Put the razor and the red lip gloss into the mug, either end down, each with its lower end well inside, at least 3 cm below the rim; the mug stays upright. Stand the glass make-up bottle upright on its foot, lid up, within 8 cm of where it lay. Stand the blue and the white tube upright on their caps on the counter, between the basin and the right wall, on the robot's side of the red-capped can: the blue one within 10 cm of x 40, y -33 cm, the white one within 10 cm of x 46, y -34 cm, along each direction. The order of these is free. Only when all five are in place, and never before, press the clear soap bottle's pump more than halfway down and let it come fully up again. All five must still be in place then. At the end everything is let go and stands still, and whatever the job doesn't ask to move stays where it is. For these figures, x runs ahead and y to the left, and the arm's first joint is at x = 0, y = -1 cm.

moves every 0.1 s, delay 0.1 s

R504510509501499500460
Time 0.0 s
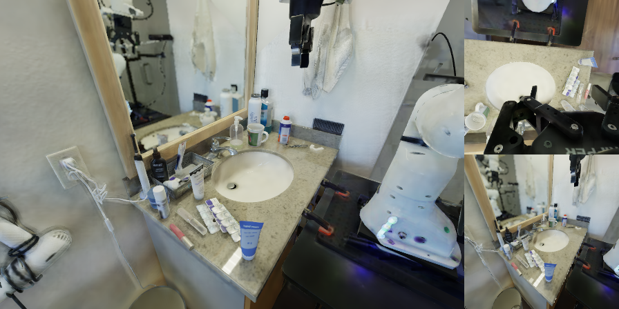C532 R548523394503598480448484416084e641461336

R509519518503497499460
R514529528504496499460
R516536534505494499462
R517539536505494499472
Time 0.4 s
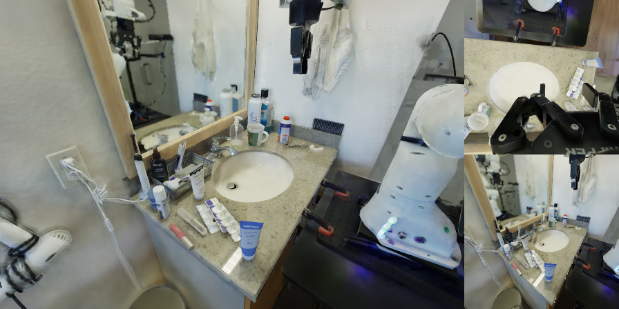C532 R550529399505598482450487415051e640461337

R513529528504495500481
R514528527504495500491
R514529530505494500500
R517533534506493500500
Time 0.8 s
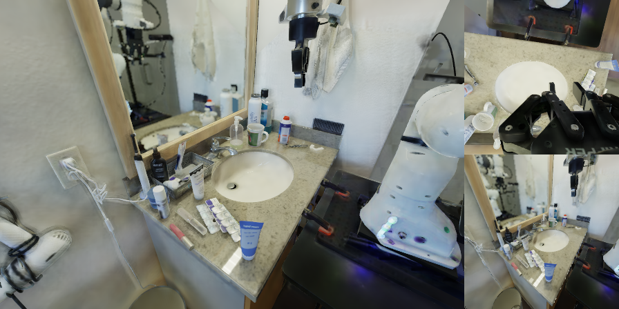C532 R554537407507599485453490412032e639460338

R514527527505495500500
R514528527505495500500
R514529529505494500500
R516533533506493499500
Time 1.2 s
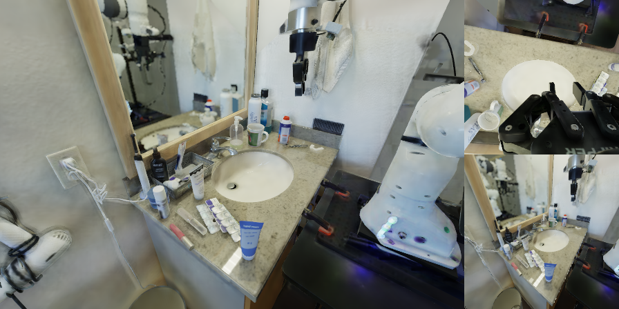C532 R557545414508599490457494410032e638460339

R514527526504495500500
R514528527504495499500
R515529530505494500500
R517533534506493499500
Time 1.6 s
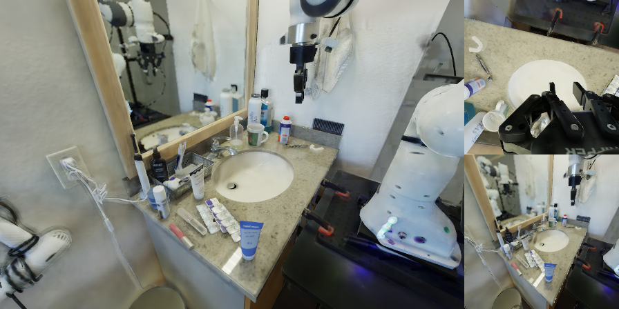C532 R561553422510599494460498408032e635459342

R514527526504494500500
R514528527504494499500
R514529529505494499500
R517532534506493499500
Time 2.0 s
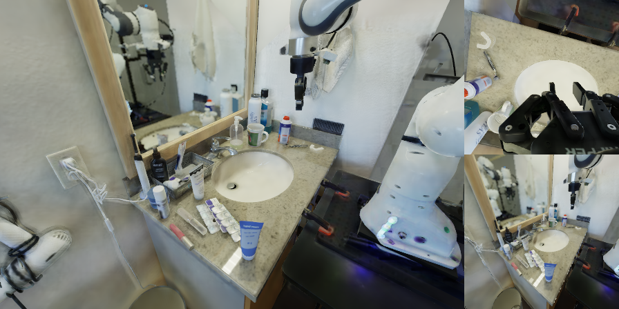C532 R564561429512599498464502407032e632458345

R514526526504494500500
R515528527504494500500
R515529529505494499500
R517532533506493499500
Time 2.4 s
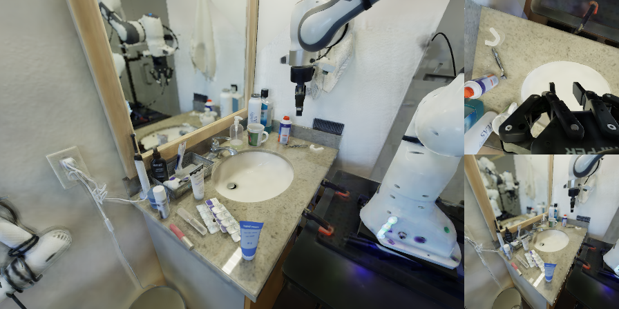C532 R568569437513599502468506405032e628457349

R514526526504494499500
R514527526504494499500
R515529529505494499500
R517532533505493499500
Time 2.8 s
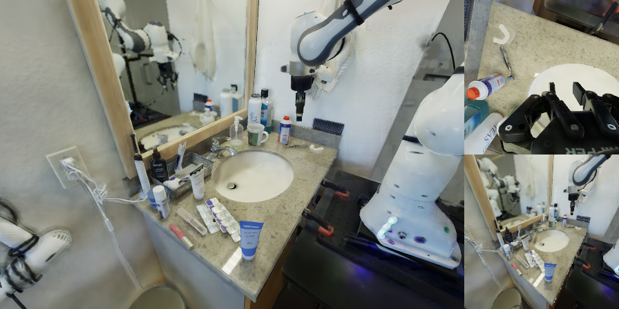C532 R571577445514599507473510404032e623457354

R514526526504494499500
R515528527504494499500
R514529529505494499500
R516532533505493499500
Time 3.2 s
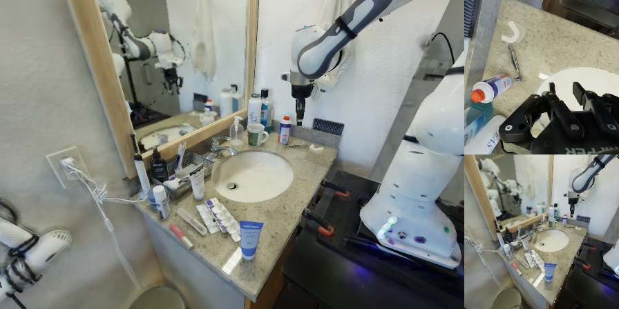C532 R575585451515598510476514404032e619457359

R514526526504494499500
R514527528504494499500
R514528531505494499500
R515531536505493499500
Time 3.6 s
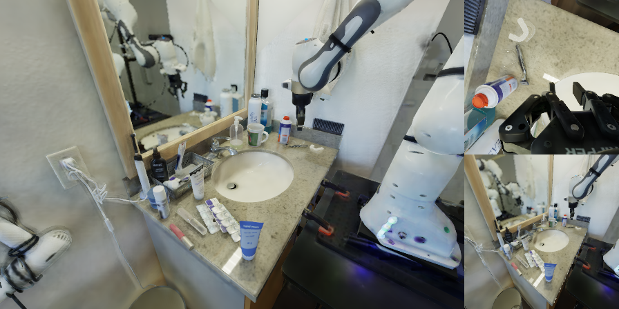C532 R578594458515598515481518403032e612459367

R513525530504494499500
R514527531504494498500
R513528533505494498500
R514530535505493498500
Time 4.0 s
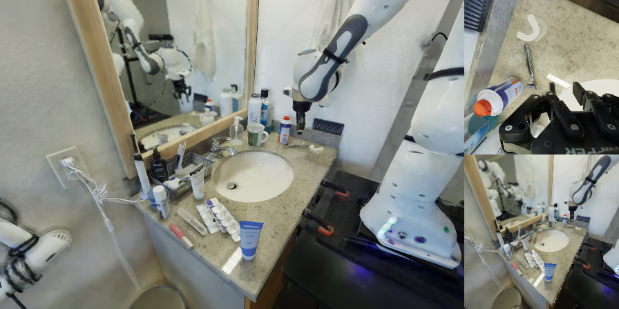C532 R582602466515597519485521403032e606461375

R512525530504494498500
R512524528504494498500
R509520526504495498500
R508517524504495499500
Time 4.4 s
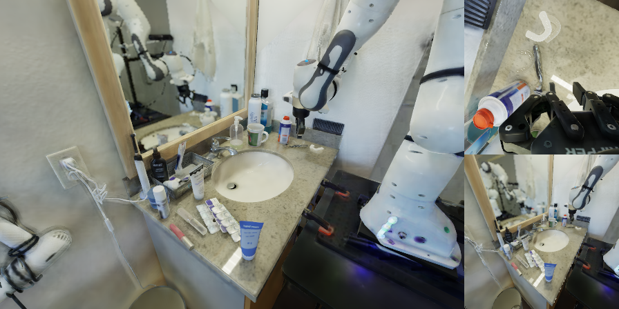C532 R585610472516596523489524404032e601465382

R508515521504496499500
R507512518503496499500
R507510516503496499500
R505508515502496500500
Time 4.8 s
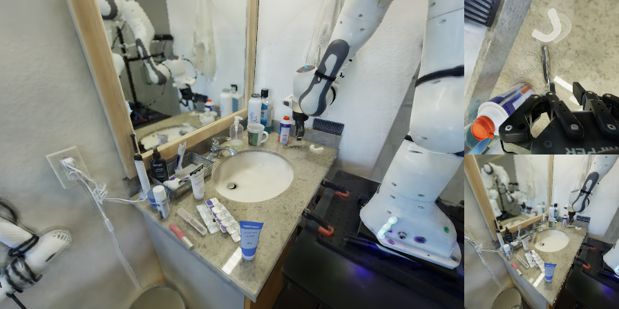C532 R586614476516596525491526404032e598468387

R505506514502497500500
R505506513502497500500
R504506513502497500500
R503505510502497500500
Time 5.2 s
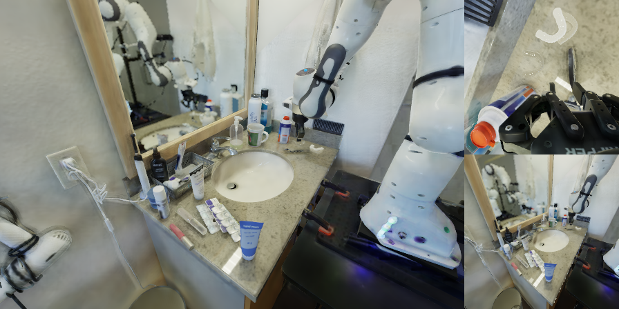C532 R587617478516595526492527404032e596470389

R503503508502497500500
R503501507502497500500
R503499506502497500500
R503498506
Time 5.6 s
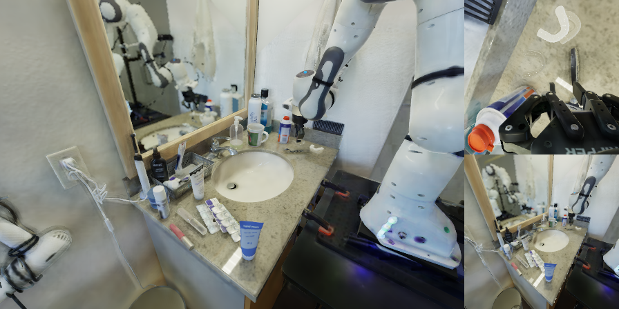C532 R587618479516595526493528404032e595471391

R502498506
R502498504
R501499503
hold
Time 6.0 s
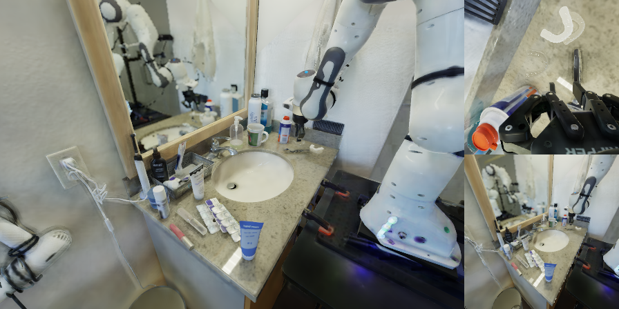C532 R588617480516595528494529405032e596471391

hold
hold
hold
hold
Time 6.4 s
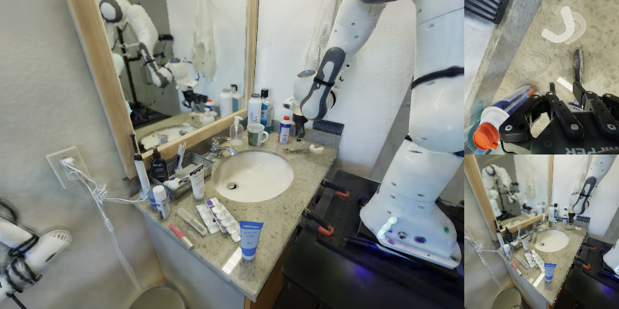C532 R588617480516595528495529405032e595471391

R498500498497500497512
R496501496494500494512
R492502492490500489509
R487502489487501485500
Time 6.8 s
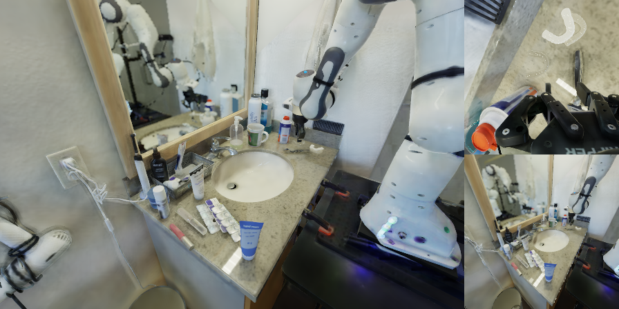C532 R588617480518595526497527404044e595472391

R483502487485501483500
R480503487484501482500
R481507486483501481500
R483510487483501481500
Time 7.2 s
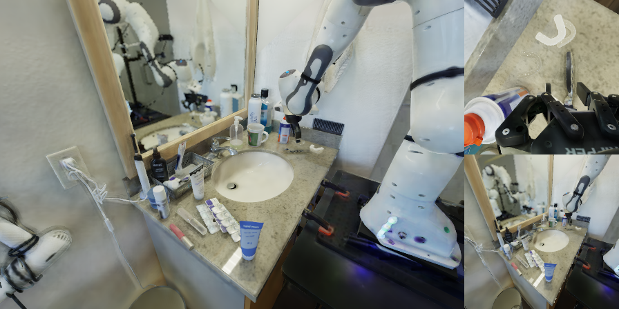C532 R584618477536592513501513401044e590474392

R488519489486501485500
R492525492490501489500
R497527493493501492500
R499519493494502495500
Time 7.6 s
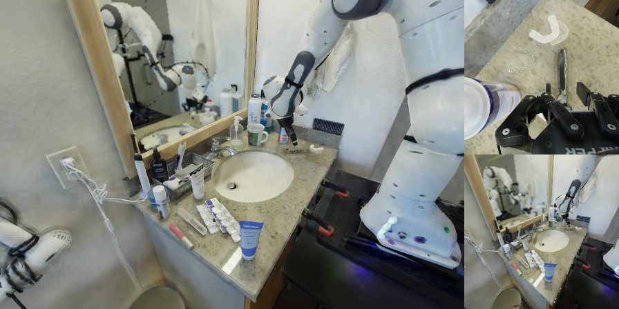C532 R582624475548588505504503400044e583480395

R498515494496502497500
R497510494497503498500
R497508493497503499500
R497508493497503500500
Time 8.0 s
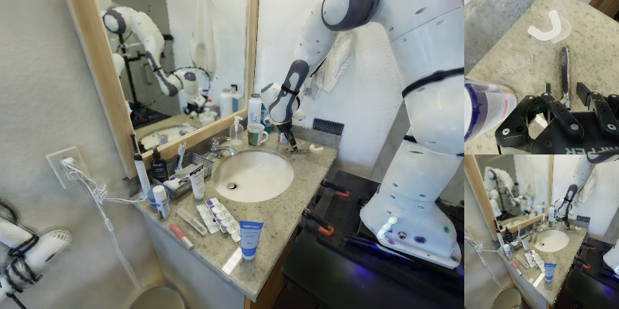C532 R583628476550587504504502400044e581484398

R497509493498503500500
R497509493498502500500
R497510494498502500500
R496508495
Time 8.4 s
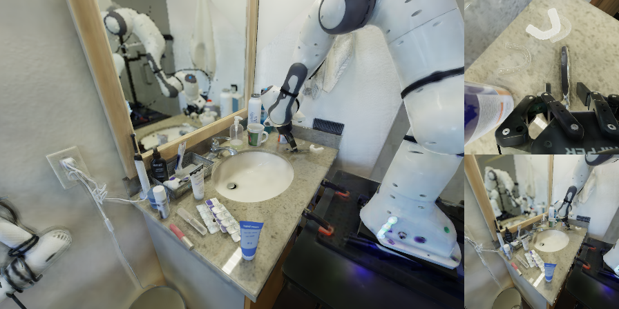C532 R584631475551586503504501400044e580486399

R495506495
R494504496499503502500
R494502496499503502500
R494501495499503502500
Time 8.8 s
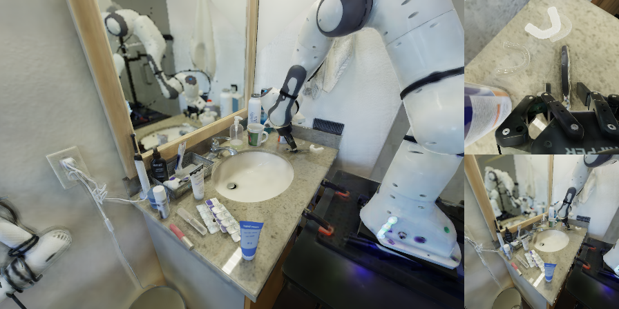C532 R585632475551586502504500400044e579487400

R493501495499502502500
R494501495
R496501496
R498500497
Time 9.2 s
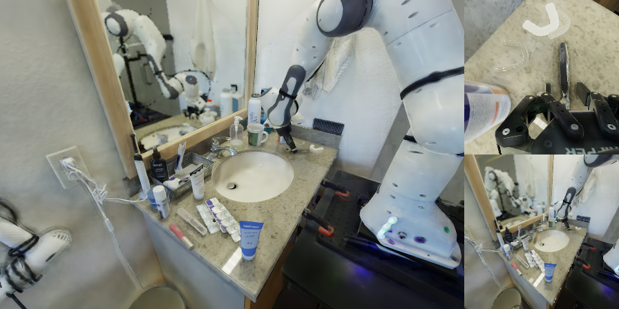C532 R583632474550587501502500400044e579487400

hold
hold
hold
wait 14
R500498500500500500460
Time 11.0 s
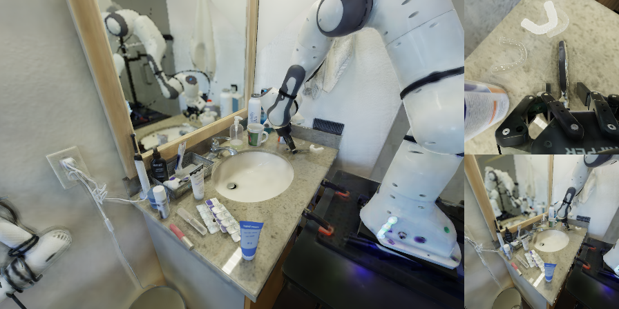C532 R583633474550587501502499400044e579487400

R500498500500500500460
R500499500500500500460
R500500500500500500469
R500500499500500500480
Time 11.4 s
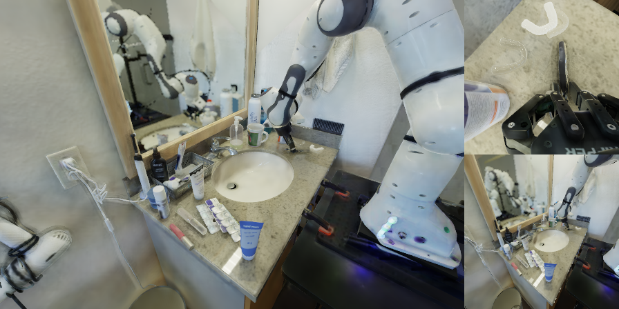C532 R583632474550587501502499400012e579487400

R500501499500500500488
R500500499500500500489
R500500499500500500489
R501500499
R501500499
R501500499
R501500499
R496488494500501503490
R492476488500502506490
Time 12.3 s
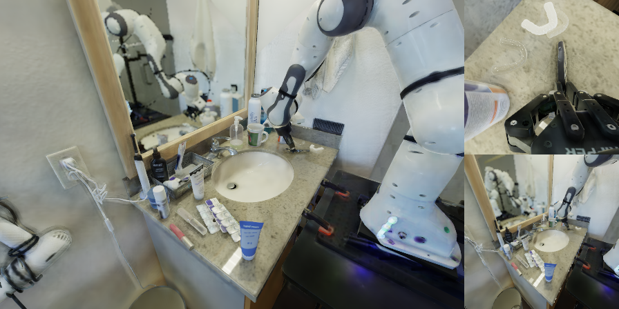C532 R583632474550587500502499400011e580485399

R483457482501504512490
R476440477502505516490
R470431479504507521490
R467428482505508524490
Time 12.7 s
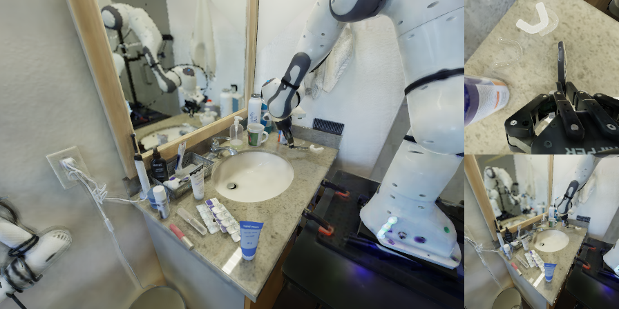C532 R576620470539592500497501400011e587477392

R465433489506509525490
R465440496508509525490
R463448504509510525490
R463454508510510525490
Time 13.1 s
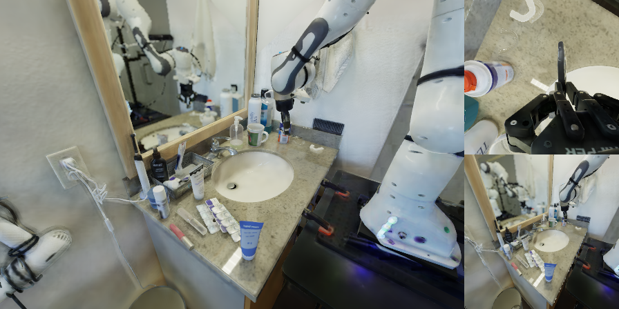C532 R565600467515599502487504401011e598466381

R462460514511510525490
R463464519511510525490
R464469524511510524490
R466474529511510523490
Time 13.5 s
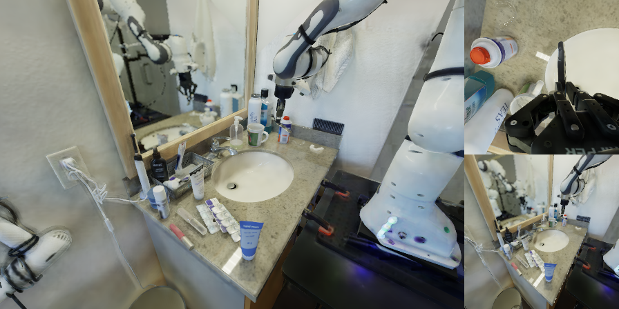C532 R553588471490599510475507404011e603462375

R477483524509508516490
R478488528508508516490
R475490533509508517490
R479494531508507514490
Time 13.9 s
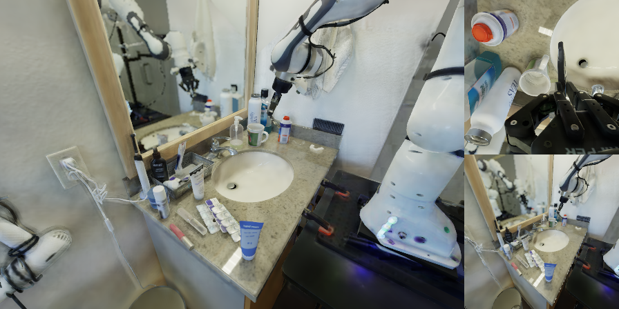C532 R544582476472594518465507407011e604461374

R479499537508507514490
R479503542508508513490
R478505545508508513490
R485507538506506508490
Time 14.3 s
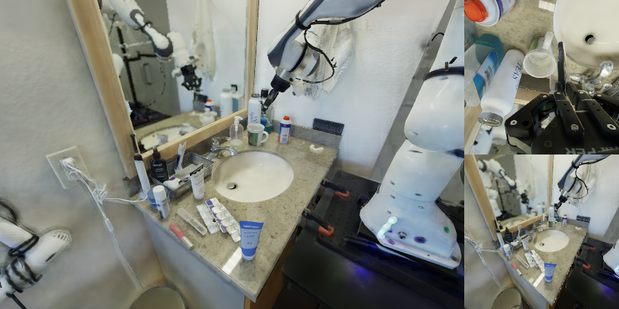C532 R538579482459588525458507410011e602462376

R486508536505505506490
R488507534505504506490
R488506533505504506490
R490507532505504505490
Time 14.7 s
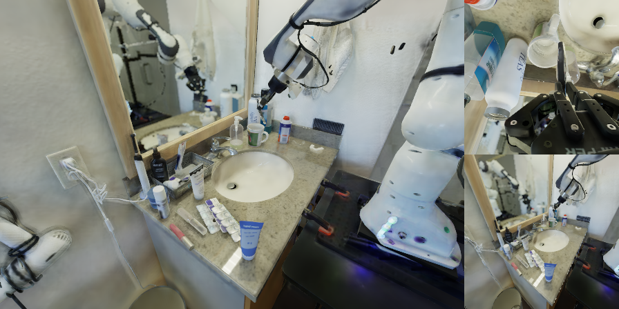C532 R534579488453584529455505411011e600464380

R492508529504504504490
R493508527504504503490
R493508525504504503490
R494508525504504503490
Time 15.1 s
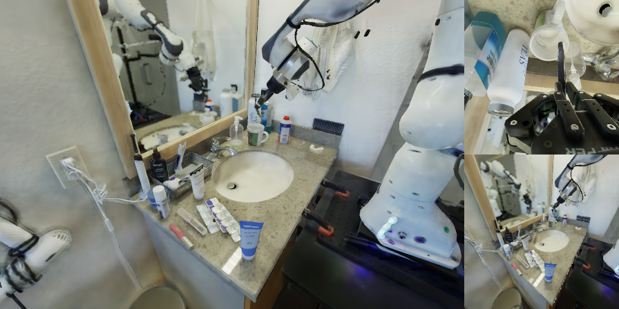C532 R531579491450581531453505412011e599466383

R494508524503504503490
R496508522503504501490
R498508520502503500490
R499508517502503499490
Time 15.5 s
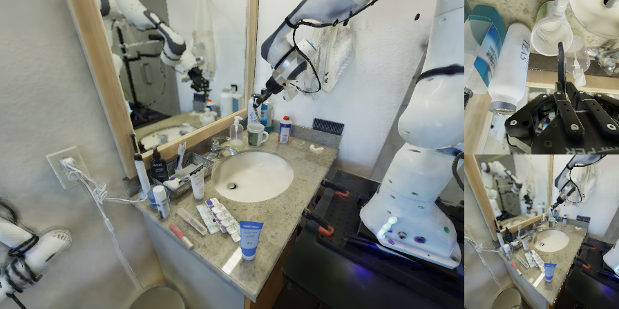C532 R530579494448579533451504413011e598467384

R500508515502503499490
R501508514502503499490
R501508514502503499490
R501508512
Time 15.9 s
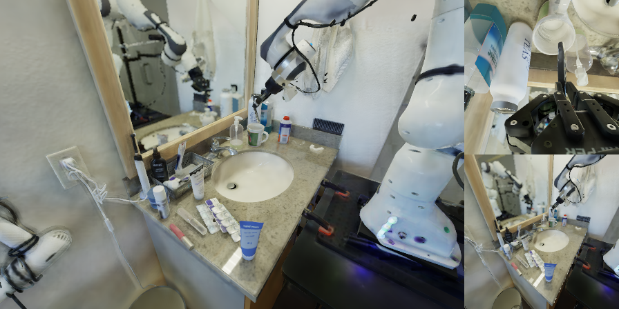C532 R530580495448578535450505414011e597468385

R500506509
R500504506
R500500502
hold
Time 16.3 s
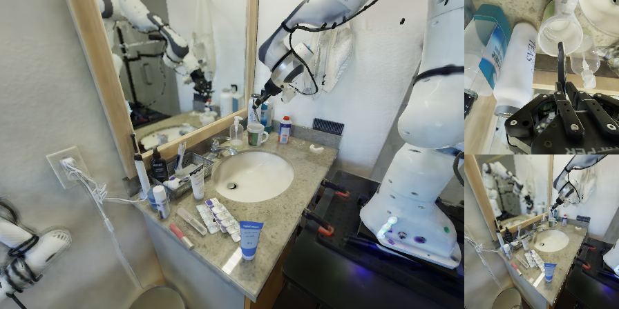C532 R530582498449579536449506414011e596469388

R500497498
R500498498
R501498497
R501498497
R501498498
R501498497
R501498497
R501498498
R501498497
R501499497
R501500497
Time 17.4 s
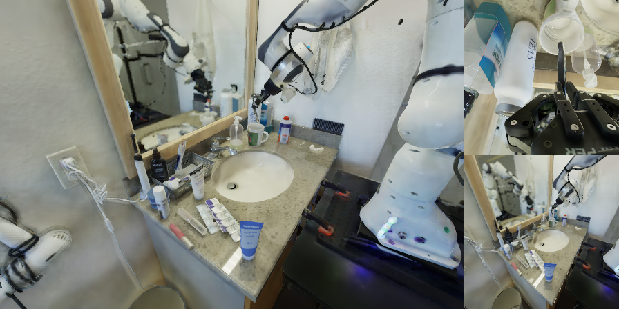C532 R530581498449578536449506414011e596469388

R501501497
R501501497
hold
hold
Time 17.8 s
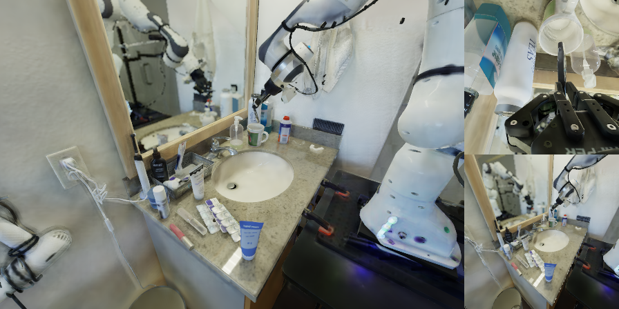C532 R530581498449578536449506414011e597469387

hold
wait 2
R499511500
R499523500
R500537501
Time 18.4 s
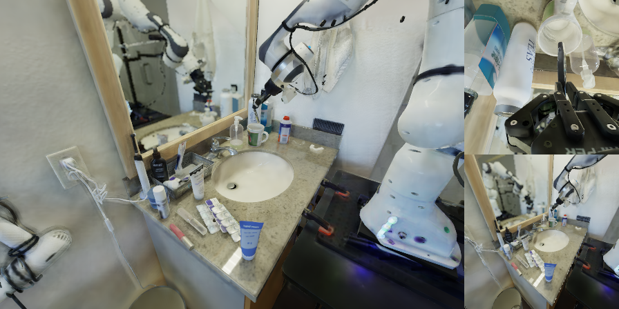C532 R530582496449578536449506414011e596469388

R501546504
R501548508
R500537511
R497530514
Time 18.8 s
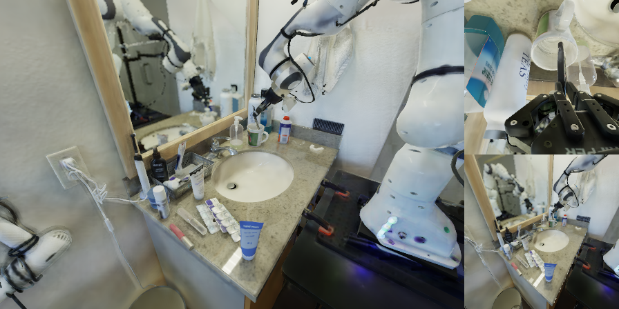C532 R531592494449579535450505414011e595472391

R496525515
R496523514
R497522514
R497520514
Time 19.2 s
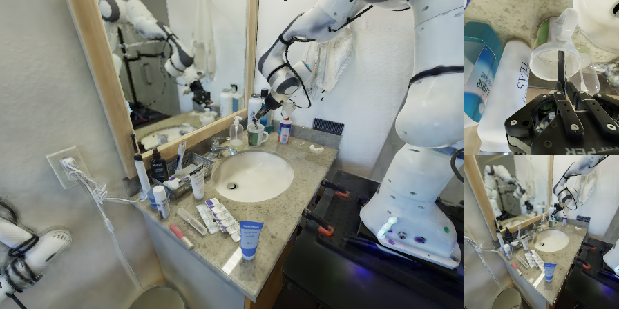C532 R531599494449579535450505414011e594475395

R497518514
R497517513
R497517513
R498517512
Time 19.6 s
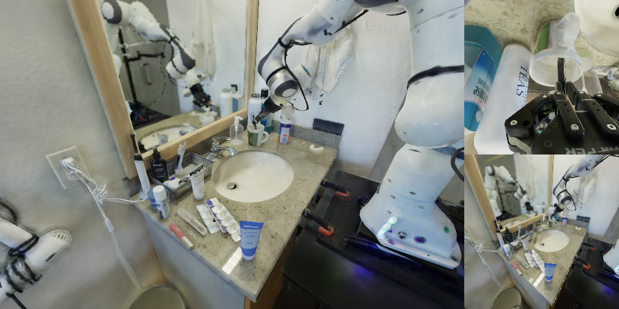C532 R530602494449579535450505414011e593477397

R498515512
R498512512
R498509512
R498507512
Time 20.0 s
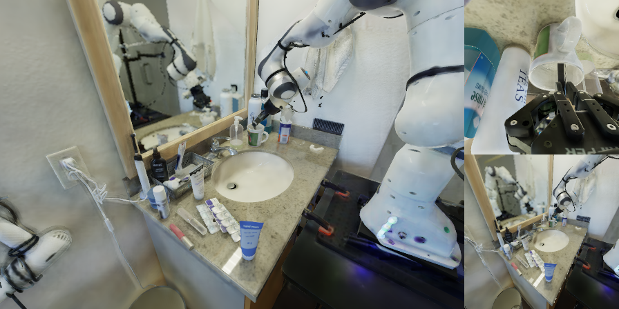C532 R530604494449579535450505414011e593478399

R498507512
R498507510
R499506507
R500504504
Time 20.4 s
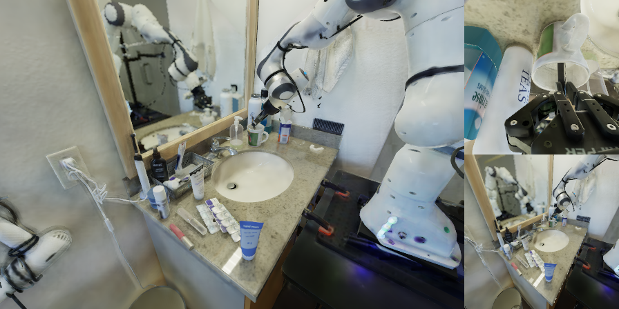C532 R530606497449578536449506414011e592479400

hold
hold
R500497499
R500497498
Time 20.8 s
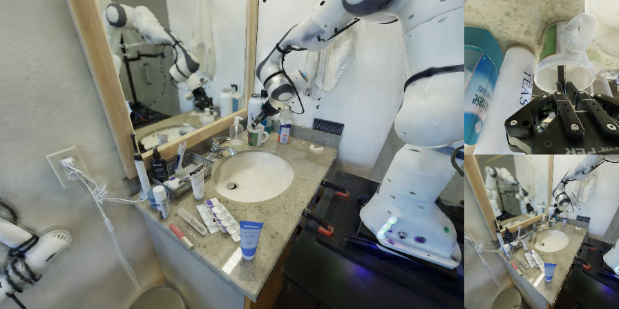C532 R530606498449578536449506414011e592480401

R500498498
R501498498
R501498498
R501498498
R501498498
R501498498
R501498498
R501498498
R501498498
R501499498
R501500497
R501501497
R501501498
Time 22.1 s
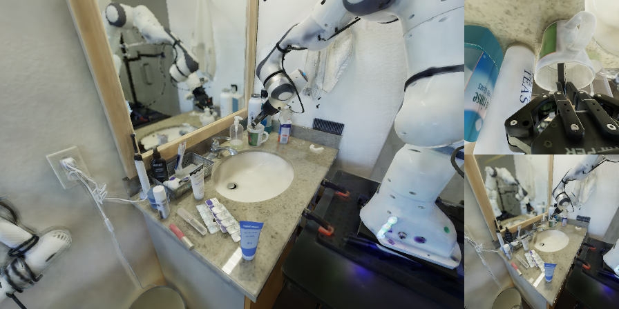C532 R530606498449578536449506414011e592480401

hold
hold
hold
hold
R499500500500500500531
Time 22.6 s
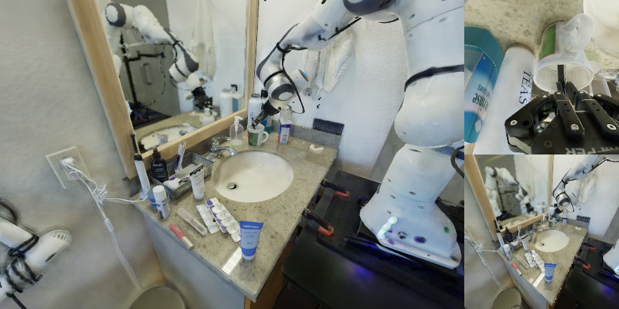C532 R530606497449578536449506414011e592480401

R499500500500500500531
R499500500500500500530
R499500500500500500520
R500500500500500500511
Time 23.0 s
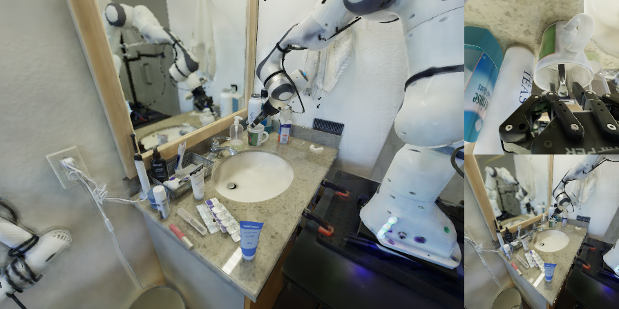C532 R530606497449578536449506414040e592480401

hold
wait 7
R505489496
R511477491
R518459480499499499500
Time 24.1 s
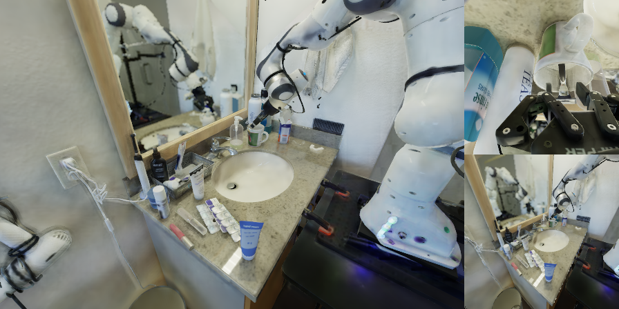C532 R530605497449578536449507414042e593479399

R523446470
R514451457496498497500
R505461447494497495500
R496474441493497493500
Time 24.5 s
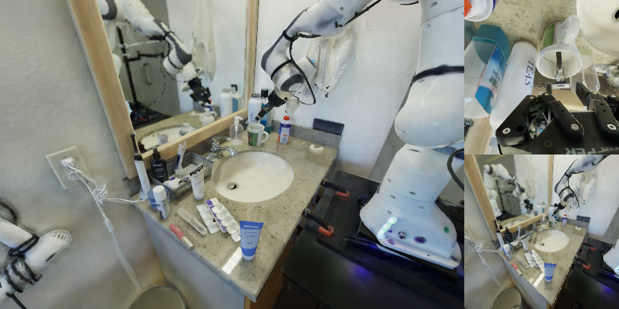C532 R536591490452580536451509413042e597470389

R495487454493498494500
R492493457494498493500
R492496459494498492500
R489497456493498491500
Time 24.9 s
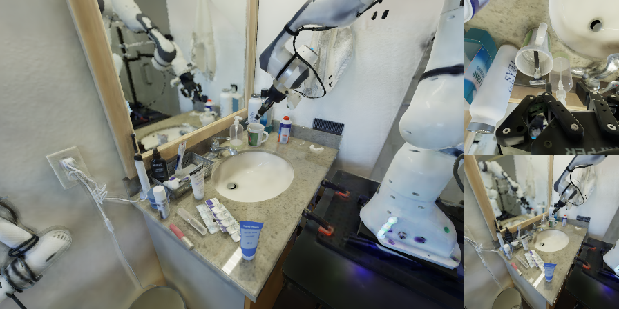C532 R533587477457585529455508411042e599464378

R491497465495499493500
R490496463495499494500
R490495461494498493500
R489495456494498492500
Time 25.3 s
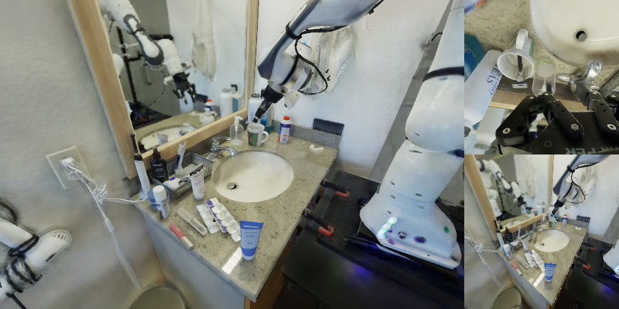C532 R529587467462589525457507410042e600462373

R491495465495499493500
R491495464495499493500
R492495462495498493500
R491495457494498492500
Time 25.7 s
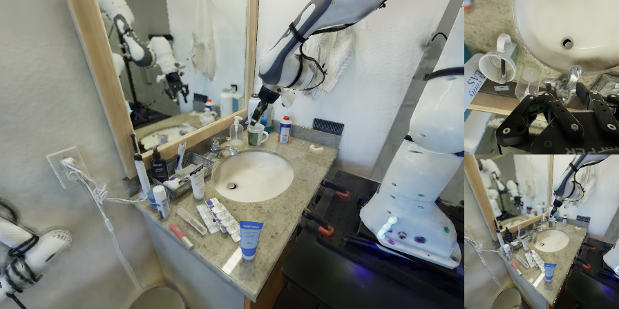C532 R525586454469593519461506408042e602460368

R493495467496499494500
R493495465496499494500
R492495462496498493500
R491496457496498492500
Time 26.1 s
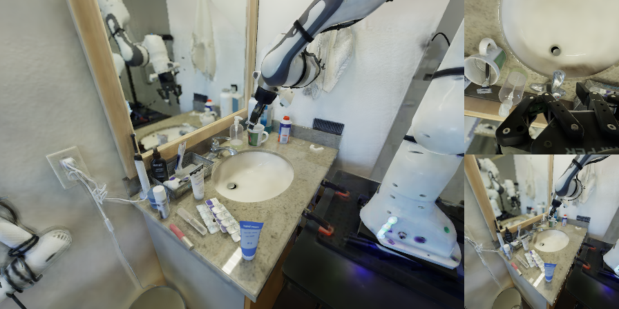C532 R522586443474596514464504407042e604459364

R492495466497499494500
R492495465497499494500
R493496463497498493500
R492496458497498492500
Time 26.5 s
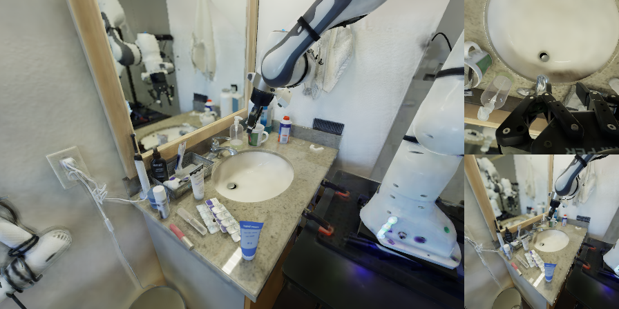C532 R520585432479597510467503406042e606458360

R493496467498499494500
R493495466499499494500
R494496464499499494500
R494496458498498493500
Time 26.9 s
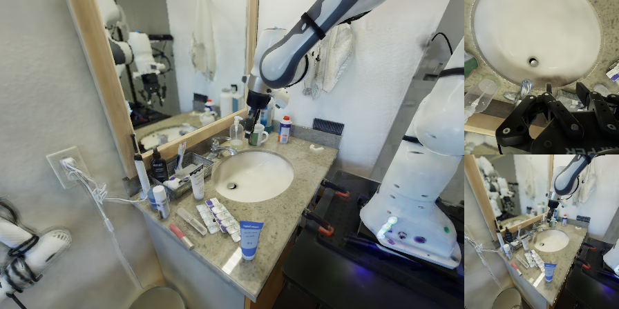C532 R517585420485599507470502405042e607458357

R495496467499499495500
R495496466499499495500
R496496465500499495500
R495496459499498494500
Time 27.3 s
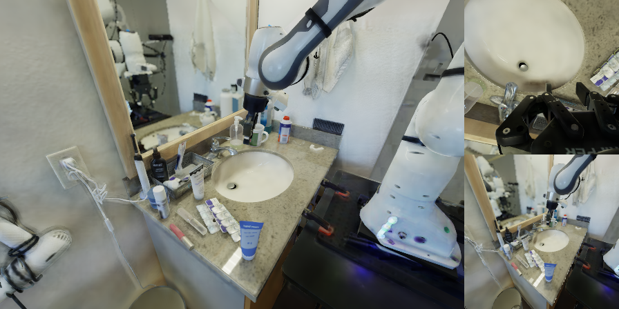C532 R515585408489599504473500404042e608457354

R496496468500499495500
R496496466500499496500
R497497465500499496500
R497497459500498495500
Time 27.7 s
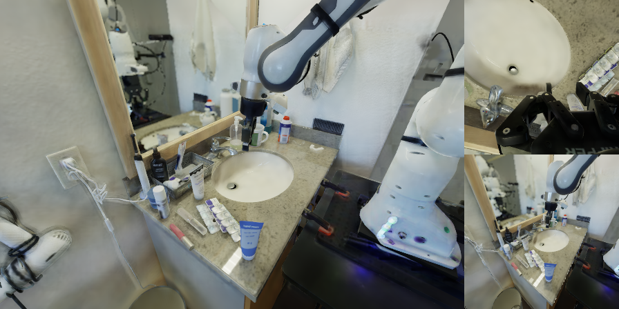C532 R514586397492600502476500403042e609457352

R497497467500499496500
R496496465500499497500
R497497463500499497500
R497497457500499497500
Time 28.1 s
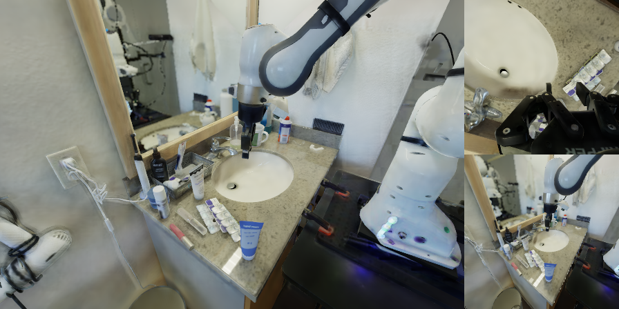C532 R513586386496600501480500402042e610457350

R497497466
R497497464500500498500
R498497462500499498500
R497498455499499498500
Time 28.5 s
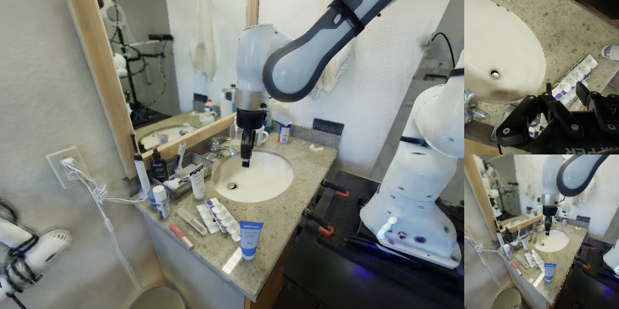C532 R513587375498600500482500402042e611457347

R498497464
R498497463500500498500
R499498462500500499500
R499499455500499499500
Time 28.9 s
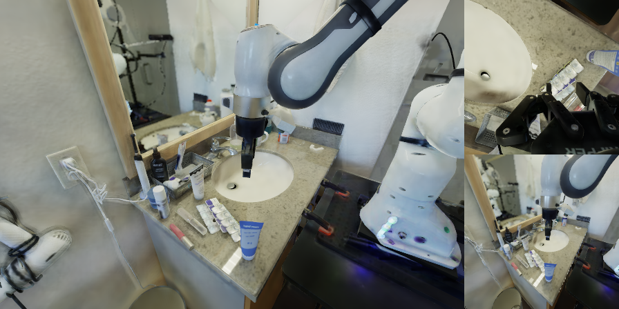C532 R513587364499600500485499401042e611457346

R499498464
R499498463
R499498461501500500500
R498499458501499500500
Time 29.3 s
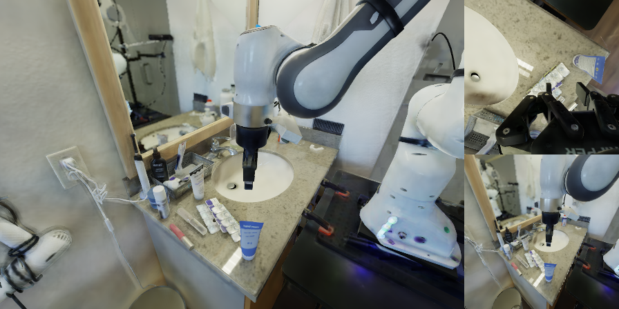C532 R513588352500600499488499401042e612457344

R498498464
R498498468
R497498473500501501500
R497498475
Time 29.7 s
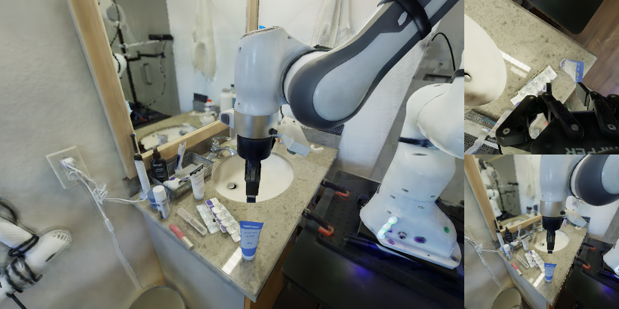C532 R514589341501600500490500400042e612457342

R496498477500500501500
R496498480
R495498483
R495499484
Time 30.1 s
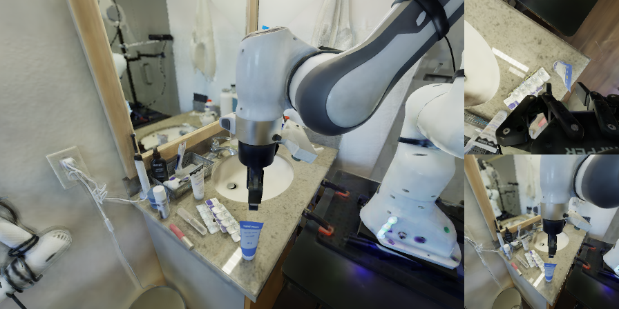C532 R515589336501600500492500400042e612457342

R494499485
R494499485
R494499485
R493499487
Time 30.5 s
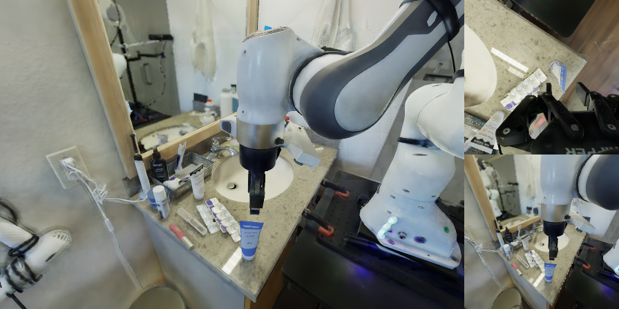C532 R515589334501600500492501400042e613457341

R493499489
R492498492
R492498493
R492498493
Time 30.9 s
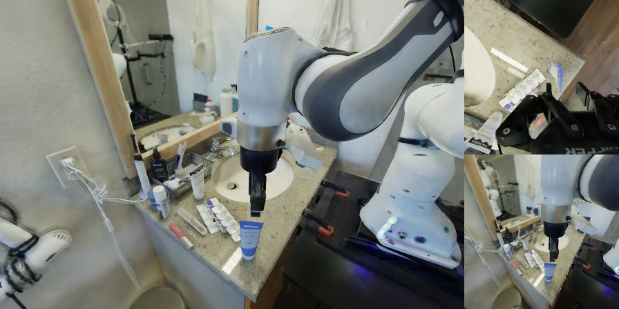C532 R515589333501600501491501400042e613457341

R492498494
R493499495
R495500497
R496501499
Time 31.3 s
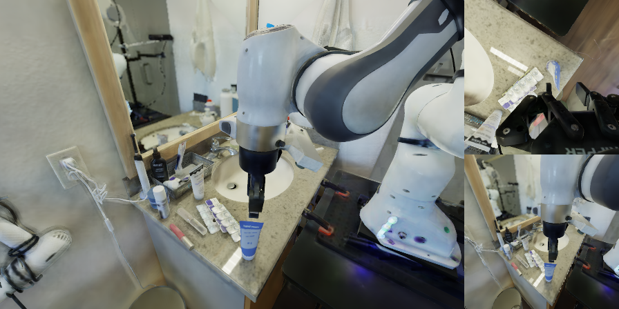C532 R514588331499600500490500400042e612457341

R498502500
R499502501
hold
hold
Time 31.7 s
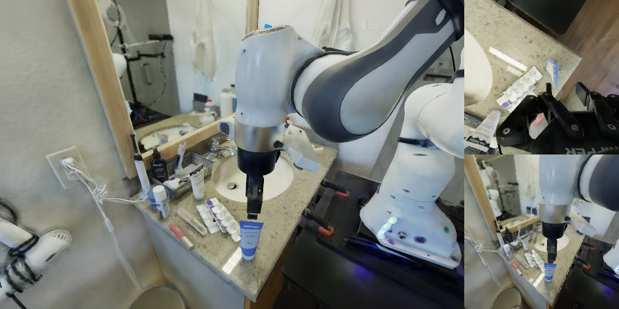C532 R513589330500600500490500400042e611457341

R500499502
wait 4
R501513501500498500500
R501525501
R501526501
R502531502
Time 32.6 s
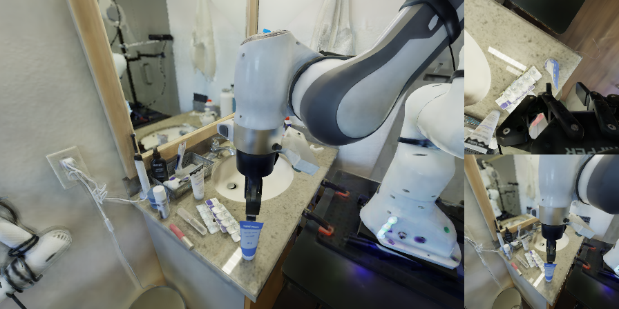C532 R513592331499600499491499400042e608457342

R502530502
R502528501
R502525501
R502521500
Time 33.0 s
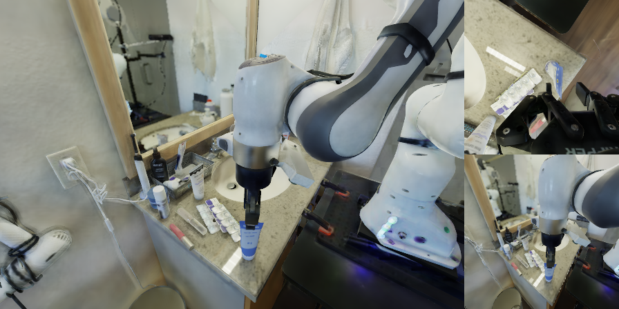C532 R513600331500600499491499400042e602458345

R502518501501499500500
R503515501
R503514501
R503513501
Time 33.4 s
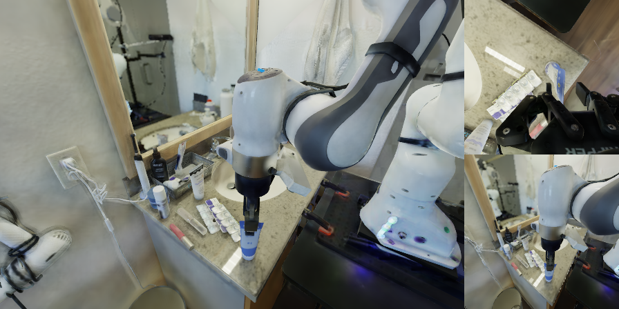C532 R512603331500600498492498400042e598459347

R503513502
R503511502
R503508502
R503505502
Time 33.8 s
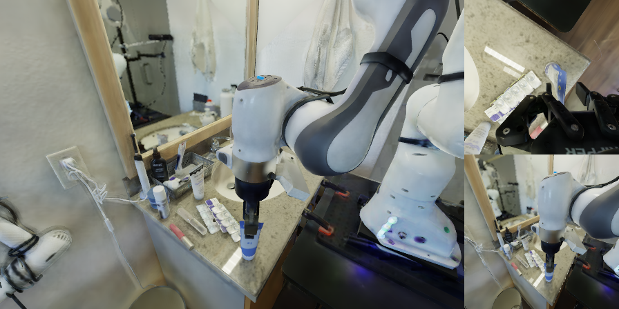C532 R512606330500600498492498400042e595460348

R503504502
R503503503
R503503502
R503502502
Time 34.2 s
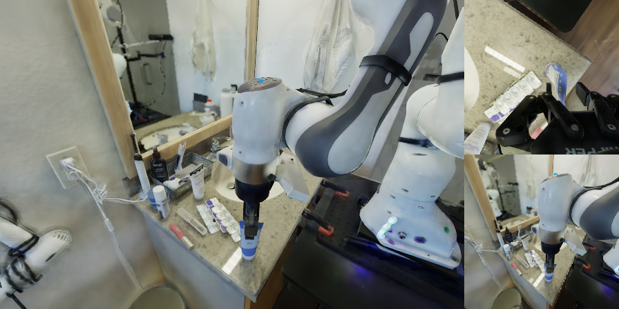C532 R513607330500600499492499400042e595460348

R502501502
hold
hold
hold
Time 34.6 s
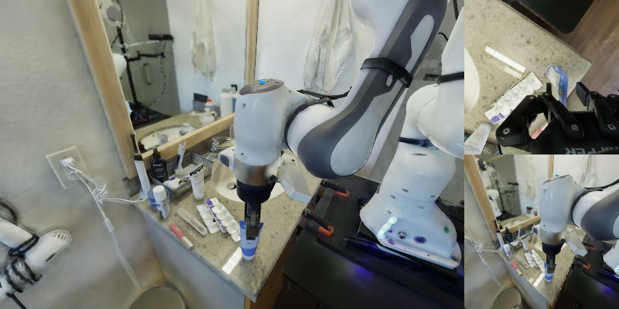C532 R513607331500600499492499400042e594460348

R500499501500500500460
R500499501500500500460
R500499500500499500461
R500499500500499500471
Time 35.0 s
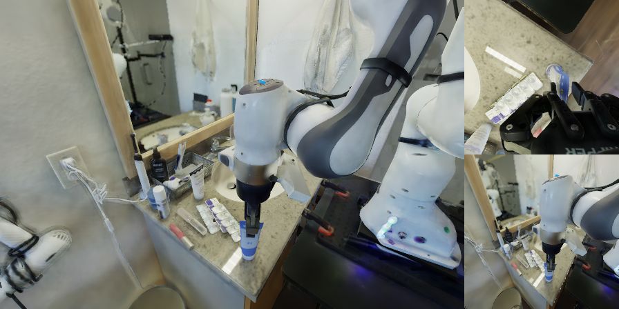C532 R513607331500600499492499400019e594460348

R500499500500499500481
R500499500500499500491
R500499499500499500493
R500499499500499500493
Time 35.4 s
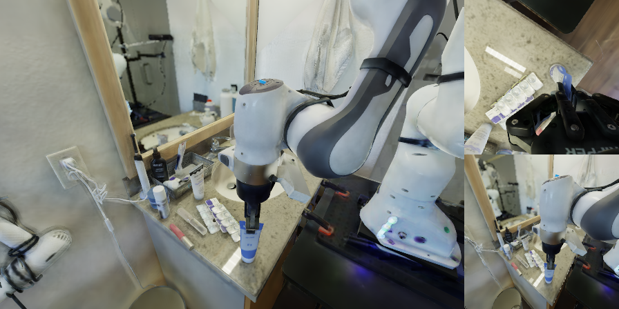C532 R513607331500600499492499400007e594460348

R500499500500499500493
hold
hold
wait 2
R500485500
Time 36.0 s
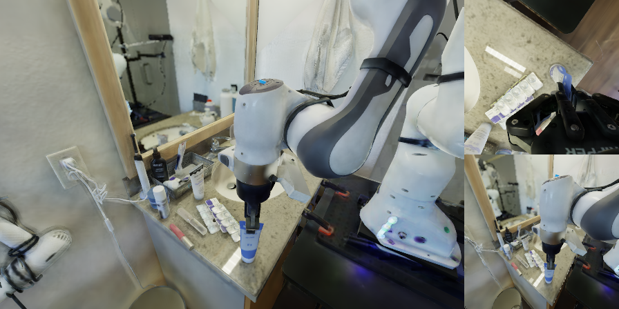C532 R513607331500600499493499400007e595460348

R500471500
R502450504501501500493
R504433509501502499493
R508441522502504499493
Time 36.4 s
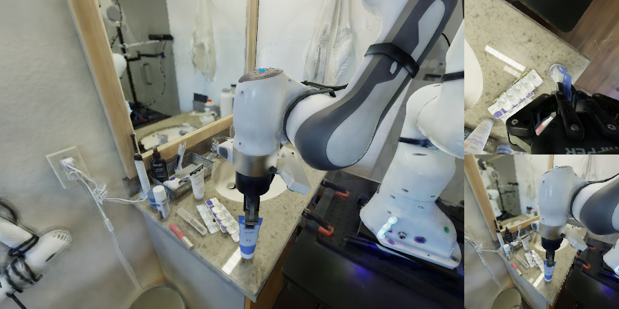C532 R512599332500600499492499400007e602458345

R511456533501506499493
R515474542501507499493
R514489533500506498493
R515497535499506498493
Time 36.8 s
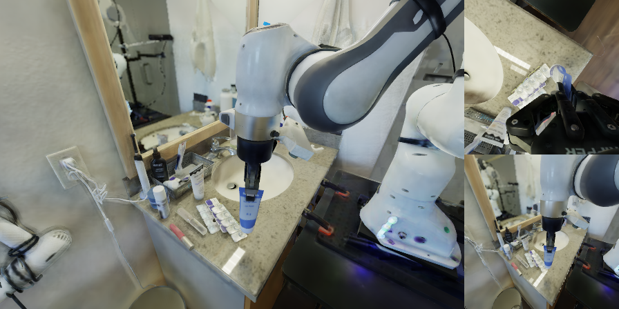C532 R513587343498600501487501401007e614457342

R515500537499507498493
R516500543499508498493
R514499535499507498493
R514498536500507498493
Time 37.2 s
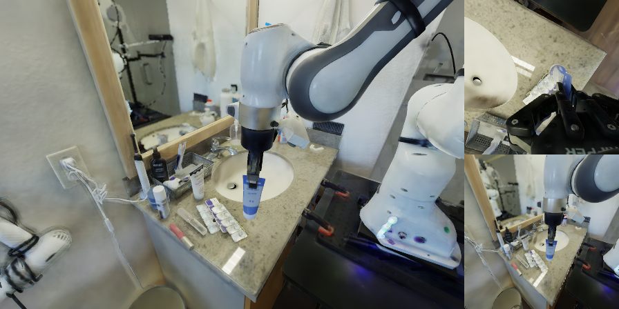C532 R516588354499600501480500402007e615457342

R515498537500507498493
R517498543500508498493
R516498535501506498493
R517498537501506498493
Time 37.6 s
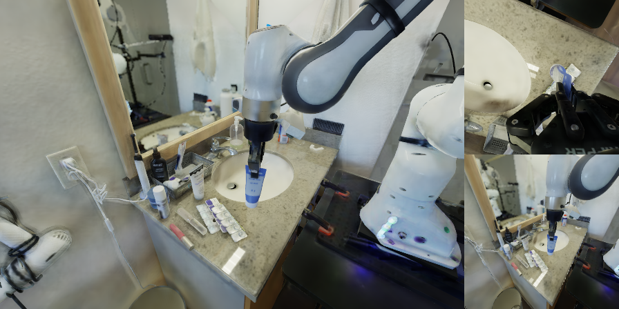C532 R519587365499600500473500404007e616457343

R519498539501506498493
R521499544501507498493
R518499536501506498493
R519499537501506497493
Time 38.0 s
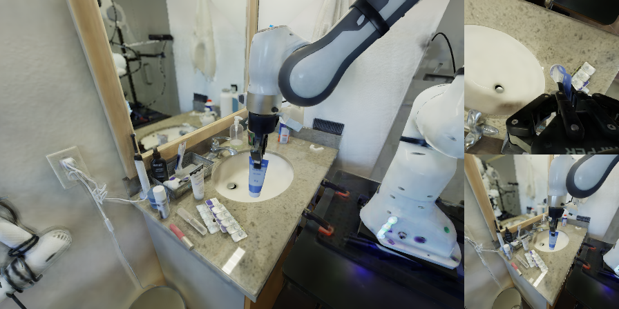C532 R522587376499600501467500406007e617457344

R521499538501507497493
R523499543501507498493
R521499535501506498493
R522499535501506498493
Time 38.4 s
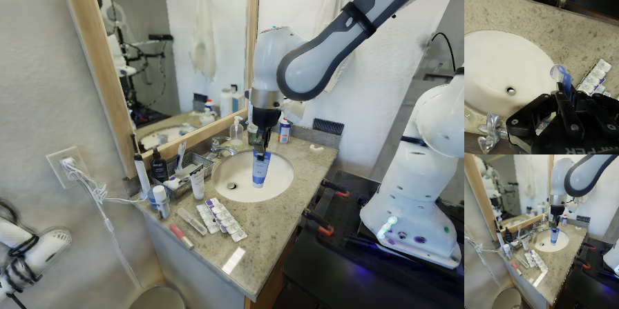C532 R526588387499600501461501408007e617457345

R523500536501507498493
R526500541501508498493
R522500533500506498493
R524500534500506498493
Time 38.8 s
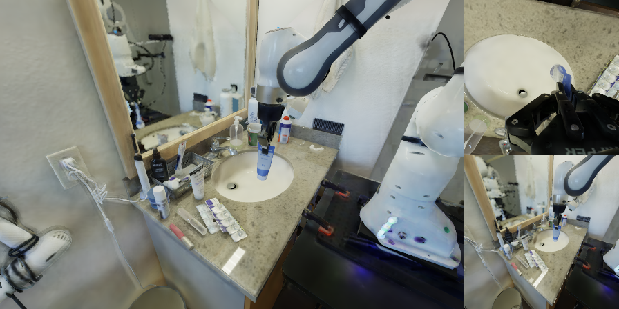C532 R532587398500600502454502411007e617457346

R525501535500506498493
R528501540501507498493
R523501532501506498493
R524502533500506498493
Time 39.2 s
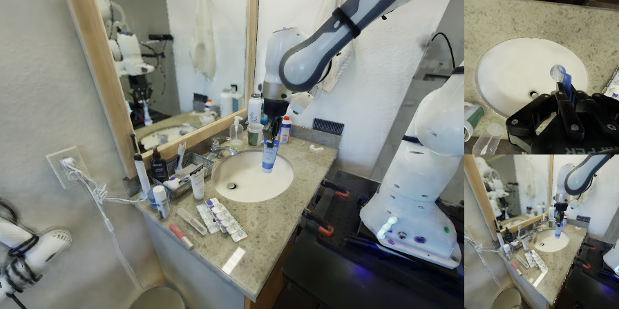C532 R538587408500600502448502414007e617457347

R525502534500507498493
R529503539500508498493
R523503532500506498493
R524503533500506498493
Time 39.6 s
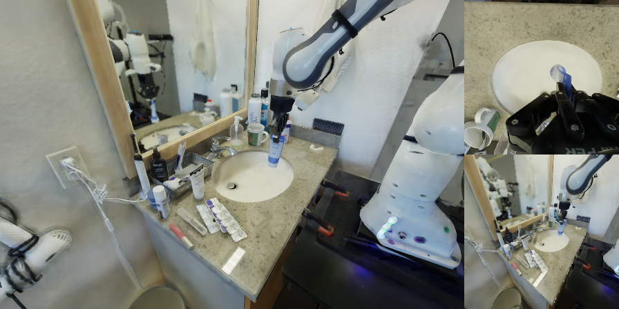C532 R545587417501600502442502418007e618457348

R524504535500507498493
R528504540500508498493
R522505534500506498493
R524505535500506498493
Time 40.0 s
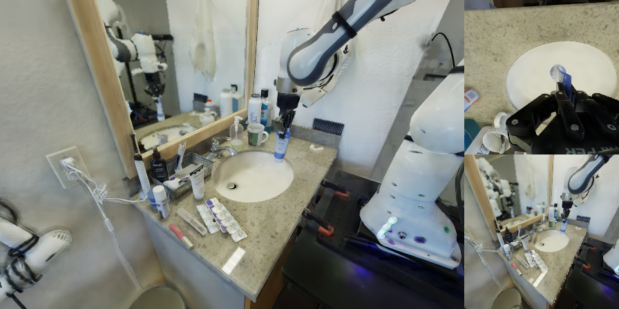C532 R553587425501600503437503423007e618457350

R526506536500506498493
R530506540501507498493
R525505534501506498493
R527506534500506498493
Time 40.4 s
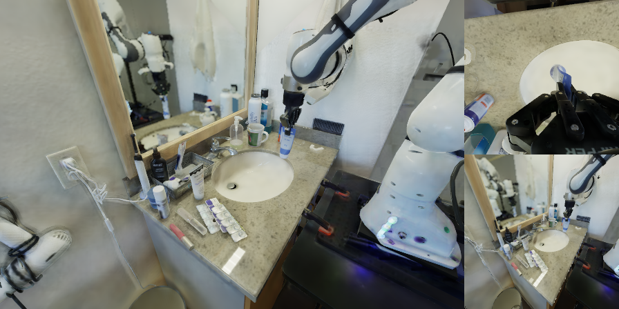C532 R561588434502600503432504427007e618457352

R528506535500507499493
R533506538500507499493
R527506533500506498493
R529506533501506498493
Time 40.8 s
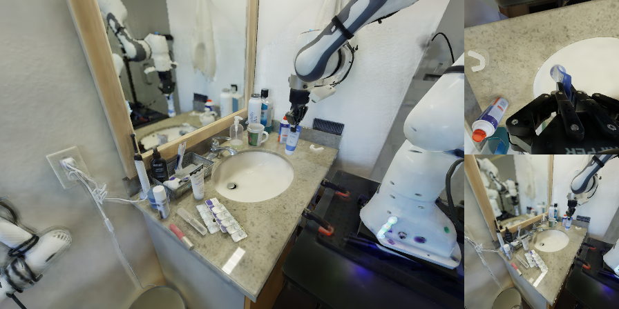C532 R569588442502600503427503432007e617457355

R531506533501506498493
R536507536501507498493
R530506530500506498493
R532509531500506498493
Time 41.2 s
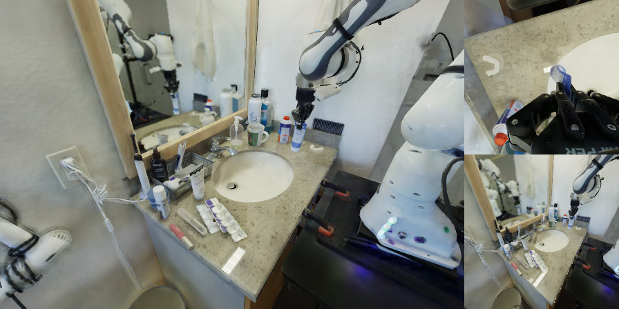C532 R578588449503600503423504437007e617457358

R533511532500506498493
R537514535500507498493
R530513530500505498493
R523522525500504498493
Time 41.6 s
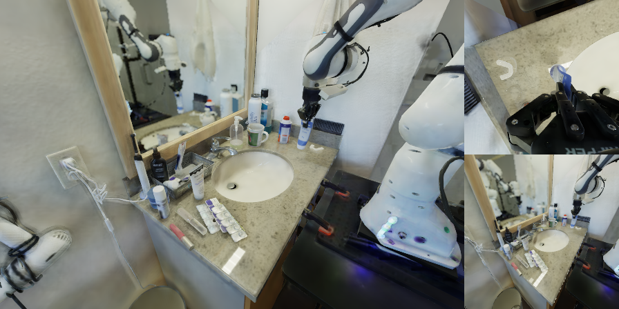C532 R587590456503600503419505442007e616458362

R515529519500502498493
R511534516
R511533514499502499493
R510530513
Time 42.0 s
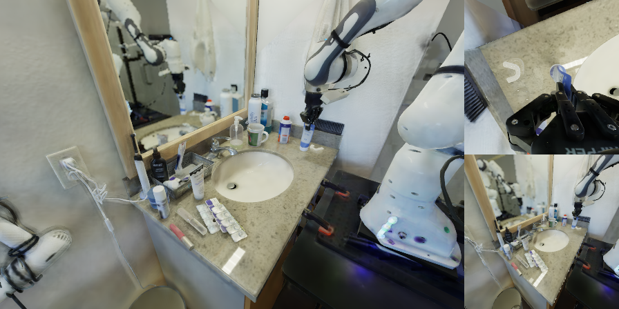C532 R590597459504600504418506443007e614459368

R508522512
R506518511
R504516509
R503515508
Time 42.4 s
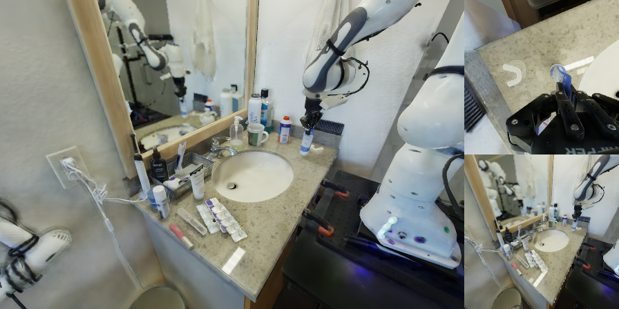C532 R591602460504600503418506444007e612460372

R503513507
R503514507
R503514507
R503515506
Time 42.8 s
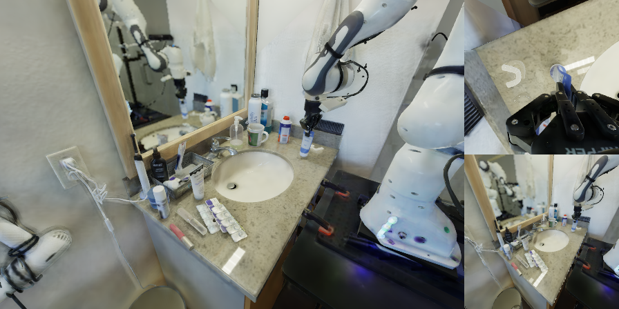C532 R591604461504600503418506444007e611461374

R503513506
R502510506
R502508506
R502506506
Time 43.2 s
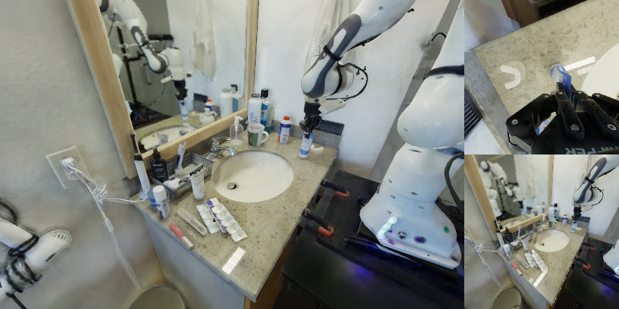C532 R592606461505600503418506444007e610461376

R502506506
R502506506
R502506505
R501505504
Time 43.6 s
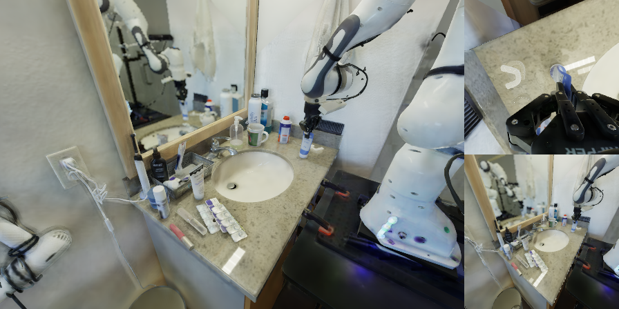C532 R592607462504600503417505444007e610462377

R500503502
hold
hold
R499500498
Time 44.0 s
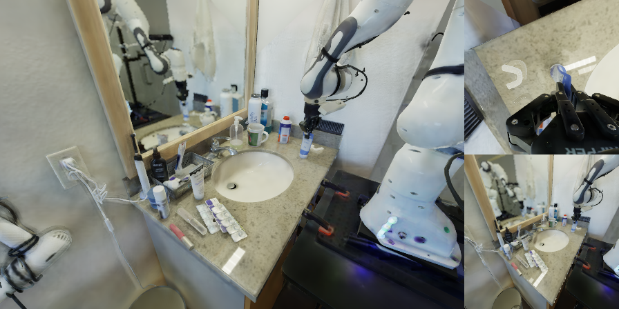C532 R592607463505600503417505444007e609462378

R499500498
hold
hold
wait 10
R500500498500500500530
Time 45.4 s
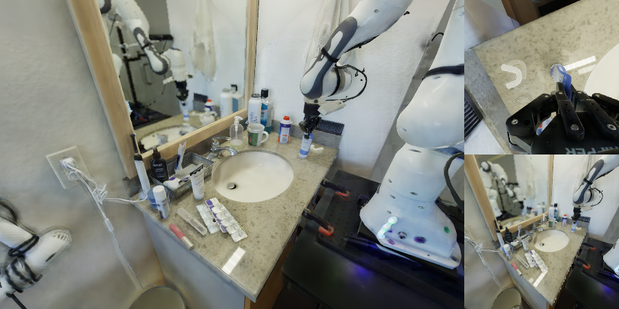C532 R592607463504600503417505444007e609462378

R500500498500500500530
R500500498500500500529
R500498501501500500519
R500497502501501500510
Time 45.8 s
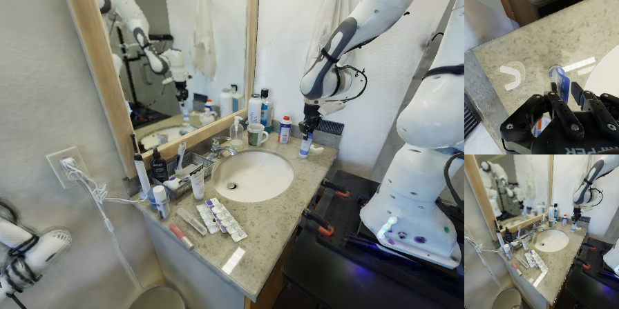C532 R592608462505600502417505444036e609462378

R500497503
R500497502
R500497502
R500497502
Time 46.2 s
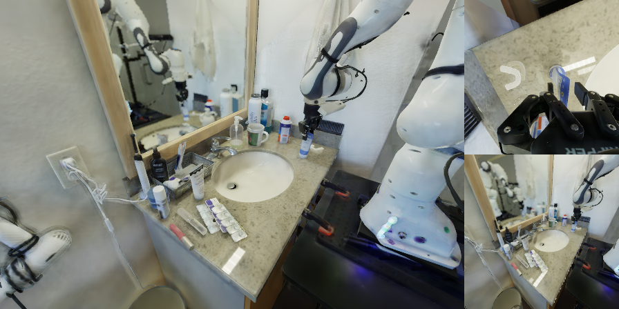C532 R592608462504600503417505444037e609462378

R501498501
hold
hold
hold
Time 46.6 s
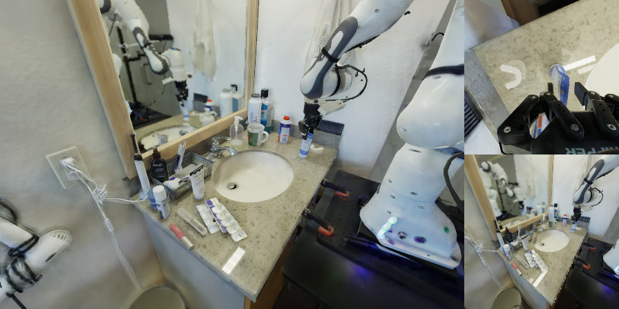C532 R592607462504600503417505445037e609462377

R501486500
R501472500
R497451497
R493434493499499499500
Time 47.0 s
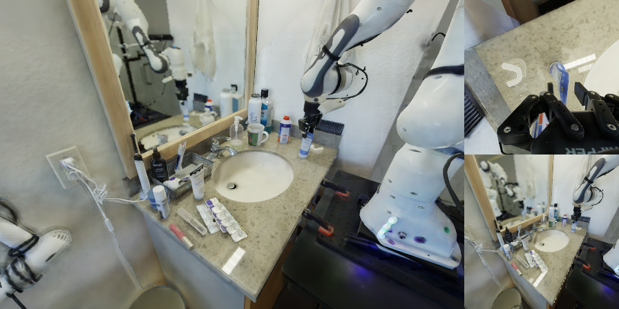C532 R591603463504600504416506445037e611461373

R481443486500498500500
R469457480501498501500
R460475473501498501500
R469491475
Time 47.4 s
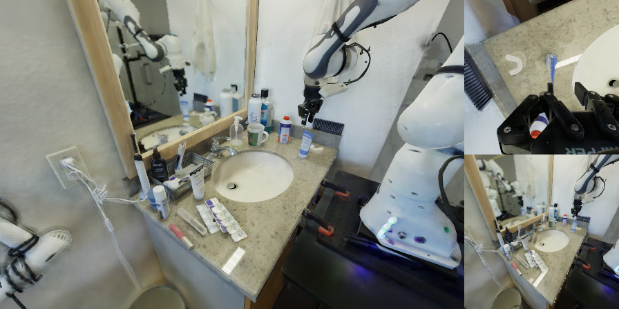C532 R584587461502600507417505445037e616458363

R468498475500498500500
R468500476500498501500
R462499475501498501500
R468499480
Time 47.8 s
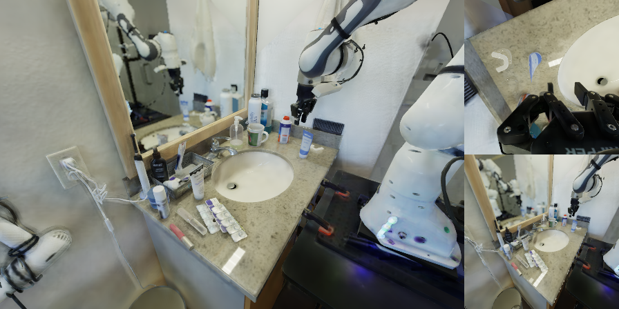C532 R574586454501600508418505444037e616457359

R465498479502498502500
R463499479503498503500
R458499477503498503500
R466499480502499503500
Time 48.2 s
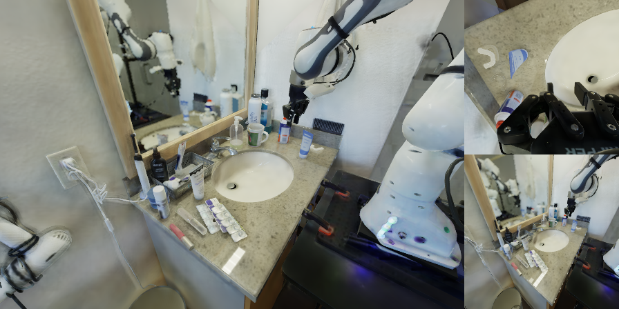C532 R564585449499599510419505442037e616457357

R465499480502499503500
R463499480502499503500
R458499477502499504500
R465499480501499503500
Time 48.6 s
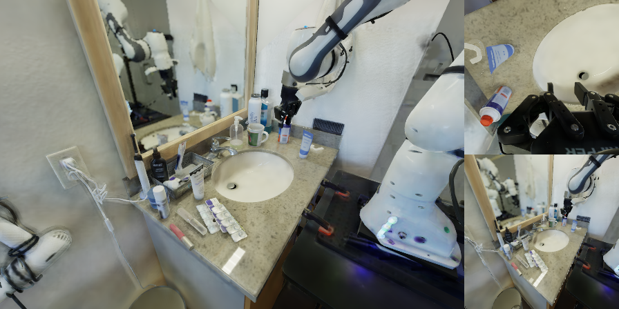C532 R554585444496599513419505441037e615457356

R464500478501499503500
R463500478502499503500
R458500475502498504500
R466501479502498503500
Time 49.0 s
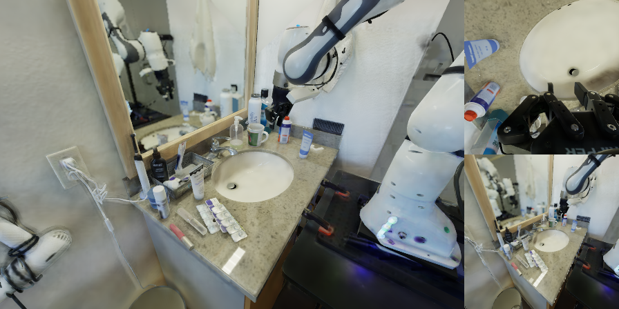C532 R543584438494599515420504441037e614457355

R466502477502499503500
R465503475502499503500
R461503472502498503500
R469504477
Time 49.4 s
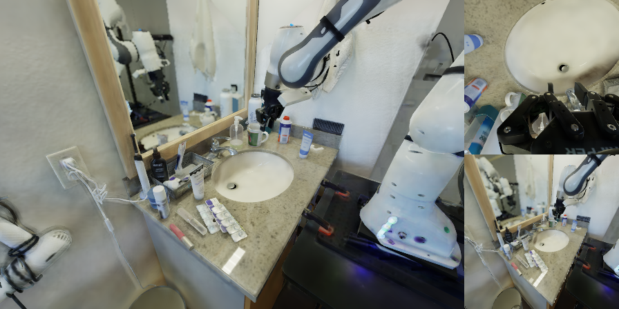C532 R533583432490598517420502440037e613457353

R469505475502498502500
R468507474502498502500
R464508470503498502500
R470508475
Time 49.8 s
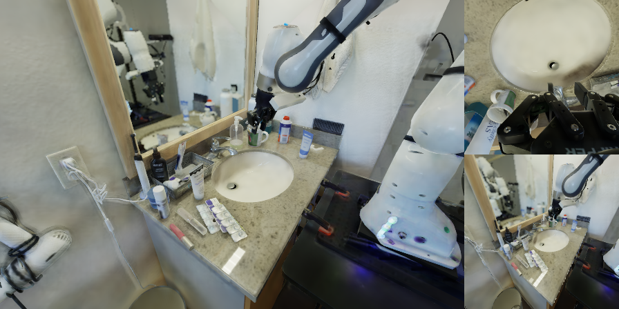C532 R524583424487597520421502439037e611457352

R470510472502498501500
R469511470501498502500
R466511466502498502500
R472511472
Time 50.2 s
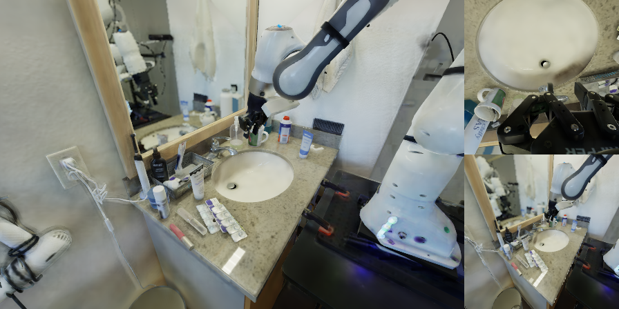C532 R516583416485596522422502438037e610457352

R473511469501498502500
R472512467501498502500
R470513462502498503500
R475512469501498502500
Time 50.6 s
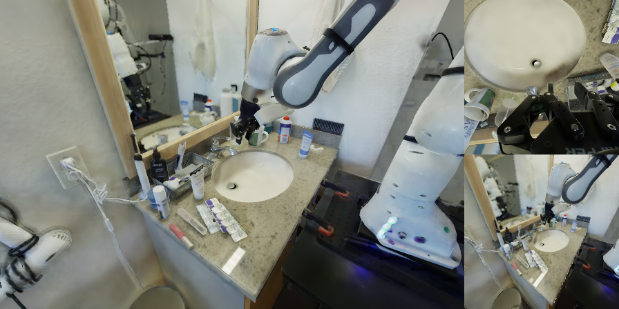C532 R509585407482595525422502437037e607457352

R476512466501498502500
R476513464501498502500
R473513459501498503500
R477512466
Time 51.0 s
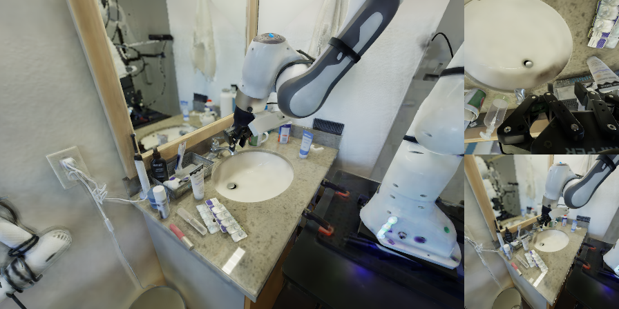C532 R504587397480594528423502436037e605458351

R477512465500498502500
R476512463500498502500
R473513458501498503500
R476512465
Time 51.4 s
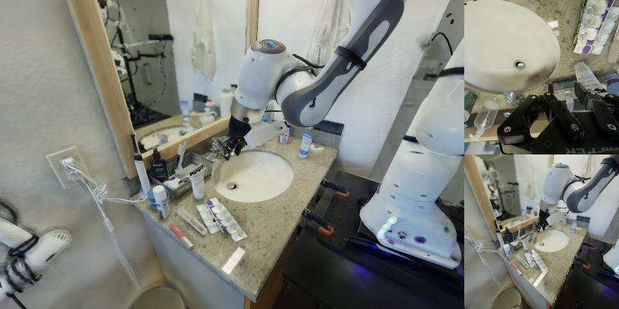C532 R500589387477593529424502435037e603458352

R475512464500498502500
R474512462500498502500
R472513458501498502500
R477512465
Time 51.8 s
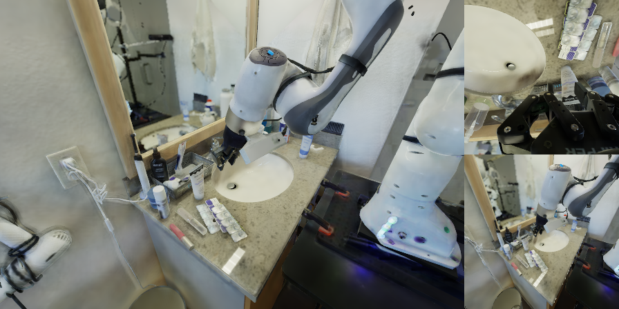C532 R494591376473591530425500433037e599459353

R477512465501499500500
R476512465502500500500
R474513460503499501500
R477512467
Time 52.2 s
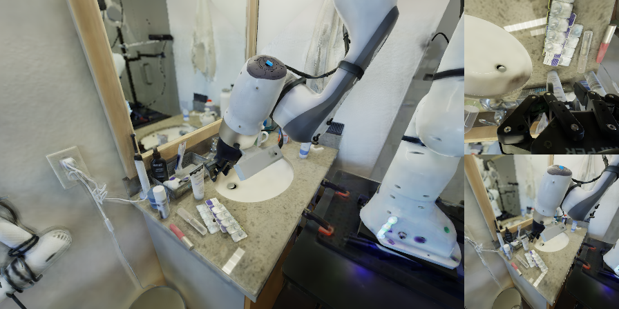C532 R491593366471590531426499432037e596460354

R476515466502500501500
R475518466502500501500
R473521462503499501500
R477519468
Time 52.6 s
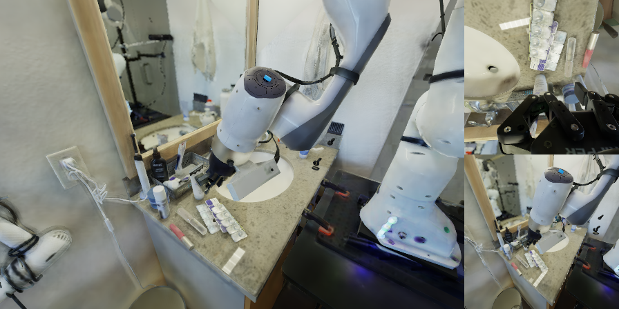C532 R485596355468589533427499431037e589462356

R476523468502499501500
R475527469503500501500
R475531468503500502500
R478529473
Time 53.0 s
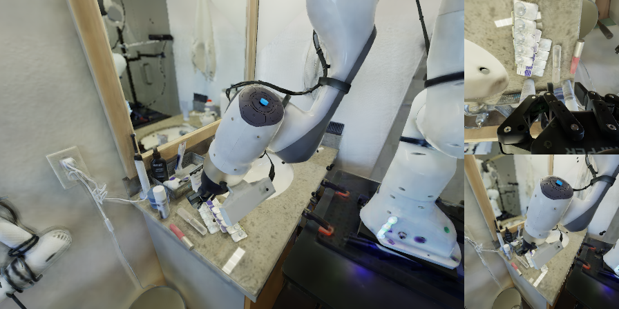C532 R481601346465587535428499430037e581466357

R479530478502500501500
R481529485
R482527488
R485525490502500500500
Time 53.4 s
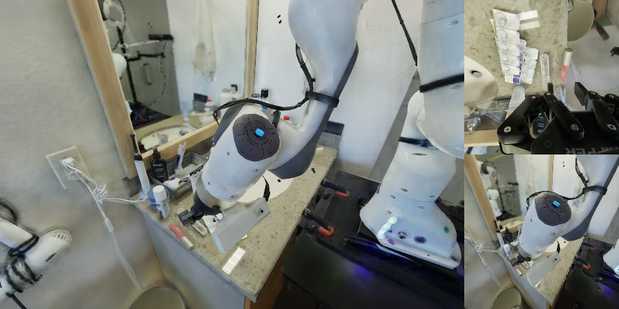C532 R477608340464586535429499430037e573470358

R486522491
R488520492
R489518494502500500500
R490516494
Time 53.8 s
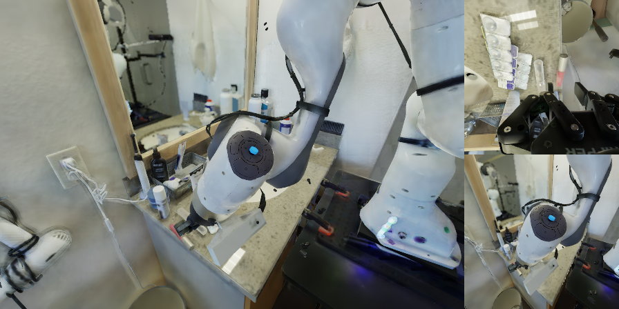C532 R476612338463586536429499430037e569473358

R490516495
R491516495502500500500
R492514496
R493512497
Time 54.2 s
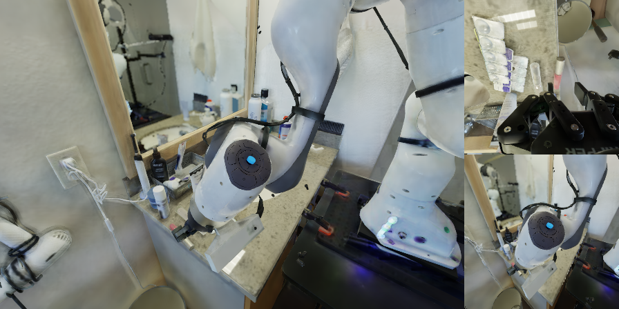C532 R474614336462586536429498429037e566475358

R494509499
R494508500
R495507500
R495507500
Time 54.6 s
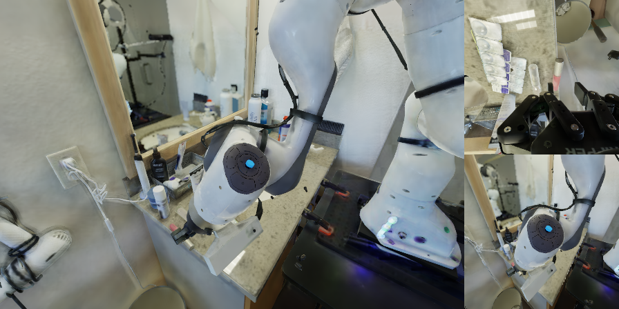C532 R474615336462585536429499429037e565476358

R496507499
R497506499
R498503499
R499501500
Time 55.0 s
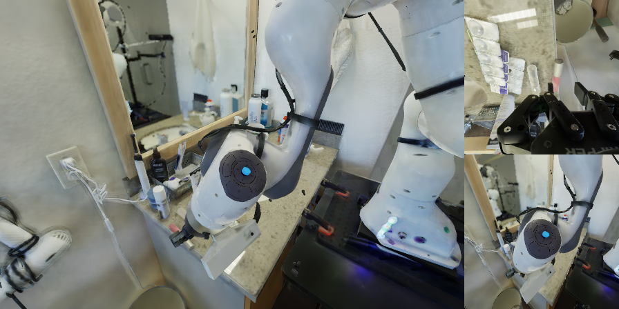C532 R473617336463585537429500430037e564477358

hold
R501498501
R502498501
R502498501
R502498501
R502498501
R502498501
R502498501
R502498501
R502498501
R502498501
R502498501
R502498501
R502499501
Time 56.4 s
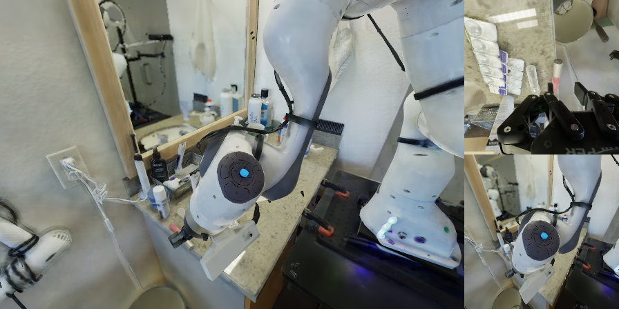C532 R472617336463585537429500430037e563478358

R501499500
hold
hold
hold
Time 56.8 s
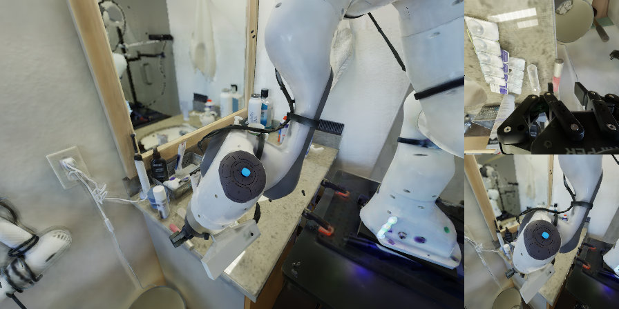C532 R473616336463585537429500430037e564478357

hold
R498505502503500503500
R495510504505499505500
R492519508509499509500
R490526508511499510500
R491526504509500508500
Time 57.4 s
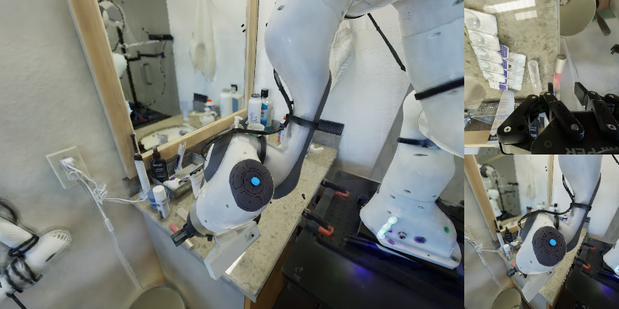C532 R471618339455579543430499428037e562479356

R492528499506500505500
R491526497503501503500
R490524498
R490523498
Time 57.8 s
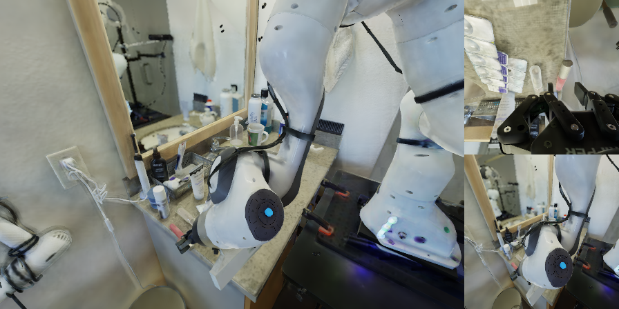C532 R472623340452575546430500428037e559482355

R490522498501500501500
R490521497
R491520496
R492520496502500501500
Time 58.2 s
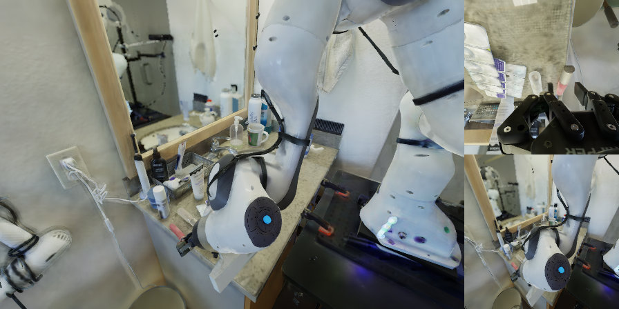C532 R471627340452574546431500428037e556484355

R492519496
R492516496
R492514496
R492511496
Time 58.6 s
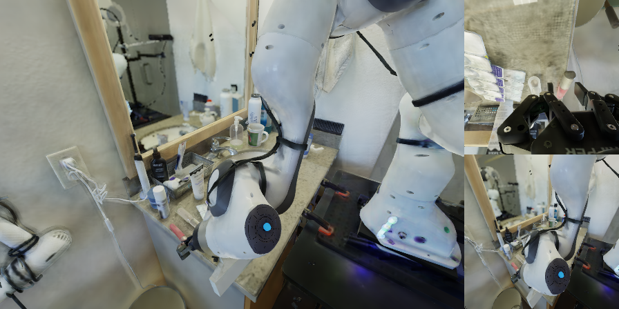C532 R471629340451574547431500428037e555486355

R493510496
R493510496
R494510496
R495509497
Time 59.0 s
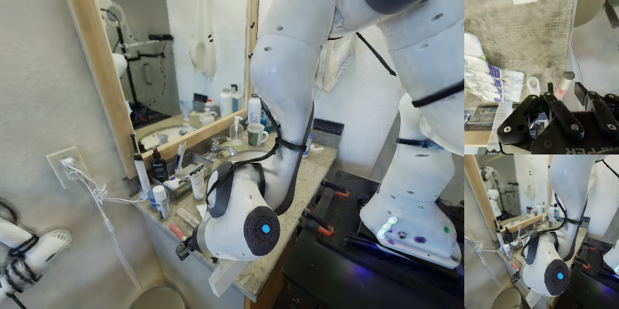C532 R470630340451573547431500428037e554487354

R496507498
R497504499
hold
hold
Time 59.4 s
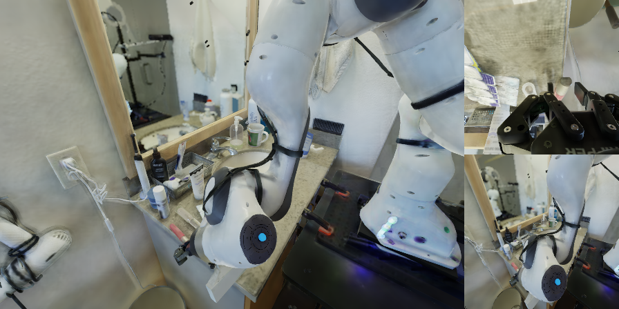C532 R469632339451573548430500428037e553489354

R501498501
R502498501
R502498501
R502498501
R502498501
R502498501
R502498501
R502498501
R502498501
R502498501
R502498501
R501498501
R501498500
hold
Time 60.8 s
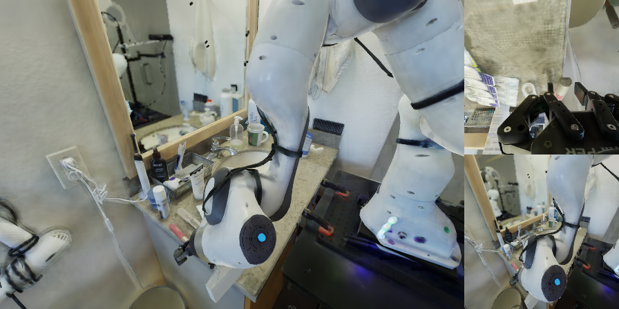C532 R469632339451573548430500428037e552489354

hold
hold
hold
hold
R500500500499500500463
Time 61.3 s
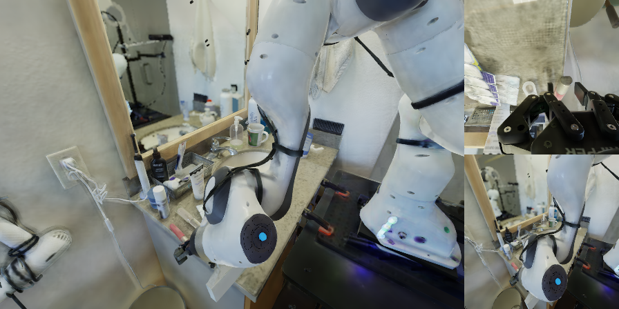C532 R469632339451573548431500428037e553489354

R500500500499500500463
R500500500499500500466
R500501500499500500476
R500501499499500500482
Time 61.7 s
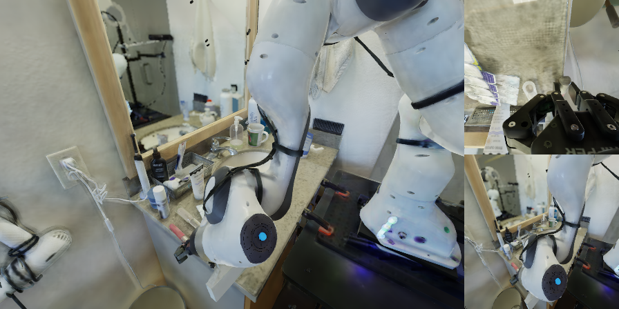C532 R469632340451573548431500428018e553489354

R500501499499500500482
R500501499499500500482
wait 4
R504487496
R508473493499500499490
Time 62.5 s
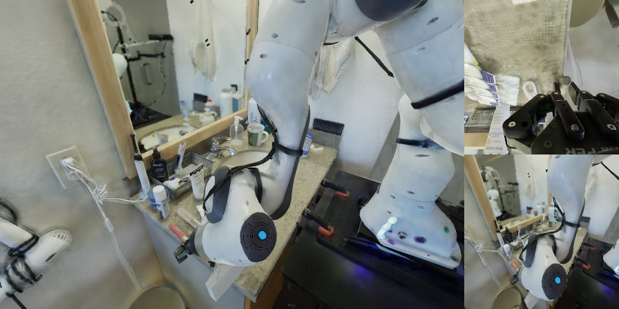C532 R469631339451573547431500428018e554487354

R514451489498500498490
R519432488498501496490
R523419488498500495490
R525413490499499495490
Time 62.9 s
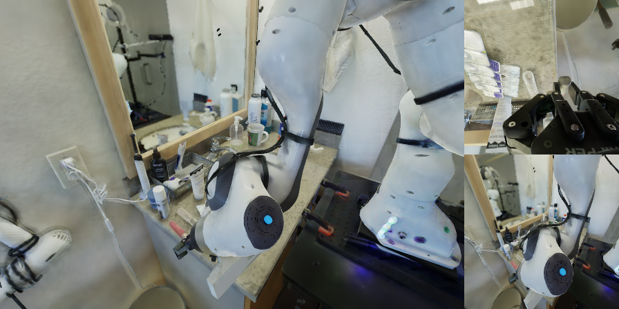C532 R472618335453577544429497429018e563479353

R530415503498500495490
R534419515497501494490
R536429535495504493490
R537437550493506493490
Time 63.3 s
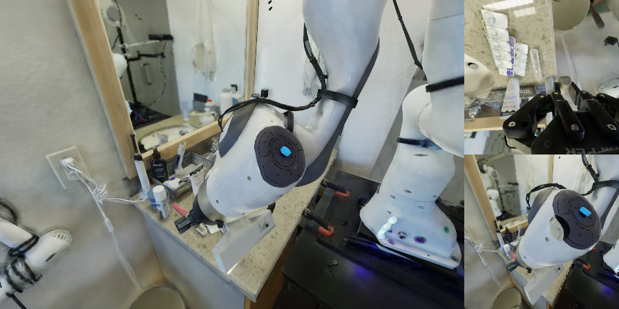C532 R478598335457581541428497431018e580466351

R537445560492507493490
R536450563491507493490
R532458557492506495490
R528465549493504496490
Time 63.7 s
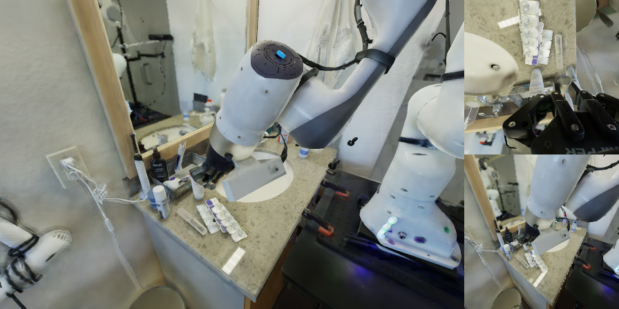C532 R488581355468588536420496440018e602458347

R525473541494503496490
R519482528495501496490
R518486527494501496490
R518488528493502495490
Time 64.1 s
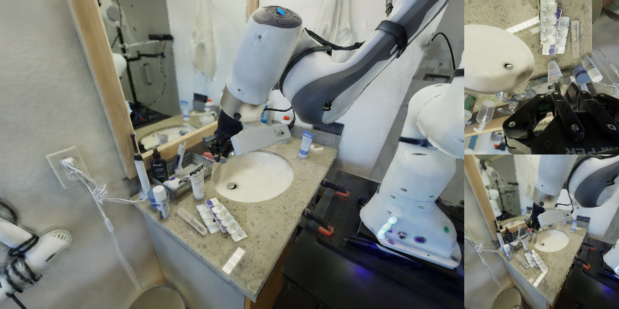C532 R494574367472590533417494445018e613457344

R519488533493502494490
R515490525494501495490
R517493526494501494490
R519495527493502493490
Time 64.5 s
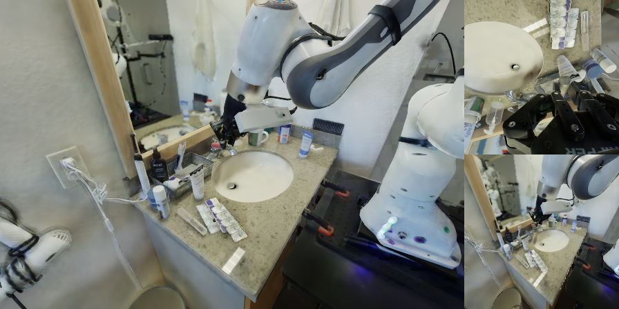C532 R498571379475593528414492450018e617457345

R521496532492503492490
R517496525493502493490
R516498526493501493490
R515499528493501493490
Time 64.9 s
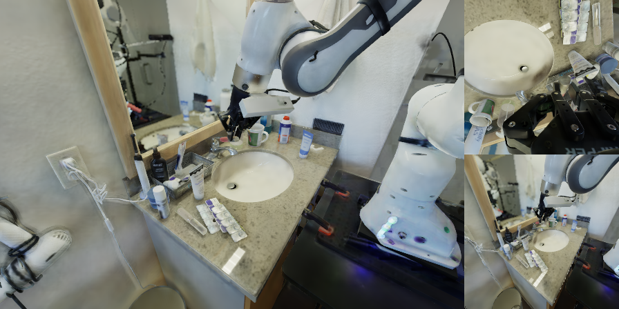C532 R504571389479595524411492455018e619457347

R515501534492502492490
R511500529493501493490
R510503531492501493490
R510506532491502493490
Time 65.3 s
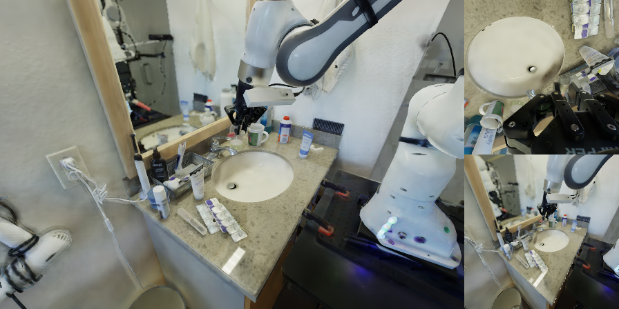C532 R509570400483596520409492460018e619457349

R510509537490502492490
R506509530491501493490
R506510532491501493490
R506511533491501492490
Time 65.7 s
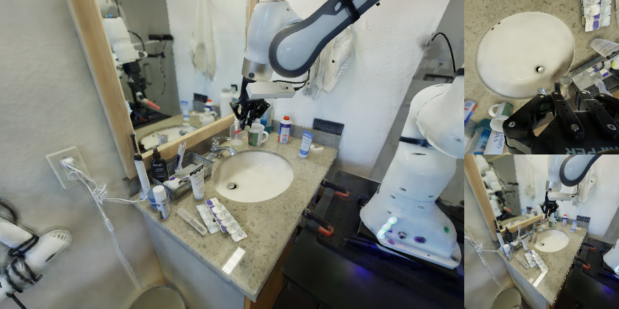C532 R514572411487598515406493465018e617457352

R508511538490502492490
R505510531491501493490
R505510533490501493490
R505511534490501493490
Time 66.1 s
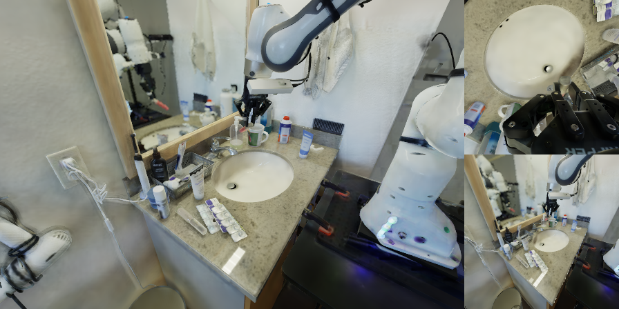C532 R518574422492599510405495471018e612457356

R506511538489501493490
R503510531490500494490
R503510533490501494490
R503511534490501494490
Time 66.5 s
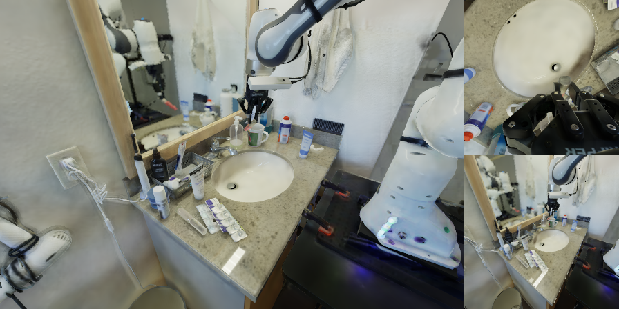C532 R522575433496600505403497476018e607458361

R505511538489501494490
R502510531490500495490
R502510534489500495490
R501510535489501495490
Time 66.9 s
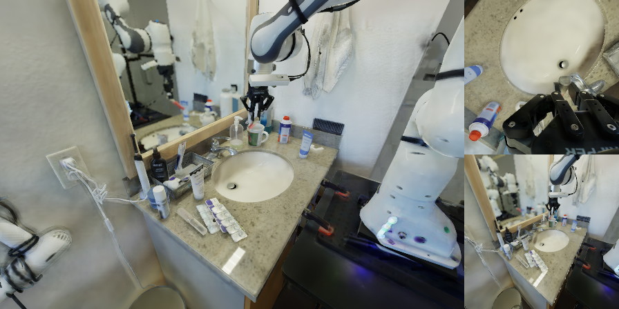C532 R526577444499600499402499481018e602460367

R502510540488502495490
R499509532490500495490
R498510534489500495490
R497510535489500495490
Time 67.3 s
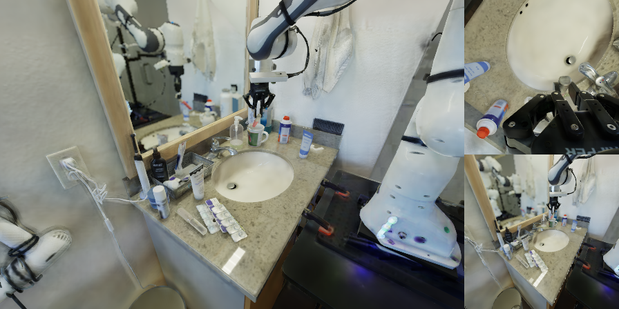C532 R530578456503600493401502486018e596464374

R498510540488501496490
R496509533489500497490
R496510535489500497490
R495510537489501496490
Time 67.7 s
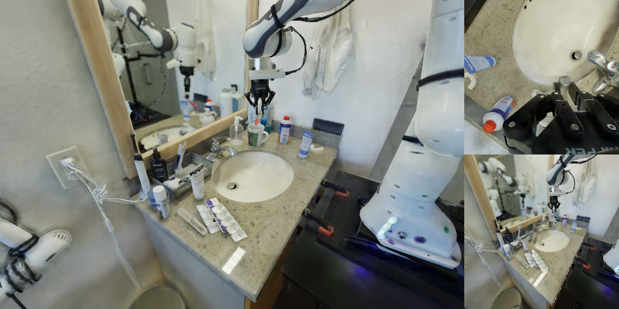C532 R533579467505599487400504491018e590469382

R495509539488501496490
R493509533489500497490
R492510530490499497490
R490510525490499498490
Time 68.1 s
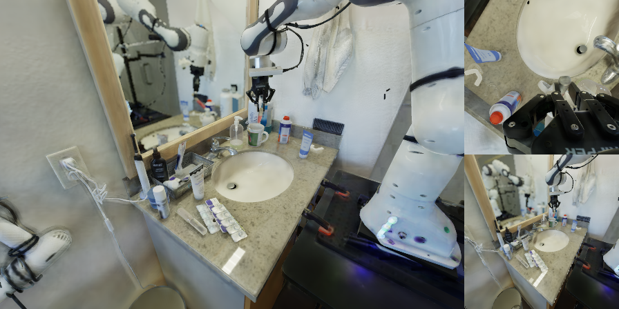C532 R536579479508598481400507496018e586476391

R489509521491498498490
R488509518491498499490
R488508514492497499490
R488508510492497500490
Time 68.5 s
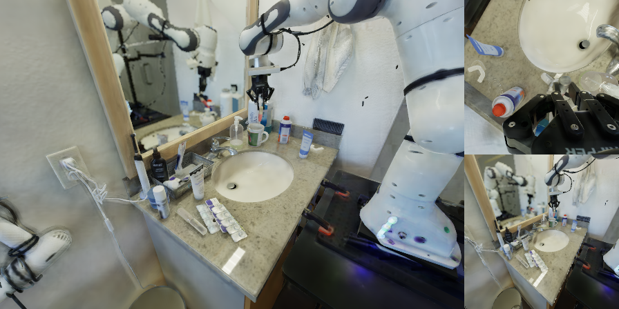C532 R537580486510597477400510499018e583482397

R488508507493497500490
R489508505493496500490
R489508503493496500490
R489507503493496500490
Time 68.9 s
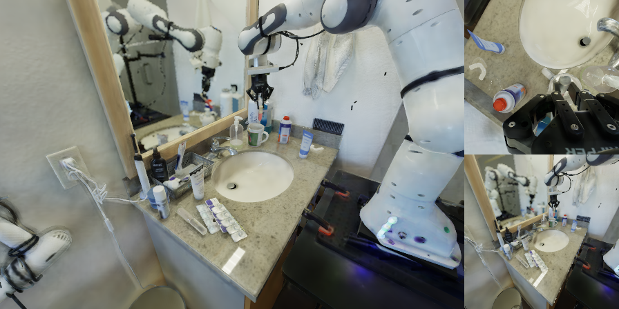C532 R537580490510596476401511500018e581487401

R488507500493496500490
R488508497493496501490
R487508495494496501490
R487508493494496501490
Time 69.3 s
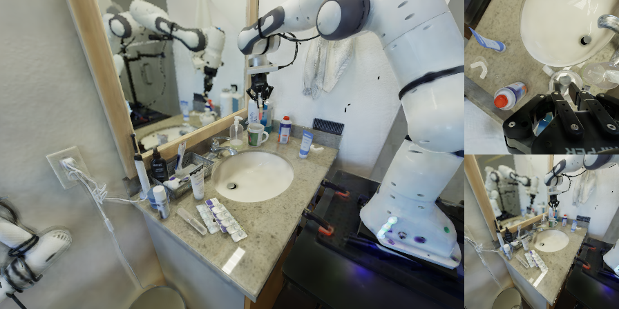C532 R537580492511596475401511501018e581490404

R488507491494496501490
R488507491494496501490
R490506493496496501490
R492504496498497501490
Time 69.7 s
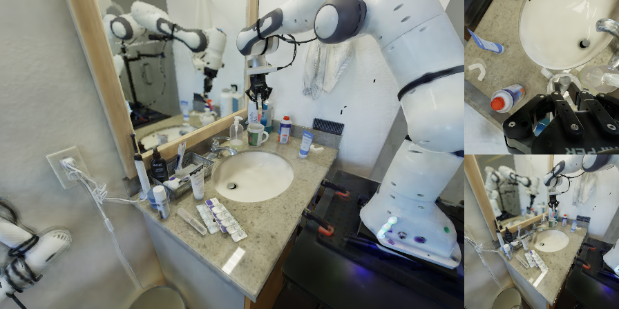C532 R536582491511595471401511498018e580491405

R495501498
R498498499
R500497499
R501497500
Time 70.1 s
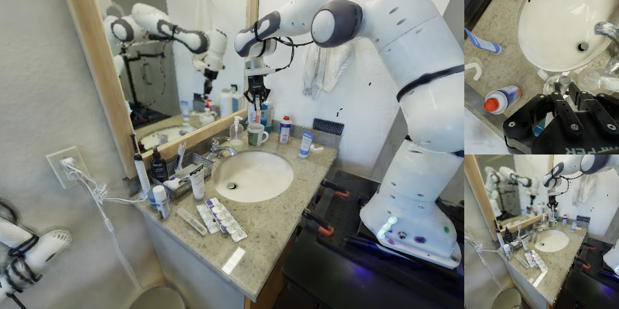C532 R534583490511595470401510496018e579493405

R502499499
R502499499
R502499499
R501499498
R501499498
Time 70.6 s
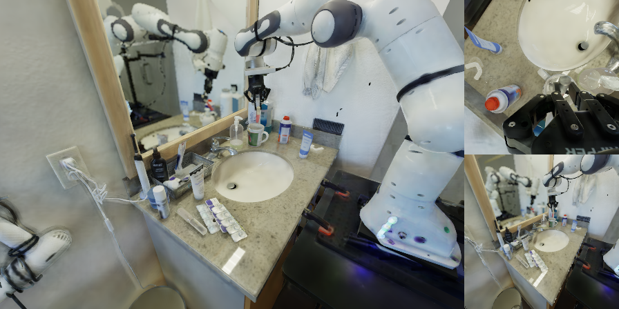C532 R534582490511595470401510496018e579493405

R500500498
R500500498
R501500498
R501500498
R501500498
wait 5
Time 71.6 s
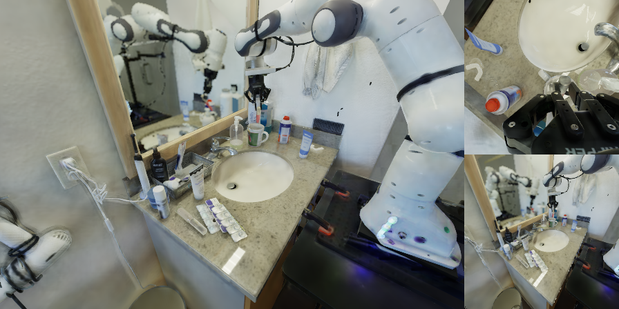C532 R534582490511595470401510496018e579493405

hold
hold
R499501502
R499511502
R499521502
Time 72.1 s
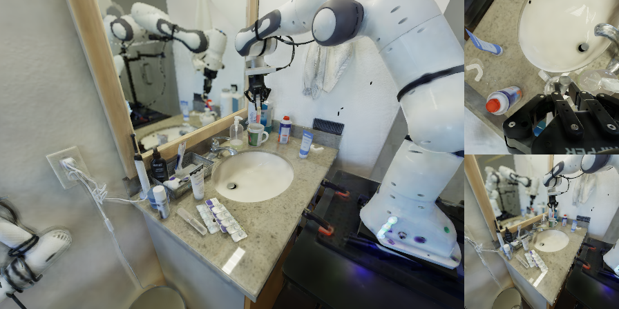C532 R535582490511595470401510496018e579492405

R499533502
R499540502
R498541502
R498531503
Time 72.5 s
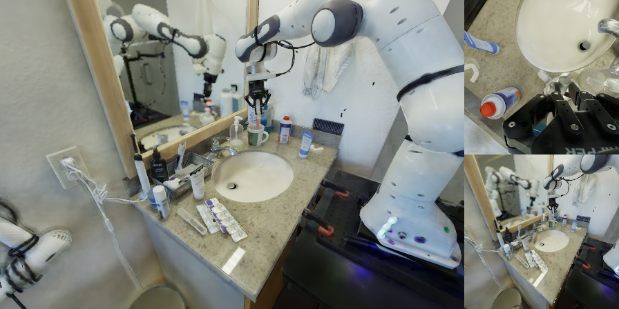C532 R535591489511595470401510497018e578493405

R497526504
R496522504
R496520505
R496520504
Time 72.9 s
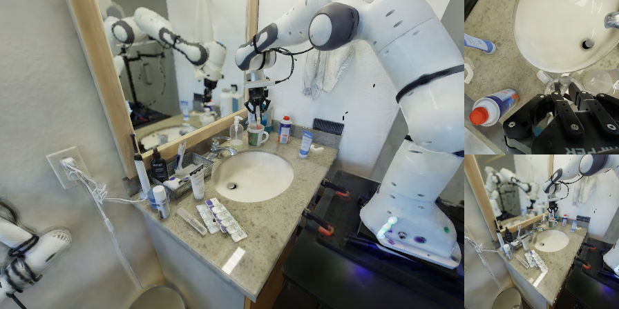C532 R535597489511595470401511497018e578495406

R496519504
R496518504
R496517504
R496516504
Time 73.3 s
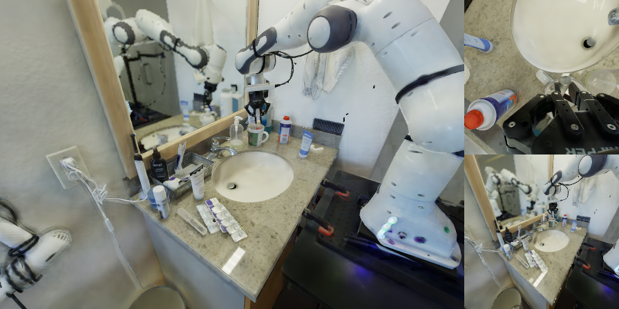C532 R536600489511595470401511497018e577496406

R495515504
R495512504
R495510504
R495508504
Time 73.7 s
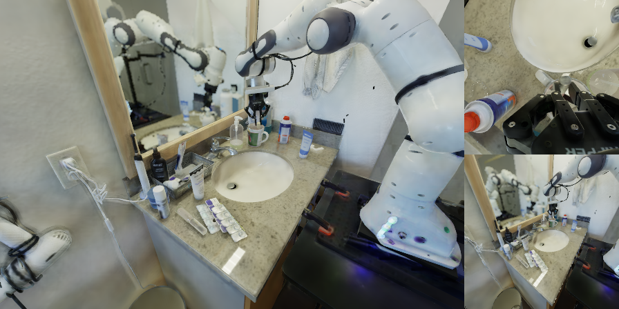C532 R536602489511595471401511497018e577497407

R495507504
R496506504
R496505504
R497502504
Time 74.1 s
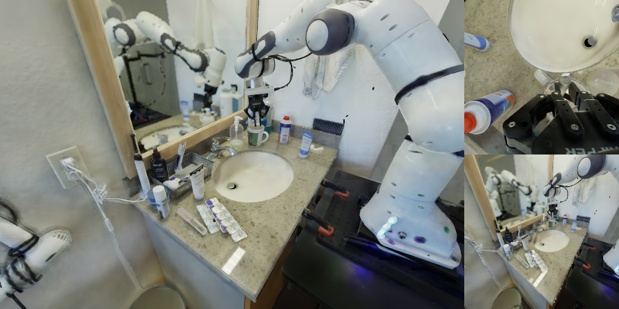C532 R535604489511595471401511496018e576498407

R498501504
R500499503
R501499501
R501498500
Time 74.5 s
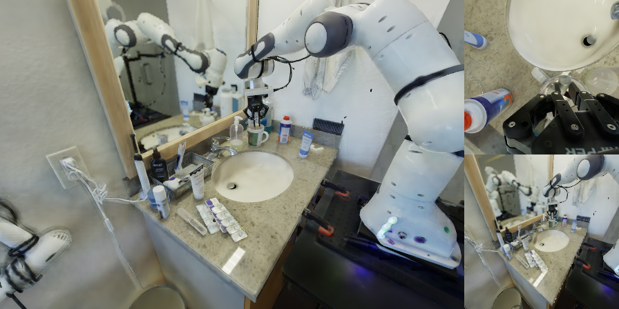C532 R534605490510595471401510496018e576499408

R501498499
R501499498
R501499497
R501499497
R501499497
R501499497
R501499498
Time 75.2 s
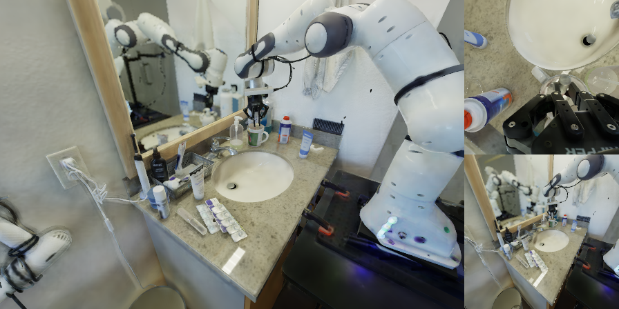C532 R534604490510595471401510497018e577499408

hold
hold
hold
hold
R500499500500500499524
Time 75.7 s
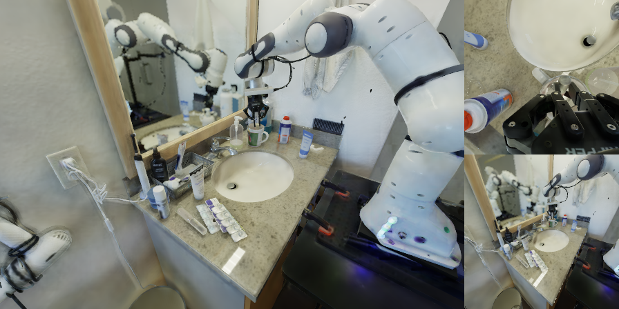C532 R534604490510595470401510496018e577499408

R500499500500500499524
R500499500500500499524
R500500500500500499515
R501501500500500499506
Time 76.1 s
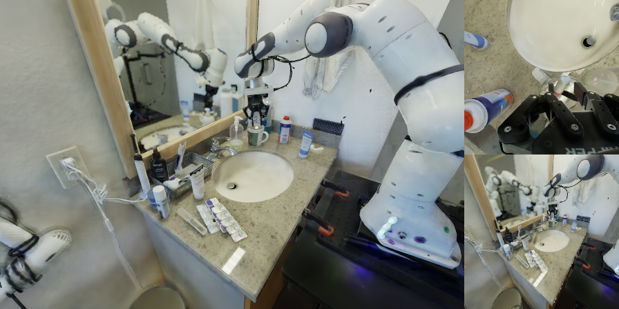C532 R534604490511595470401510496042e576499408

hold
hold
hold
hold
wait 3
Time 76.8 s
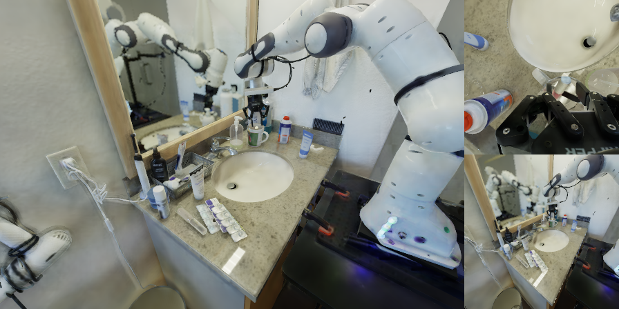C532 R534604490511595470401510496042e576499408

R501486502
R501472501
R500450499
R500433496501500501500
R496437482503499502500
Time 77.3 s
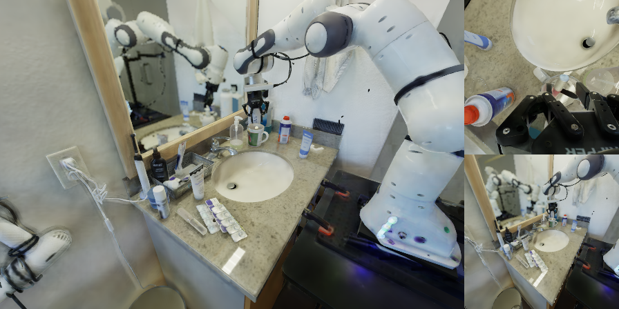C532 R534595491512595470401510495042e577497407

R494448469505497503500
R493463457505496503500
R492480447506495503500
R493493444507495504500
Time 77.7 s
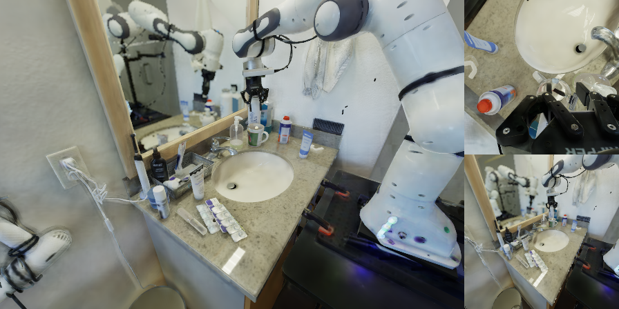C532 R529581484510596474401508490042e579487399

R494500441508495505500
R499501453506497504500
R500500452506497504500
R498499451507496505500
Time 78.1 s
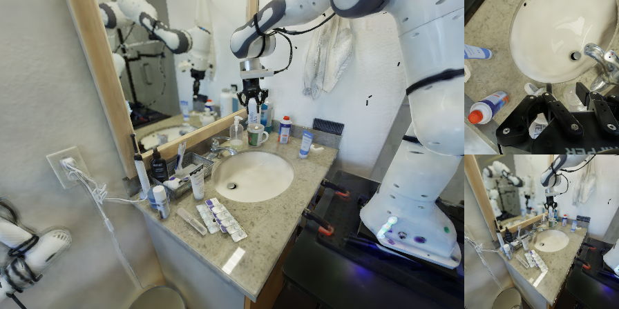C532 R526582473510597479401507485042e581478390

R495499447508495506500
R496498455507496505500
R496498453507496506500
R495498453507496506500
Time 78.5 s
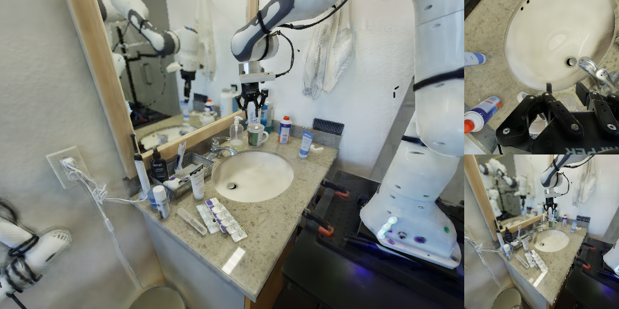C532 R523582462508599485402505480042e585471383

R493499449508495506500
R496498458507497505500
R495498456507496506500
R494499455508496506500
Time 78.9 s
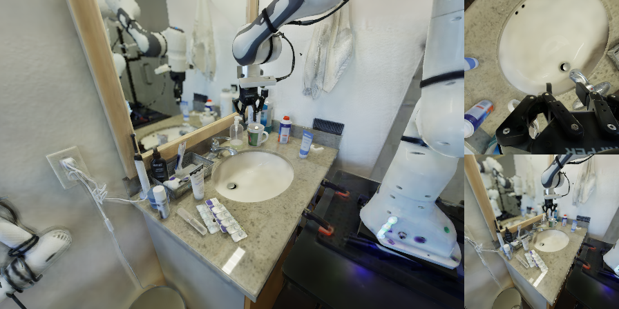C532 R519583449505599491403502474042e589466375

R492500450508495507500
R495499459507496506500
R494499457507496506500
R494499457508496506500
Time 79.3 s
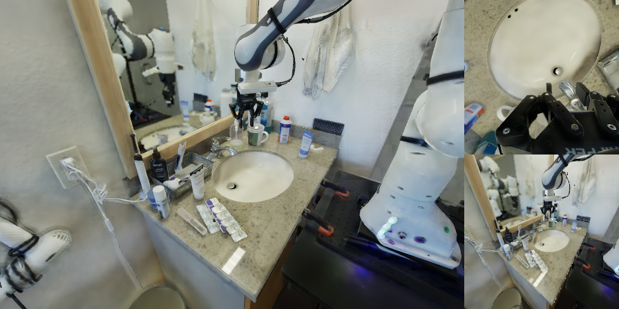C532 R515584438502600496405500469042e593463370

R491500453508495507500
R494499461507496506500
R493500460507496506500
R492500459507496506500
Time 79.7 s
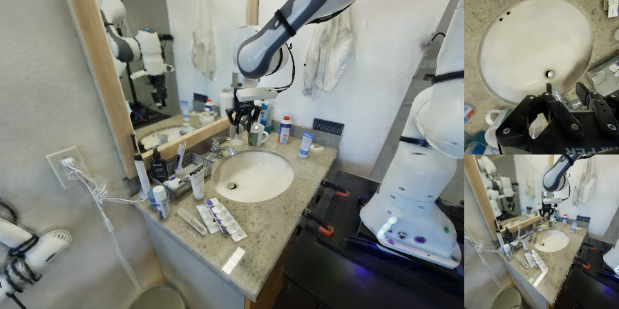C532 R511585427498600502407499463042e596461365

R490502455508495507500
R493500463506496506500
R492501462506496506500
R491501461507495507500
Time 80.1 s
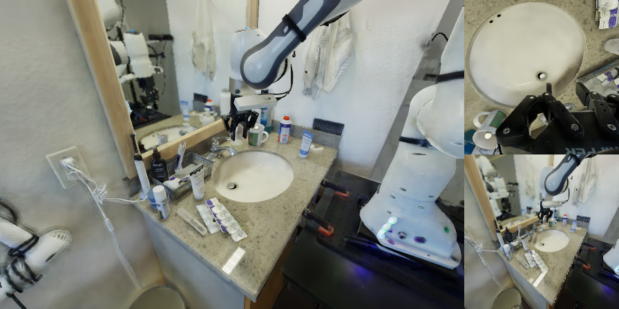C532 R507587416495600507409498458042e598460362

R488502457508495507500
R492501464506496506500
R491501462506496506500
R490502462506495507500
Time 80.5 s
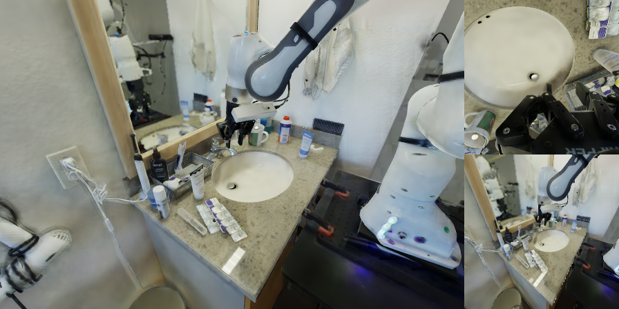C532 R502589406491599512412498453042e598460360

R487503458507495507500
R491502465505496506500
R490503464505496506500
R487504463505495507500
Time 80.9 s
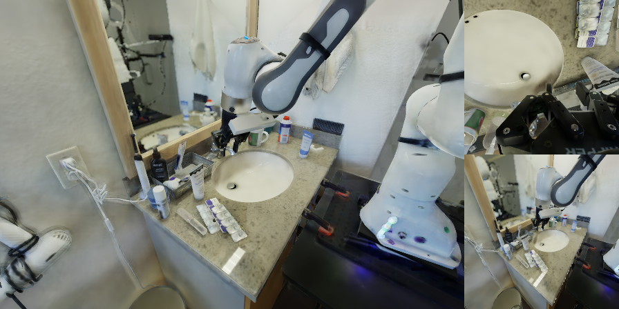C532 R498591396487598518415498448042e597460358

R483507459506494507500
R488507466504496506500
R486510464503496506500
R484511463503495506500
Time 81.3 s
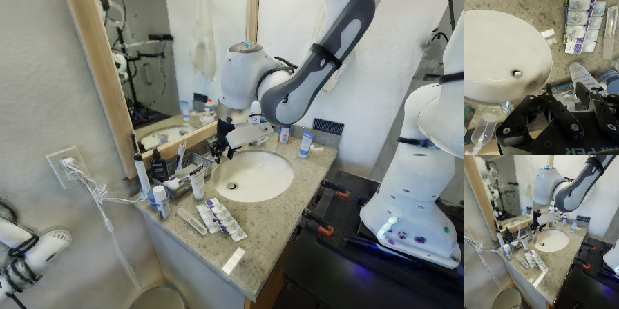C532 R493592387482596523418498443042e595460357

R480512458504494507500
R484510465502495506500
R482512464503495506500
R479514464503495506500
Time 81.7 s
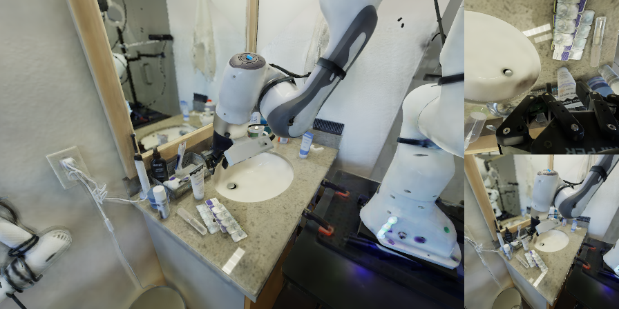C532 R489596377477593527422499438042e591461356

R476518460504494506500
R480515466502495505500
R480520467502495505500
R480524468503494505500
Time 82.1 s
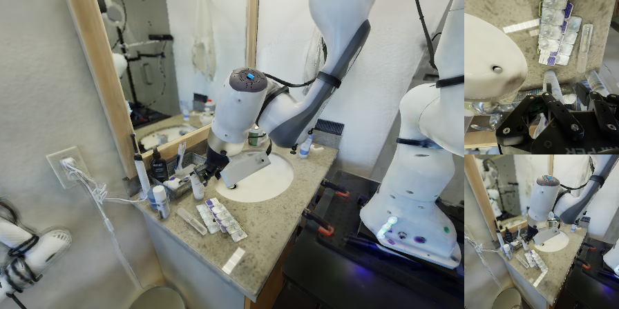C532 R484599369472591531425499434042e586463355

R480527467504494505500
R484524473502495504500
R486524478502496503500
R489521484502497502500
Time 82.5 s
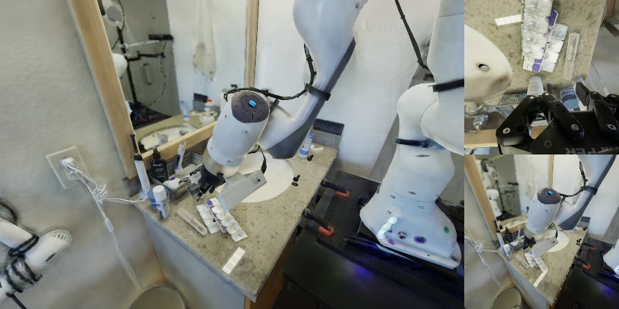C532 R479607360465588533430499429042e577467354

R491519487502497502500
R493517488502497502500
R494515489502498502500
R496512490
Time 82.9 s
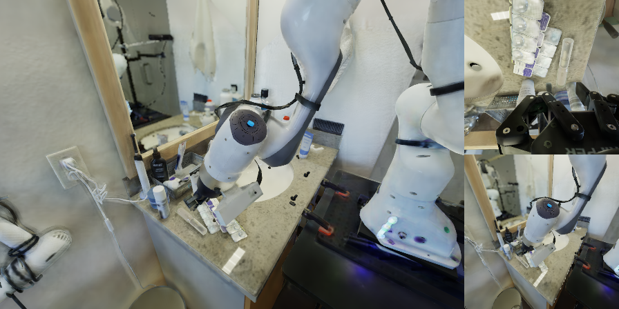C532 R476612357463586534432500426042e572471353

R497510491501499501500
R498509491500498501500
R499509492500498502500
R499509492
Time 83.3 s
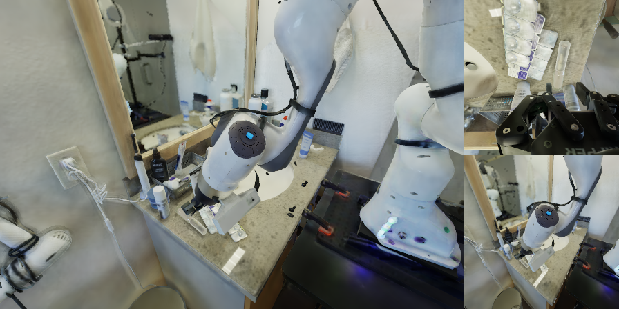C532 R474615355461585535433500425042e569473352

R501507493
R502505493
R502502494
R503501495
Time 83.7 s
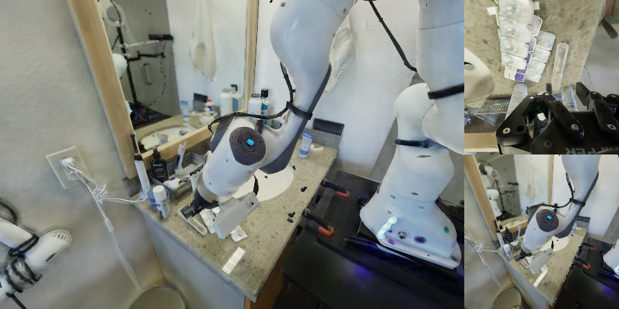C532 R473616355460585535434500425042e567474352

R503500496
R504501496
R504501496
R504501497
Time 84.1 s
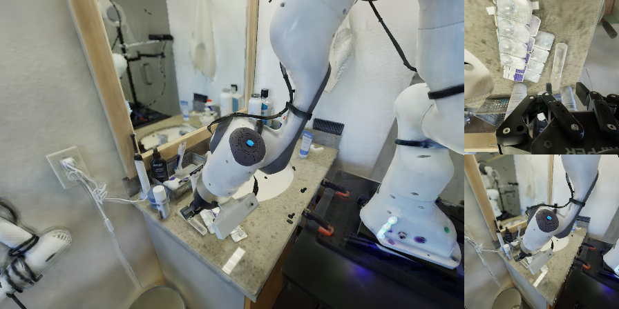C532 R473616354460585535434500425042e567474352

R504500498
R504500499
R504500499
R503499499
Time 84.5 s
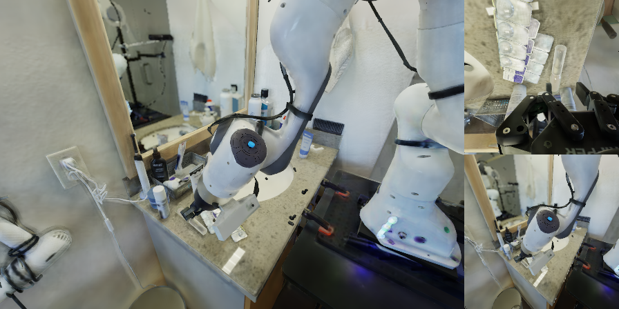C532 R474617354460585535434500425042e567474352

R502499499
R501498499
R500498499
R500498499
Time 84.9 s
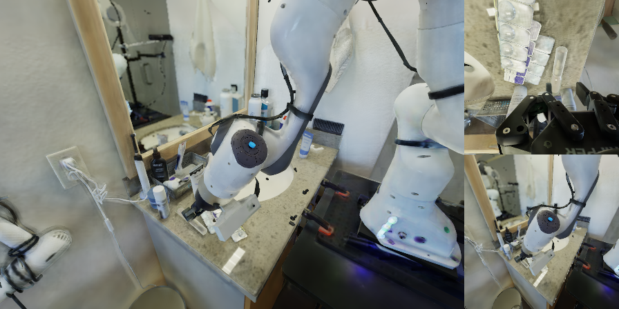C532 R474617353460585535434500425042e567474352

R500498500
R500497500
R500497501
R500498501
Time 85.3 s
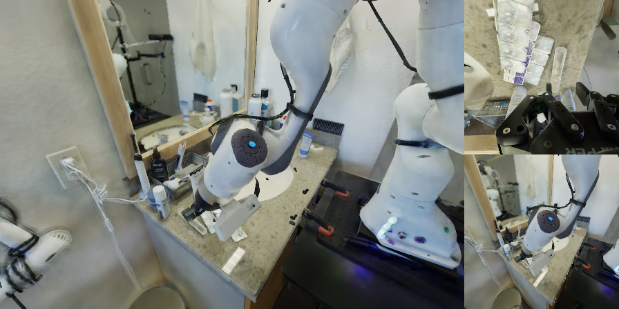C532 R474617353460585534434499425042e567474352

hold
hold
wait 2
R495509504504500503493
R490517509507501507493
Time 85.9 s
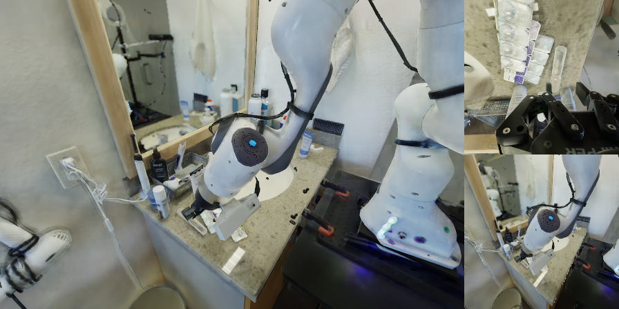C532 R474616353459585534434499425040e567474351

R489526510508502507495
R488532507507502505500
R486533503505502504500
R484530502504502503500
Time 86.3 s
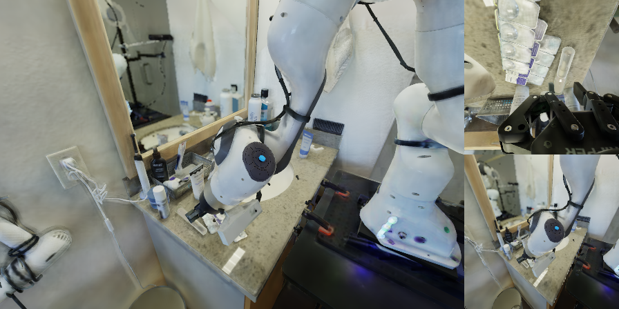C532 R475622356455580539434499425034e564476351

R484525502504502503500
R485521503504501503500
R486519502504501503500
R487518502503501503500
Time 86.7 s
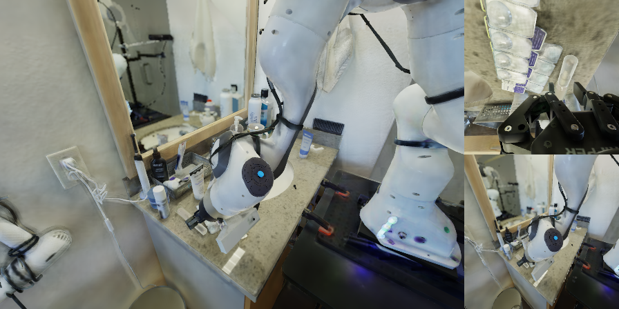C532 R473627357454579541433499425034e560480350

R488517501503501502500
R488517501503501502500
R488514501503501502500
R489512500503501502500
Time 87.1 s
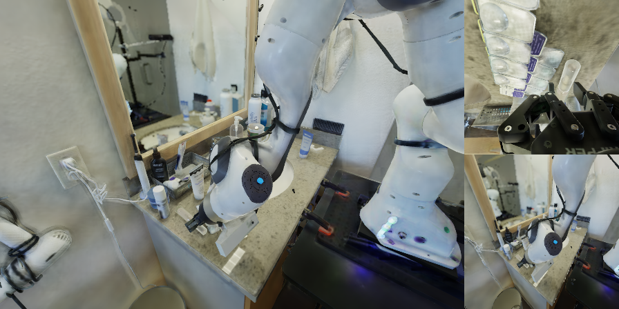C532 R473629357453578541433499426034e559482350

R490510500502501502500
R490508500
R490508500
R491507500
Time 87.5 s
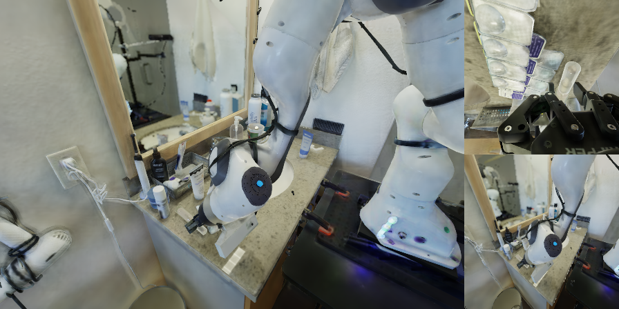C532 R472630357453578542433499426034e558483350

R492507500
R495506499
R497504499
hold
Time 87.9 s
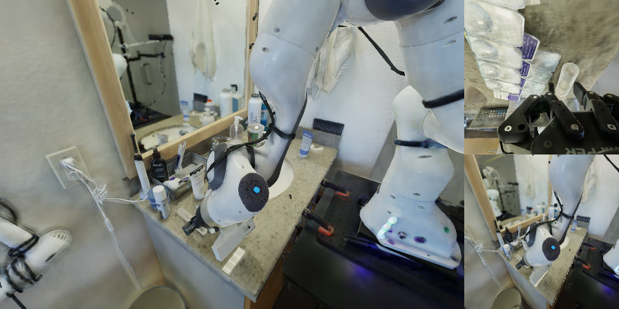C532 R470632357452577543433500426034e556485349

hold
R501498501
R501498501
R501498501
R502498501
R502498501
R502498501
R502498501
R502498501
R502498501
R502498501
R502498501
R502498500
R502498500
R502498500
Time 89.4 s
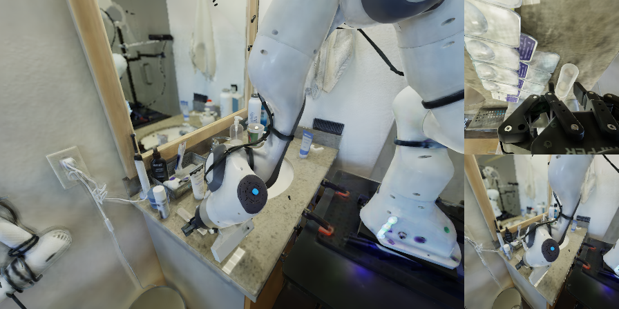C532 R470632357452577543433500426034e556485349

hold
hold
hold
hold
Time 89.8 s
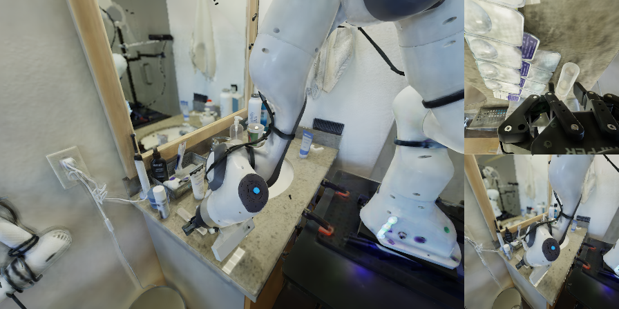C532 R470631357452577543432500426034e556485349

hold
R499501499500500500465
R499501499500500500465
R499501499500500500469
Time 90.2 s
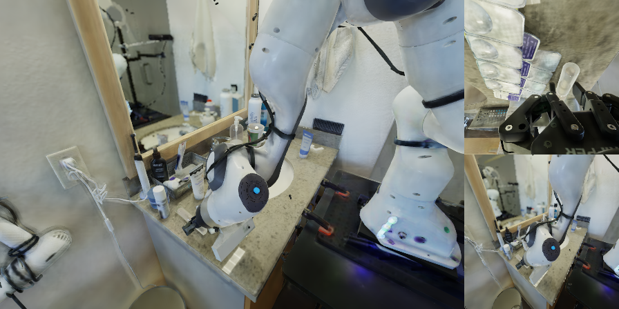C532 R470631357452577543432500426021e556485349

R499501499500500500479
R499501499500500500479
R499501499500500500479
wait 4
R504488495499501499490
R509476491498502499490
R511468490493507496490
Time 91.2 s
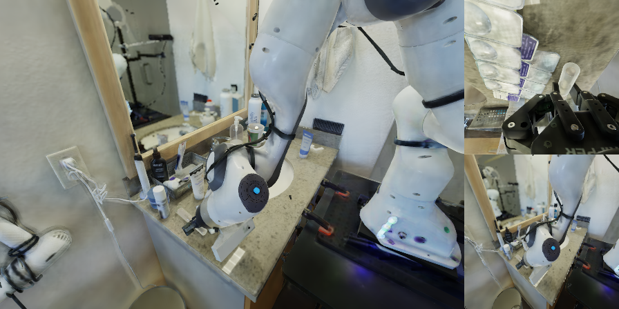C532 R470631356453577543432499427021e557483349

R513462492488511493490
R511463495483513491490
R509467499481514491490
R508473501480514491490
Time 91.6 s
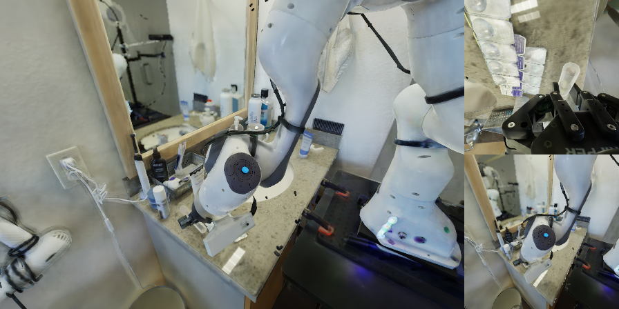C532 R472622353465585538421494439021e562478351

R508478500480515491490
R507481498480515492490
R506481497479514492490
R505481497479514493490
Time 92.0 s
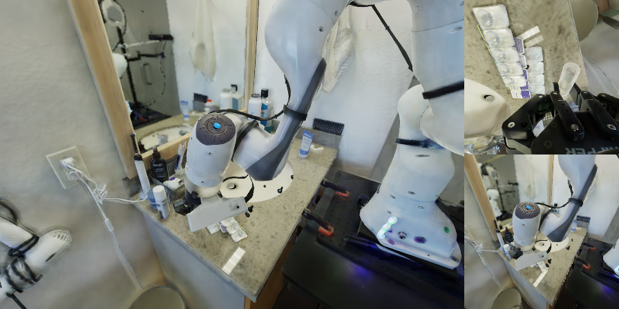C532 R474617353479595525411491456021e567475357

R505481499480515493490
R505482501481516495490
R504483500481517495490
R503483500481517497490
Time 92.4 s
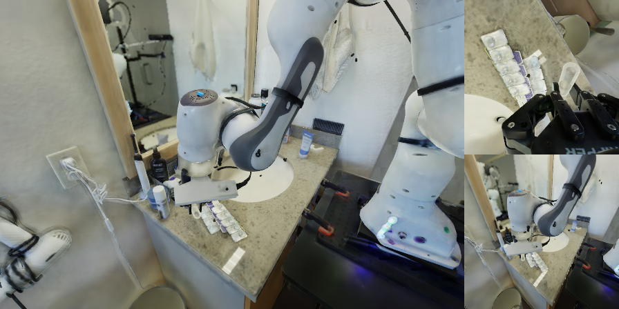C532 R474612353487599507404489475020e570473363

R502484500482518498490
R501485501482518499490
R501486501482519500490
R501486502482519501490
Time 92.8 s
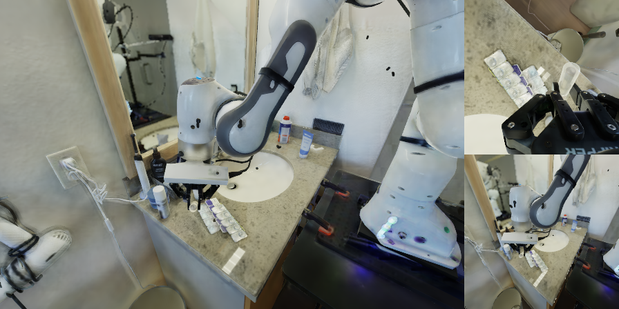C532 R474609352488599490401488497020e573473368

R500487502483520502490
R499488502484520504490
R498489502484521506490
R497490503485522507490
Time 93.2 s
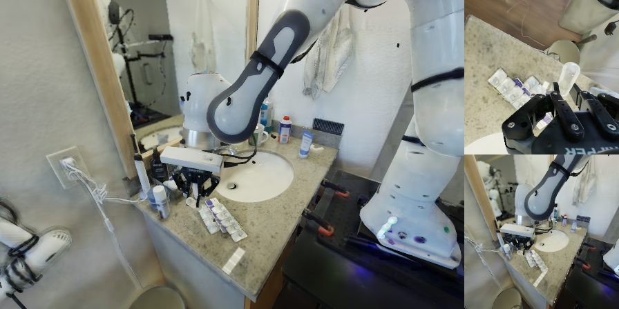C532 R473606352484595475403489521020e575472372

R497490504485522507490
R496491505486522508490
R495492505486523508490
R494494505486523509490
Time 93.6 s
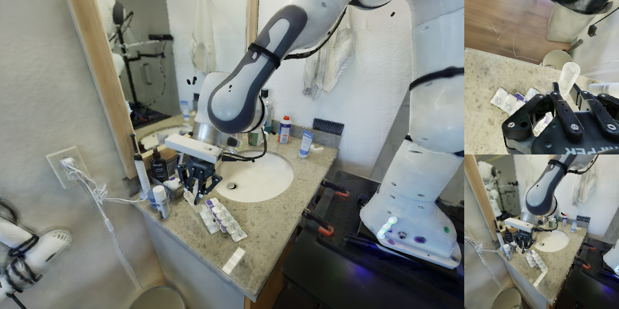C532 R473603353472589466411489544020e579472377

R493496505486523509490
R492498506486523509490
R491498506486524509490
R490498506486524509490
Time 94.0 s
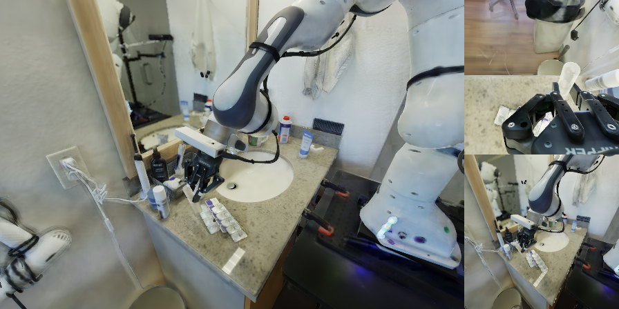C532 R473602353457582463425490565020e582475386

R489498505486524510490
R488499505485525510490
R488500505484525510490
R489510505484524510490
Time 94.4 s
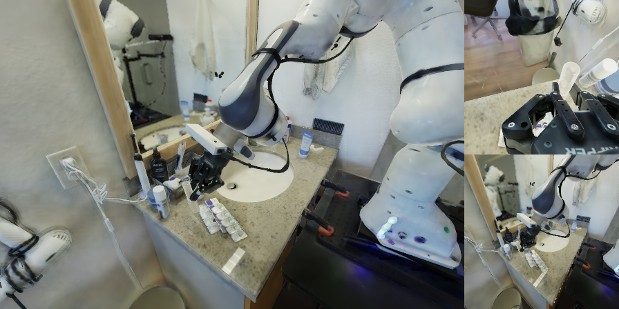C532 R471601354444575466440492580020e584484399

R489519504484522509490
R490518502488516507490
R492521500490510505490
R493520500494506503490e496544517
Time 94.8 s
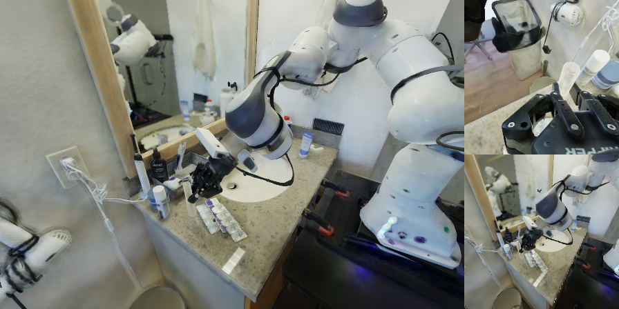C532 R470605355432566469457498590020e584505416

R494519503497504502490e494527508
R495519506499503500490
R496518506499504499490
R496516505500504499490
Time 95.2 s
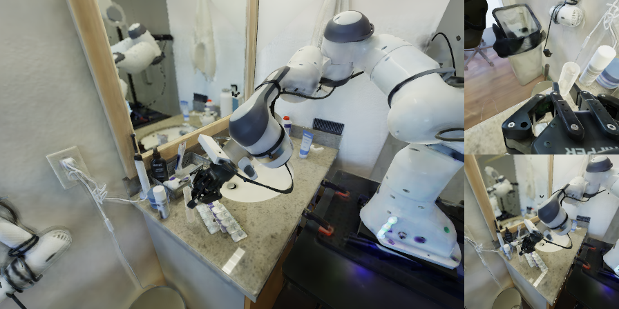C532 R470609354430564467457499590020e584514420

R495516504500504499490
R495518503499504499490
R495519503499504499490
R495517503499504499490e488506496
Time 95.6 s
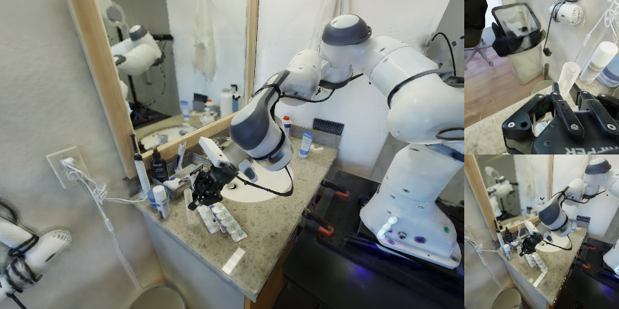C532 R470611354430564467457499590020e584516420

R495514504500504499490e489503495
R495511504500504498490
R496509504500503498490
R496507505500503498490
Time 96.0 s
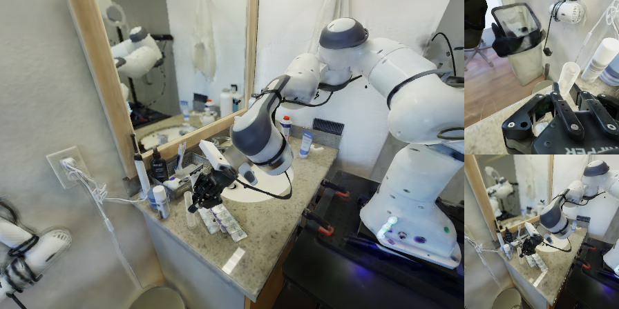C532 R470612354430563467457500590020e583517420

R496508505501503498490
R497507505501503498490
R498505503
R500503502
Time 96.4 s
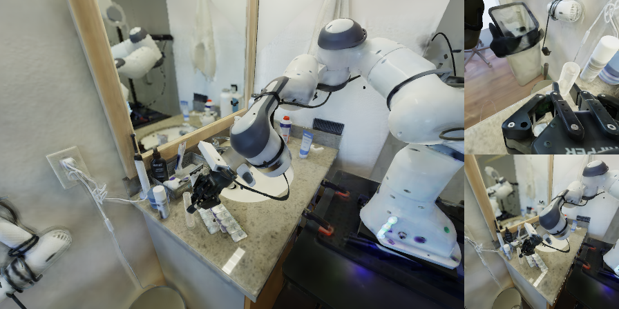C532 R468613355429564469460500592020e582517420

R502503502
R503503503
R503503503
R503503502
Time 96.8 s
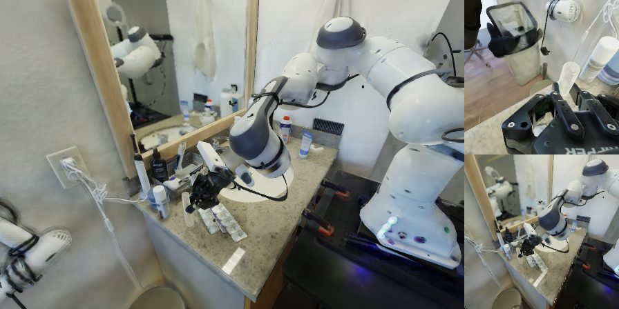C532 R468613355429564470460500592020e580516419

R503503501
R503503500
R503503499
R503503499500499499525
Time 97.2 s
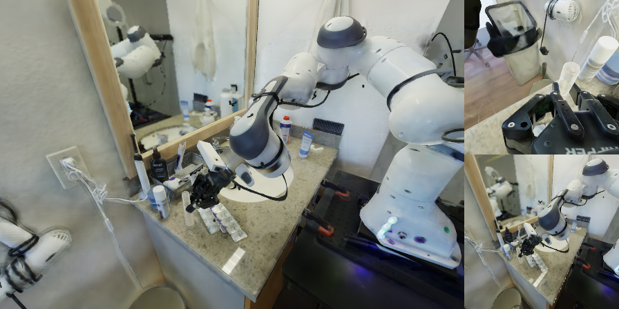C532 R468613356429564470461499592020e581516419

R503503499500499499525
R503503499500499499525
R501499497499499500516
R499494495499499501507
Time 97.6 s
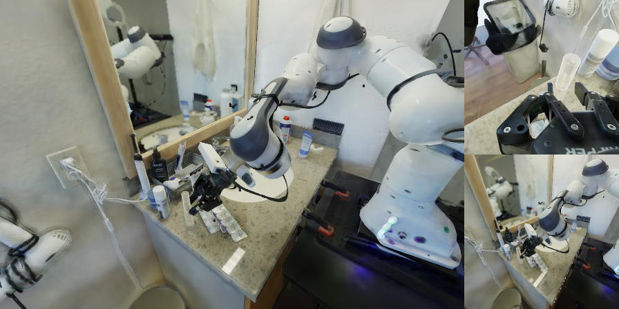C532 R469616357430566471461500592045e581516419

R498493494
R498493495
R498494496
R499496498
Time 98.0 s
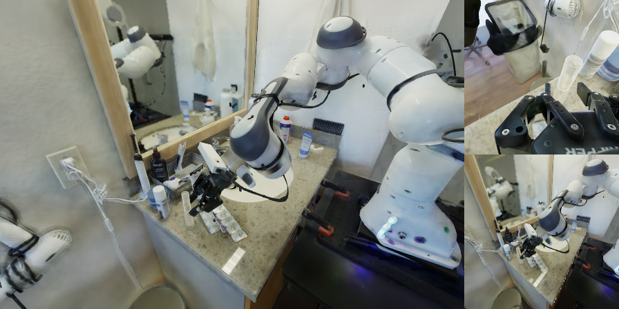C532 R469615355430565470460500592045e581516419

hold
hold
hold
R508490504
R515479508
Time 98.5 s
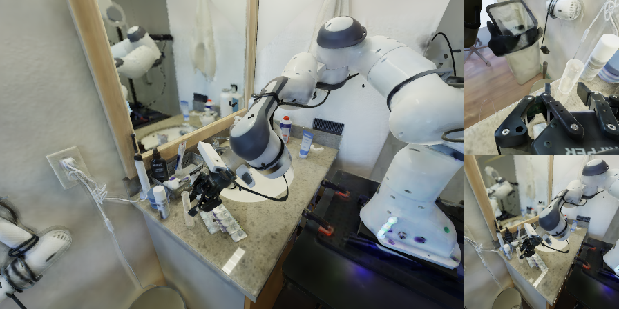C532 R469614355430565470460500592045e582514419

R523463511503497497500
R530451514506495493500
R528450515511491488500
R525453515516489484500
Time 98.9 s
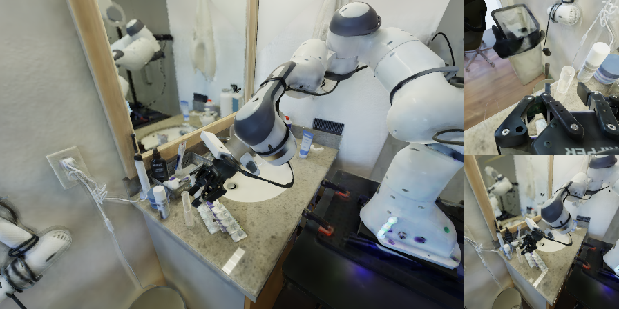C532 R473602356433566465457504590045e588502415

R519462521521488481500
R511464534526489481500
R502463552532489483500e505404351
R492460566536490485500
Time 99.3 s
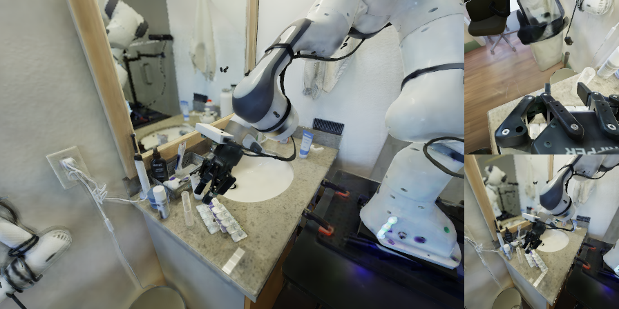C532 R481599350454577455443513581045e592477395

R487459563533493491500
R484459559530493491500
R486467547524491489500
R487482544520490486500
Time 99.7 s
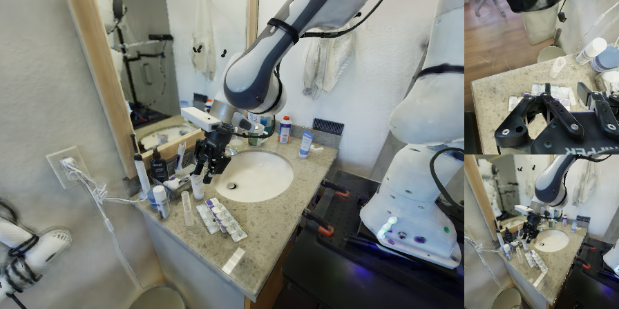C532 R479591365465590473437498577045e592464373

R484491544516489485500
R482498541513489486500
R480503536509490487500
R479507528506491489500
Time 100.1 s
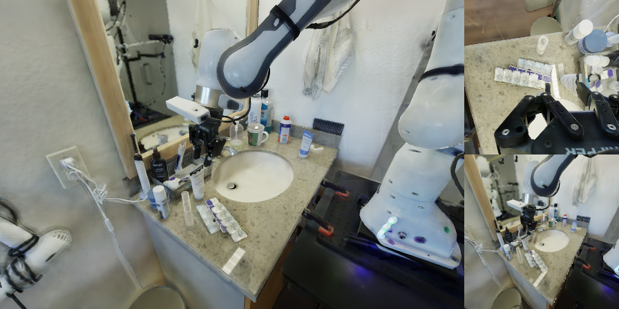C532 R478585379484598491427494568045e590464369

R481510517503494493500
R481511513502495495500
R483512511502495495500
R484511511502495495500
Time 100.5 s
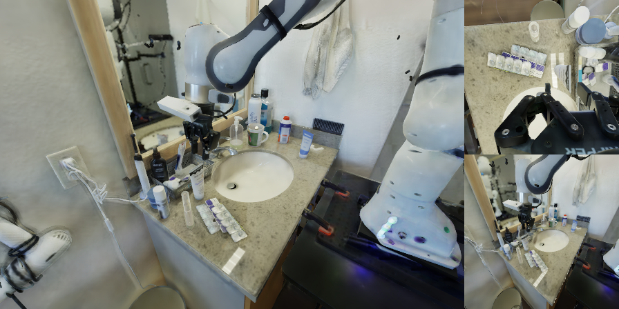C532 R476585385492600496424497564045e586466372

R484511511502495495500
R485511510502495496500
R485512510502496496500
R486512510502496496500
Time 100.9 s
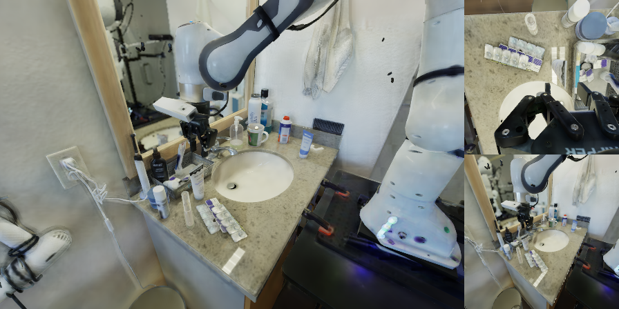C532 R475585387497600499421498562045e584468374

R486512508501496497500
R487513505500497498500
R488513503
R489514502
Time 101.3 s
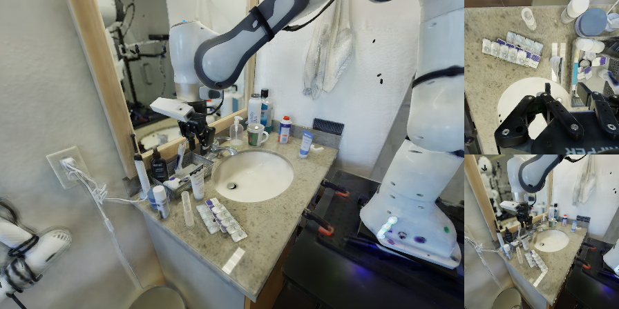C532 R474585389500600501420499561045e582469375

R490513502
R490513502
R491512501
R493510500
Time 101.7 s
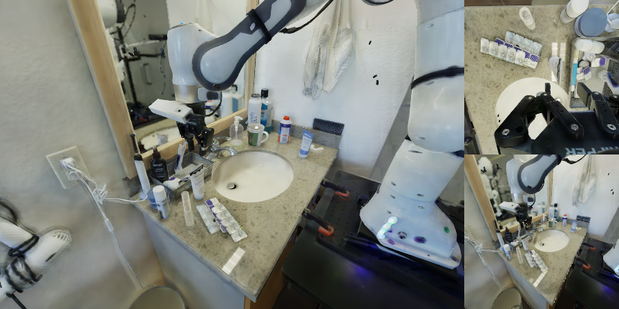C532 R472587389500600501420500560045e580471376

R495506500
R498501500
R499498500
R501497500
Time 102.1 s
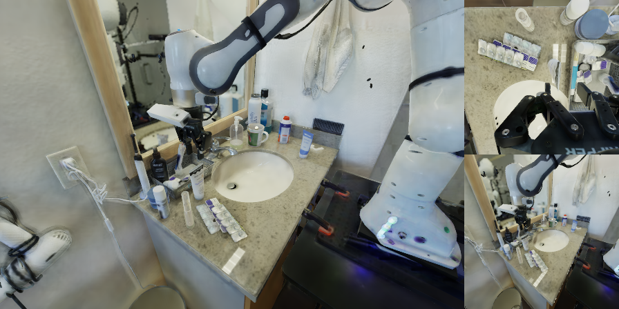C532 R471589389501600500419501559045e578473378

R502497500
R502498500
R503498500
R503498500
R503498500
R503498500
R503498500
R503499500
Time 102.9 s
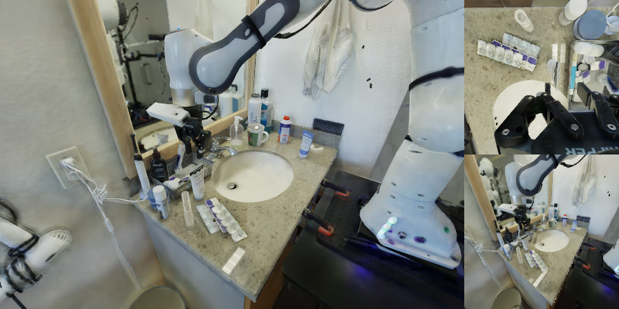C532 R470588390500600500419500559045e578472378

R503500499
R502501499
hold
hold
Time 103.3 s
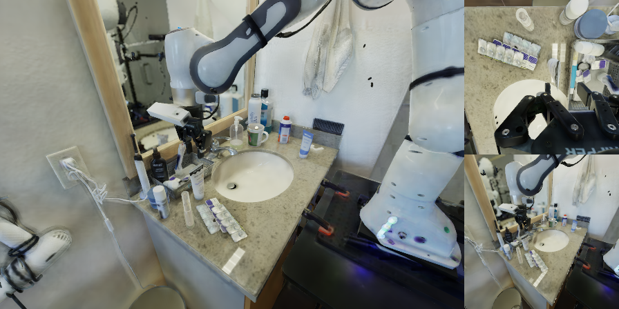C532 R471588389501600501419500559045e579472377

hold
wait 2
R499514500
R499525500
R499526500499499501500
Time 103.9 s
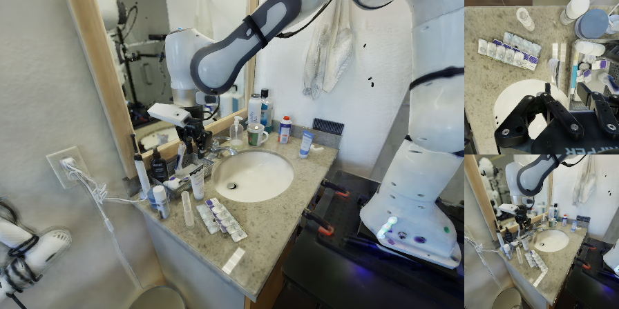C532 R472589389501600501419500559045e579472377

R497531500
R495531499
R494530499
R493527498
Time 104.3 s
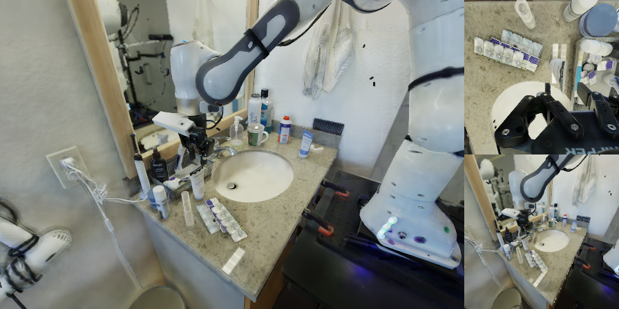C532 R473596390500600500419500559045e577474379

R493524498500498500500
R492520498
R492518498
R492517499
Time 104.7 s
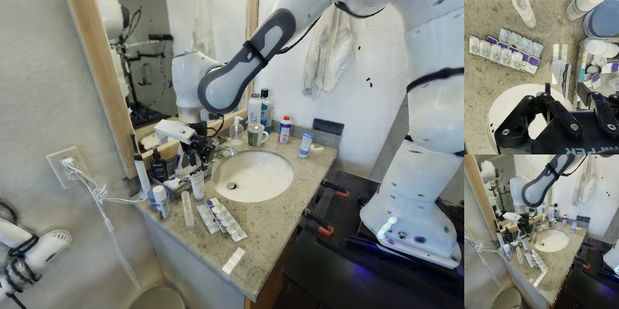C532 R473601389500600500419500558045e576476381

R493517499
R493517499
R493514499
R493512499
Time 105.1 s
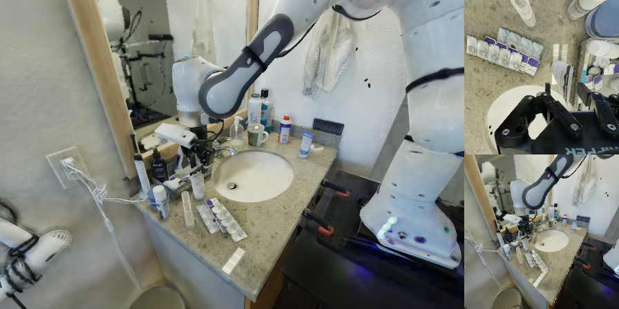C532 R473603389500600500418500558045e575477382

R493509499
R493508499
R493507499
R493507499
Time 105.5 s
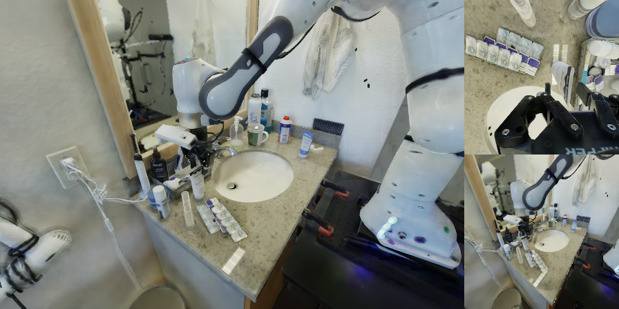C532 R473604389500600500418500558045e574477382

R493507499
R494505500
R495503501
R496500502
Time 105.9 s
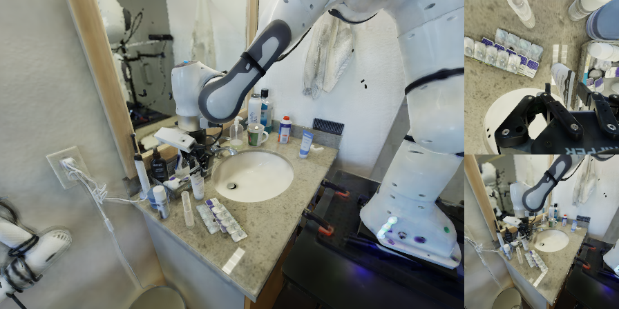C532 R472606389500600500418500557045e573478382

R498499501
hold
hold
R502499499
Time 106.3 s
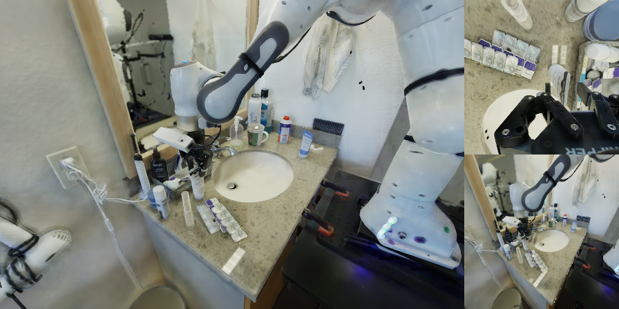C532 R471606389500600500418500558045e572479383

R502499500
R502499500
R502499500
R502499500
R502499500
R502499500
R502499500
R502499500
R502499500
R502499500
R502499500
R502499500500500500460
R501499500500500500460
R501499500500500500460
R501499500500500500468
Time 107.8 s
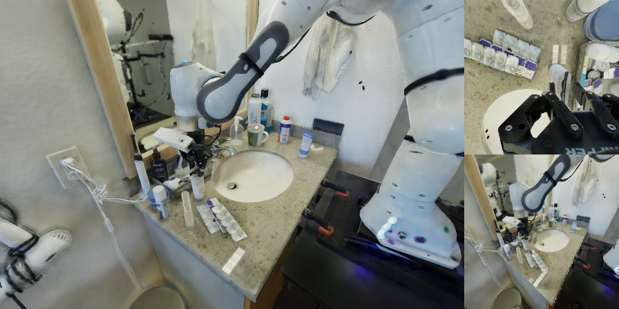C532 R471606389500600500418500558022e572479383

R501499500500500500478
R501499500500500500488
R501499500500500500489
R501499500500500500490
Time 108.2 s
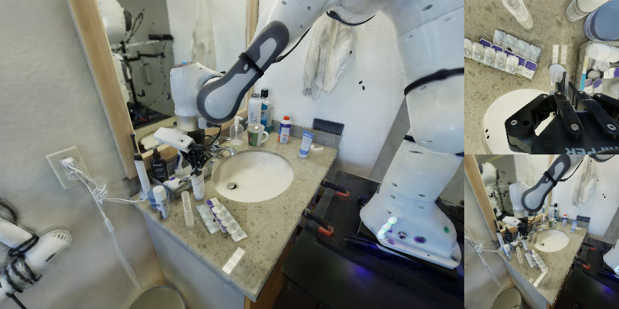C532 R471606389500600500418500558010e573479383

R501499500500500500490
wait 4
R502486499
R504473497
R510453499500499500490
R517438501499498500490
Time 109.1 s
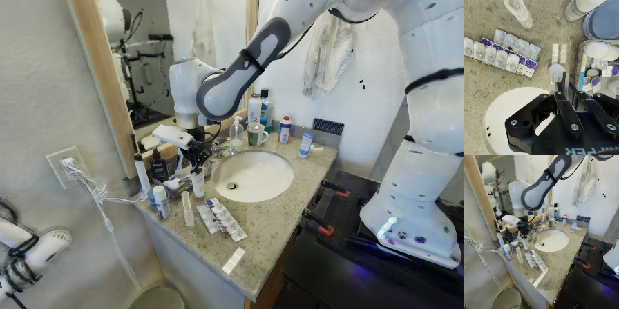C532 R471601389500600501419500558010e575476381

R528449511499495500490
R537465521500492500490
R542483527500491500490
R532495519499493500490
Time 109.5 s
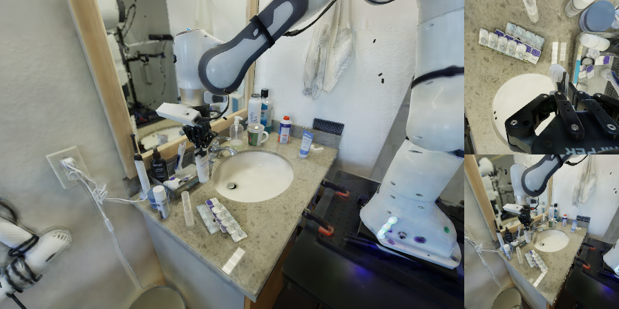C532 R479587395501600502416500555010e583469376

R530499519498492501490
R527500519498491502490
R530499523498490503490
R521498519499493504490
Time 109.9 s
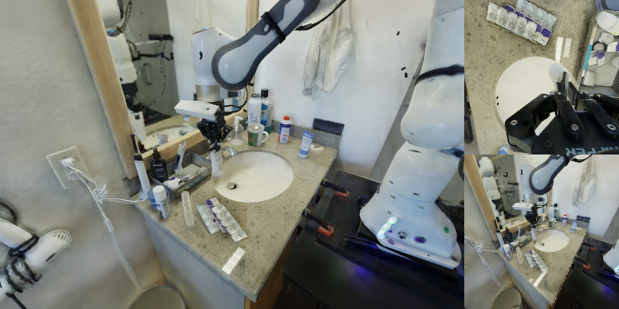C532 R490588402504600501413503549010e589466374

R521497521499492504490
R523497522499491504490
R526497525499490505490
R519497520500492505490
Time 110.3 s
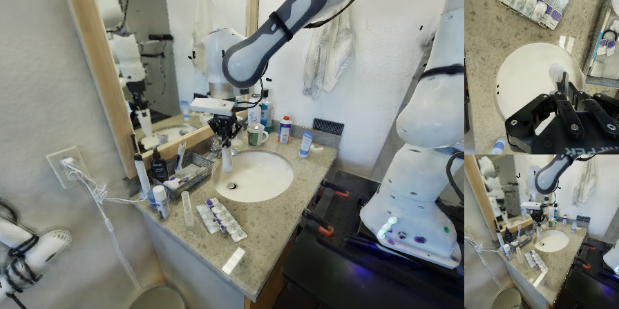C532 R499588409504600500410504544010e593463372

R521497522500492505490
R522497522500491504490
R526497527500490504490
R518497522501492504490
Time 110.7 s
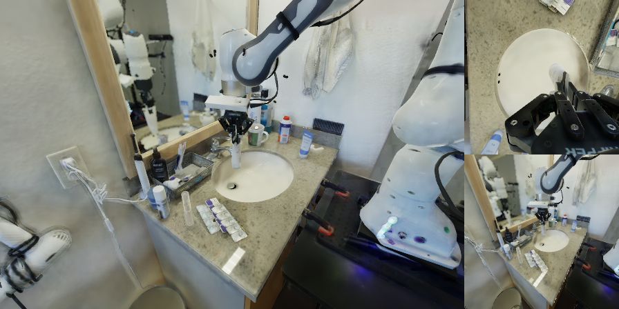C532 R508588416504600499407504538010e597462369

R520497524501492504490
R522497526501491504490
R526497530501490504490
R519497525501492504490
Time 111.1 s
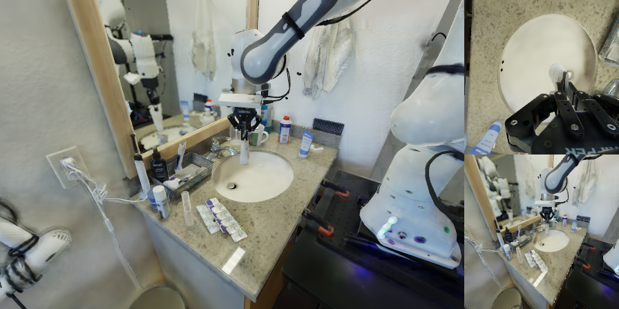C532 R517588423504600499405504532010e599461367

R520497526501492504490
R521497527501491504490
R525497531501490505490
R518497526501492505490
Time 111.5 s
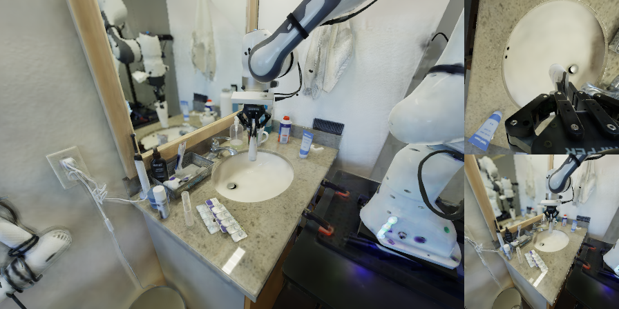C532 R525588430503600499403504526010e602460366

R520497527501492504490
R522497528501491504490
R526497531501490504490
R519498526502492504490
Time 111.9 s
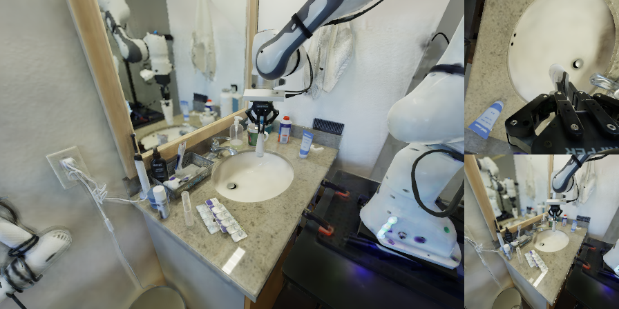C532 R534588437503600498402503519010e603460366

R520498527502492504490
R521498528502491504490
R525498532502490503490
R519498527502492503490
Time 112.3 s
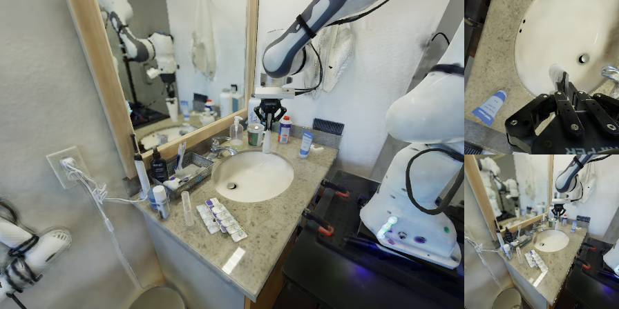C532 R543588445503600499401503513010e605459367

R520498529502492503490
R521498531502491503490
R526498535502489503490
R519498530502491503490
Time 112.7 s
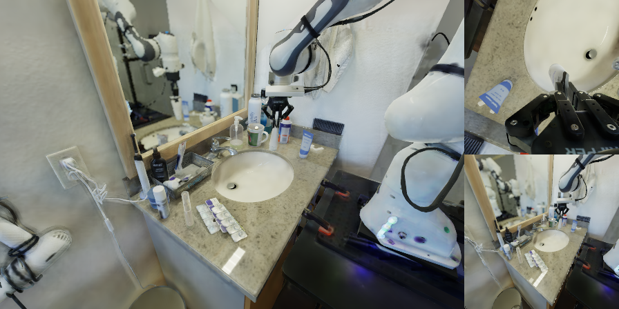C532 R551588451502600499400503507010e606459368

R520500533502492503490
R520502535502491503490
R524504540501491503490
R516505535501492503490
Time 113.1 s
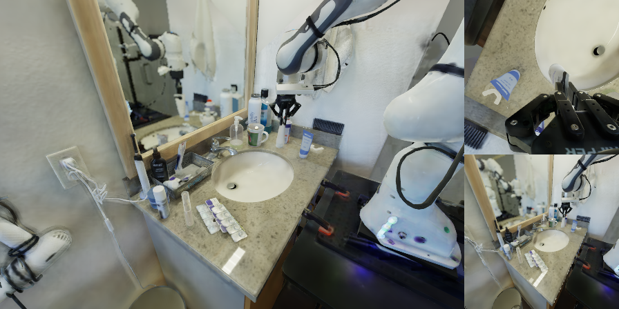C532 R561587457502600499400502502010e608460369

R517512537501493503490
R518517538501493502490
R522521541501493502490e501512536
R515519536501494502490e500511532
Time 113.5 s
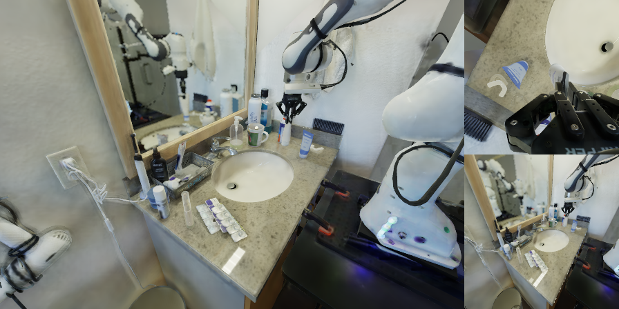C532 R569589464502600499400502498010e609460373

R510524533501494502490
R503528528502495502490
R501530525502495502490
R501530524502496501490
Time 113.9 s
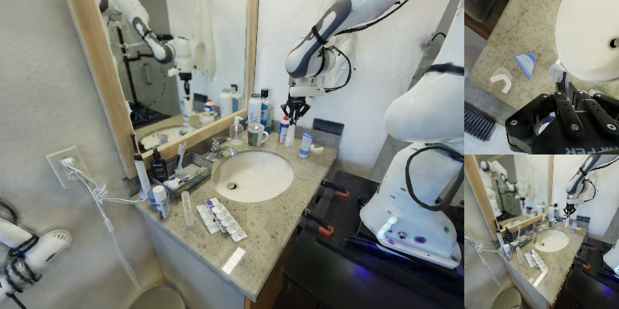C532 R574595469500600499400500497010e610462379

R501527523501496501490
R499520521502496501490
R497518519502496501490
R496516517502496501490
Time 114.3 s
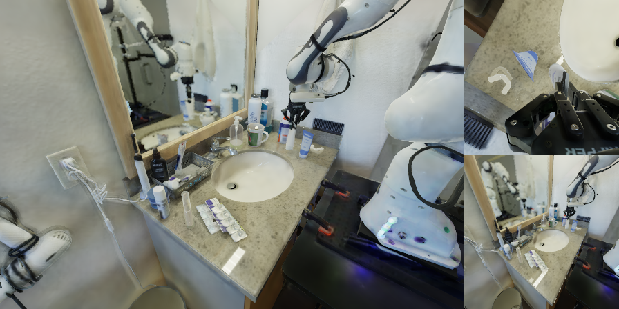C532 R576600471500600498400500497010e610464383

R495517516502496501490
R495514515502496501490
R495515515502496500490
R495516515502497500490
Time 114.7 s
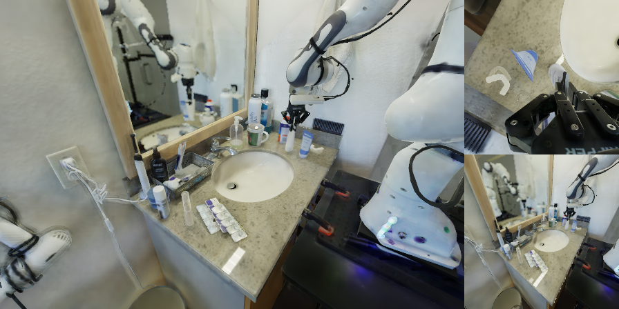C532 R575602471500600498400500496010e610465385

R495516515502497500490
R495514515502497501490
R495512515502498501490
R495510514502498501490
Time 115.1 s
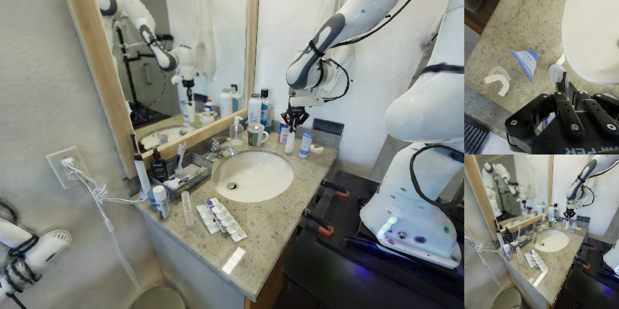C532 R576604472500600498400500496010e610466386

R495508514502498501490
R494508514502497501490
R494508514502497501490
R495508512502497500490
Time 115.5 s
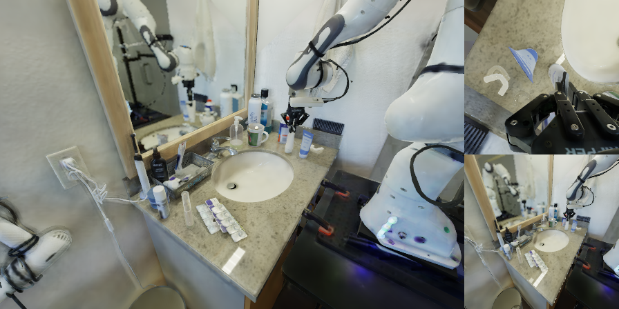C532 R575605473500600499400500495010e609466387

R497506508
R498504504
hold
hold
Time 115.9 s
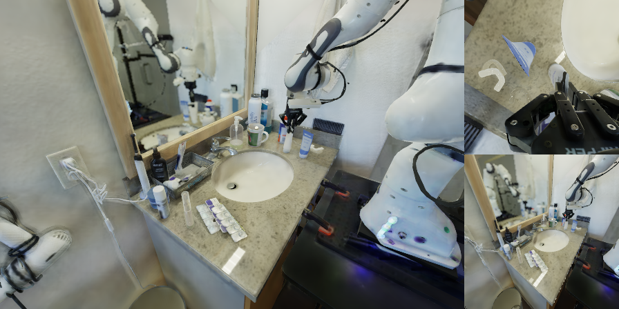C532 R574606475500600500400500493010e609468390

hold
hold
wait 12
R501500498500501500518
R501500498500501500518
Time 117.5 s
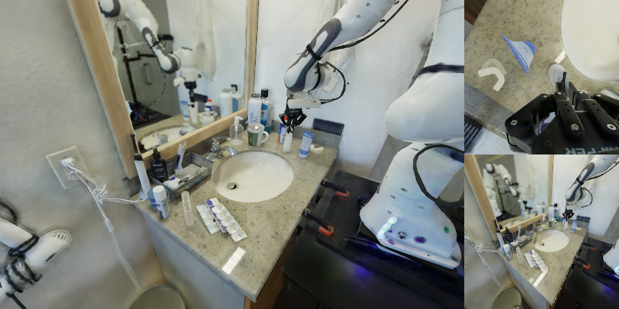C532 R574606475500600500400500493010e609468390

R501499499499501500518
R500498501500501500508
R499496503
R499496503
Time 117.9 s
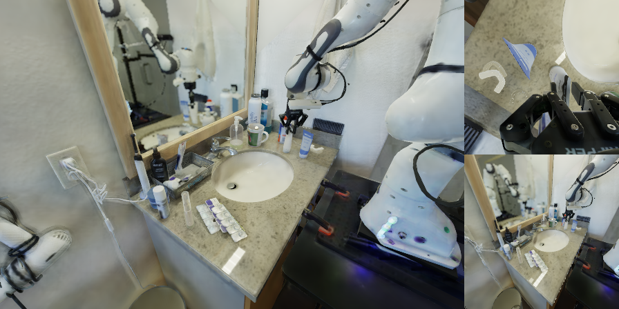C532 R575607474500600500400500493028e609468390

R499496503
R499496503
R499497502
hold
hold
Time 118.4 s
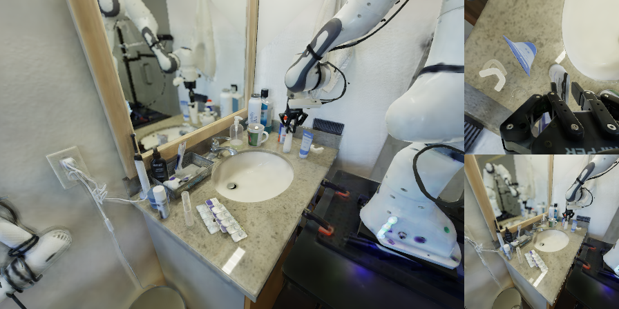C532 R574606475500600501400500493027e609467389

R499487499
R500474499
R497453499
R493436498
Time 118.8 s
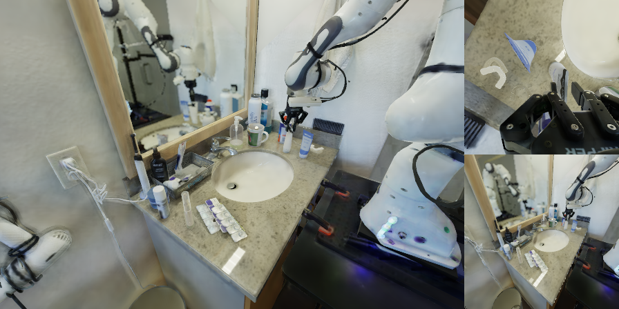C532 R574602477500600501400500494027e609466386

R479442499498502500500
R466455500498503501500
R459472501498505501500
R453488503497506501500
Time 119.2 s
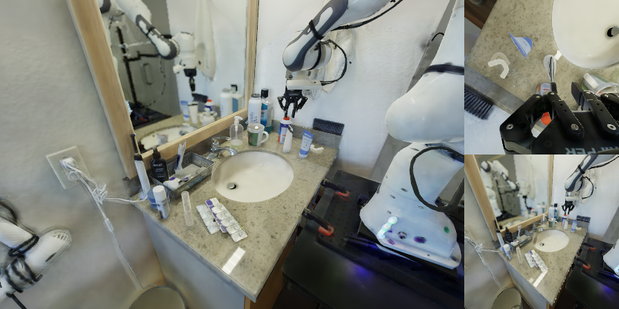C532 R568585478500600503400500497027e609463380

R451498505497507500500
R450503509497508500500
R463507509497506500500
R464508511497505499500
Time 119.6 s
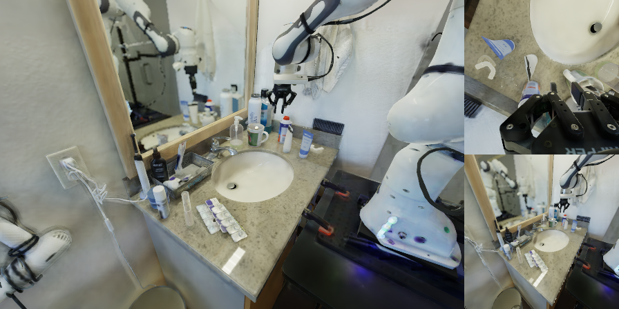C532 R554582478499600503400498504027e606464382

R463507513497506499500
R456506514497507499500
R465506511497505499500
R463507511497505498500
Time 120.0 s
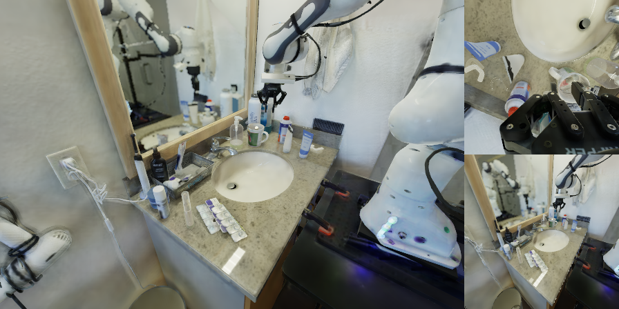C532 R543581481498600502401498510027e603467386

R461507512497506498500
R455506514498507498500
R465507511498505499500
R463507511498505499500
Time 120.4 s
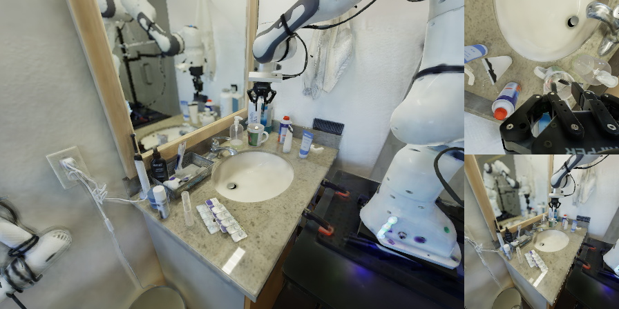C532 R533581483499600502401498515027e599470391

R462507512497506499500
R459506513497506498500
R465507512498505498500
R468509511498504498500
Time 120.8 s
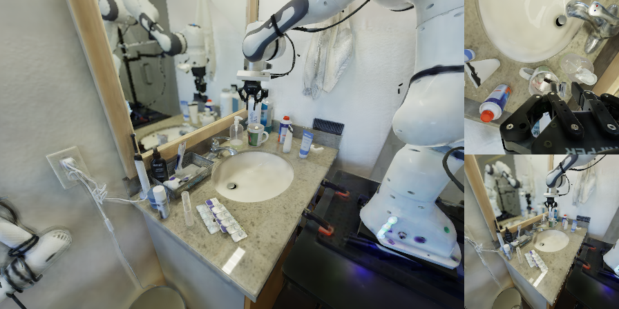C532 R521580485498600502402498521027e594475395

R474510510498504499500
R477509510498504499500
R481509509498504498500e482520513
R484508508498503498500e483518512
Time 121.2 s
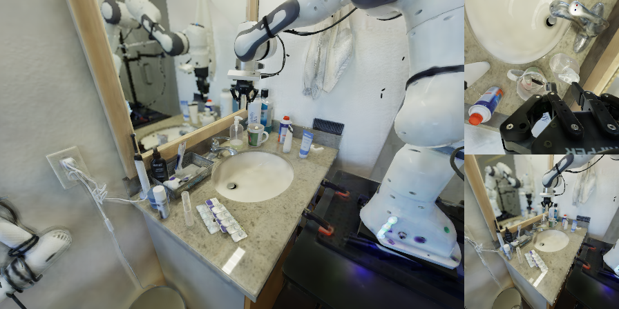C532 R514580487498600502403498524027e590479398

R486508507498503498500
R487509505497502499500
R489509504497502499500
R490509504497502499500
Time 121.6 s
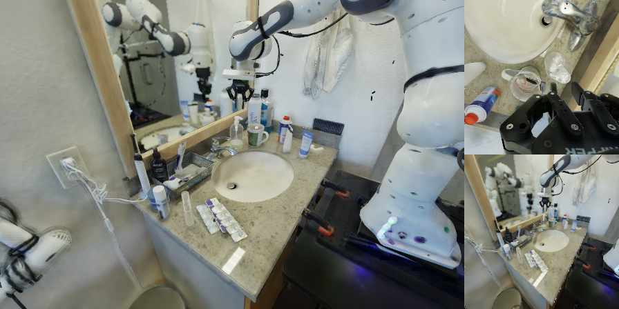C532 R510579488499600502403498526027e587481399

R490510503497503499500
R492510502497502499500
R495510502498502499500
R497510501498501499500
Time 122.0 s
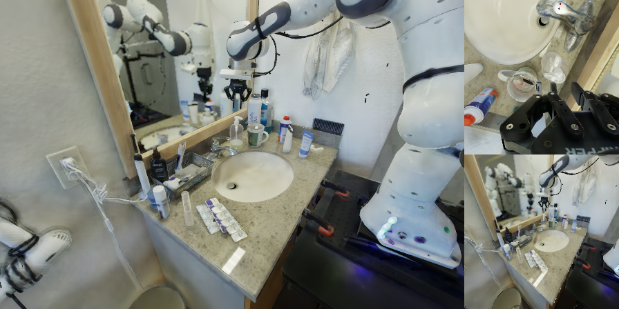C532 R508579489498600502404498527027e586483400

R499509501498501498500
R500509501498501498500
R500509500498501498500
R500509501
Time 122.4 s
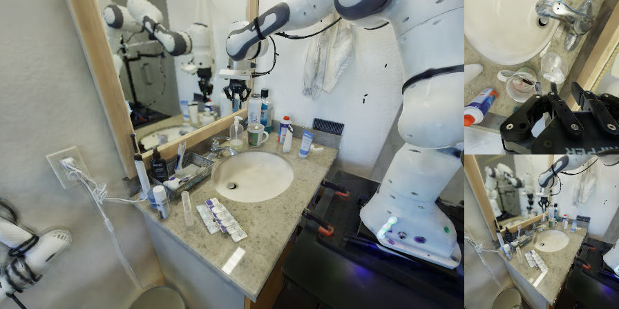C532 R508580489499600501404499528027e585484401

R500507501
R500503501
hold
hold
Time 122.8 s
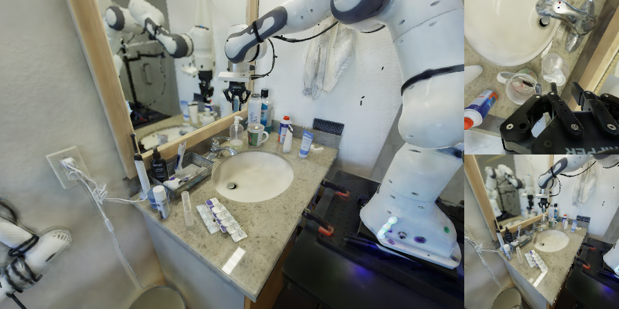C532 R507582489500600500404500528027e584485402

R501498499
hold
hold
hold
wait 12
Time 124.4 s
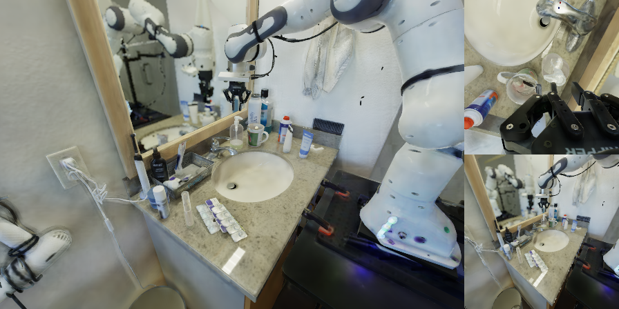C532 R508582489500600500404500528027e584485402

hold
hold
hold
hold
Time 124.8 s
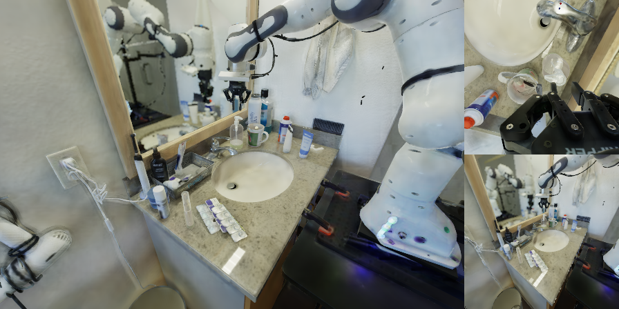C532 R508582489501600500404500528027e585485401

R499503501500500501472
R499506501500500501472
R499511501500500501475
R498514502500500501486
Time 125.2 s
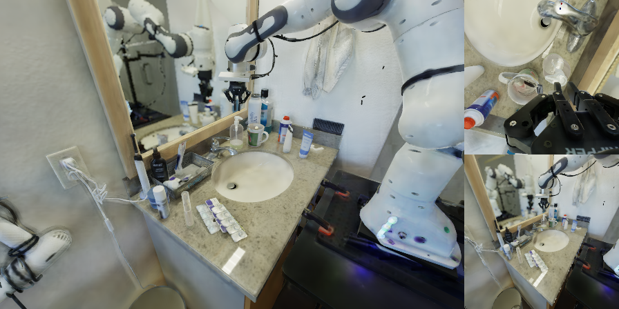C532 R508583488501600500404501528004e585485401

R497517502
R496519503
R496520504
R495522505
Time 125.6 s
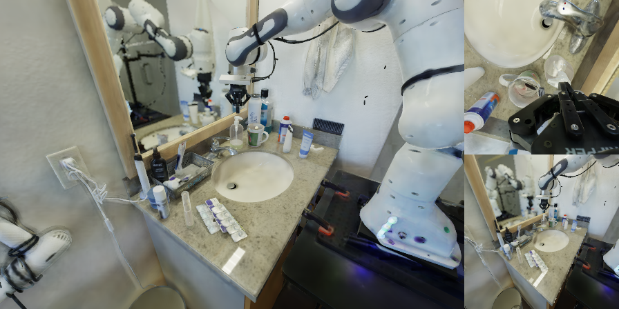C532 R509586487501600499404501528000e585485402

R495522505
R495523505
R495522505
R495522505
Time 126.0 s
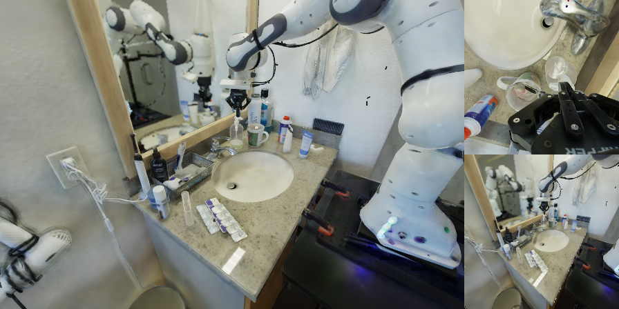C532 R509591487501600499404501528000e584486402

R495522505
R495525504
R496527504
R496529504
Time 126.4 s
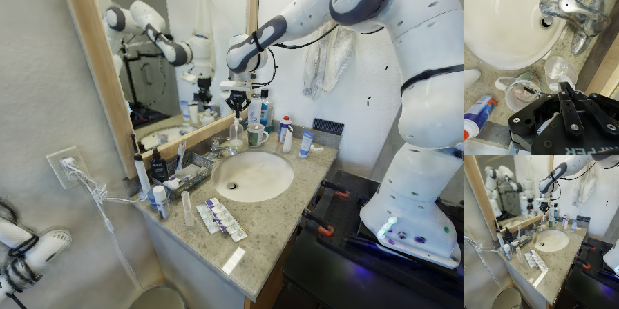C532 R509591487501600500404501528000e584486402

R496530504
R496532503
R496531503
R496530504
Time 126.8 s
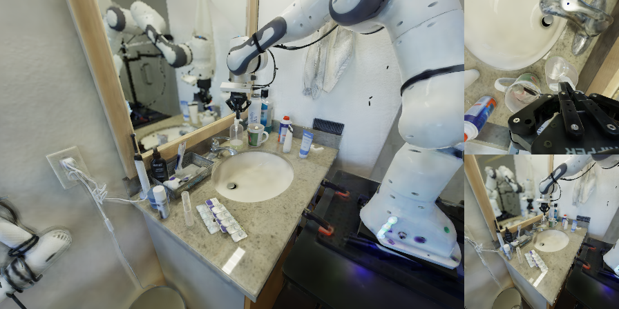C532 R509593487501600500404500528000e584486402

R496528504
R496528504
R496528504
R496528503
R496528504
R496528504
R496528504
R495515504
R495503505
R495482505
R495463505
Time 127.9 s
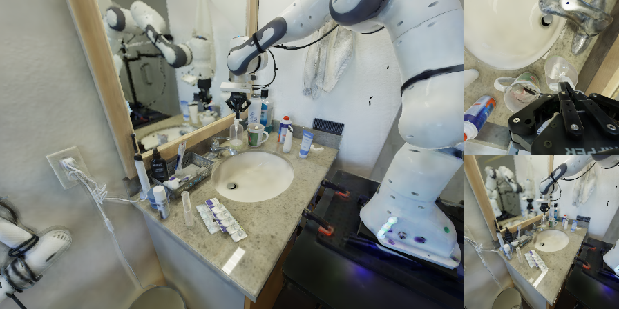C532 R509591488500600502404500528000e585485402

R504453495
R511447485
R515455478
R516468475497499501500
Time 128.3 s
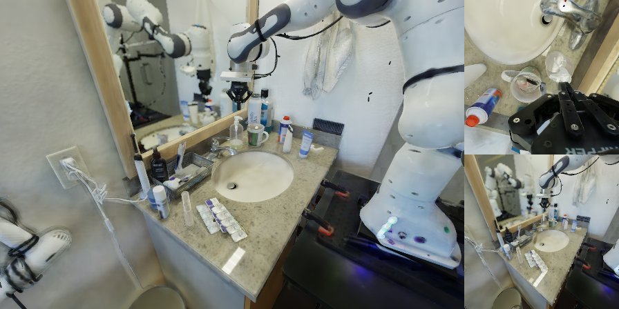C532 R511579488501600503404500529000e586481399

R514481475497499501500
R511490477496499502500
R508494481496498502500
R505495484497498502500
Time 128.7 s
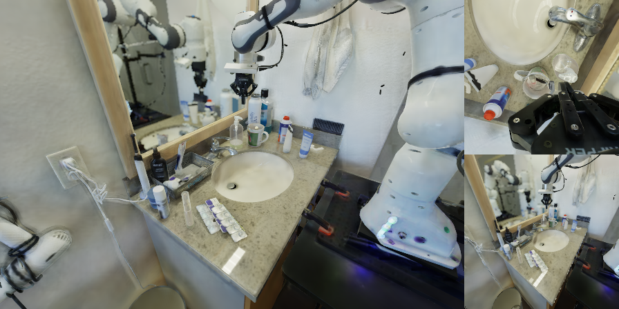C532 R516572483502600502405501530000e590475393

R504495487497498503500
R502494488497498503500
R501493489498498503500
R500494490498497503500
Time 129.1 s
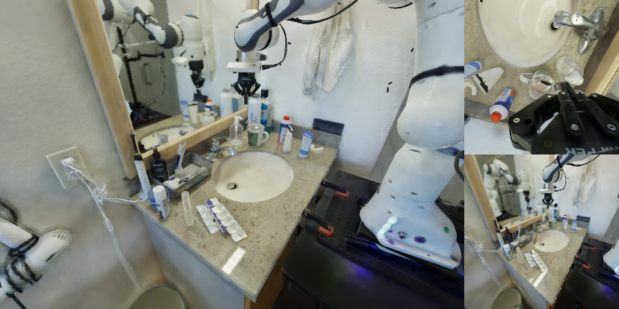C532 R519571480503600502405502530000e592472391

R498495492498497503500
R496497494498497503500
R494498496498497504500
R493498497498497504500
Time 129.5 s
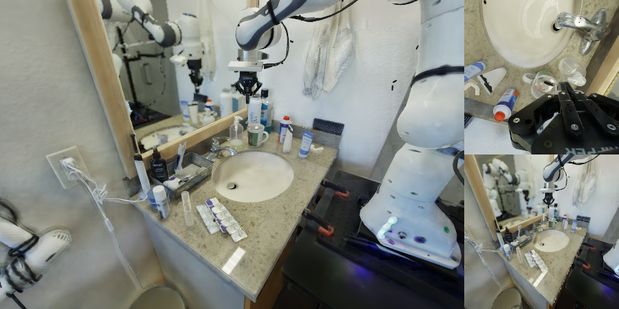C532 R520570479503600502405502530000e593471389

R493498498498497504500
R493498498498497504500
R494498499499498503500
R496499501
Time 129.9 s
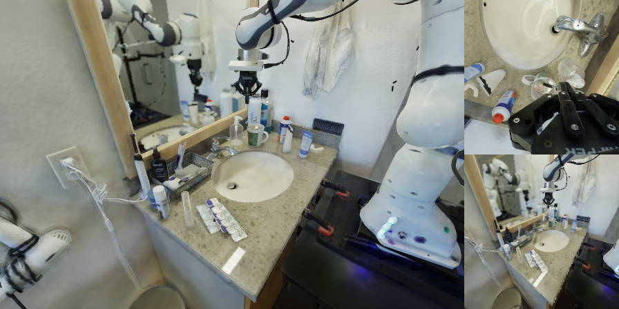C532 R519570478501600500404501529000e593471389

R497499501
R498500501
hold
hold
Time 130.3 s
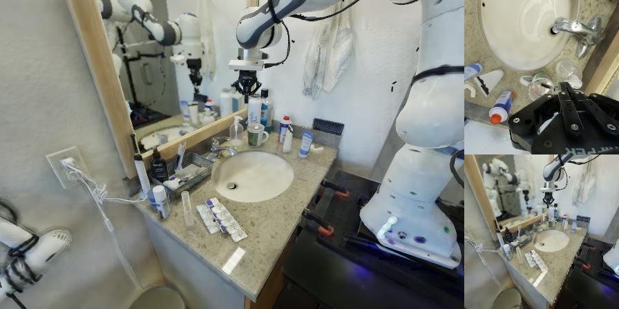C532 R518569478500600500404500528000e594471389

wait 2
R500501501500500500540
R500501501500500500540
R500501501500500500540
R500501501500500500540
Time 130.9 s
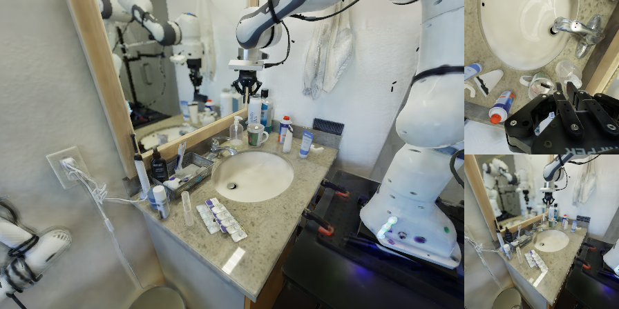C532 R518569478500600500404500528022e594471389

R500501501500500500540
R500501500500500500540
R500501500500500500540
R500501500500500500534
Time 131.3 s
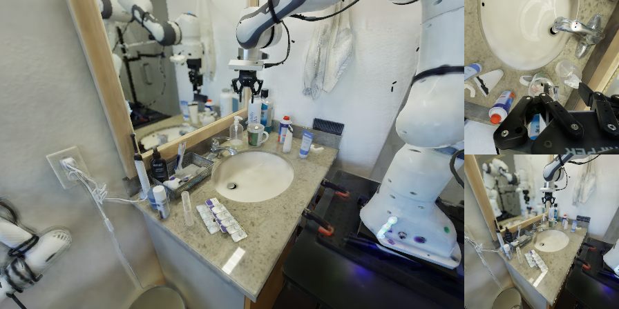C532 R518569478500600500404500528059e594471389

R500501500500500500525
R500501500500500500515
R500501500500500500506
hold
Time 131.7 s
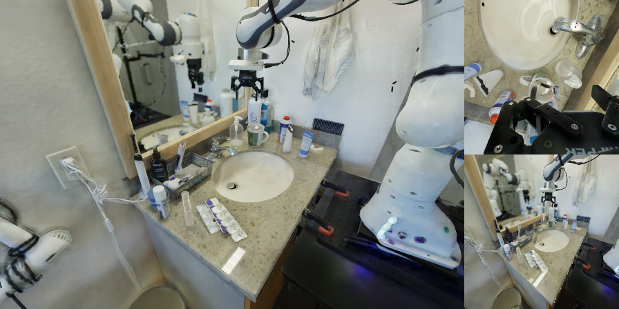C532 R518570478500600500404500528083e594471389

hold
hold
hold
hold
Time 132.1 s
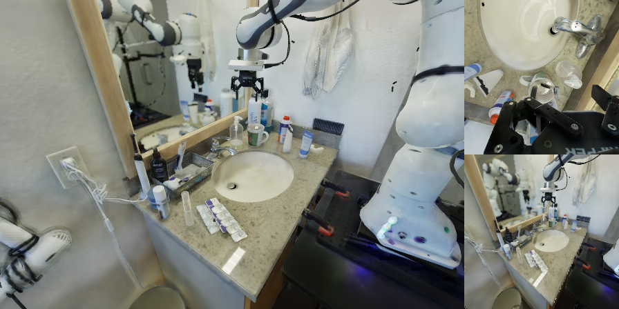C532 R518570478500600500404500528083e594471389

hold
hold
hold
hold
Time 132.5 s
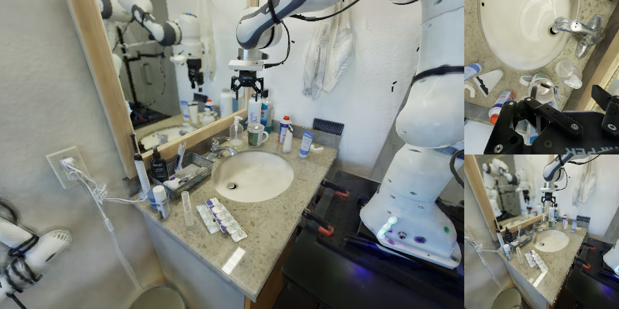C532 R518570478500600500404500528083e594471389

hold
hold
hold
hold
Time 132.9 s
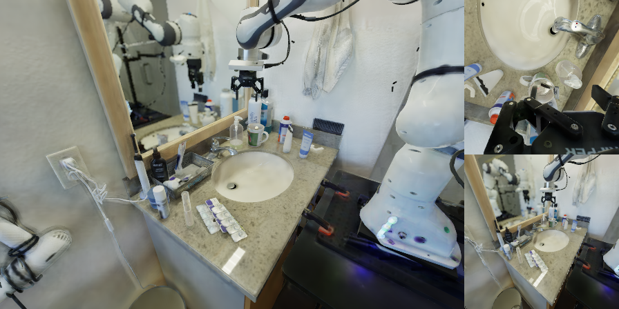C532 R518570478500600500404500528083e594471389

done
